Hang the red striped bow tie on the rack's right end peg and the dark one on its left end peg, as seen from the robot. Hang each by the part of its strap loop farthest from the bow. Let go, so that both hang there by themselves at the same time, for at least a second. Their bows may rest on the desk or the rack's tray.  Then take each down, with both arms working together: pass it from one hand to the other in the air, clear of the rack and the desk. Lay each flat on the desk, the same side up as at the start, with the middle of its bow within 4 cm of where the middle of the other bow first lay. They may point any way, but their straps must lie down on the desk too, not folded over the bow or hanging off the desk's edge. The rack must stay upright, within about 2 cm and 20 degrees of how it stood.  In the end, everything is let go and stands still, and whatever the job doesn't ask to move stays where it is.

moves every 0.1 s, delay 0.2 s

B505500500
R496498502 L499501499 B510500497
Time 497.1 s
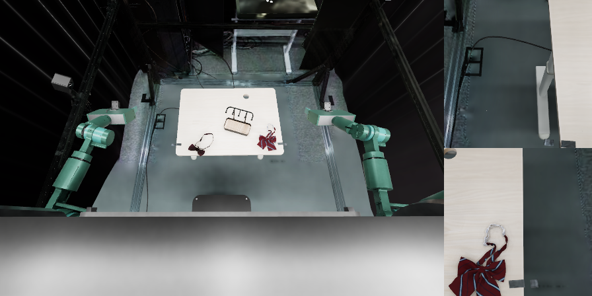C569 R612688372498569572600502502080e618635248 L384687372500568573600498501080e382635247 E500569

R496498502 L499501499 B515500496
R497498501 B518500495
R498498501 B519500495
R498499501 B519500494
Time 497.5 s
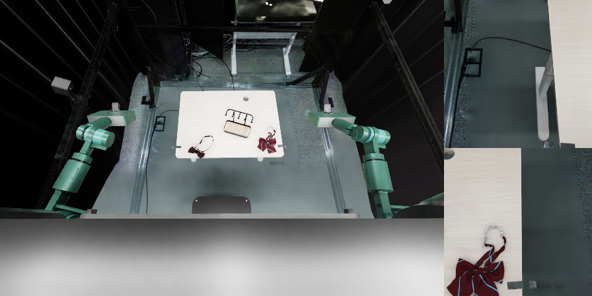C568 R615688375499569572600502500080e619635250 L387687378501568573600498500080e383634252 E500568

R498499500 B519500494
B519500494
B519500494
B519500494
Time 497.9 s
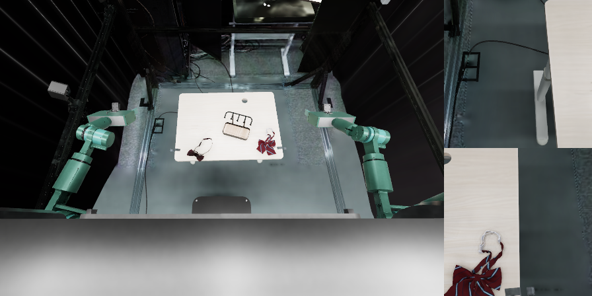C569 R617691370499569572600502501080e621638245 L389690372501568573600498500080e385638246 E500568

B519500494
B519500494
B519500494
B519500495
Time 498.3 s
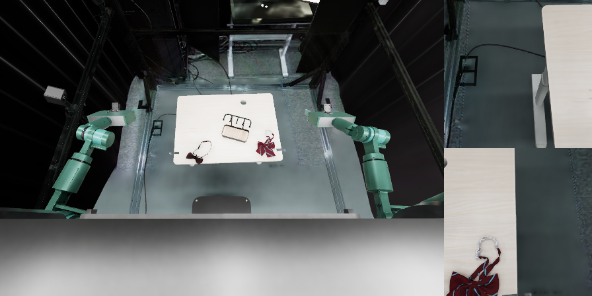C568 R614689373498569572600502501080e619636248 L386688374501568573600498501080e383636248 E500568

B519500494
B519499494
B519499494
B519499494
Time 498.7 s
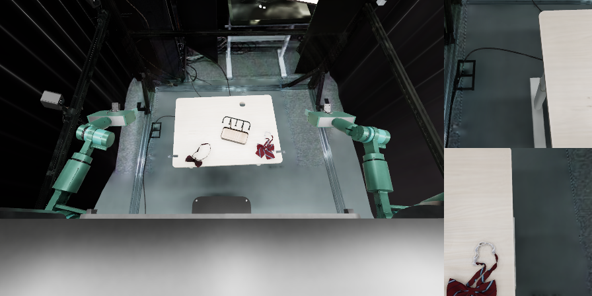C568 R617687374498569572600502501080e622634249 L389686375501568573600498501080e386634249 E500568

B519499494
B519499495
B519499495
B519499494
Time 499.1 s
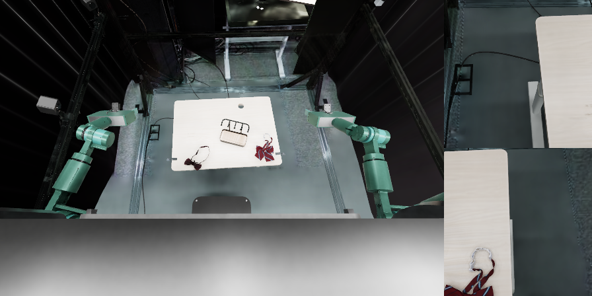C568 R615691377498569572600502502080e621639252 L387690377500568573600498501080e385638251 E500568

B519499494
B519499494
B519499494
B519500494
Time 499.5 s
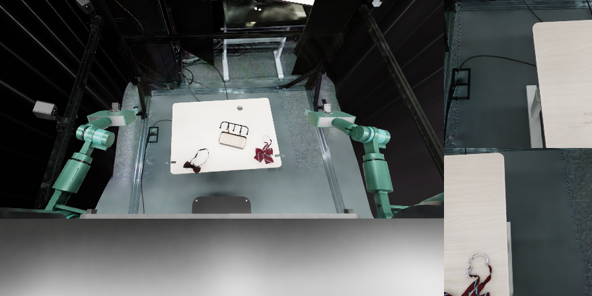C568 R614687373498569572600502501080e619634248 L386686375501568573600498501080e383634249 E500568

B519500494
B519500494
B519499494
B519499494
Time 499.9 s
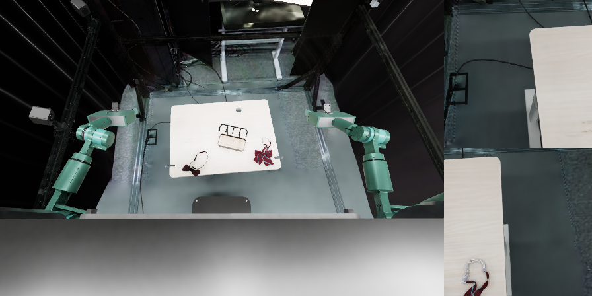C568 R613688371498569572600502501080e619635246 L386687372501568573600498501080e383635246 E500568

B519499494
B520499494
B520499495
B520499495
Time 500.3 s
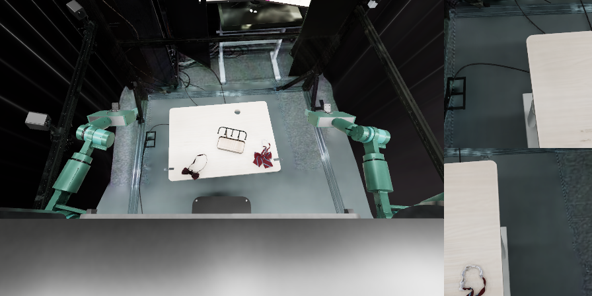C568 R615687374498569572600502501080e620634249 L387686376501568573600498501080e384634250 E500568

B519499494
B519499494
B519499494
B519499494
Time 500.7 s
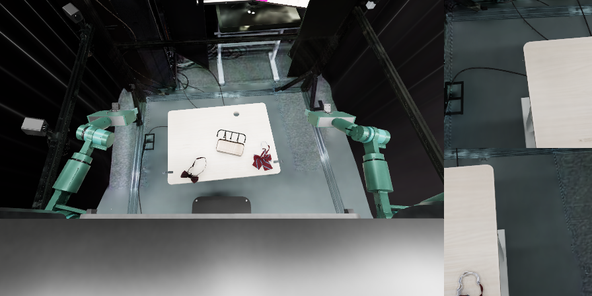C567 R616684375499569572600502499080e619632249 L388684380502568573600498499080e383631254 E500568

B519499494
B519499494
B519499494
B519499494
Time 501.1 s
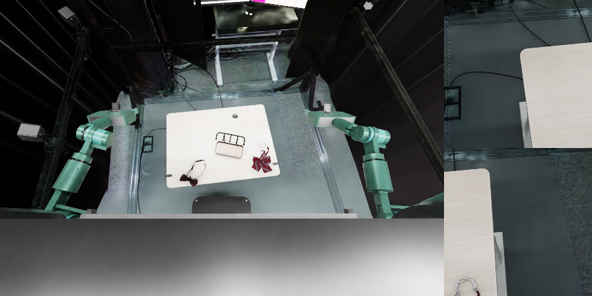C567 R615687378498569572600502501080e620634253 L387686380501568573600498500080e384634254 E500568

B519500495
B519500495
B519500494
B519499494
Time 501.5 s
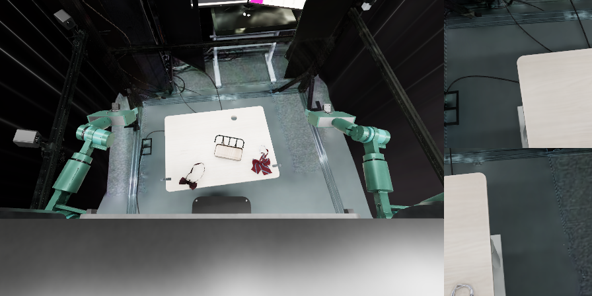C569 R617690376498569572600502501080e623637251 L389689376500568573600498501080e386636251 E500568

B519499494
B519499494
B519499494
B519499494
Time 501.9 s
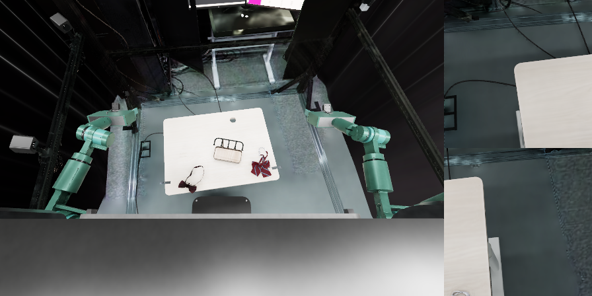C568 R614688373498569572600502501080e619635248 L386687375501568573600498500080e383635249 E500568

B519499494
B520499494
B520499494
B520499494
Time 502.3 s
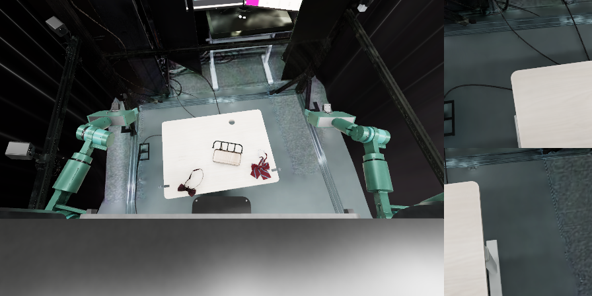C568 R614692378496569572600502503080e622639253 L386691374499568573600498503080e386639249 E500568

B519499494
B519499494
B519500495
B519500495
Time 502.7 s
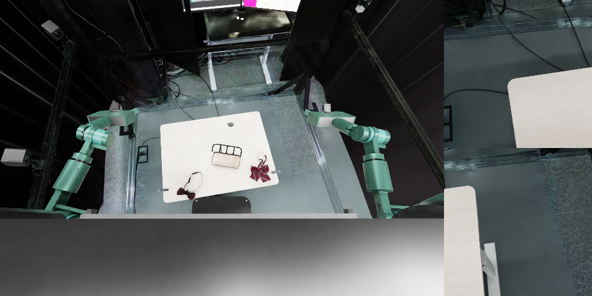C568 R616689372499569572600502500080e621636247 L388688374501568573600498500080e385636249 E500568

B519500494
B519499494
B519499494
B519499494
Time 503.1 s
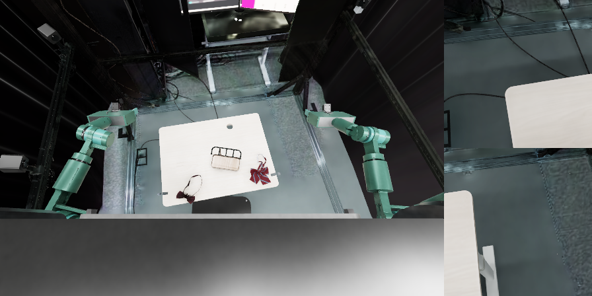C569 R615685372498569572600502501080e621632247 L387684373500568573600498501080e385631247 E500568

B519499494
B519499494
B519499494
B519499494
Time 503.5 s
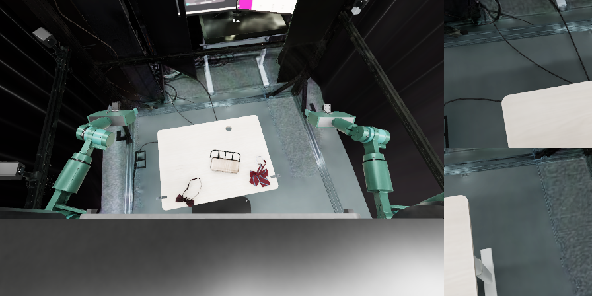C569 R611688368498569572600502501080e617635243 L383687369500568573600498501080e381635243 E500568

B520499494
B520499495
B520500495
B519500494
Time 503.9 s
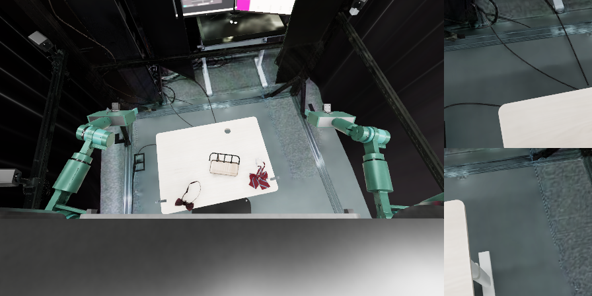C569 R614690372498569572600502502080e620637247 L387689372500568573600498501080e384637246 E500568

B519500494
B519499494
B519499494
B514499496
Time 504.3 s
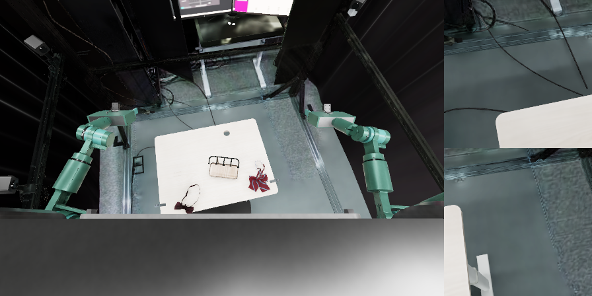C568 R612689375497569572600502502080e619636250 L384688374500568573600498502080e382635248 E500568

B509499497
hold
hold
hold
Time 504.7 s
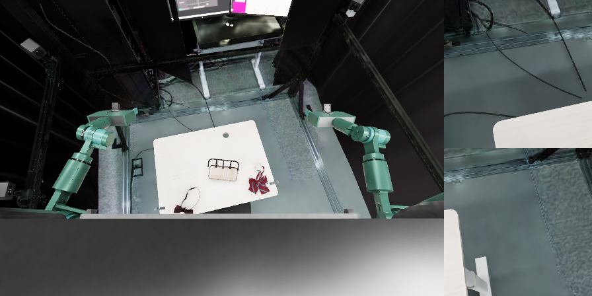C569 R612688372498569572600502502080e618636247 L384688372500568573600498501080e382635246 E500568

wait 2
R500508500e500507500 L500507500e500507500
R500515500e500514500 L500514500e500514500
R500518500e500518500 L500518500e500518500
R500517500e500518500 L500518500e500518500
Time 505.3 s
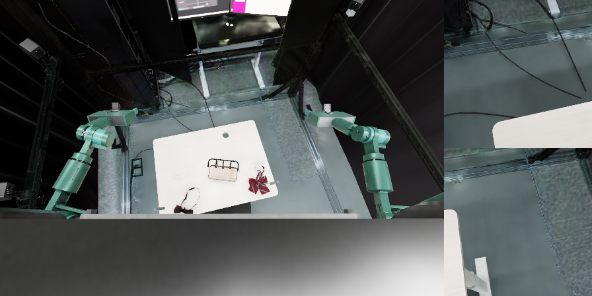C569 R612689372498569572600502502080e618636247 L384688372500568573600498501080e382636246 E500568

R500518500e500518500 L500518500e500518500
R500518500e500518500 L500518500e500518500
R500517500e500518500 L500518500e500518500
R500518500e500518500 L500518500e500518500
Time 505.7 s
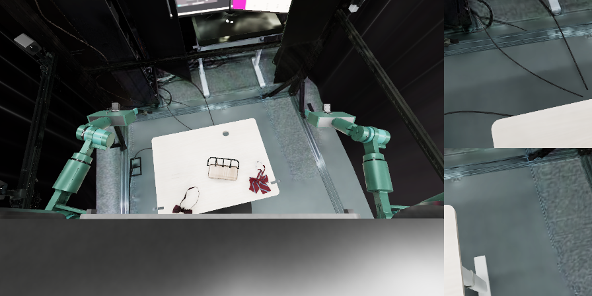C569 R612689372498569572600502501080e617636247 L384688374501568573600498501080e381636248 E500568

R500518500e500518500 L500518500e500518500
R500518500e500517500 L499518500e500517500
R500518500e500517500 L500518500e500517500
R500517500e500518500 L500517500e500518500
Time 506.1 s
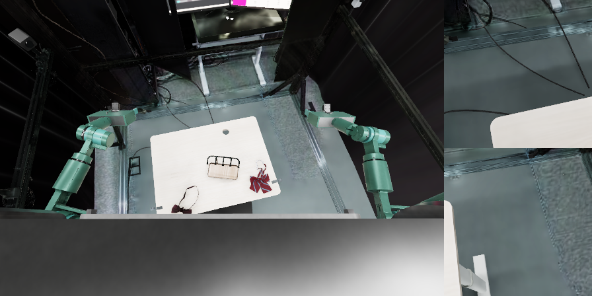C568 R613689377497569572600502502080e619636252 L385688376500568573600498501080e383636251 E500568

R500518500e500518500 L500518500e500518500
R500518500e500518500 L500518500e500518500
R500518500e500518500 L500517500e500518500
R500518500e500518500 L500518500e500518500
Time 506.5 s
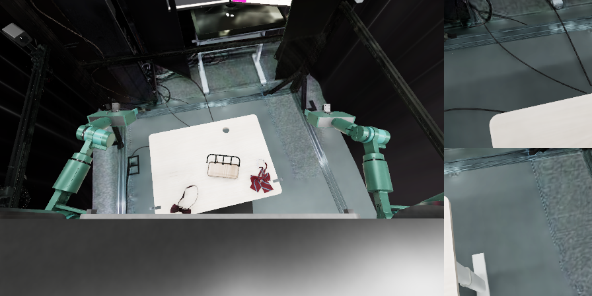C567 R614687378496569572600502503080e622634253 L386686375499568573600499503080e386634249 E500568

R500518500e500518500 L500518500e500518500
R500518500e500518500 L500518500e500518500
R500518500e500518500 L500518500e500517500
R501518500e500517500 L501518500e500517500
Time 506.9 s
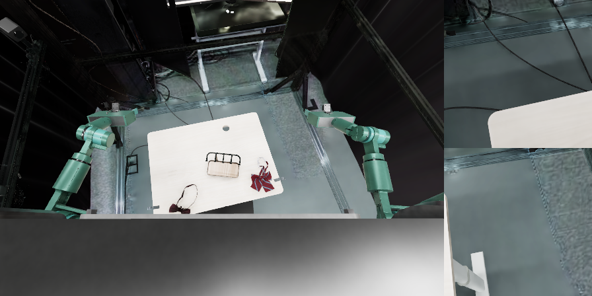C568 R615688372497569572600502502080e621635247 L387687372500568573600499501080e385635246 E500568

R500517500e500518500 L501518500e500518500
R500517500e500518500 L500518500e500518500
R500518500e500518500 L500518500e500518500
R500518500e500518500 L500518499e500518500
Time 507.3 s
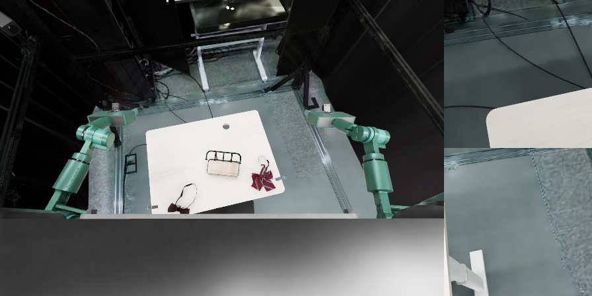C568 R613687370498569572600502501080e618634244 L385687371501568573600498501080e382634245 E500568

R500518500e500518500 L500517500e500518500
R500518500e500518500 L500518500e500518500
R500518500e500518500 L500518500e500517500
R500518500e500517500 L500518500e500517500
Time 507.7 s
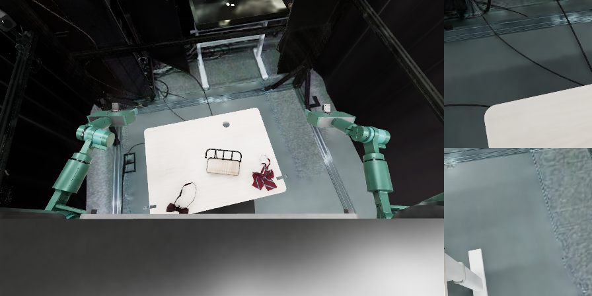C568 R616687373499569572600502500080e619634248 L388686378502568573600498499080e383634252 E500568

R500518500e500518500 L500518500e500518500
R500517500e500518500 L500517500e500518500
R500518500e500518500 L501518500e500518500
R500518500e500518500 L500518500e500518500
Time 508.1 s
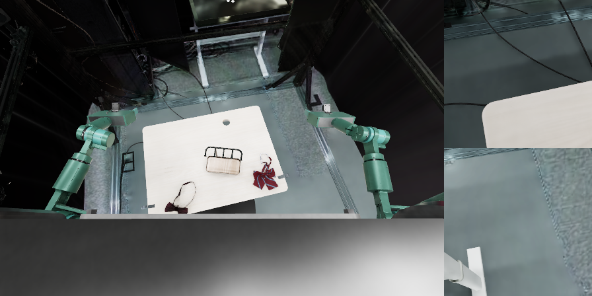C568 R613688375498569572600502500080e618635250 L386688378501568573600498500080e382635252 E500568

R500518500e500518500 L500518500e500518500
R500518500e500518500 L500517500e500517500
R500518500e500518500 L500517500e500517500
R500517500e500518500 L500518500e500518500
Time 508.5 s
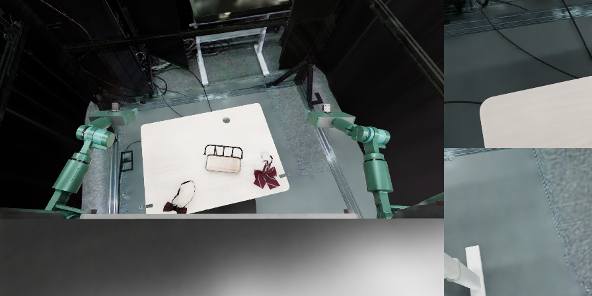C568 R615691375498569572600502502080e621638250 L388690375500568573600498501080e385638250 E500568

R500517500e500518500 L500518500e500518500
R500518500e500518500 L500518500e500518500
R500518500e500518500 L500518500e500518500
R500518500e500518500 L500518500e500517500
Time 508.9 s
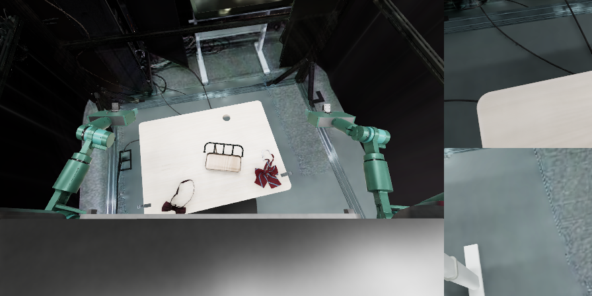C568 R614689372497569572600502502080e621636247 L386688371500568573600498502080e385636245 E500568

R500518500e500517500 L501518500e500517500
R500518500e500518500 L500517500e500518500
R500518500e500518500 L500517500e500518500
R500518500e500518500 L500518500e500518500
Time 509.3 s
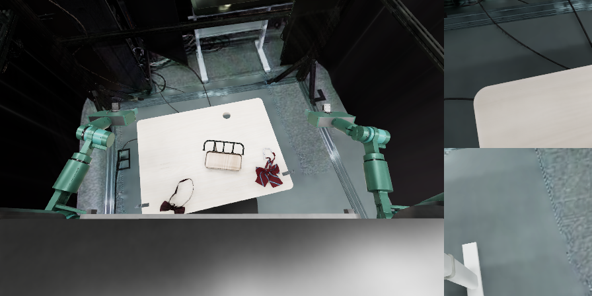C567 R613689376498569572600502501080e618636251 L385688379501568573600498500080e382636253 E500568

R500512500e500512500 L500512500e500512500
R500506500e500506500 L500506500e500506500
R500502500e500503500 L500503500e500503500
R500502500e500504500 L500503500e500504500
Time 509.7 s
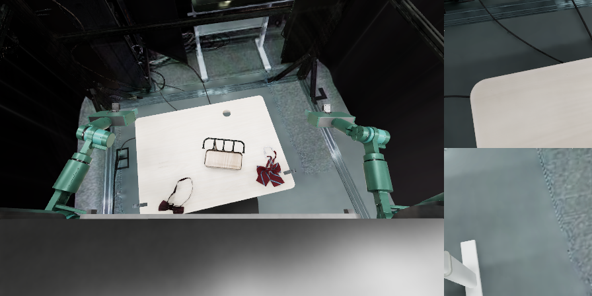C569 R613693370498569572600502501080e619640245 L385692371500568573600498501080e383640245 E500568

R500503500e500505500 L500503500e500505500
R499503500e500506500 L500502501e500506500
R499504500e500505500 L500504500e500505500
R500503500e501504500 L500503500e499504500
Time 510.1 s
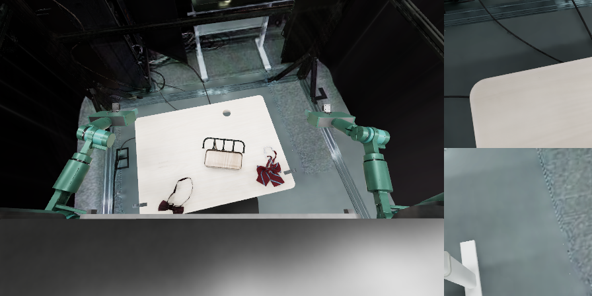C568 R614689379498569572600502501080e620636253 L387688380501568573600499501080e384636254 E500568

R500503500e500505500 L500503500e499505500
R500503500e500506500 L499502500e500506500
R500504500e500504500 L500503500e500504500
R500502500e500503500 L500503500e500503500
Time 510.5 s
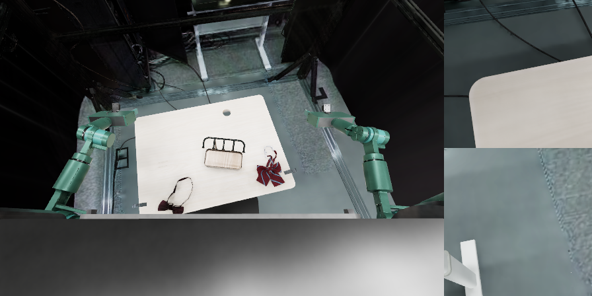C568 R614689378498569572600502501080e620636253 L387688380501568573600499501080e384636254 E500568

R500502500e501504500 L500503500e500504500
R500503500e501505500 L500503500e500505500
R500503501e500506501 L500503500e499506500
R500503500e500504500 L500503500e500504500
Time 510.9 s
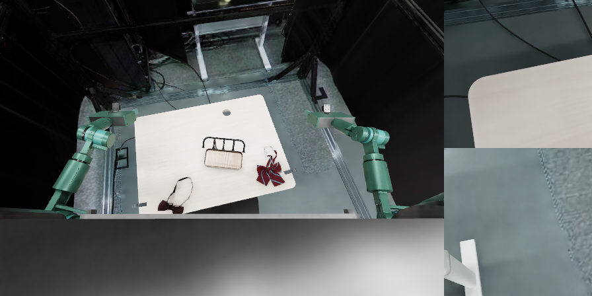C568 R614690378498569572600502501080e620636253 L387689380501568573600499500080e384636254 E500568

Re500502500 Le500502500
Re500502500 Le500502500
Re500502500 Le500502500
Re500502500 Le500502500
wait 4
R498502496499499500500 L506502492499502500500
R495503492 L511504483498504501500
R490506485497497499500 L520508469497508502500
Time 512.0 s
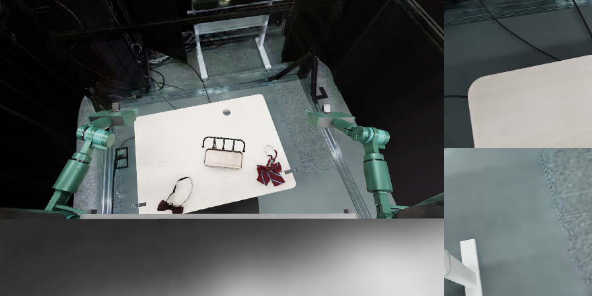C568 R613689375497569572600502502080e620636249 L386688374500568573600499501080e384636248 E500568

R485510478496495498500 L528511458495511502500
R482511473495494498500 L530512452494512503500
R480512469494493498500 L530512451495512503500
R479513469494493498500 L531514450494511502500
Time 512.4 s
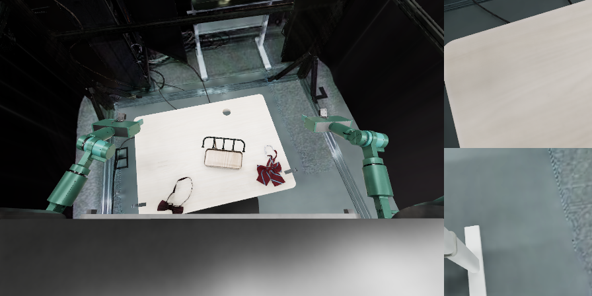C568 R608691368495572569600500507080e620636246 L395691360507572569599502488080e382635238 E500568

R479513469494493498500 L530514451494511503500
R480512469494493499500 L530513451495512503500
R480512469495493499500 L531512451495512503500
R480512468495493498500 L530512451494512503500
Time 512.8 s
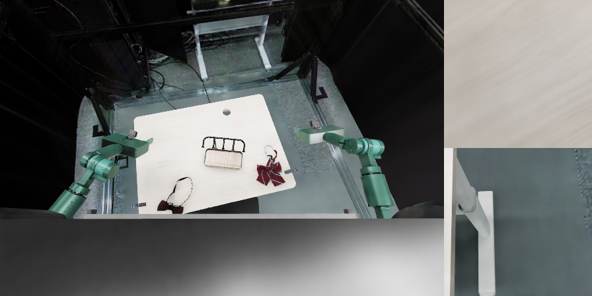C568 R599697354490578561598499518080e619635239 L409696339516578561595504470080e380632226 E500568

R480513468494494498500 L530512451494512502500
R479512469494494498500 L531512452495512502500
R479512469494493498500 L530512452495512503500
R480512469494493498500 L530511452494512503500
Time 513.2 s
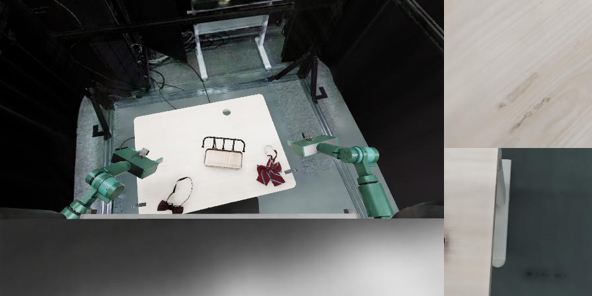C568 R591702341486583553596498528080e618634232 L423701319523583551588504453080e380629216 E500568

R480512470495493498500 L530511453494512503500
R481511471495494498500 L530511455495511503500
R482511471495494499500 L528510456496510502500
R482510473495494499500 L526510458496510502500
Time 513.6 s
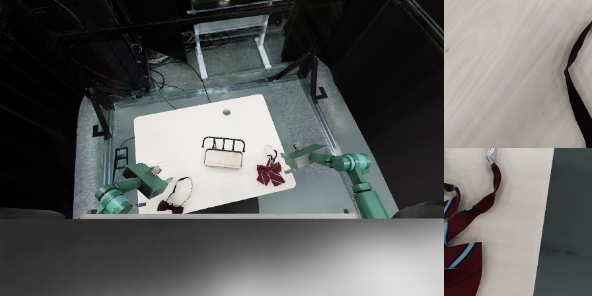C568 R582707327484588545592498538080e616633228 L437706299527588539578504437080e382626209 E500568

R484510475495495498500 L525510461495510502500e502498496
R485508479496495499500 L523509464495509502500e501499499
R487507481496496499500 L522508466496509502500
R492506486497497499500 L516506475498506502500
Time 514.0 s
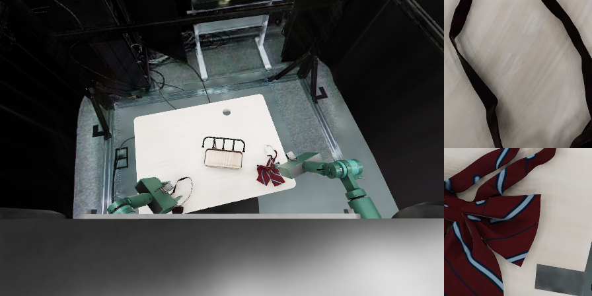C568 R575710316482591537589499546080e614632224 L449710281530591528567501426080e385624205 E500568

R494504491 L510503485499504501500
R497502496 L505501493e496502503
L501501498e495502504
hold
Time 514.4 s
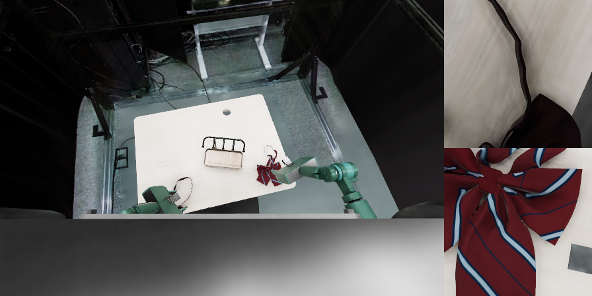C568 R571712311482593533587500549080e612632222 L454712272530592523561500421080e387623203 E500568

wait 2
B506500500
B511500500
B516500500
B519500500
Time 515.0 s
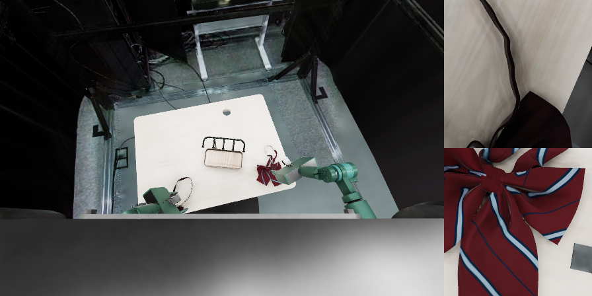C568 R571713311482593532587500549080e612632223 L455712270530593522560500420080e386623204 E500568

B519500500
B519500500
B519500500
B519500500
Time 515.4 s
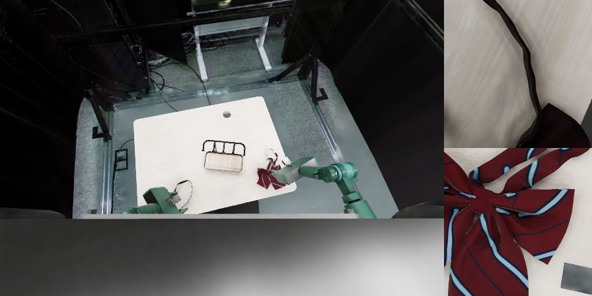C568 R573712310482593533587500549080e614632222 L457712270531593522560500420080e387623204 E500568

B519500500
B519500501
B514500500
B509499500
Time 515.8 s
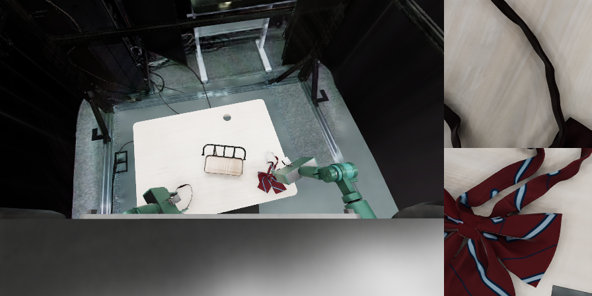C568 R567713308482593533587500549080e608632219 L451712268530593522560500420080e382624202 E500568

hold
hold
hold
hold
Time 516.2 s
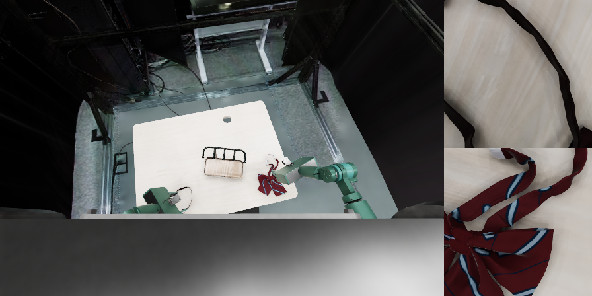C568 R570710309482593533587500549080e611630220 L454709269531593522560500420080e384621203 E500568

R500500504 L500500504 B497499500
R500500508 L500500508 B493499500
R500501509 L500501510 B489499500
R500501510 L500501510 B486499500
R499500510 L500500510 B485500500
R499500506 L499500505 B489500500
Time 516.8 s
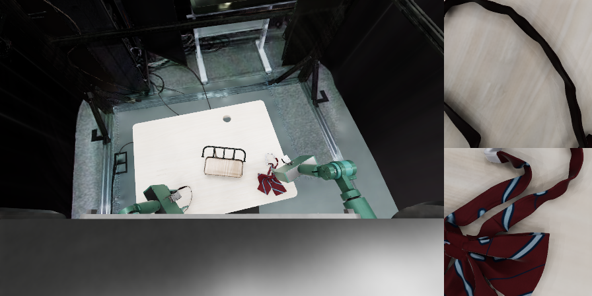C568 R570710311482593532587500549080e610630222 L454709272531593522560499420080e385622205 E500568

B493501500
hold
hold
hold
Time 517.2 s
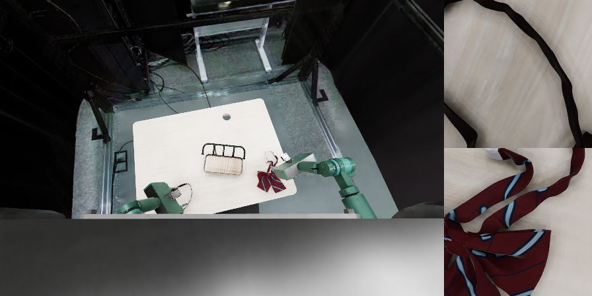C568 R573711316482593532587500549080e613632228 L457710276530593522560500420080e388624209 E500568

hold
R501503504497498498493 L499504505498501503494
R502506509495496496493 L498507509497503505494
R503511518491494493477 L496511518494505509477
R504515524487492490480 L494516525491507514479
R504516528486491490469 L494517528491508515468e521518561
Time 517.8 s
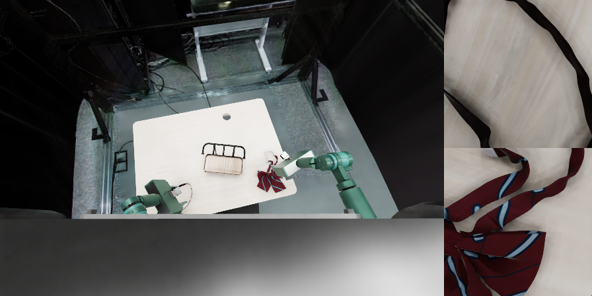C568 R573713318484595528586499552075e613633232 L456712278527594519558500419076e389626213 E500568

R504515529487491490477 L495516530492508514477e521513563
R503516522490493493477 L494517522494506511478
R502517517493495495487 L497517518496504507487
R500516512497498497492 L499516510498502503491
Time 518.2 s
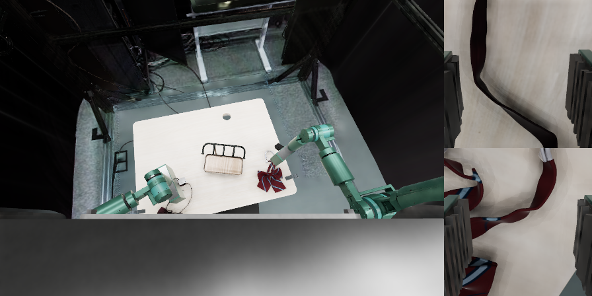C568 R576720327496600506578499563039e606634259 L453720288507600503548499412040e398633237 E500568

R499516506499499499495 L501515507500500501495
R499512503 L501511504e497501511
R500508501 L500508501e494501510
R500503501 L500504500
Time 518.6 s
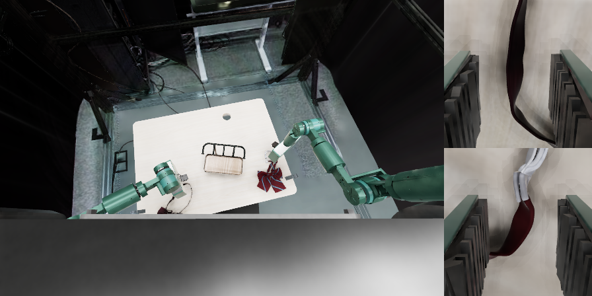C568 R576728332501600499575500566026e602632271 L452727292501600499545499411026e403634246 E500568

hold
hold
hold
R499501500
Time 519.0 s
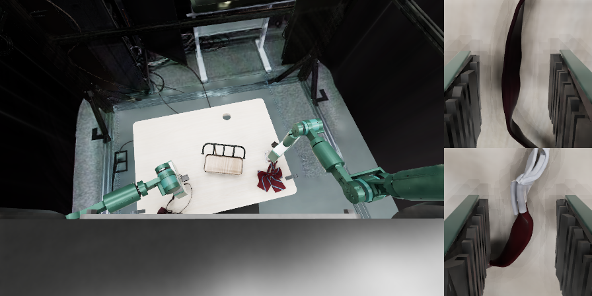C568 R576729332501600499575500567025e602631272 L452729293501600499545499411026e402634248 E500568

R500502501 L500501501
R500502501 L500502501
R500500500 L500500500
L500500500
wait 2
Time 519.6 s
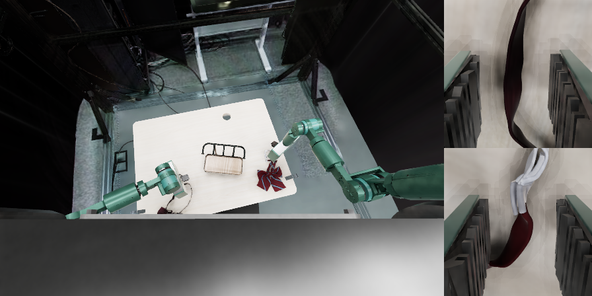C568 R576729333501600500575499567025e602631273 L452729293501600499545499411026e402634248 E500568

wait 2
L500501500
L500503500
L500503500
L500503500
L500503500e495500506
L500503500e495500507
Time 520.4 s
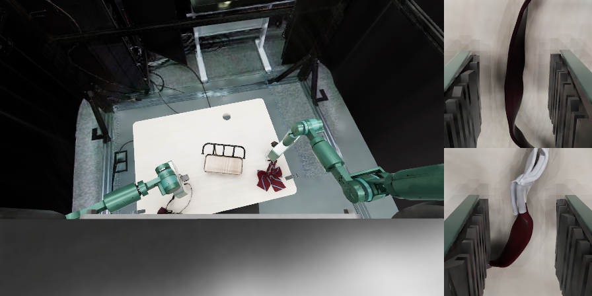C568 R576729333501600500575499567025e602631273 L452729293501600499545499411026e402634249 E500568

L499504501
L500500500
L500500500
hold
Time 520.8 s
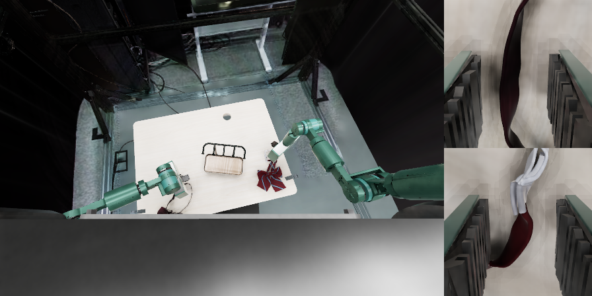C568 R576729333501600500575499567025e602631273 L452730293501600499546499411025e401634250 E500568

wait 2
R500501501
L499500501
R500500501500501501481
R500500501500501501481
R500500500500500500483 L500500500500500500475
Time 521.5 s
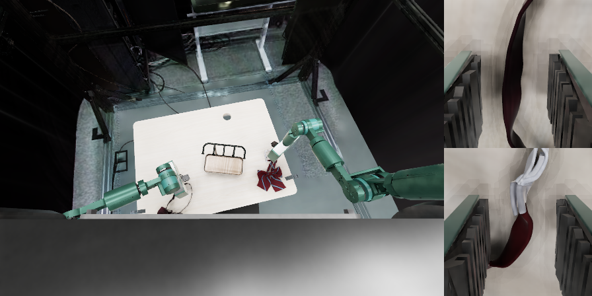C568 R576729333501600500575500566021e602631273 L453730293501600499545499411025e401634251 E500568

R500501500500500500490 L500500500500500500475
R500501500500500500490 L500500500500500500485
R500500500500500500490 L500500501500500500494
L499500500500500500494
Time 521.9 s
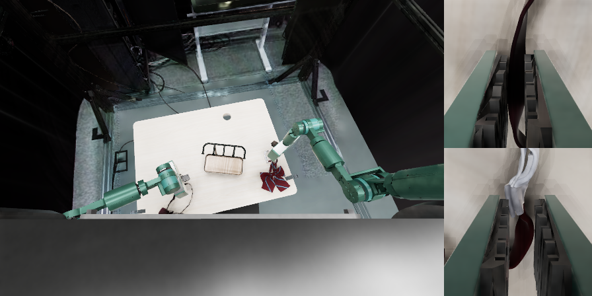C568 R575729333500600500575500566010e602631273 L453729293501600499545499411007e401634251 E500568

L500500500500500500494
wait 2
R499493498503499500491 L499497499501500500494
R499485495505498500491 L499493497502500499494e489501497
R497475491508496500491 L499482494506501498494e481501487
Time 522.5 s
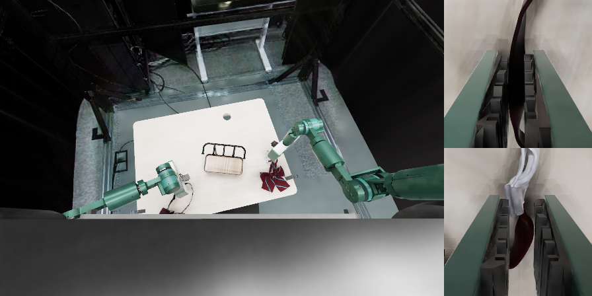C568 R575728334500600501575499566010e602632271 L453729293501600500545500411007e400634250 E500568

R496467490511495500491 L498472491509501497494
R492463491513495501491 L497469492510501497494
R489462492513494500491 L499466496511501497494
R483459495514494500491 L502463504511501497494
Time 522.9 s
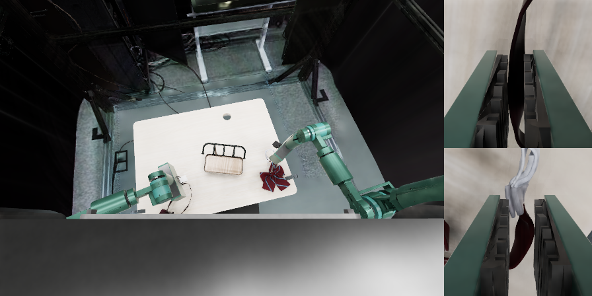C568 R573716331499599515571490570010e607634259 L452720291504599510545507411007e393633244 E500568

R480458497515494501491 L505461511511502496494
R476457497516493501491 L507461517513502496494
R474458495517492500491 L509460520514501496494
R471461490520491500491 L510461520515502495494
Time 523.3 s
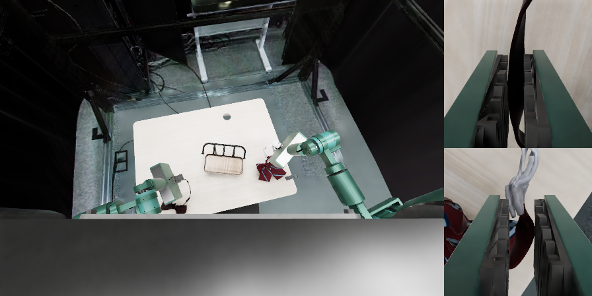C568 R566698329496593536564474573010e610634245 L453703294510596528544521413007e387632236 E500568

R469465487522491501491 L512461521517502495494
R469472482523490501491 L515463521519502494494
R467479476524489500491 L517466520521503493494
R469491470523489500491 L518475517524503493494
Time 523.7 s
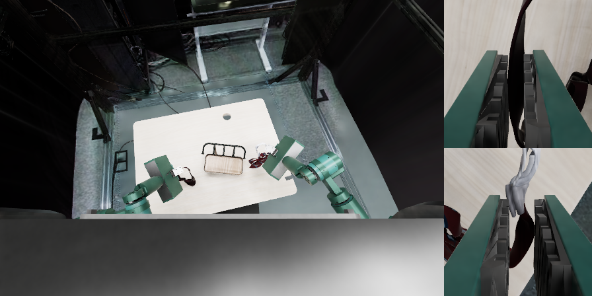C568 R553681325489577563554452569010e611631229 L458686304517585550544539419007e384631233 E500568

R471499469522490500491e496478451 L520483514525503493494
R475505471519491500491 L522495508525503493494
R480509474517492499491 L523503504525503493494
R486510480512494499491 L517506501518503496494
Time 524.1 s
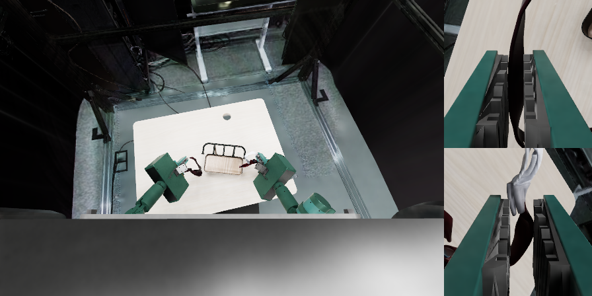C568 R540677314477551583546431556009e611624209 L466676311527559576548560436007e380630231 E500568

R488507485509495499492 L512507499511502498494
R494502494505497498492 L506504500506501499494
hold
hold
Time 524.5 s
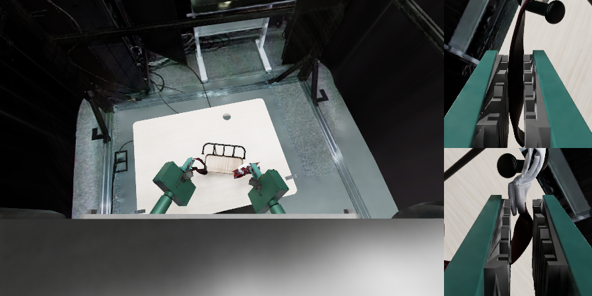C568 R534681305470539587542423548009e610622205 L471679311532539586550571450007e381631233 E500568

hold
hold
hold
hold
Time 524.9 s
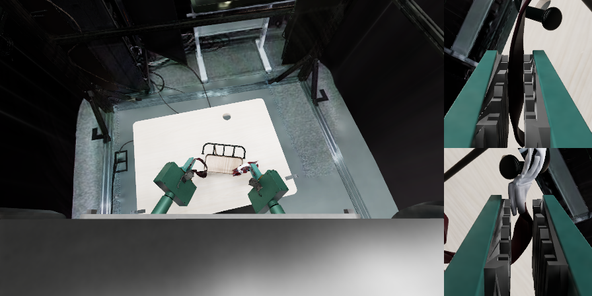C568 R534681305470538587541423548009e610622206 L472679311533538587550571450007e381631234 E500568

hold
hold
hold
hold
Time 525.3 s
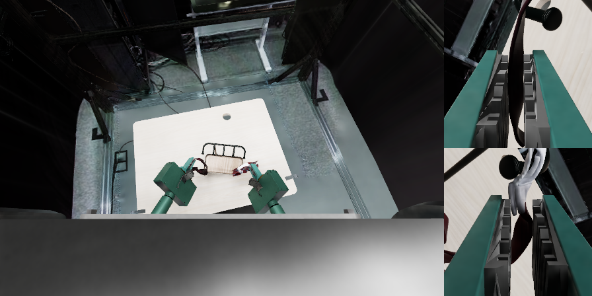C568 R534681305470538587541423548009e610622206 L472679311533538587550571450007e381631234 E500568

hold
hold
R501502503 L500501503
R501504506499501501492 L501503506
R501506512 L502505511499500500495
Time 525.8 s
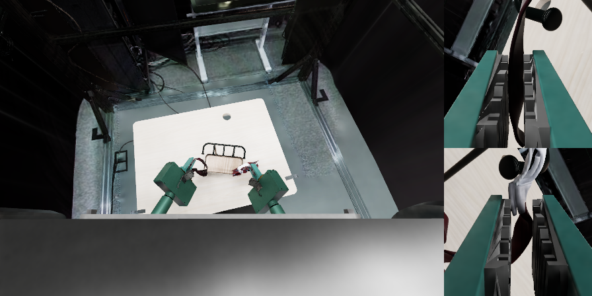C568 R534681305470538587541423548009e610622206 L472679311533538587550571450007e381631234 E500568

R501509516499501502492 L503507515
R502507518 L503506516499501499495
R502505518500499501492 L502505516
R501504517500497500492e507507514 L503503517500503500495
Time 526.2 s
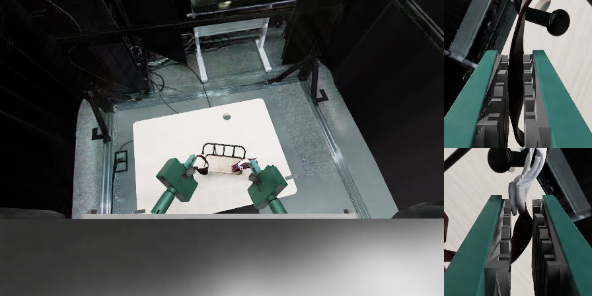C568 R535684311471539587543424548009e610624209 L474681316534539586549570449007e382632237 E500568

R502502517500496500492 L502502517500505500495
R502503513 L501503515500506500495
R501506509500501500492 L501505512500506500495
R500507505500503500492 L500507508500507500495
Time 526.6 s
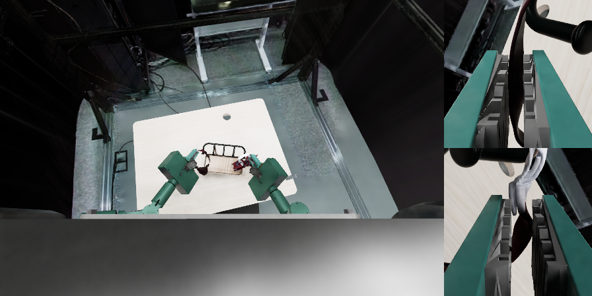C568 R535685318467539586542425550008e611626214 L475682323539539584547570446007e381632243 E500568

R500507502500504500492 L500507505500507500495
R501504500500503499514 L500505503500504501514
R500501500500501499511 L500502501500502500514
R500501500500501500506 L500501500500501500508
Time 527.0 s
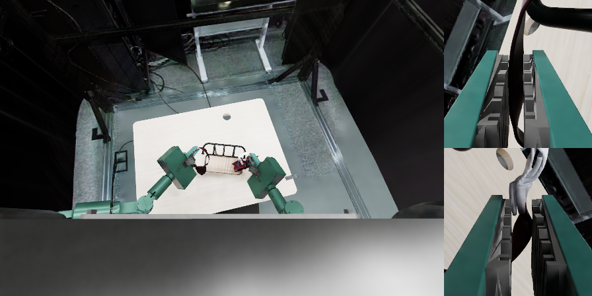C568 R536688320470539587544425549010e609627216 L475685326546539580542570442009e376631249 E500568

hold
hold
hold
hold
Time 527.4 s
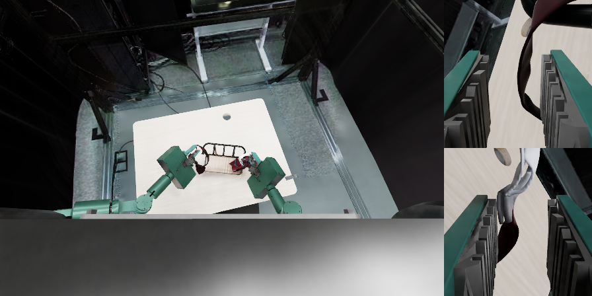C568 R536688320472539588544424548019e608627216 L475685326547539579541570441020e375631250 E500568

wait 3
R501499496 L498499496
R502497492 L496497493
R504494486501499500500 L492494488
R506492480 L489492482
R505492481501496501505 L491491484500505499505
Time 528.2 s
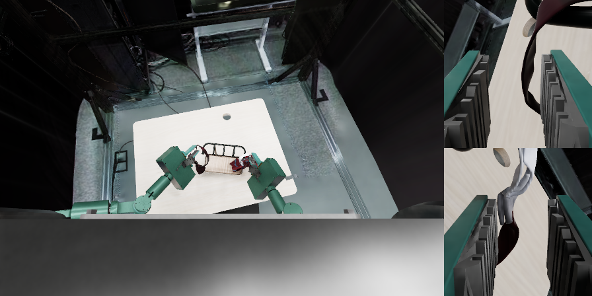C568 R536687318471539588545424548019e609627215 L474683325547538579541570442020e374630249 E500568

R502493484501493502505 L493492488499508499505
R499493489502491502511 L496491492498512499511
R496493493502489502509 L498491496498515499509
R496493495502488502513 L500491498499515498512
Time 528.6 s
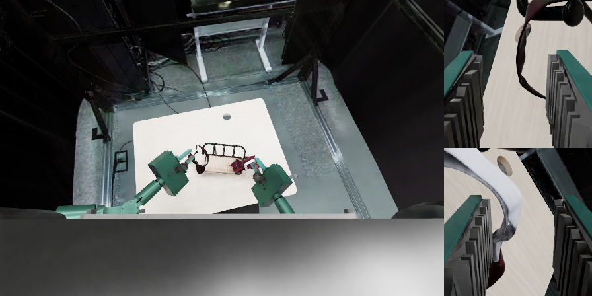C568 R538683311464536586543424550026e618625212 L471680318555539574536569437027e364627248 E500568

R497494495503488502509 L500492499499515498509
R498496496502492501505 L498495499499511500506
R499497498501495500500 L499497500499506500500
Re508501508
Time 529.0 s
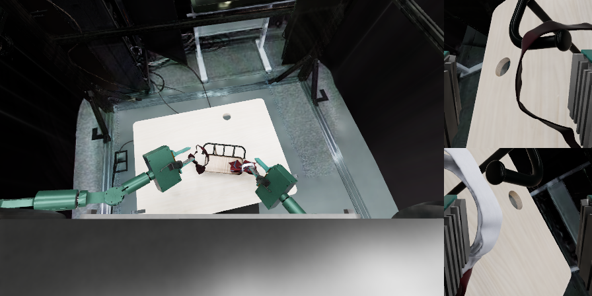C568 R536680308451533581537424554042e629625216 L471676317569539561525566429042e354622257 E500568

Re504502506
hold
hold
hold
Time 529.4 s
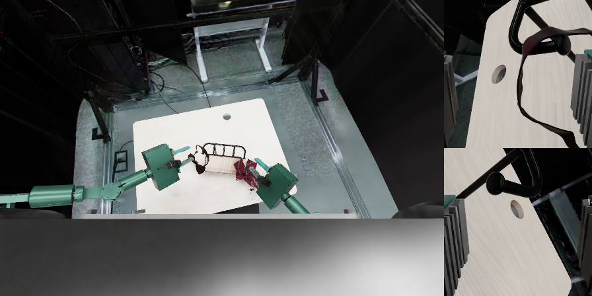C568 R536679307447532578535424555042e632625219 L470675317572539557522566428044e352620260 E500568

hold
hold
hold
hold
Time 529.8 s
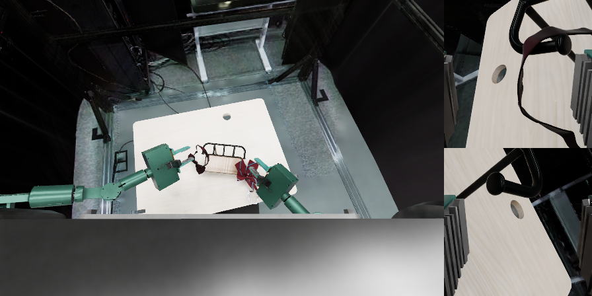C568 R536679307447532578535424555042e632625219 L470675317572539557522566428044e352620260 E500568

hold
hold
hold
hold
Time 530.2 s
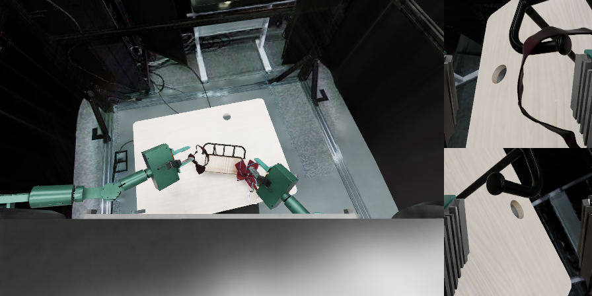C568 R536679307447532578535424555042e632625219 L470675317572539557522566428044e351620260 E500568

hold
hold
R501505496497496498500
R501508493495493495500
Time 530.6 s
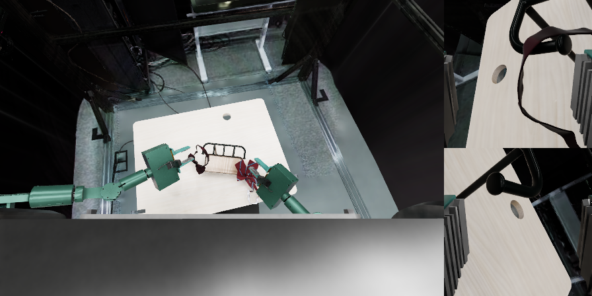C568 R536679307447532578535424555042e633625219 L470675317572539557522566428044e352620260 E500568

R503513488491488490507
R504518482486482487507
R506524476482477483500e558493625
R509526476481476481500e537484624
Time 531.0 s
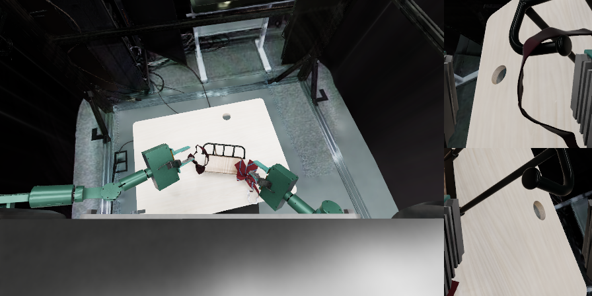C568 R536682305442540571524425562047e637624222 L470675317572539557522566428044e351620260 E500568

R509523481483477482500e513479608
R505518486486479485500
R505517486486481485500
R504516486486481485500
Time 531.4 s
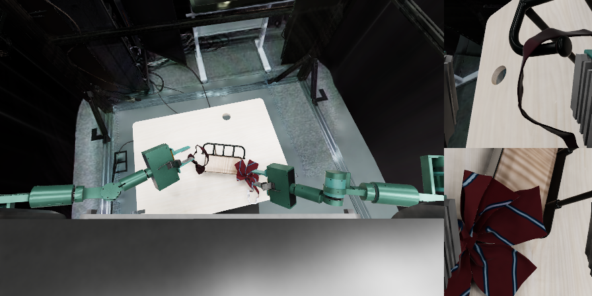C568 R538692294439572533479445580049e652618273 L470675317572539557522566428044e351620260 E500568

R504516484486480485500
R504516485486481485500
R503516484486481485500
R502516484486481485500
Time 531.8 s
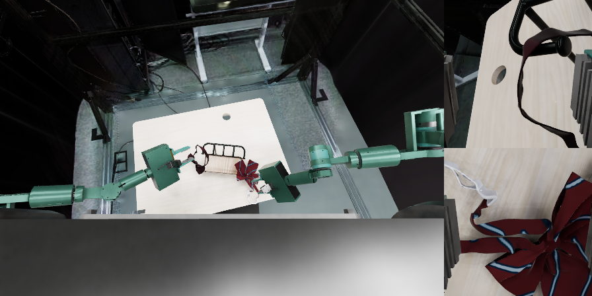C568 R541700286453588499444471578049e641609301 L470675317572539557522566428044e351620260 E500568

R501512486488487489500
R499507490492492493500
R500503495497495497500
hold
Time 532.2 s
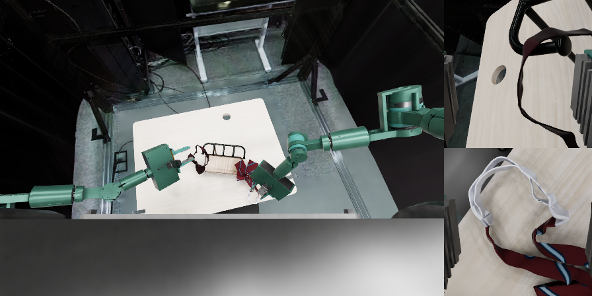C568 R543706280474593474424497565049e625605312 L470675317572539557522566428044e351620260 E500568

hold
hold
R501505500503499498500
R503509499505498496500
R505516497510497492488
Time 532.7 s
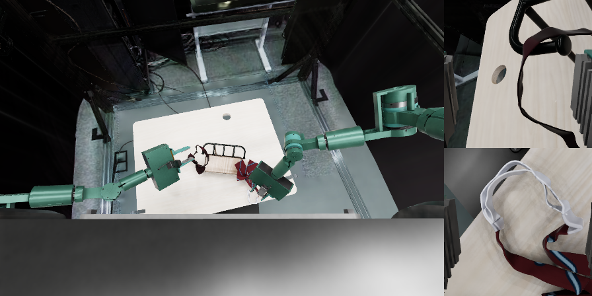C568 R543707279477593472422499562049e621605313 L470675317572539557522566428044e351620260 E500568

R507522497515496489488
R506523497515494490485
R505522495514494490489
R503520497510496493493
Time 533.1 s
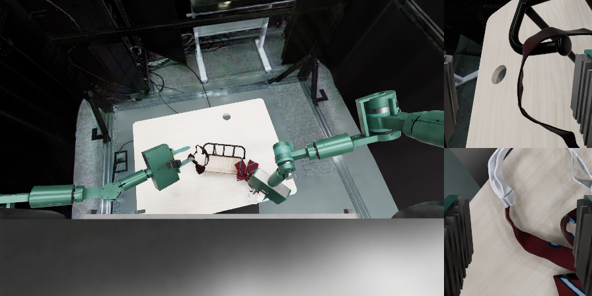C568 R546715279490599488419499559036e612609310 L470675317572539557522566428044e351620260 E500568

R501518497505497497500
R500516498
R500515499
R499511499
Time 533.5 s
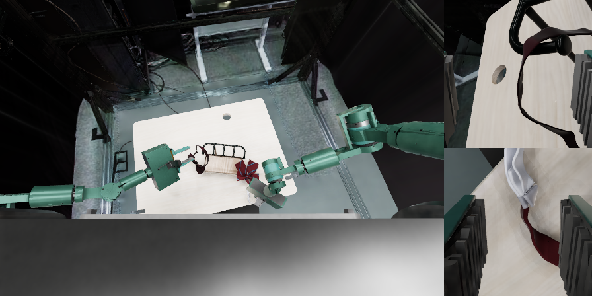C568 R548723278500600500416500554028e604614304 L470675317572539557522566428044e351620260 E500568

R500507499
R500504500
hold
hold
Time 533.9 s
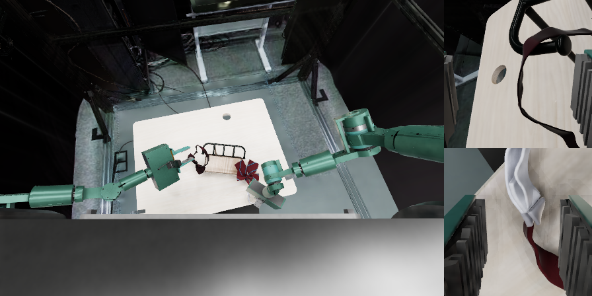C568 R548727278500600500416500554028e603615302 L470675317572539557522566428044e351620260 E500568

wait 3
R500502500
R500503500
R500503500
R500503500
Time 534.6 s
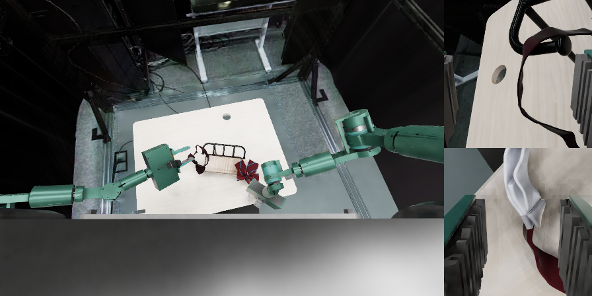C568 R548728278500600500416500554028e603616302 L470675317572539557522566428044e351620260 E500568

R500503500
R500504500
R500504500
R500503500
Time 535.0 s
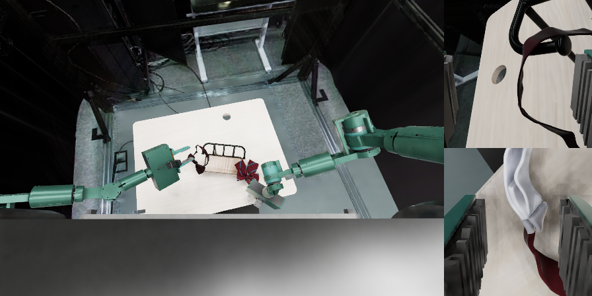C568 R548729278500600500416500554028e603616301 L470675317572539557522566428044e351620260 E500568

R500503500
R500503499
R500503500
R500503500
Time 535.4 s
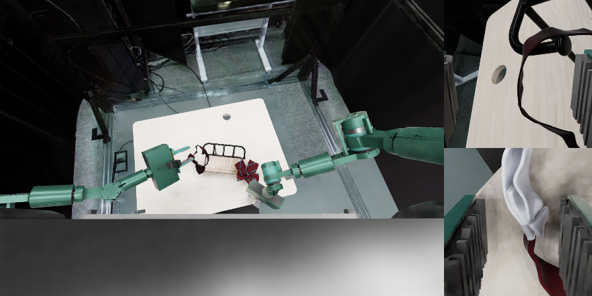C568 R548730278500600500416500554028e602616301 L470675317572539557522566428044e351620260 E500568

R500500500
R500500500
hold
hold
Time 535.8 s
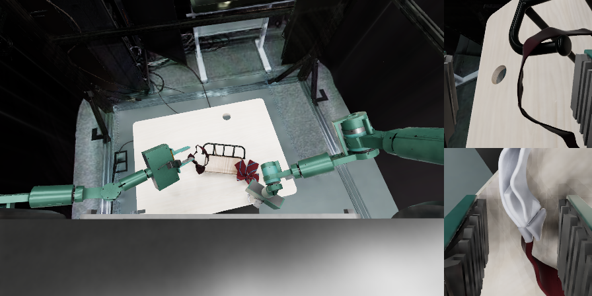C568 R548730278500600500416500554027e602617301 L470675317572539557522566428044e351620260 E500568

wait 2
R500500500
R500500500500500500473
R500500500500500500473
R500500500500500500482
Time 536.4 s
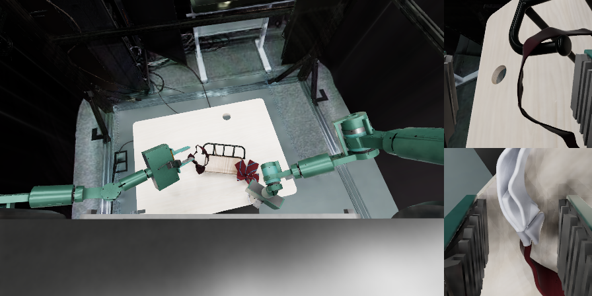C568 R548730278500600500416500554022e602617301 L470675317572539557522566428044e351620260 E500568

R500500500500500500488
R500500500500500500488
R500500500500500500488
hold
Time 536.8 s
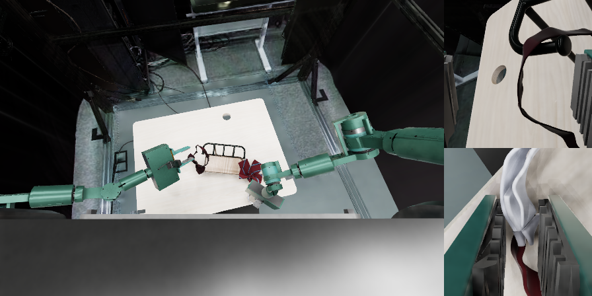C568 R548730278500600500416500554013e602616301 L470675317572539557522566428044e351620260 E500568

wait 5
R500495502499500499490 L501499499500501501500
R499489503497500498490 L503498498
R498479507495499497490 L505498496499503501500
R497471509494499497490 L507497494499506502500
R496468511493500497490 L509494492499508504494
R496467512492500496490 L511493491498508504494
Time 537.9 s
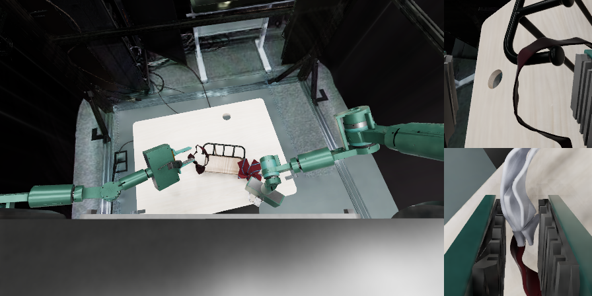C568 R547723279503600494415506553013e602613305 L472674315574541554517566427044e351620261 E500568

R495466513491502496490 L513492489497509504493
R494466513491503496490 L513492489498510505495
R493466514491504496490 L513491490497510505500
R493466514491505496490 L513491489497510505500
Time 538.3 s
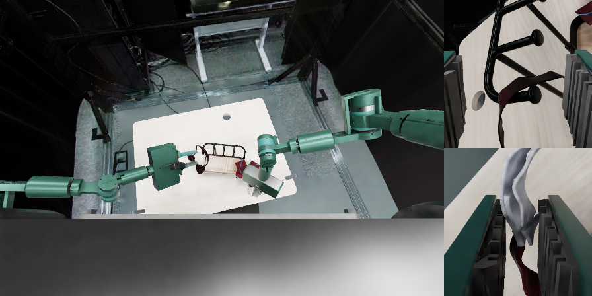C568 R545709284509598481417518553013e601606312 L477671311578547542502565424037e351617271 E500568

R492466513490507497490 L513491490498510505500
R490467510489508497490 L514490491499511505500
R488469507488511498490 L514490490498511505500
R488472505487513499490 L513491490498510505500
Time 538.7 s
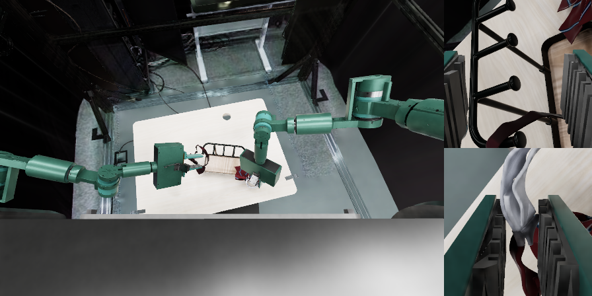C568 R542694289512593466423531556013e599600317 L483667305579554527485561423036e354611288 E500568

R487473502486514499490 L513491490498510505500
R486473501486515499490 L514490490498510505500
R487477498487515501490 L515489491498511505500
R487481496488515502490 L514490489498511505500
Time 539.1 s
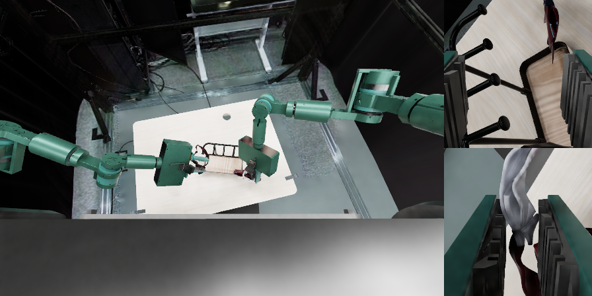C568 R537681291505584446436544563013e598598319 L488663300578562513468557424036e362603305 E500568

R488486493489515503490 L514491490499510505500
R488490489490514505490 L514490490499511505500
R489493487491515506490e524520486 L514490490498511505500
R489494486491515506490e526521483 L514490489498510505500
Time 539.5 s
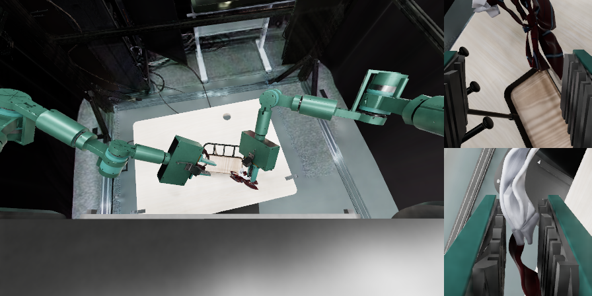C568 R531673289488573433448553567013e603601317 L494659295574568498451551429036e375591319 E500568

R489494485491514506490 L513491489498510505500
R489494486491515506490 L513491490499511505500
R490495486491515507490 L513490490499510505500
R490495485492515506490 L511492491498509504500
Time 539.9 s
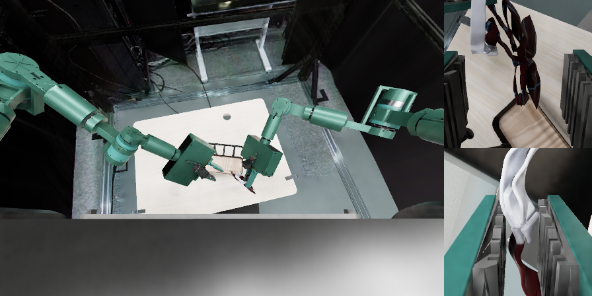C568 R526670283469563429457558570013e612607312 L500656290568572486438545435036e388578329 E500568

R490495485492514506490 L510494492499507503500
R490495486491514506490 L508495494500506503500
R493498489493510504490 L505496496500504502500
R496499493496506502490 L503498498500502501500
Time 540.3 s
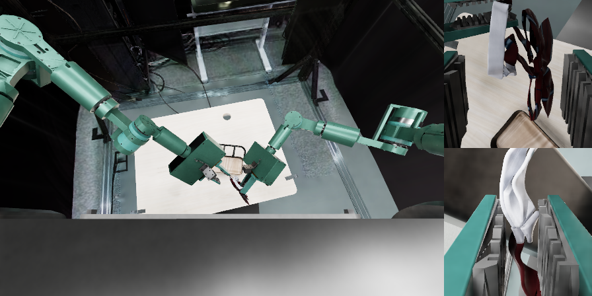C568 R521667277448550431467563571013e623614303 L504652286561576476428540444036e404561334 E500568

R498499497498503501490
hold
hold
hold
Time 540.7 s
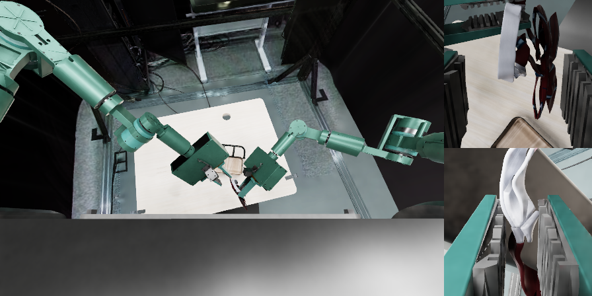C568 R519666274438543434472566569013e628618297 L506651284558577473425538446036e410556334 E500568

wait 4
L504504500502500501500
L508508500504501502500
L512514499505501503493
L514519498506501503493
L512518497503501502500
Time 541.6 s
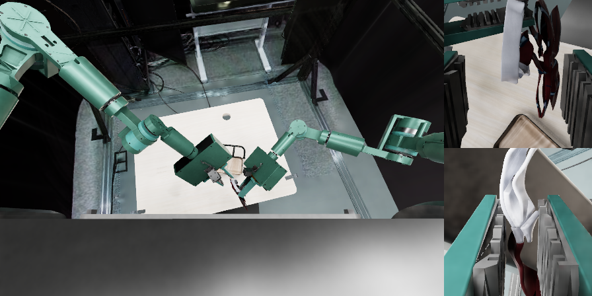C568 R519666274438543434472566569012e628618297 L508654285556579476423539449034e414556333 E500568

L510515496
L507510496500500500493
L504506497500500500493
L502503499500500500474
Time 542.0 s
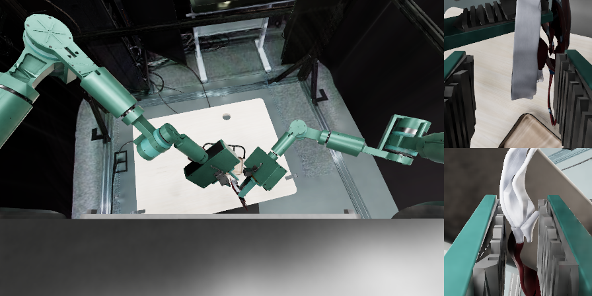C568 R519666274438543434472566569012e628618297 L513660284554582479422539451028e422559330 E500568

L500501500500500500476
L500501500500500500485
L500501500500499500491
L500500500500499500491
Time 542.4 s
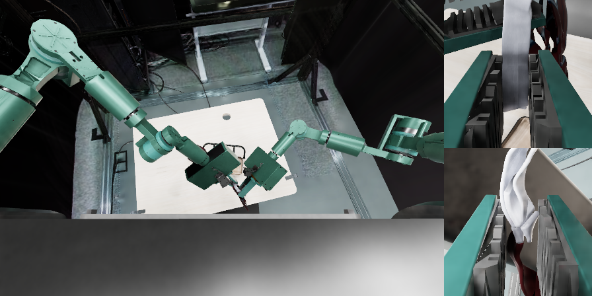C568 R519666274438543434472566570012e628618297 L514662283554582479422539452011e423561330 E500568

L500500500500499500491
hold
hold
hold
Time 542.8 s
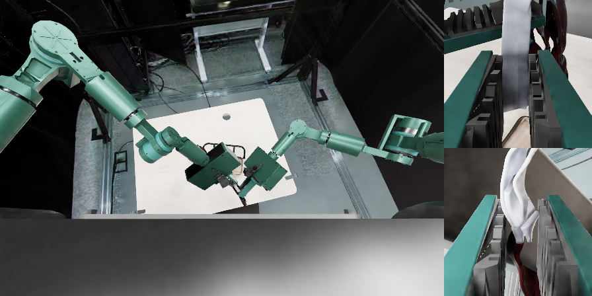C568 R519666274438543434472566570012e628618297 L514662283554582479422539451010e423561330 E500568

hold
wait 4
R500500500500500500514
R500500501500500500514
R500501501501500501509
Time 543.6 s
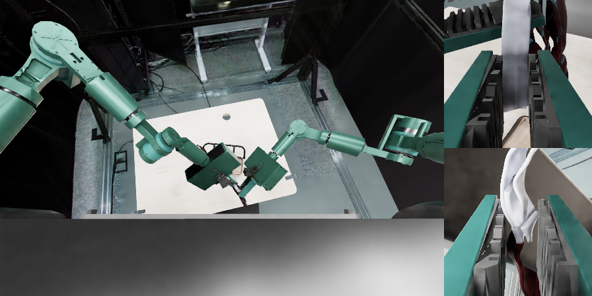C568 R519667274438543434472566569014e628618297 L514662283554582480422539451010e423562330 E500568

hold
hold
hold
R501500500
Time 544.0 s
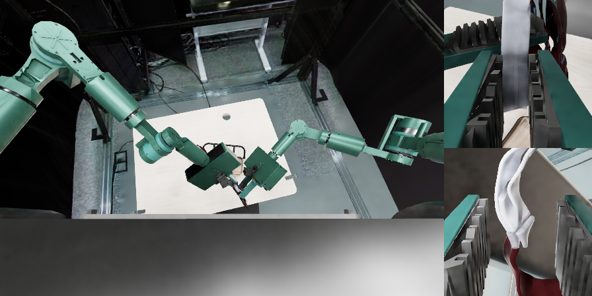C568 R519666274438543434472566570025e628618297 L514662283554582480422539451010e423562330 E500568

R501499501
R506496507
R511493512
R516491516
R518489518
R516491516503502501500
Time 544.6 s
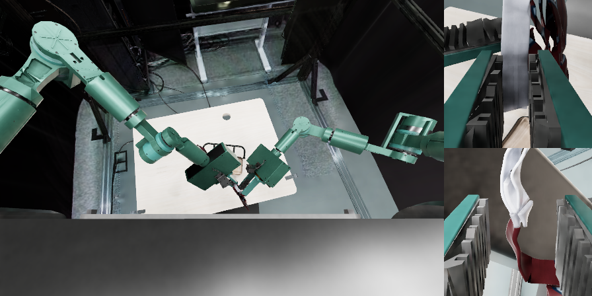C568 R522664277438543434472566569025e631616298 L514662283554582480422539451010e423562330 E500568

R513494512505504502500 L500501501499498500491
R510498506509506503500 L500502500495493500491
R508502500512508504500 L499503500492489500491
R506503497514509505500 L499503500491486500491
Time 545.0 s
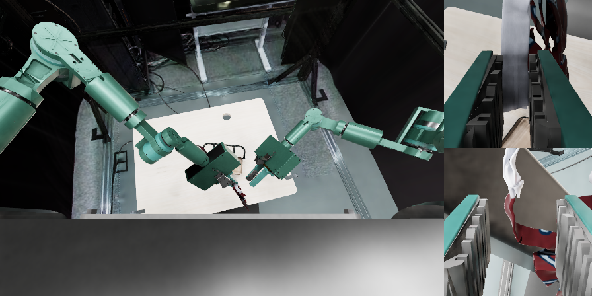C568 R528660284434545440473561575025e639613298 L514662283554581479423538448010e421563330 E500568

R506506496514509505500 L500503500490485501491
R504505497514510505500e527502470 L499504500490485501491
R503503496514509505500e524502469 L499504500490485500491
R502503494514509505500 L499504500490485500491
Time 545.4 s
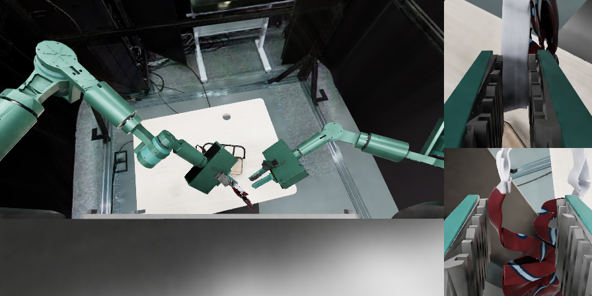C568 R530661283423550459480542589025e652612289 L514663283558579480436529429010e414572329 E500568

R501502495514509504500 L499504499489485500491
R501502497514509504500 L499504500490485500491
R501502496514509504500 L499505500490485501491
R501502496514509503500 L499505500490485501491
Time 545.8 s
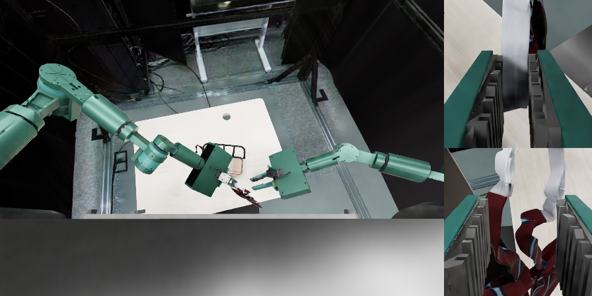C568 R531662282416551482491520598025e661612276 L514664283563576482454517413010e406584326 E500568

R500502497515509503500 L499504499490484500491
R500502496515509501500 L499504500490484500491
R499502496514509499500 L498505500489485501491
R499502495514509497500 L498505499489485501491
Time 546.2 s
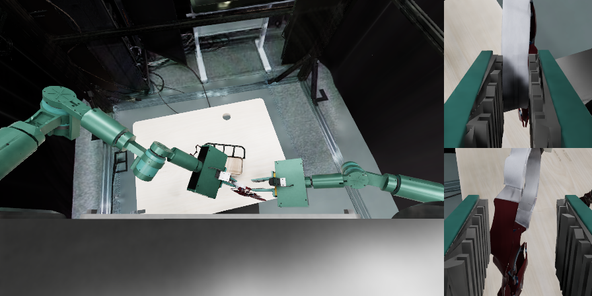C568 R531663281412548505504497600025e664613261 L514665283566573486476503403010e400595320 E500568

R499503495513510495500 L499504500490485500491
R498502495513510495500 L499504500490485500491
R500503496513510494500 L498504500490485501491
R499502495513510494500 L498505499490485501491
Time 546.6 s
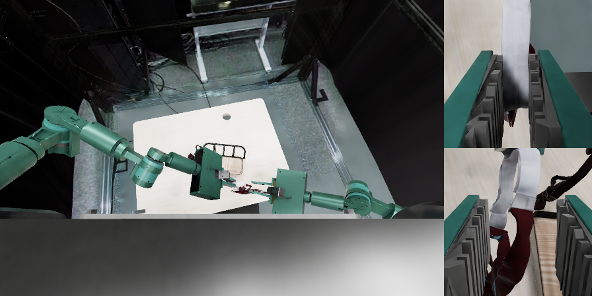C568 R530663280417549528517475595025e658617234 L514666283569572489498487401010e395605313 E500568

R498501497513510494500 L499505500490485501491
R497501497513510493500 L499504500490485500491
R496501497512509492500 L498504500490485500491
R495500497511510491500 L498505499490485501491
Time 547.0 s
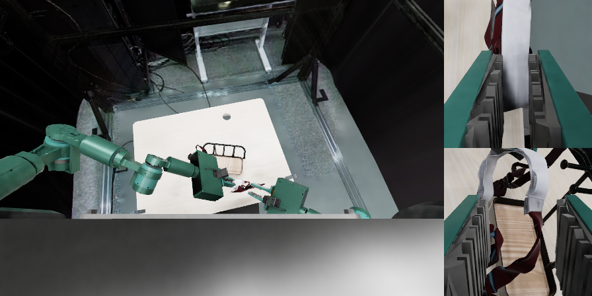C568 R529663279427548549527454584025e643614206 L513668284570571495521473406010e392613304 E500568

R494500498511511491500 L499505500490485501491
R493500499510510490500 L499504500492488500491
R493500499509510490500 L498503499494490500491
R496500499507508493500 L499502500496494500491
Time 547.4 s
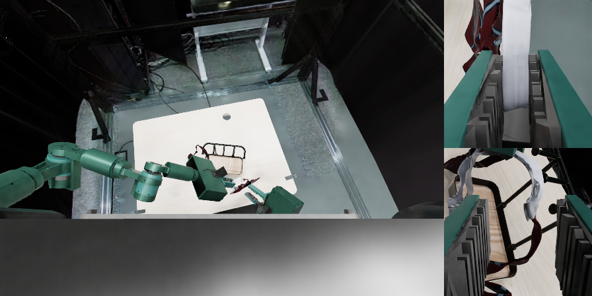C568 R527663278442546567530435570025e622604185 L513669284571571500540460418010e390620295 E500568

R497501499504505496500 L499502500
R499500500502502498500
hold
hold
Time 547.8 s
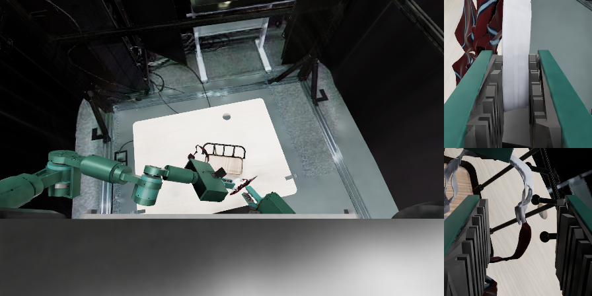C568 R525663277453544576530427561025e605595177 L513670283571571502546456423010e390622290 E500568

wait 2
R501504504501501498500
R502507507502502496500
R502511513503502493500
R502514518503503491500
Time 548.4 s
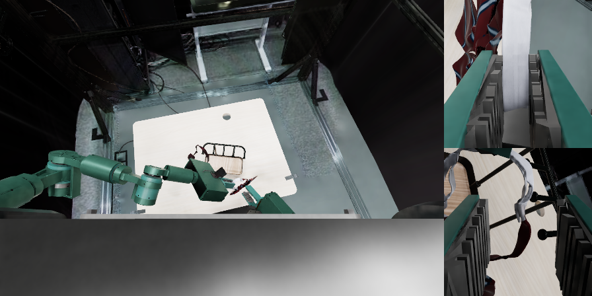C568 R525664278455544577529425560025e602595177 L513670284571571502546456423010e390622290 E500568

R500512517502503494500
R497510516501502497500
R496508514
R495506512e498512509
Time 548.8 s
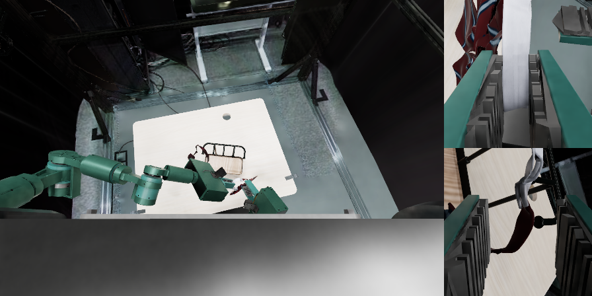C568 R525670285462546580523420556025e593596179 L513670284571571502546456423010e390622290 E500568

R497504507500500500480e502510506
R499501504500500501480
R499501501500500500483
R500501500501499499486
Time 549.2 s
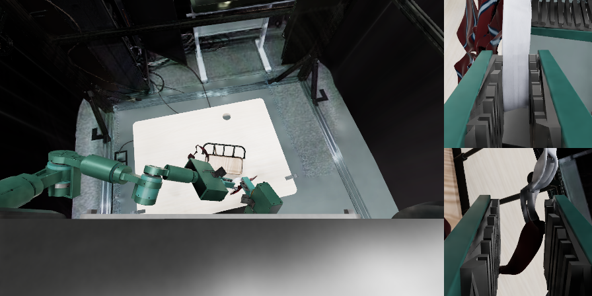C568 R524672289463546581523420556015e591599182 L513670284570571502546456423010e390622290 E500568

R500500500501499499487
R500500500500499499487
hold
hold
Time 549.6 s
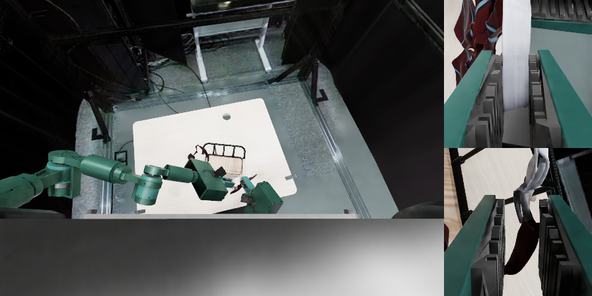C568 R524672289463545581524421556013e592600183 L512670284570571502546456423010e390622290 E500568

hold
hold
hold
hold
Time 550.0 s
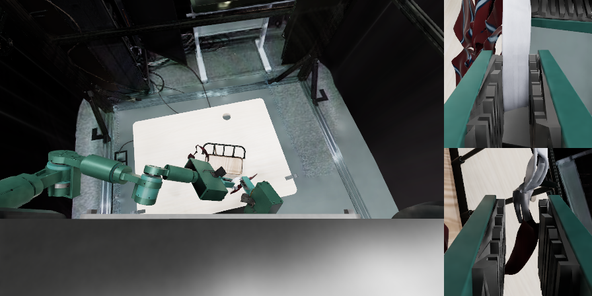C568 R524672289463546581524420556013e592600183 L512670284570571502546456423010e390622290 E500568

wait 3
L500500500500500501519
L500500500500500500519
R500501500500501501491 L500501500500500500513
R500501500500501501492
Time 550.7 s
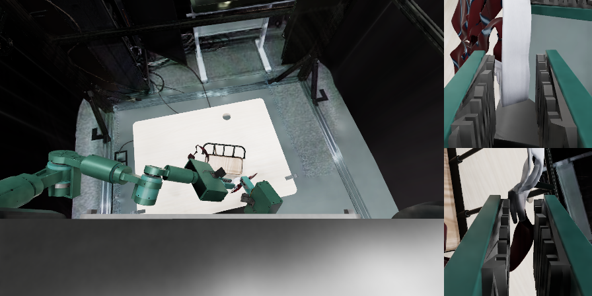C568 R524671290462545581522419555009e592600183 L512670284570571502546456423021e390622290 E500568

R500501500500500500492
hold
hold
L499499500
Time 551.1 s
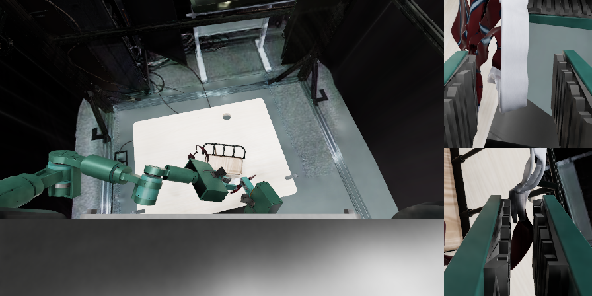C568 R524672289462545581522420555009e592600183 L512670284570571502546456423028e390622290 E500568

L498499500
L492493500
L486486500
L481483501
L478483501
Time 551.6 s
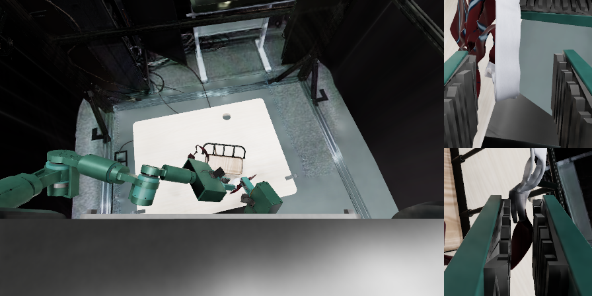C568 R524672289462545581522420555009e592600183 L510667283570571501546456423028e388622291 E500568

R504501504500502502492 L474487502
R508502507500503503492 L472490503
R513505513501504504492 L478494503
R517507519501506506492 L483497502
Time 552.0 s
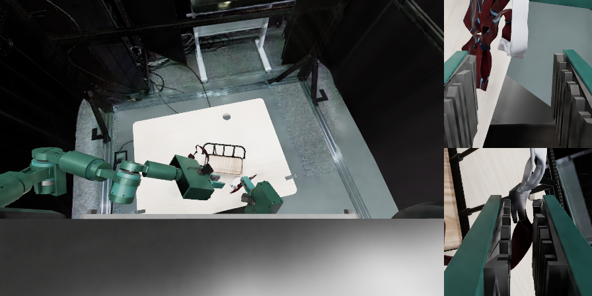C568 R525672290463545581524420555009e592601183 L500660284570571502546456423028e379620292 E500568

R515509521501506506492 L491499502
R511511521501506505492 L498500501e497504493
R508513521501505505492e505519518 Le499505492
R506514520501505505492e506520520
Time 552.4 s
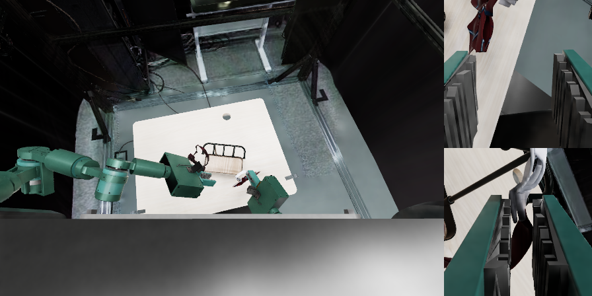C568 R531676298467541585535422552009e594606188 L494659285570571502546457423028e373618291 E500568

R504512515501504503492
R502508510500502502492
R501503505
hold
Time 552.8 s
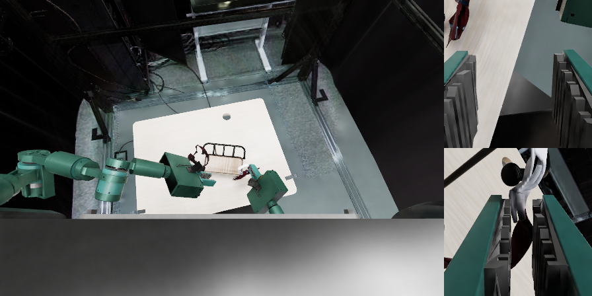C568 R533681305470538587542423548009e595613194 L494659285570571502546456423028e373619290 E500568

hold
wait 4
R501502503
R502504506501500499492
R503507512
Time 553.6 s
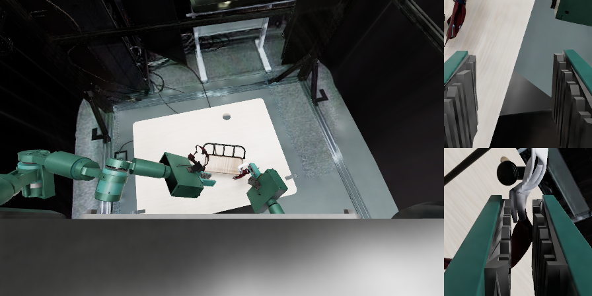C568 R534681306470538588543424548009e595614195 L494659285570571502546456423028e373619290 E500568

R503509516501501498492
R503508518500500498492
R503505518500498499492
R502503518501497500492
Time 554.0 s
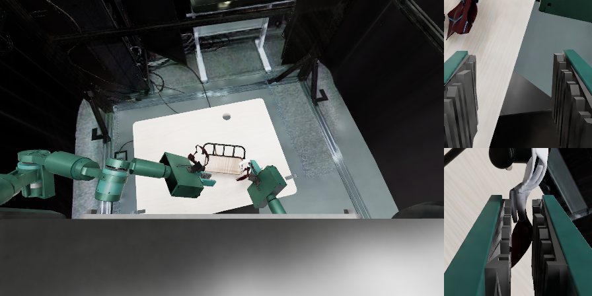C568 R535684311471538588542423547008e595617199 L494659285570571502546456423028e373619290 E500568

R501502517501496500492
R501503513
R502505509500500500492
R501507505500503500492
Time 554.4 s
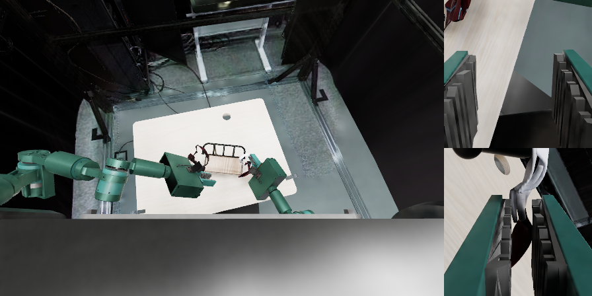C568 R536686319468537587539422548008e597621205 L494659285570571502546456423028e373619290 E500568

R501508502500504500492
R500505502500503500492e495501504
R500503501500502500492
hold
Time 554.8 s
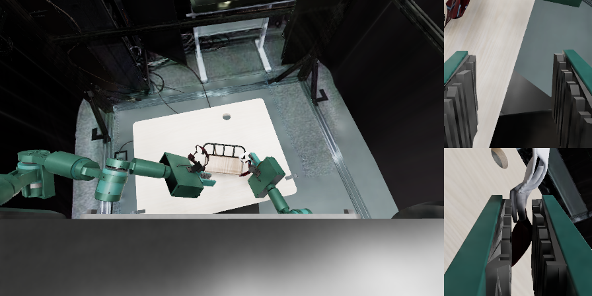C568 R536688321471537588542422547008e595622207 L494659285570571502546456423028e373619290 E500568

hold
hold
hold
R500499501501501500493
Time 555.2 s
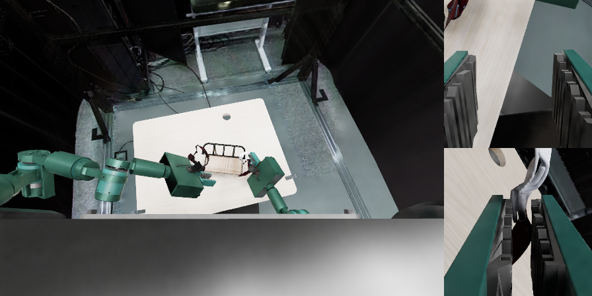C568 R536689321472537589542422546008e595622208 L494659285570571502546456423028e373619290 E500568

R500497502502502501493
R500493504504502501493
R500491505505502502493
R500492506505502502493
R500494505504501501493
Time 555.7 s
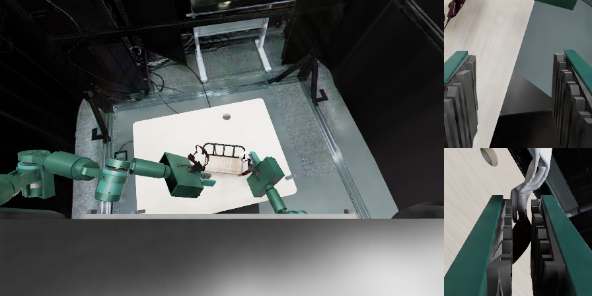C568 R536687322474534590544421542008e594623208 L494659285570571502546456423028e373619290 E500568

R500497503
Re505504505
Re505503504
hold
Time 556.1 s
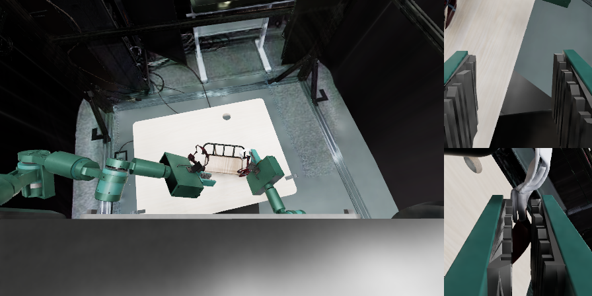C568 R536685323475529592546420538008e594623210 L494659285570571502546456423028e373619290 E500568

hold
hold
hold
hold
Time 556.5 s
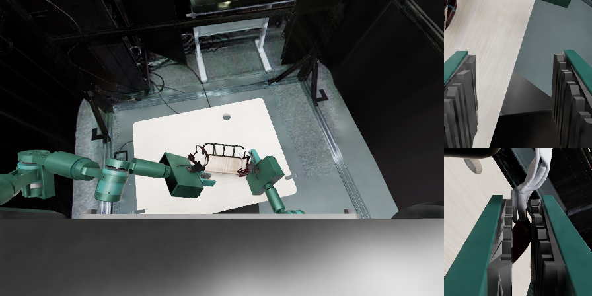C568 R536685323474529592546420538008e595624211 L494659285570571502546456423028e373619290 E500568

R500499500501501500493
R500498500
R500497501
R500497501
Re505503502
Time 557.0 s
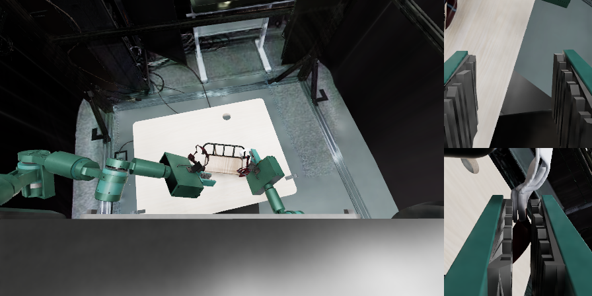C568 R536684324475528593546419537008e595624211 L494659285570571502546456423028e373619290 E500568

R500499500e506503504
R500501499
hold
R500502500
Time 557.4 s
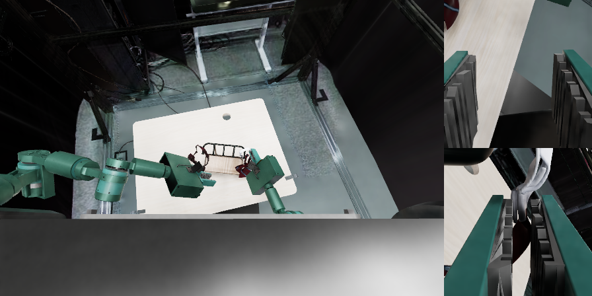C568 R536684324475528593546419537007e596624211 L494659285570571502546456423028e373619290 E500568

R500504499
R499505499
R500505500
R500505500
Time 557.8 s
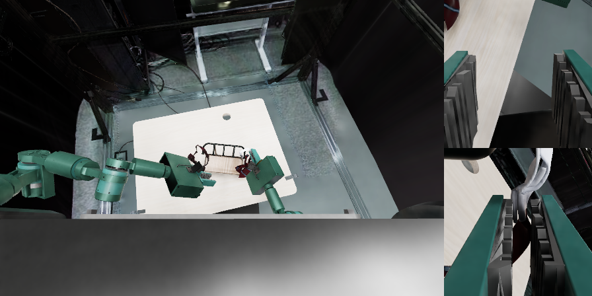C568 R536685324475528593546419537007e596624212 L494659285570571502546456423028e373619290 E500568

R500506499e506505507
R500506499e506505508
R500507500
R500505500
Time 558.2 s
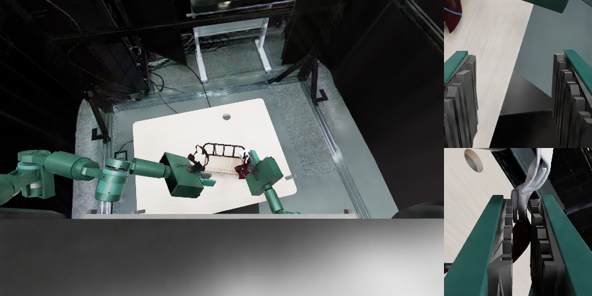C568 R536687323475528593546419537007e597626214 L494659285570571502546456423028e373619290 E500568

R500503499
hold
hold
hold
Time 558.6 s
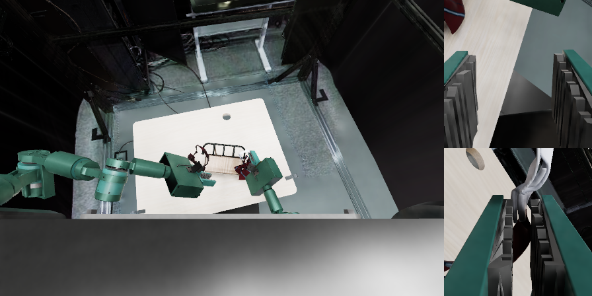C568 R536689323476528593547419536007e598626215 L494659285570571502546456423028e373619290 E500568

hold
R500501500501500500507
hold
hold
hold
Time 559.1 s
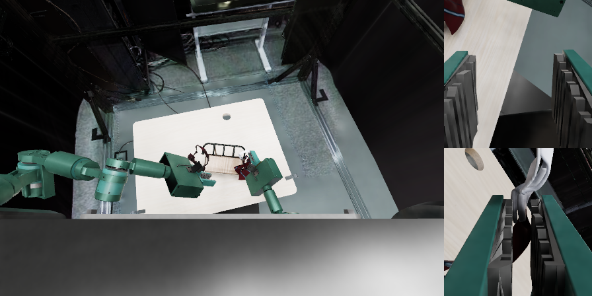C568 R536689323476527593547419536008e598627216 L494659285570571502546456423028e373619290 E500568

hold
R500500500500500501514
R501500500500500501509
hold
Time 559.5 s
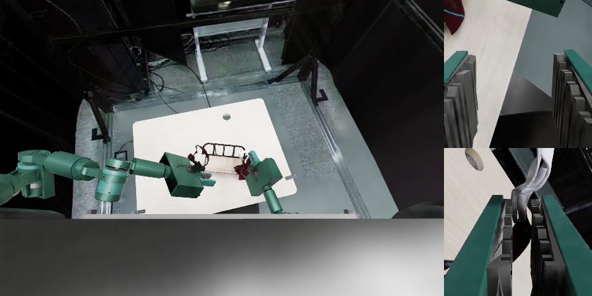C568 R536689323475527593547419536011e598627216 L494659285570571502546456423028e373619290 E500568

hold
hold
hold
hold
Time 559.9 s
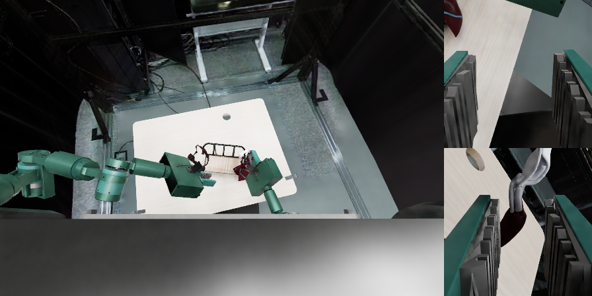C568 R536689323475527593546419536017e598627216 L494659285570571502546456423028e373619290 E500568

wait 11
R500500498
R501499495
R503497490
R504496485
R504495481499498500500
R504493479499495500500
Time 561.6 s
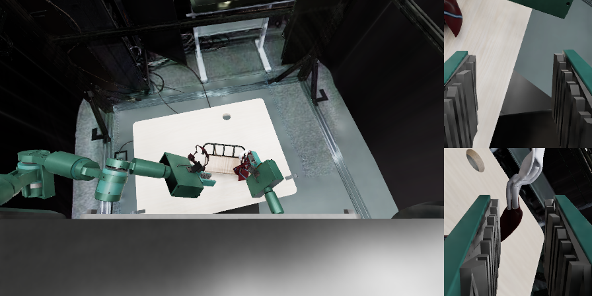C568 R537688320475527593547419536017e600626214 L494659285570571502546456423028e373619290 E500568

R503492483498489500514
R501491487497484501514
R500489489497482501516
R498490490497481501510
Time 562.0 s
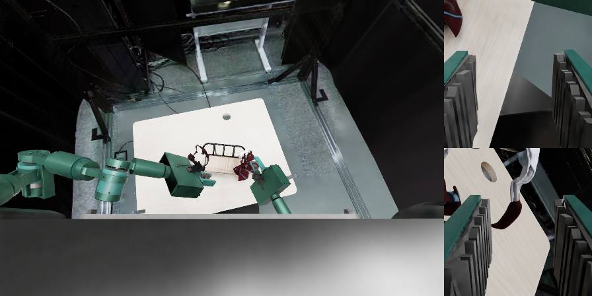C568 R538684313464529589543421543027e611624209 L494659285570571502546456423028e373619290 E500568

R500493494498485500507
R501496497499490500500
R500498498499495500500
hold
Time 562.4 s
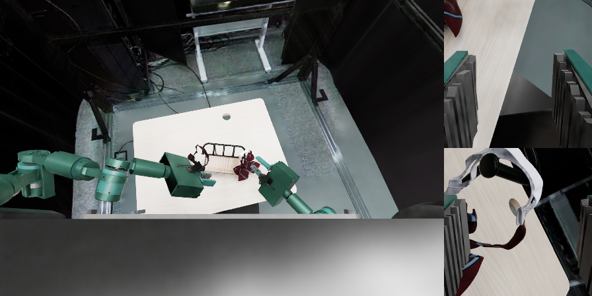C568 R537680309444532576532423555042e631624216 L494659285570571502546456423028e373619290 E500568

hold
hold
hold
hold
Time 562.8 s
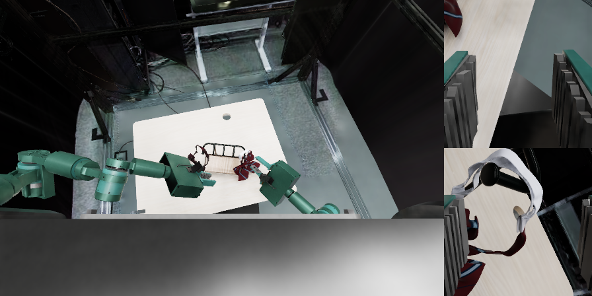C568 R537679309441532574531424557043e634624218 L494659285570571502546456423028e373619290 E500568

hold
hold
hold
hold
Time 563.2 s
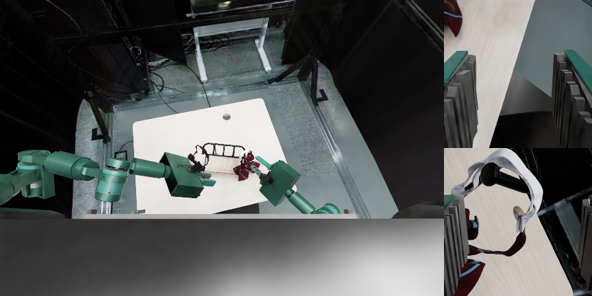C568 R537679309441532574531424557043e634624218 L494659285570571502546456423028e373619290 E500568

hold
hold
hold
hold
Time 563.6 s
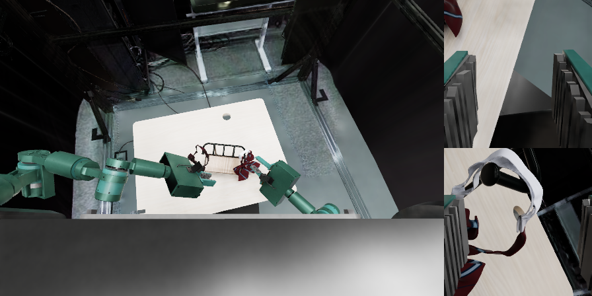C568 R537680309441532574531424557043e634624218 L494659285570571502546456423028e373619290 E500568

hold
hold
hold
R501504505497502501500
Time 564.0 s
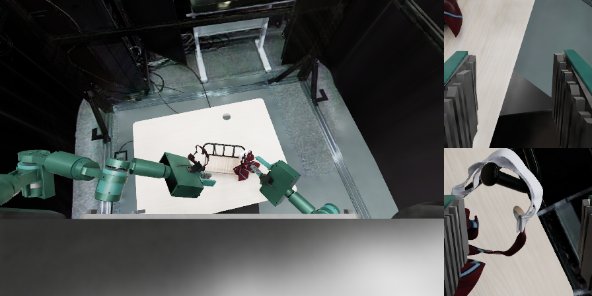C568 R537680309441532574531424557043e634624218 L494659285570571502546456423028e373619290 E500568

R501508511494503502500
R501513519490505504485
R501517525487507505485
R497514523491505504490
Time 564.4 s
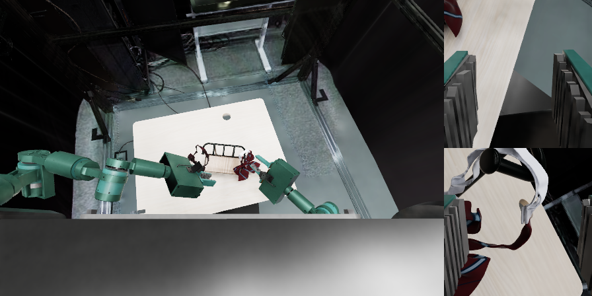C568 R538682312443536574534428561039e632625219 L494659285570571502546456423028e373619290 E500568

R493511520495502502500
R491510517
R490507515
R493505510
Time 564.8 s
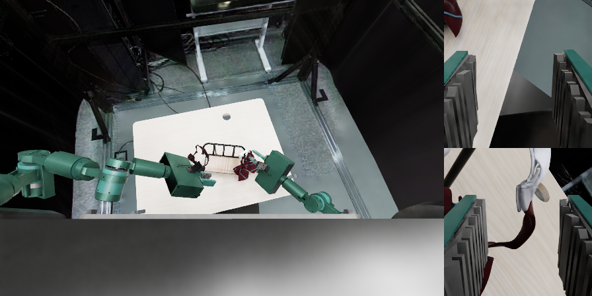C568 R536688322446542573541438567027e626628223 L494659285570571502546456423028e373619290 E500568

R496503507
R498501503500501500473
R499500501500501501473
R499500501500500501482
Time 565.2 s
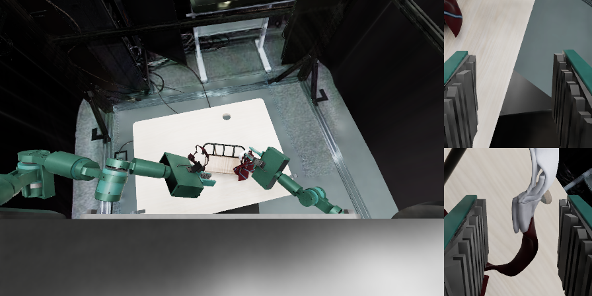C568 R533690326446543573541438567022e623630228 L494659285570571502546456423028e373619290 E500568

R500500500500500500490
R501501500500500499490
R501501500500500500490
hold
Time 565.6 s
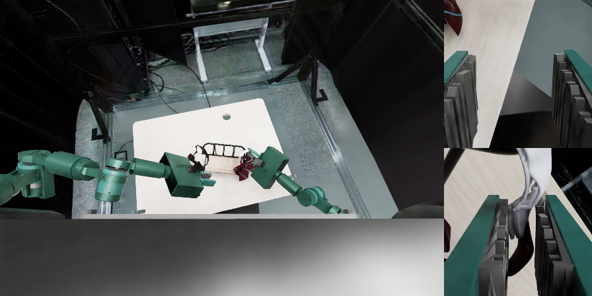C568 R533690326446542573542438566011e623630228 L494659285570571502546456423028e373619290 E500568

hold
hold
hold
hold
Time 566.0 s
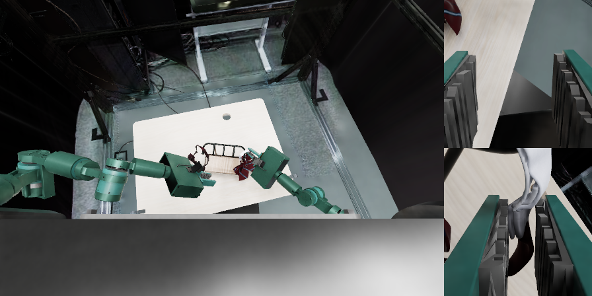C568 R533690326446542573542438566011e621630226 L494659285570571502546456423028e373619290 E500568

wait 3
R501499499500503497490 L502500502
R502498498500506495490 L504500503500502501500
R503496497500513492490 L509498506501504502505
R504494496500517490490 L514497510502505502505
R503494493499517491490 L520496512502506503500
R502494490500515492490 L523495513502507504500e533490524
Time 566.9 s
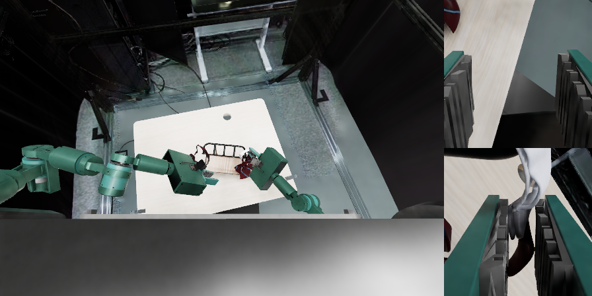C568 R534689325461546580543433560010e604626214 L497658287569573500544458421032e377618294 E500568

R501497485500509495490 L526493513502508504500e537488523
R499498481499504498490 L528493509502508505500
R499498479 L529494506502508505500
R498498477 L530493504502509504500
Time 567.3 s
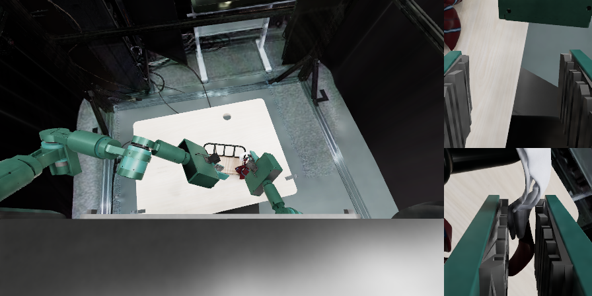C568 R535687320480549585546429553010e582615202 L507657292564577494538462415033e390612304 E500568

R499493476 L528494501502508504500
R501488475 L528494499502508504500
R514486477 L527494495502508504500
R526485479 L526494493502507504500
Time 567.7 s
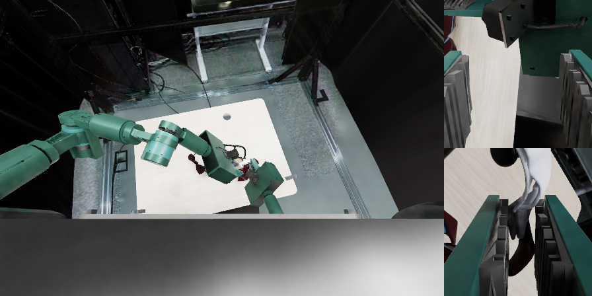C568 R535684310481550584546429553010e583610195 L519654293557581489529467410033e407604312 E500568

R533485477499501500490 L523495492501506503500e533489498
R536484475498501500490 L521496492501505503500e530491496
R524482470 L517498493501504503500
R510481467498501500490 L514497494501504502500
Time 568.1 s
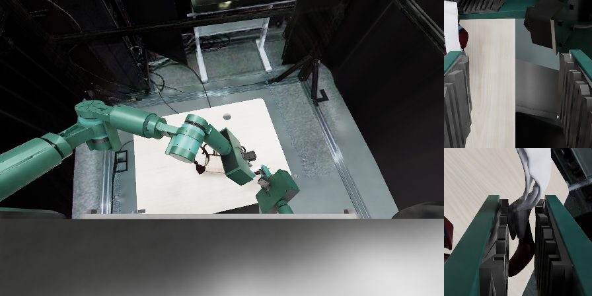C568 R546676301482550585546428552010e590602185 L529652291551585486522471407033e422597314 E500568

R502487474 L509498496
R497493483e506490492 L505499498
R497498492e506498498 L502500498
hold
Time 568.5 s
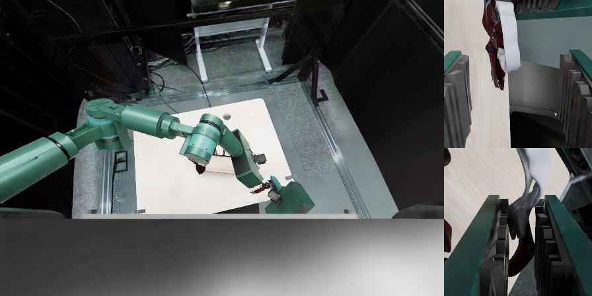C568 R551671290482553583547430554010e596592176 L534651288549586484518472406033e430594313 E500568

hold
hold
hold
hold
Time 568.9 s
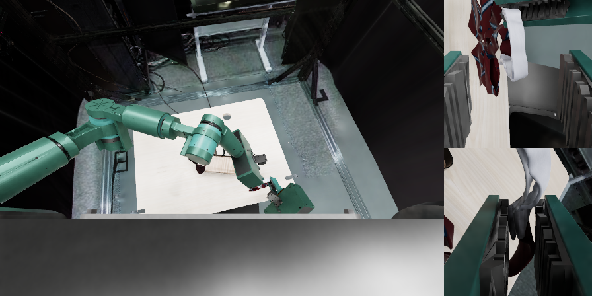C568 R550669288482553583547430554010e597592176 L535651288548586484518472406033e430594312 E500568

hold
hold
hold
hold
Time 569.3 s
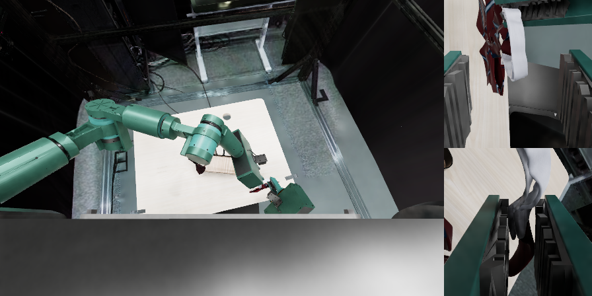C568 R550669288482553583547430554010e597592176 L535651288548586484518472406033e430594312 E500568

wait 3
L501505499
L501510497501498500500
L501516494502496500500
L502523492502496500500
L504523493501497500500
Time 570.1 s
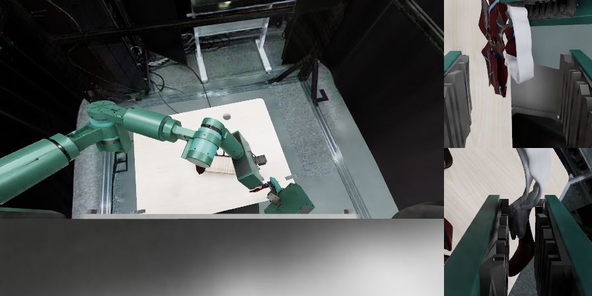C568 R550669288482553583547430554010e597592176 L535654288549586487521474406033e430596311 E500568

L506520494500498500500
L507516496
L507514497
L504509499500500500467
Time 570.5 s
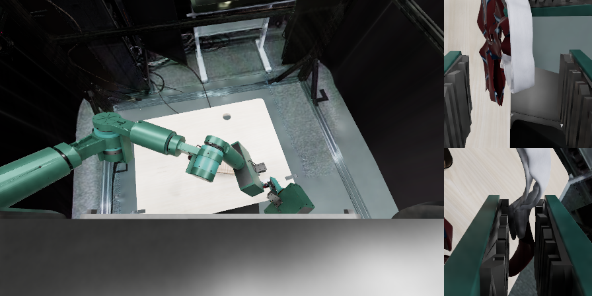C568 R550669288482553583547430554010e597592176 L537663285549586490524475406033e431600307 E500568

L502504499500500500467
L501501499500500500477
L500501500500500500488
L500501500500500500490
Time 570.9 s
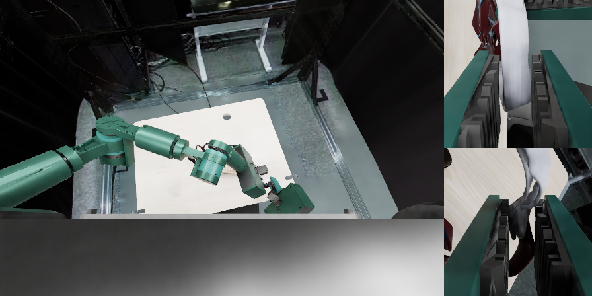C568 R550669288482552583547430554010e597592176 L539666284549586489525474407012e433601305 E500568

L500500500500500500490
L500500500500500500490
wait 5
R500500500500500499516
R500500500500500499516
R500500500500500500511
hold
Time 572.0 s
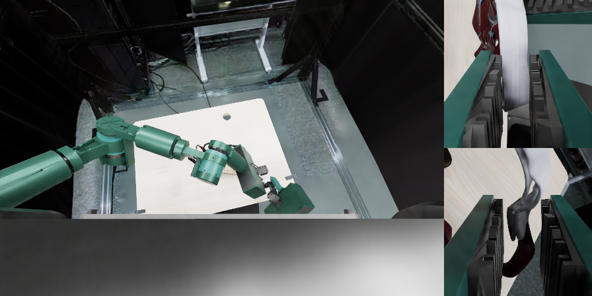C568 R550669288483552583547430554020e597592176 L539666284549586489525474407011e433601305 E500568

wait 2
R500499497
R501498495
R503492486
R505486477
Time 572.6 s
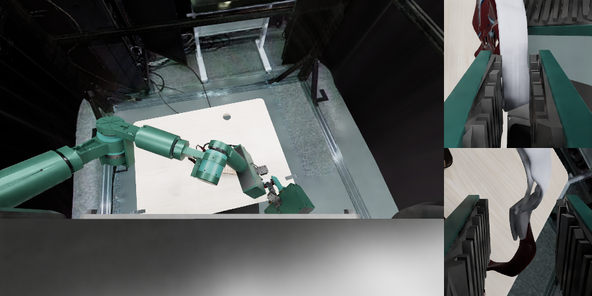C568 R550669288483553583547430554025e597591176 L539666284549586489525474407011e433601305 E500568

R505486475 L496501499
R505486476e523487492 L491501498500501500490
R503491485e521496497 L475503492498505500490
R502497494 L460505488497507501490e466506513
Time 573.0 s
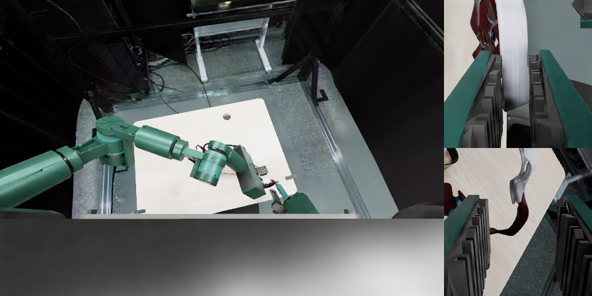C568 R552663279483552584546429554025e602585171 L538666284549586489524474406011e431602305 E500568

R500500497 L453506486497508501490
L449506486496509501490
Re510509504 L448506485496508501490
Re513511505 L448506485496508501490
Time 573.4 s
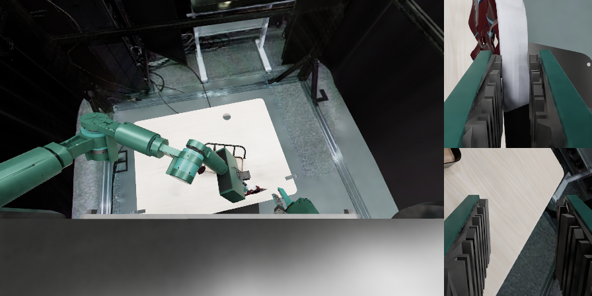C568 R552662276483552583546430554025e607583171 L521667278547586480513471405011e418604309 E500568

L449506485496509501490
L448507487496509502490e457506497
L448506485496508502490e457507494
Re515513507 L449506483496508501490
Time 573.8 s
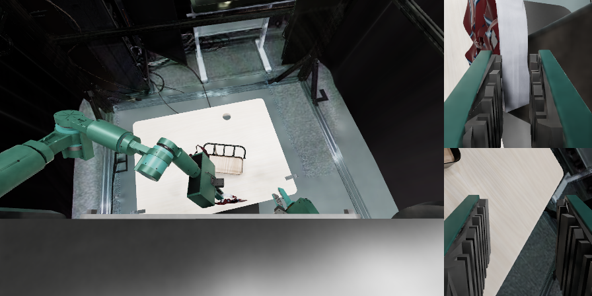C568 R552661276483552583546430554025e610585172 L499670271542585469500466406011e399606312 E500568

Re517515508 L448506485496509501490
L448506486496508501490
L449505485496508501490e459500489
L448506485496508502490e460500486
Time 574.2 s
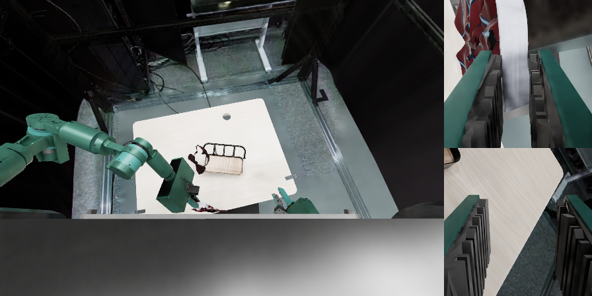C568 R552661276483552584547430554025e613588173 L480672265537584460489461408011e384606310 E500568

Re516515509 L449506484496508502490
Re517516511 L449505485496508501490
L452505487497508501490
L455505487497508501490e469497483
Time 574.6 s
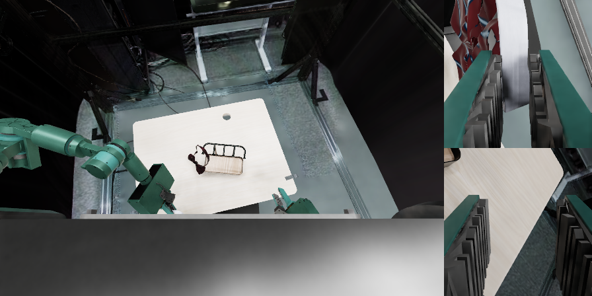C568 R552661276483552584546430554025e615590174 L455674258529582450476456414011e365604305 E500568

L458504487497507501490e471498480
Re515514511 L460504486496506502490
Re515515512 L463505489497506501490
L465505491498506501490
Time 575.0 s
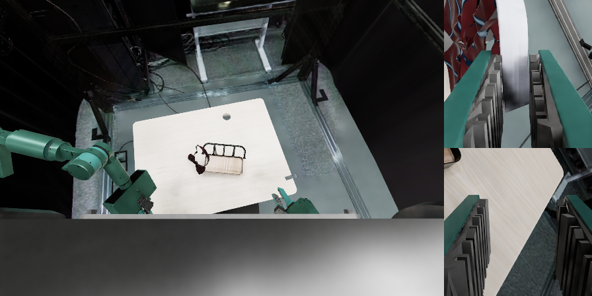C568 R552661276483552583547430554025e617591175 L438676252522580444467452419011e353602299 E500568

L476509499498504501490e488500488
L488514507499503500490e496505491
Re512513511 L502515516501502499490
Re512514512 L512514526503500499490
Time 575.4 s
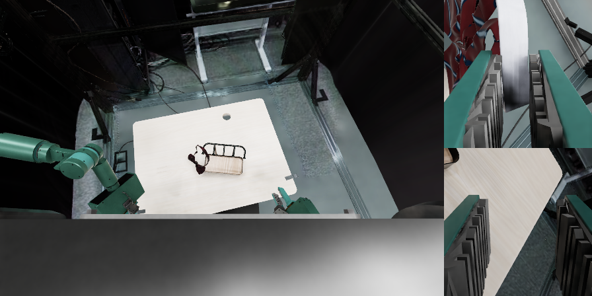C568 R552661276483552584547430554025e620595178 L423679250516578439461449424011e345599295 E500568

L516511530503500499490
L517509531503500498490
L516514530503499498490e514507505
Re509511510 L515519527503500498490e515510502
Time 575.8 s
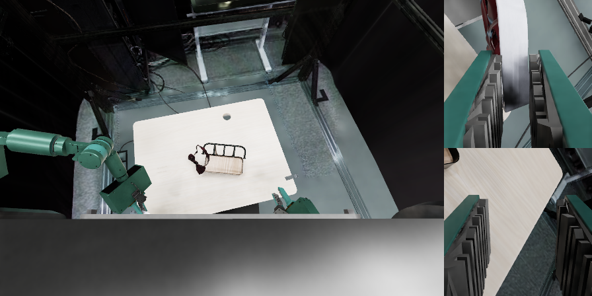C568 R552661276483552584547430553025e622597180 L427685260516580442459452422011e350601298 E500568

Re510511511 L513525524504500498490
L512528520504500498490
L511530518503500498490
L510532517503500498490
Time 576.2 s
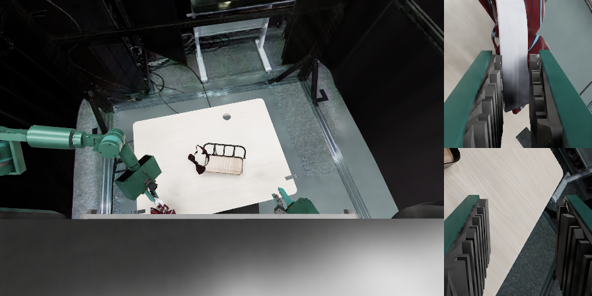C568 R552661276483552584547430554025e624599182 L434694273520582447458458420011e356604300 E500568

Re507509509 L510531518503499499490
Re507510510 L511529520503499499490
L512523521503500498490
L512519522503500499490
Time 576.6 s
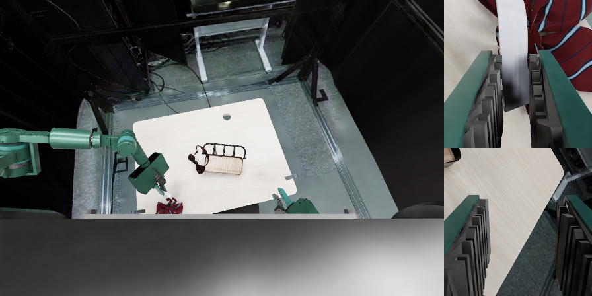C568 R552661276483552583546430554025e625600183 L438706280522584451457463418011e363608300 E500568

L512514520
L511511519501500499490e517507499
Re505508508 L509508515e513506498
Re505508508 L507506512501499499490
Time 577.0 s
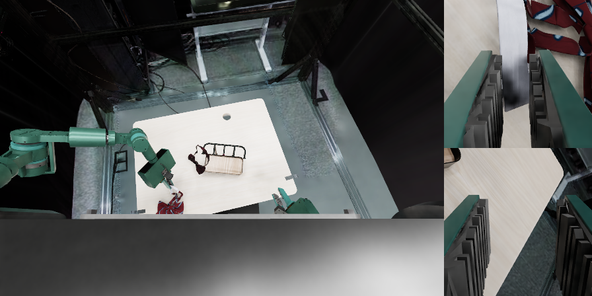C568 R552661276483552583546430554025e626601184 L443715290523586454456467416011e372611301 E500568

L504503506501500500522
L502501502500500500522
L501501501500500500516
L500501500500500500505
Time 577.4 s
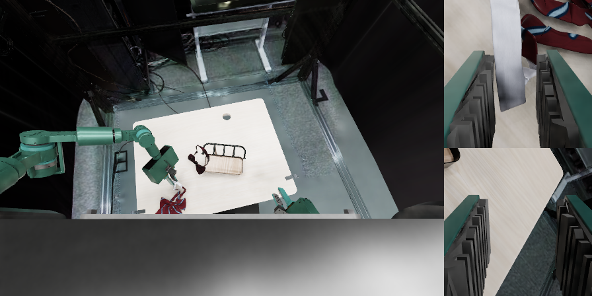C568 R552661276483552584546430554025e627603186 L445717294524586455456468416022e376613301 E500568

hold
hold
hold
hold
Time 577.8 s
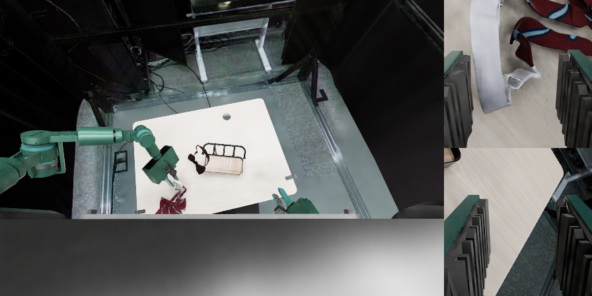C568 R552661276483552583546430554025e627603186 L445717294524586455456468416032e377613301 E500568

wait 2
L501496502
L501493503
L502484505
L503476506
L503480506
L501486504
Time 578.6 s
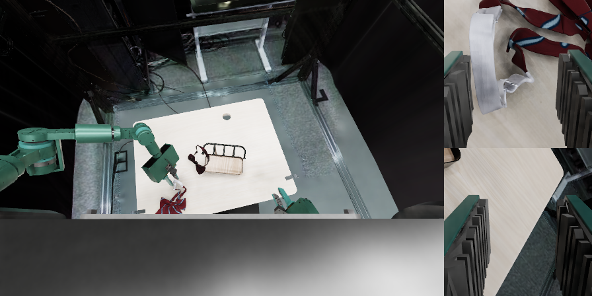C568 R552661276483552583546430554025e628603186 L447712295524586454456467416032e376611303 E500568

L500492502
hold
hold
hold
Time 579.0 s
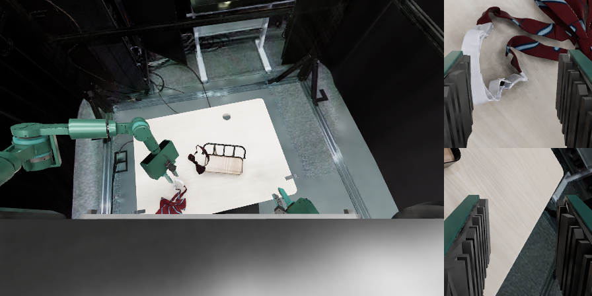C568 R552661276483552583546430554025e628603186 L447707296524586454456468416032e373609305 E500568

hold
L503497503503498497500
L507492506507496493500
L511485513513494487512
L515479517517491483512
L515477518518490481505
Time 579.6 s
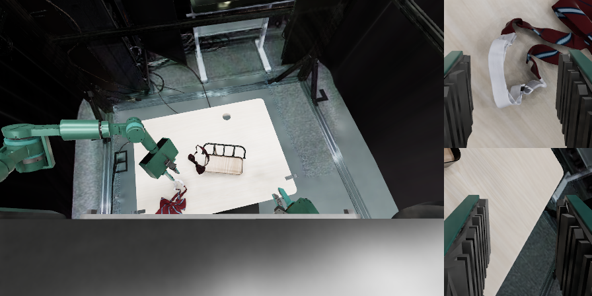C568 R552661276483552583546430554025e628603186 L450703299533587463457479412036e367608302 E500568

L515477516518491481500
L516476516518491481500
L515478515518490481500
L516477516518490481500
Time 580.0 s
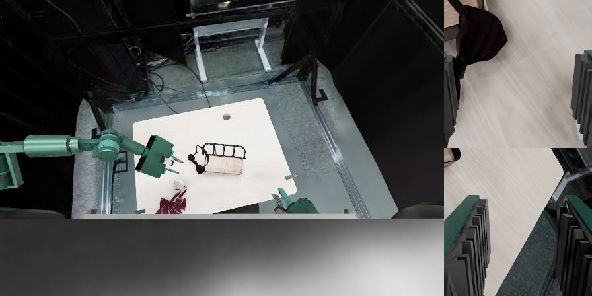C568 R552661276483552583546430554025e628603186 L457693307560580493470515406044e351609288 E500568

L515477515518491482500
L515476514518491482500
L516477513517491482500
L512484508512493487500
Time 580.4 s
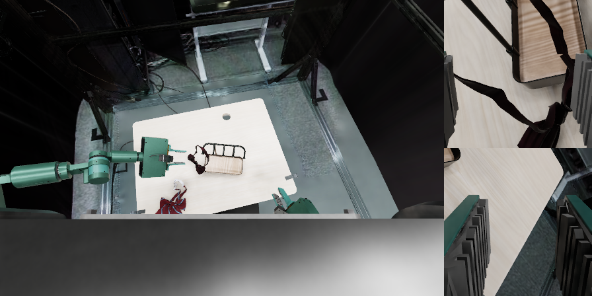C568 R552661276483552583546430554025e628603186 L463682316578557524493547412044e346615267 E500568

L507490505507496492500
L502497502503498496500
hold
hold
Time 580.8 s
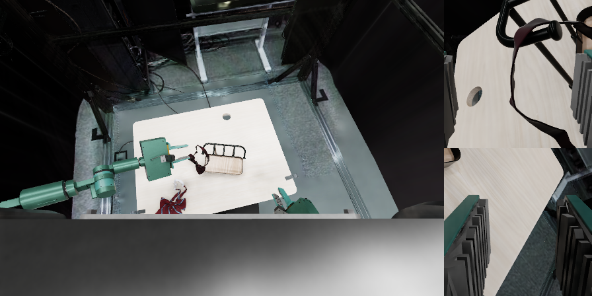C568 R552661276483552583546430554025e628603186 L467676320584538539509560420044e350621252 E500568

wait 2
L502505504500500500496
L505510508
L508517514499499501486
L511522518499499501487
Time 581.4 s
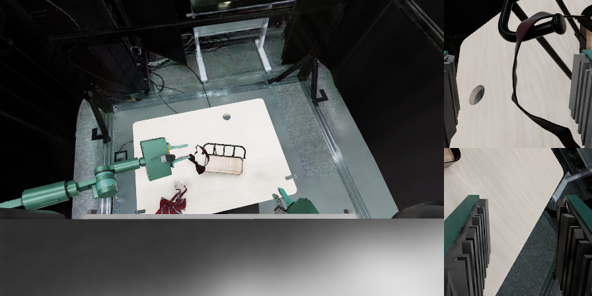C568 R552661276483552583546430554025e628603186 L467678321584538539510560421042e352621253 E500568

L514518516499500501492
L516513513
L516510510
L516508508
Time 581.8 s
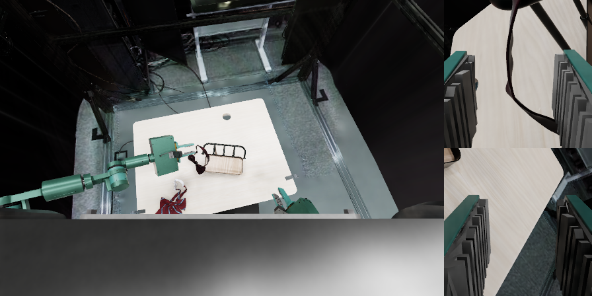C568 R552661276483552583546430554025e628603186 L472686327583540539509559420029e358624260 E500568

L512505506
L508502504
L503501501500500500473
L501501500500500500473
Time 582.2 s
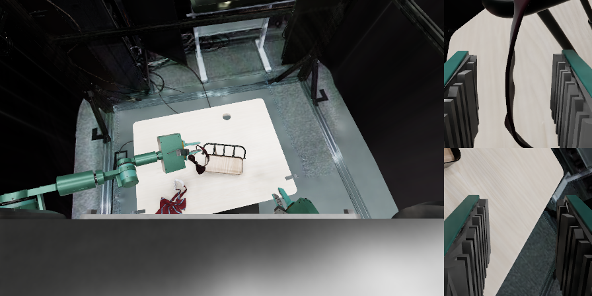C568 R552661276483552583546430554025e628603186 L478689330583540539510559420028e364626263 E500568

L500501500500500500482
L500500500500500500494
hold
hold
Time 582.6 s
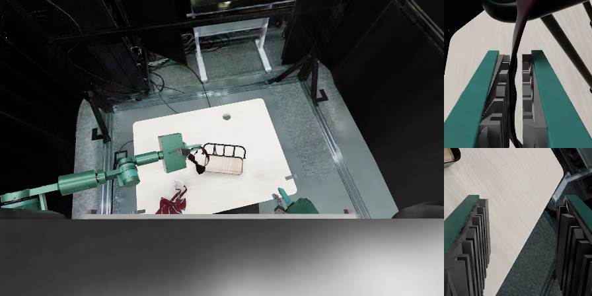C568 R552661276483552583546430554025e628603186 L479689331583540539510559420006e365627264 E500568

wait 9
R500503510500499505500 L499499499500497500496
R500506520500498510500 L498498499501494501496
R500509535500495518508 L495497498501489502496
R499512548499492525508 L495496494500485503496
R497505554498490525500 L494494495500482503496
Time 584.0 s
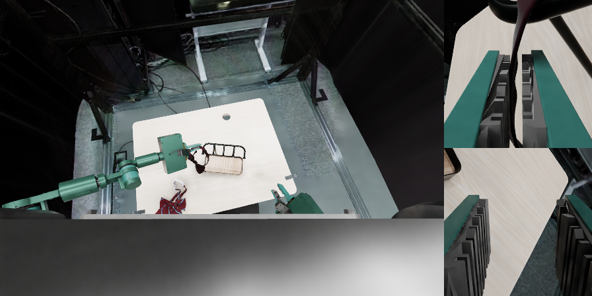C568 R552664282475550583553436555028e634607193 L478688331579541545514560422006e370629254 E500568

R495497555497489524500 L494494494500482502496
R490487554494489524500e535510567 L495495491499485502496
R489481551492488522500e529503563 L496496488499488502496
R485476543489486520500 L497497486500493501496
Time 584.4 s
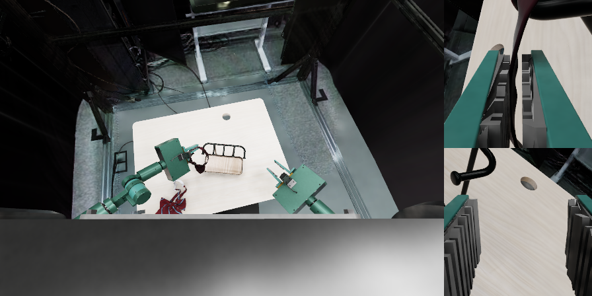C568 R550665304446539575565463566033e653616222 L475686329564544563529562427005e390630225 E500568

R481473534486485518500 L499498483
R477475522482486514500 L498497481
R475478512481485510500 L498496481
R471491499478487504500 L498493479
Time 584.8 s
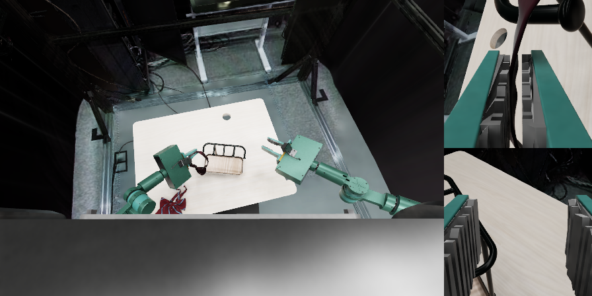C568 R542655321422533554557498582033e662615251 L474685322558545568534563430005e400626211 E500568

R469502491477489499500 L499489478498501501496
R465514482477493495500 L501491477494505504496
R461523475477497492500 L503493478492508506496
R458524470478500491500 L503495478489511508496e468509518
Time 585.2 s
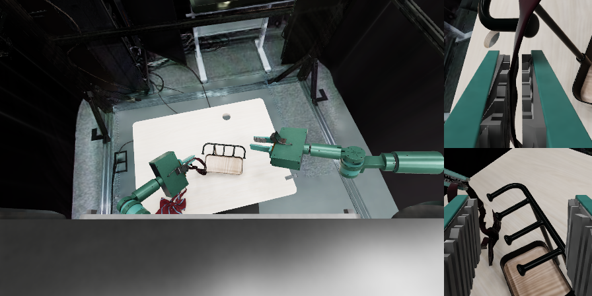C568 R531652319413541529542527587033e664602289 L473682315558546567533562429005e400622204 E500568

R455521467480502491500e428488552 L504498477486514510496e464516534
R457516467481503491500e415472555 L503499478487515511496
R455507466484502492500 L501498481486514511496
R456500468486502493500 L501499481487514510496
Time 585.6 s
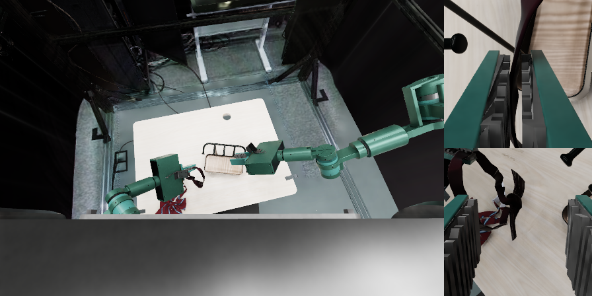C568 R514663306420559512548550572033e639597315 L474680304561564548513551415005e389625210 E500568

R459495468488501494500e377422521 L501498482488513509496
R470496475492500495500e409442502 L501499487491509507496
R479496483495499497500e440461493 L501499493495505504496
R490497492 L501499498498502502496
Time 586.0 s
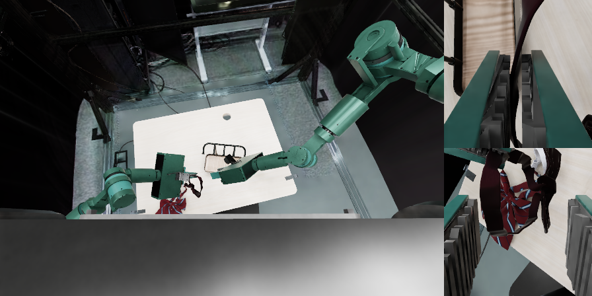C568 R495664292428569500558561554033e591571331 L476679295557580519486532406005e388631227 E500568

R497499497
hold
hold
hold
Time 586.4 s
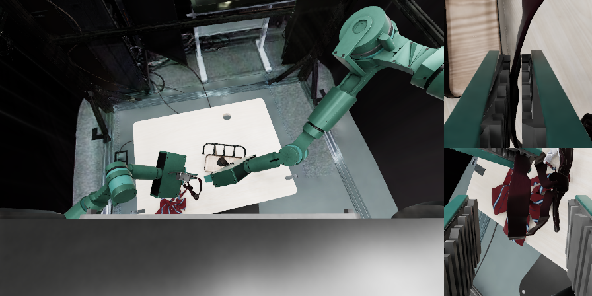C568 R491664289429571497559562552033e578563329 L476679293555582514482528406005e390632231 E500568

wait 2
R497504499
R495508497500502501500
R491514493500504501500
R487518491499504501500e484519488
R486518492499503501500e486517489
R487516494
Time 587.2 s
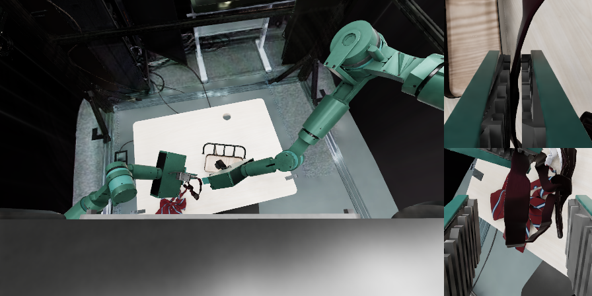C568 R488668287428570500561562549033e576568327 L476679293555582514482528406005e390632231 E500568

R489513497
R490511499
R493506499500500501472
R497503499500500501472
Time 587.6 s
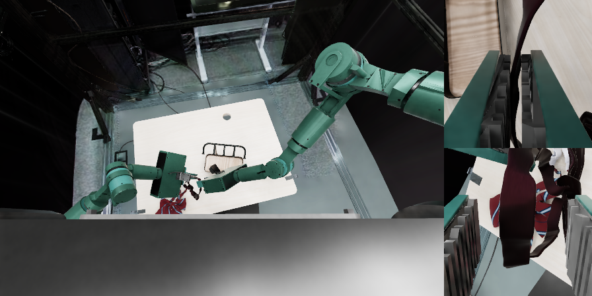C568 R483674286428569501561563548033e571574323 L476679293555582514482528406005e390632231 E500568

R499502499500500500476
R500501500500500500486
R500500500499500500486
R500500500500500500487
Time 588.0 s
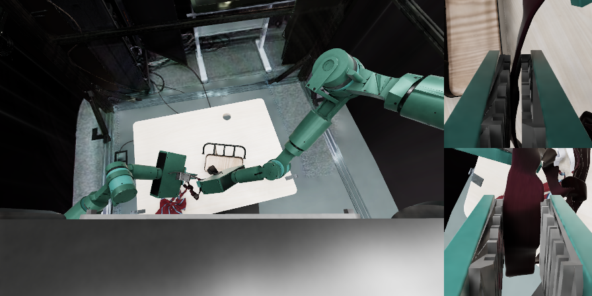C568 R481675286427569501561563548014e571576322 L476679293555583514482528406005e390632231 E500568

hold
hold
hold
hold
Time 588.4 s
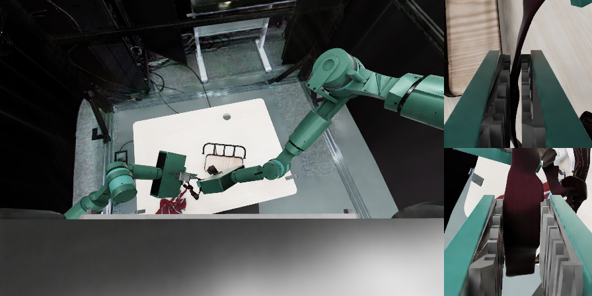C568 R481675286427569501561564548014e571576322 L476679293555583514482528406005e390632231 E500568

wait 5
L500500500500500499522
L500500500500500499522
L500500500500500500515
hold
hold
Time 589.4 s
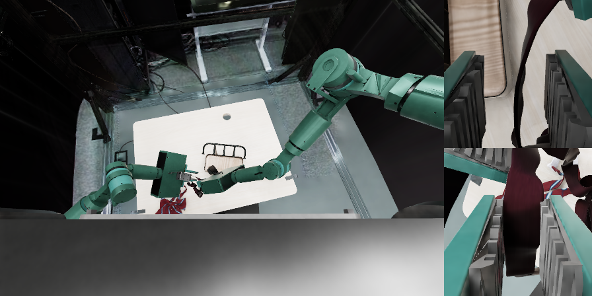C568 R482676286427569501560563549014e571576322 L476678293556582514482528406025e389632231 E500568

hold
hold
L498498500
L497497499
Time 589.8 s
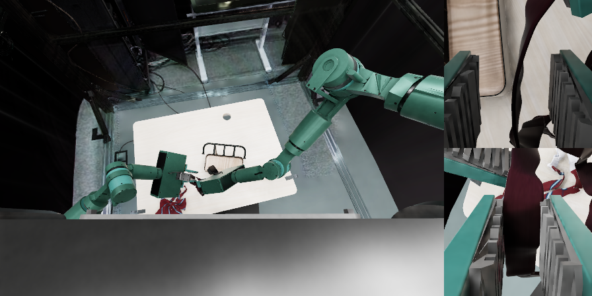C568 R482676286427569501560563548014e571576322 L476678293556582514482528406026e389632231 E500568

L492488498
L486480497
R503501499 L484477496
R506501499500498500490 L484478495
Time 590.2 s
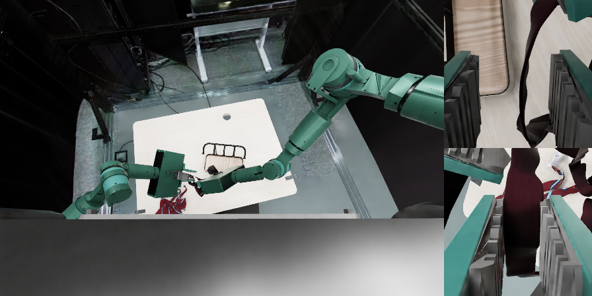C568 R482676286427569501560563548014e571576323 L474674293556581514482529406026e389632231 E500568

R522502500500493499490 L490485497
R537503501501489499490 L495492499
R546504501502487499490 L498497500
R551504502502486499490
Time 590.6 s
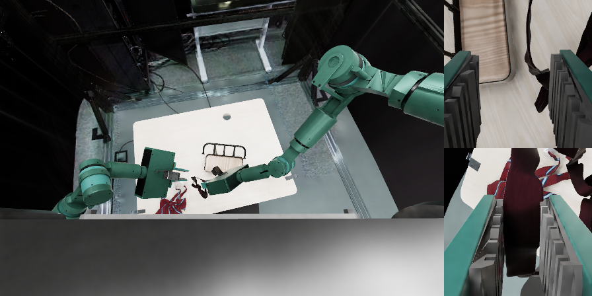C568 R486676284428569497558563551014e574576324 L469666291556581514482529406026e386632231 E500568

R552504503502485498490
R553505503502485498490
R553505503502486499490 Le506500496
R552505504502487499490 Le507500495
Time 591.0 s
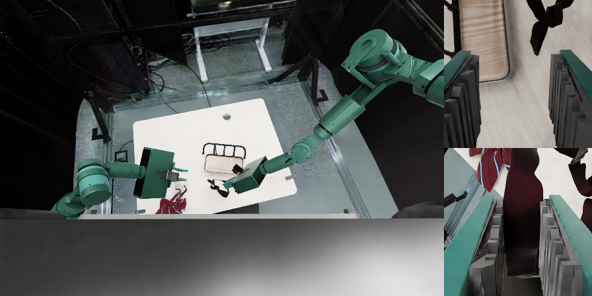C568 R510678285432571482545560566014e598575331 L469665291556581514482529406026e386632231 E500568

R553505503502486498490
R552504502502485498490
R554505500501486498490
R553504501501487498490e550505479
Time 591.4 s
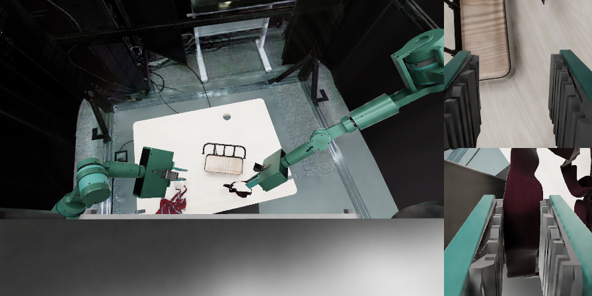C568 R532680285439573469530557577014e627578329 L468665292556582514482529406026e387632230 E500568

R550505501501486499490e540501481
R548504502501487499490
R545504500501488498490
R541504501501489499490 Le506500496
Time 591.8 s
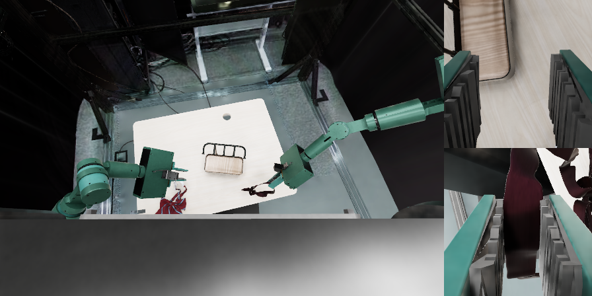C568 R552681285448575460515555583014e646580321 L468665291556582514482529406026e387632230 E500568

R536505503501490499490e518498490 Le506500496
R533506504501491499490
R522512513502494499490
R511516521503498499490
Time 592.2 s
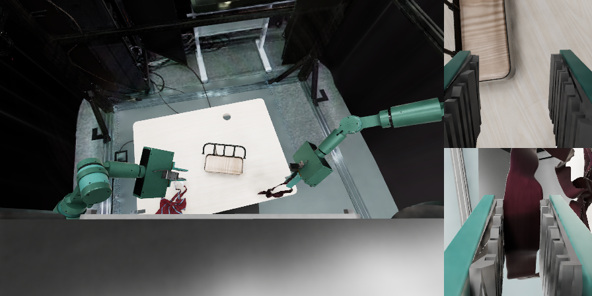C568 R572683286458577452500553585014e654578317 L468665291556582514482529406026e389631229 E500568

R503514527504499500490
R499512532505500500490
R498514533506500500490
R498516532507500501490
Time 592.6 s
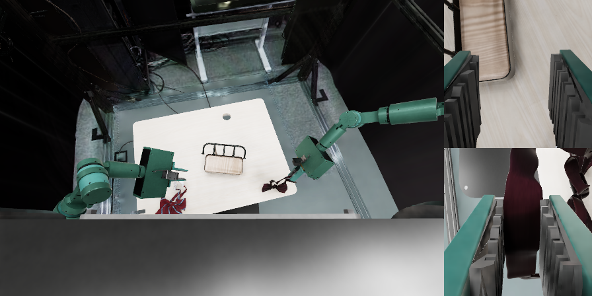C568 R577689296461580454497549587014e654580317 L468665291556582514482529406026e389631229 E500568

R498519530506500501490e493515496
R499521529505500500490e490519496
R498522529504500500490
R499522529504500500490
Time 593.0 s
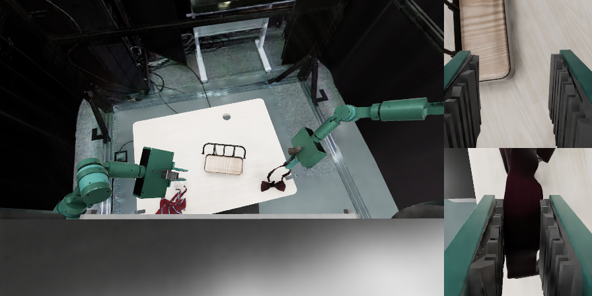C568 R576695309460583461497541591014e651583317 L468665291556582514482529406026e389631229 E500568

R498521528503500500490
R498519526502500500490
R498517523
R498515520502500500490
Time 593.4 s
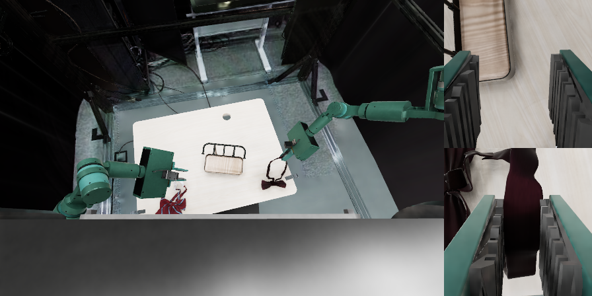C568 R576706323461586467496535594014e643591317 L468665291556582514482529406026e389631229 E500568

R499513518
R498511516
R499509514
R499507510
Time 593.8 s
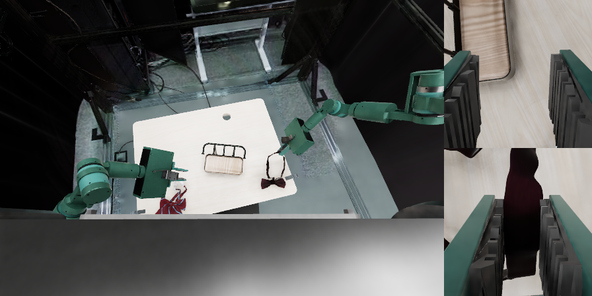C568 R576712332461586468496533594014e634596317 L468665291556582514482529406026e389631229 E500568

R498504505501500501519e495506497
R498501501501500501519e501504497
R500500500500500500513
hold
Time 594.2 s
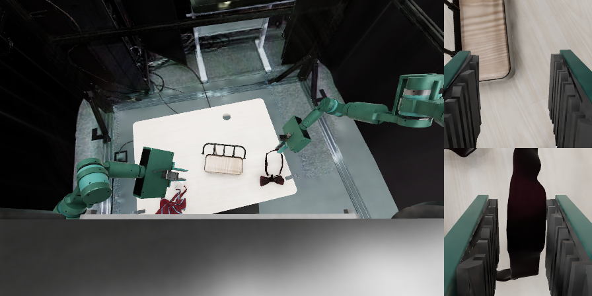C568 R575714335460586469496532595024e629599316 L468665291556582514482529406026e389631229 E500568

hold
hold
hold
hold
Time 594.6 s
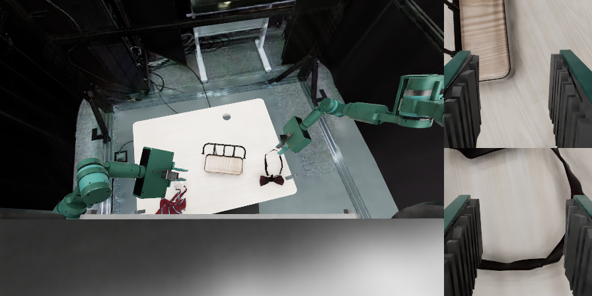C568 R575714335460586469496532595032e629599316 L468665291556582514482529406026e389631229 E500568

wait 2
R499503501503500498494 L497508502499501502494
R499504502507500497494 L494515505499501504494
R500507504512500495481 L489526510498501506484
R500510505516501493482 L485535513497502508486
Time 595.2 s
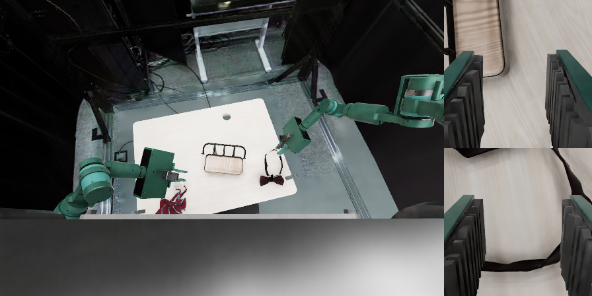C568 R574715335462588471497530595028e630599316 L467668291554583513481527406023e389632230 E500568

R500512506514500495487 L483539512497503510493
R499511503509499497495 L482539511496503510500
R500512504504500498500 L481540508496503511500
R500512504 L480540505496503513500
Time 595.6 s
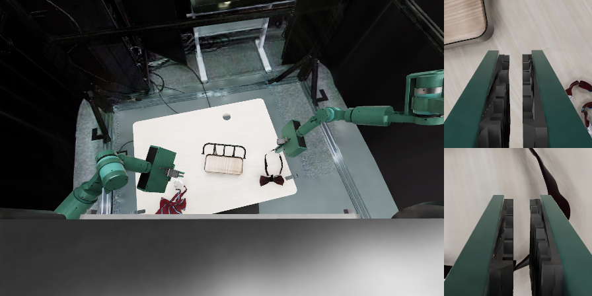C568 R574719336469594489499511599006e635596316 L461683296544590507475520405005e388633237 E500568

R499510505 L479538497495503515500
R499509506 L478536491494504517500
R499507505 L481531487495504515500
R499506504 L485527485496503512500
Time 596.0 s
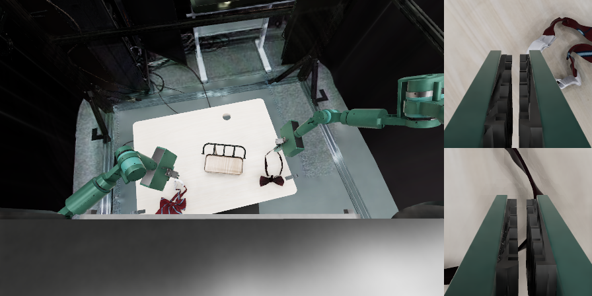C568 R574724340470595492498508600005e632599316 L451700296524597498467506406004e389634244 E500568

R499497503 L492522491497502507500
R500488500 L498518497
R500476500500500500513 L499511499
R501466502500500500513 L499504500
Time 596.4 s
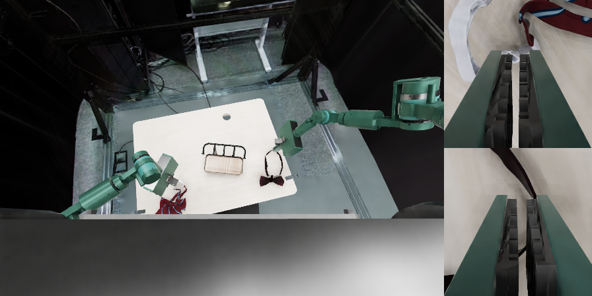C568 R574724340470595491499509600005e631599316 L446711291509599492463496407004e391634247 E500568

R500462502500500500517e523476508
R501463502501500500511e522477506
R501473501501499500508
R500482501
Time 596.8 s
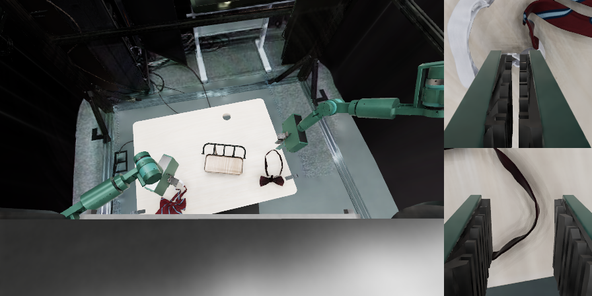C568 R573710340469595491499509600026e638590319 L446713292509599492463496407004e392634247 E500568

R500492501
hold
hold
hold
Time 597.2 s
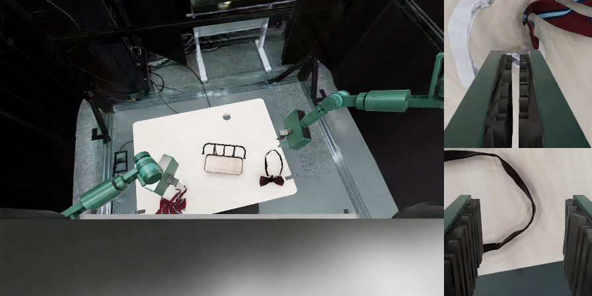C568 R573703341469595492498508600031e642585321 L446713292509599492463496407004e392634247 E500568

L501502501
L501503501
L501504501
L501503501
L501502501
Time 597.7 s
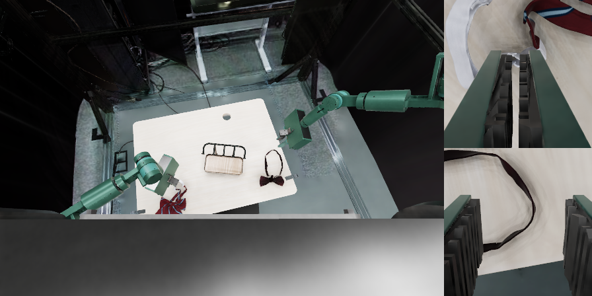C568 R573703341469595492498508600031e642585321 L446714292509599492463496407004e392634247 E500568

L501503501
L501503502
L501503502
L501504502
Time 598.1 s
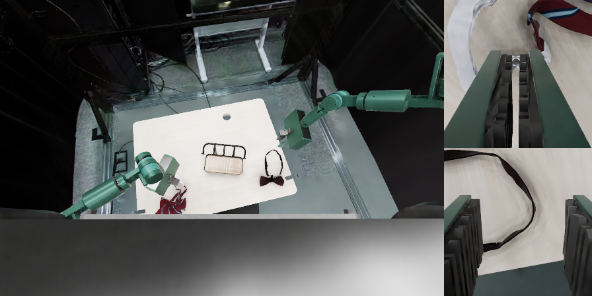C568 R573703341469595492498508600031e642585321 L446715292509599492463496407004e392634248 E500568

L501504502
L501503502
L502502502
L501502503
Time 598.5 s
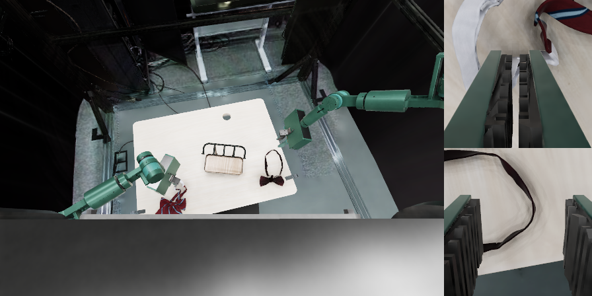C568 R573703341469595492498508600031e642585321 L446717293509599492463496407004e393634249 E500568

L501502504
L502502503
L502502503
L501502503
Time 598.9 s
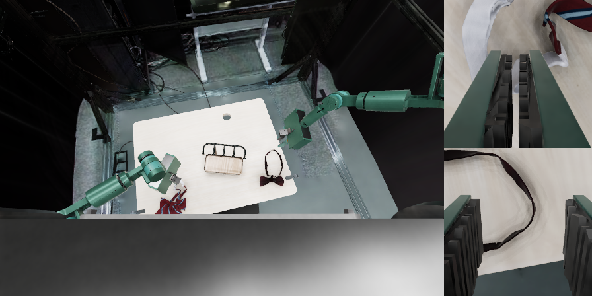C568 R573703341469595492498508600031e642585321 L447718294509599492463496407004e393634250 E500568

L501502503
L501501502
L501501502
L501502503
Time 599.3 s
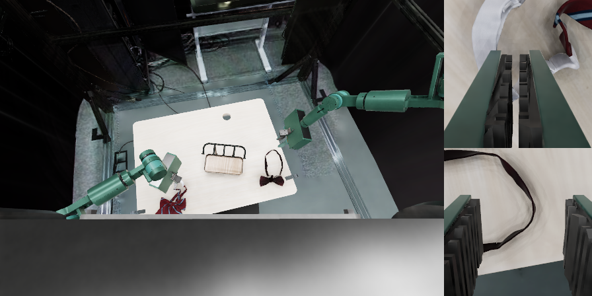C568 R573703341469595492498508600031e642585321 L448718296509599492463496407004e394634251 E500568

L502502503
L502502503
L501502504
L501502504
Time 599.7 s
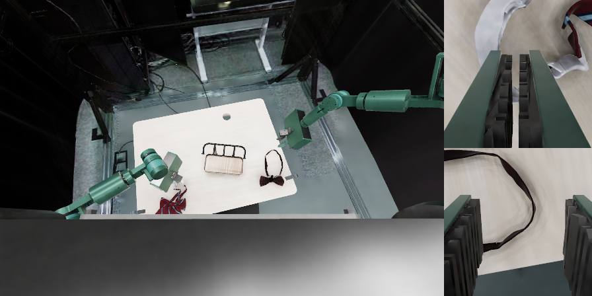C568 R573703341469595492498508600031e642585321 L448719297509599492463496407004e395634252 E500568

L502502504
L501501502
L501501502
L501502503
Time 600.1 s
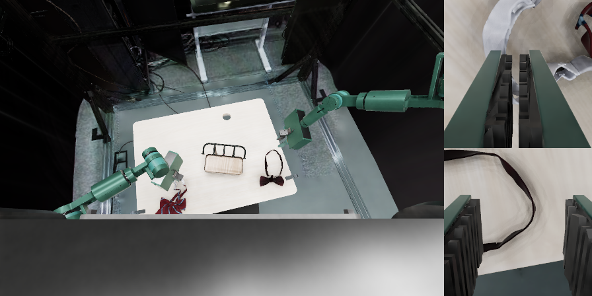C568 R573703341469595492498508600031e642585321 L449720298509599492463496407004e395634254 E500568

L501503503
L502503503
L502502503
L502502503
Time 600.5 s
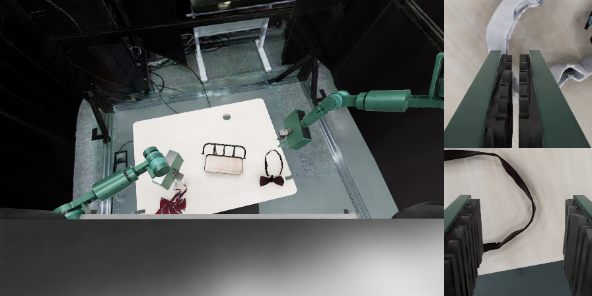C568 R573703341469595492498508600031e642585321 L449721299509599492463496407004e396634255 E500568

L501502502
L500502502
L501503502
L501504502
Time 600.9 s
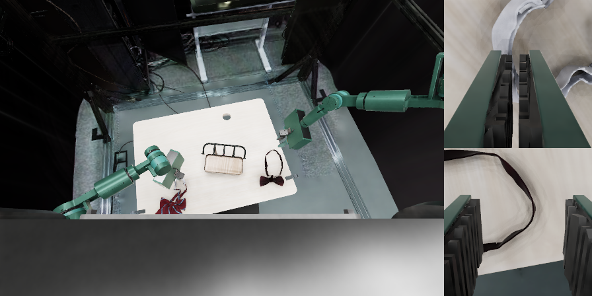C568 R573703341469595492498508600031e642585321 L450721300509599492463496407004e397634256 E500568

L501504501
L501504501
L500503501
L500503501
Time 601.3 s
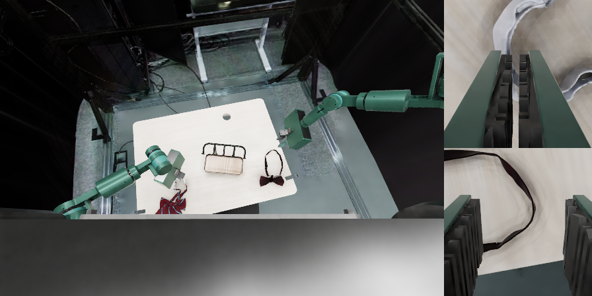C568 R573703341469595492498508600031e642585321 L450723301509599492463496407004e397633256 E500568

L500504501
L500504501
L501504500
L501504500
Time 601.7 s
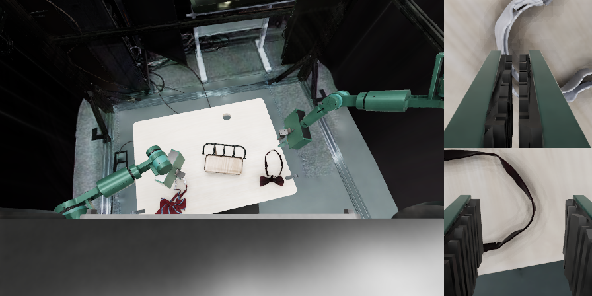C568 R573703341469595492498508600031e642585321 L450725301509599492463496407004e398633257 E500568

L500502501e497500505
L500502501e497500505
L501504500
L500502500
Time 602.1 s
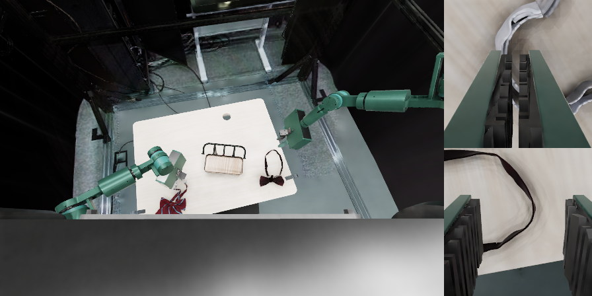C568 R573703341469595492498508600031e642585321 L451726301509599492463496407004e398633258 E500568

hold
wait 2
L500495500501499501500
L500488500
L500475500500500500511
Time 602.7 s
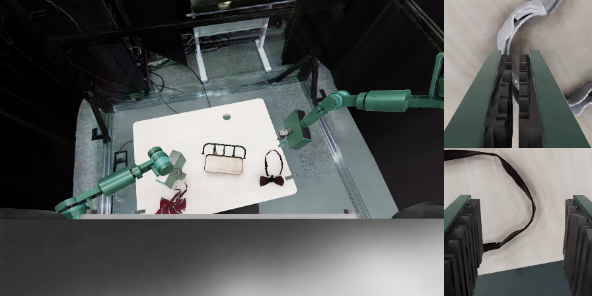C568 R573703341469595492498508600031e642585321 L451726302509599492463496407004e398633258 E500568

L500464500500500500511
L500460499500500500518
L500458499500500500513
L500469500500500500510
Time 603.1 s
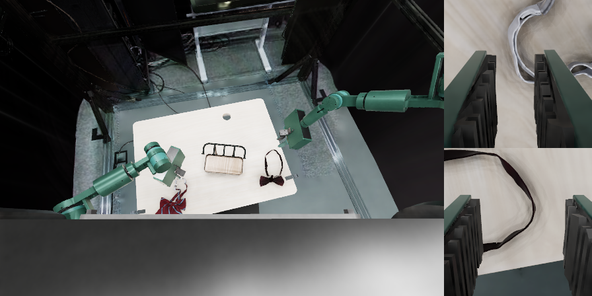C568 R573703341469595492498508600031e642585321 L452713302509599493463497407019e397633258 E500568

L499480500500500500505
L500490501
hold
hold
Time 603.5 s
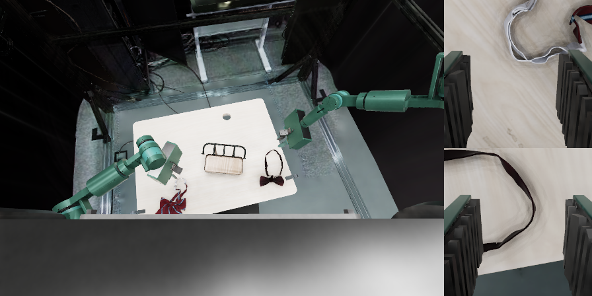C568 R573703341469595492498508600031e642585321 L451702301509599493463497407032e396633257 E500568

hold
hold
hold
hold
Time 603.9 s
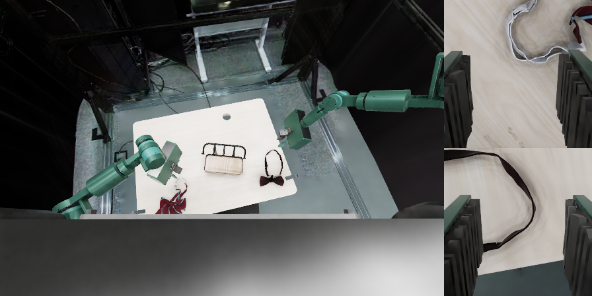C568 R573703341469595492498508600031e642585321 L451701301509599493463497407032e396633257 E500568

hold
hold
hold
hold
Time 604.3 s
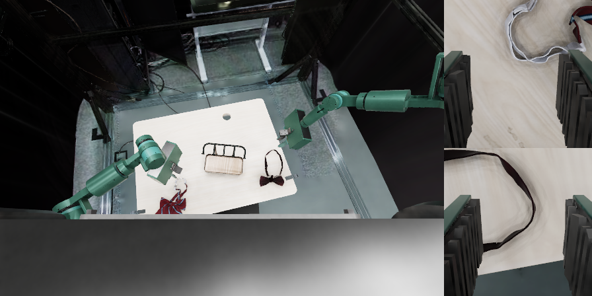C568 R573703341469595492498508600031e642585321 L451701301509599493463497407032e396633257 E500568

hold
hold
hold
hold
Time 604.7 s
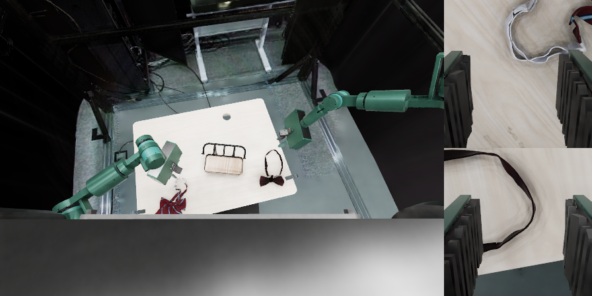C568 R573703341469595492498508600031e642585321 L451701301509599493463497407032e396633257 E500568

done
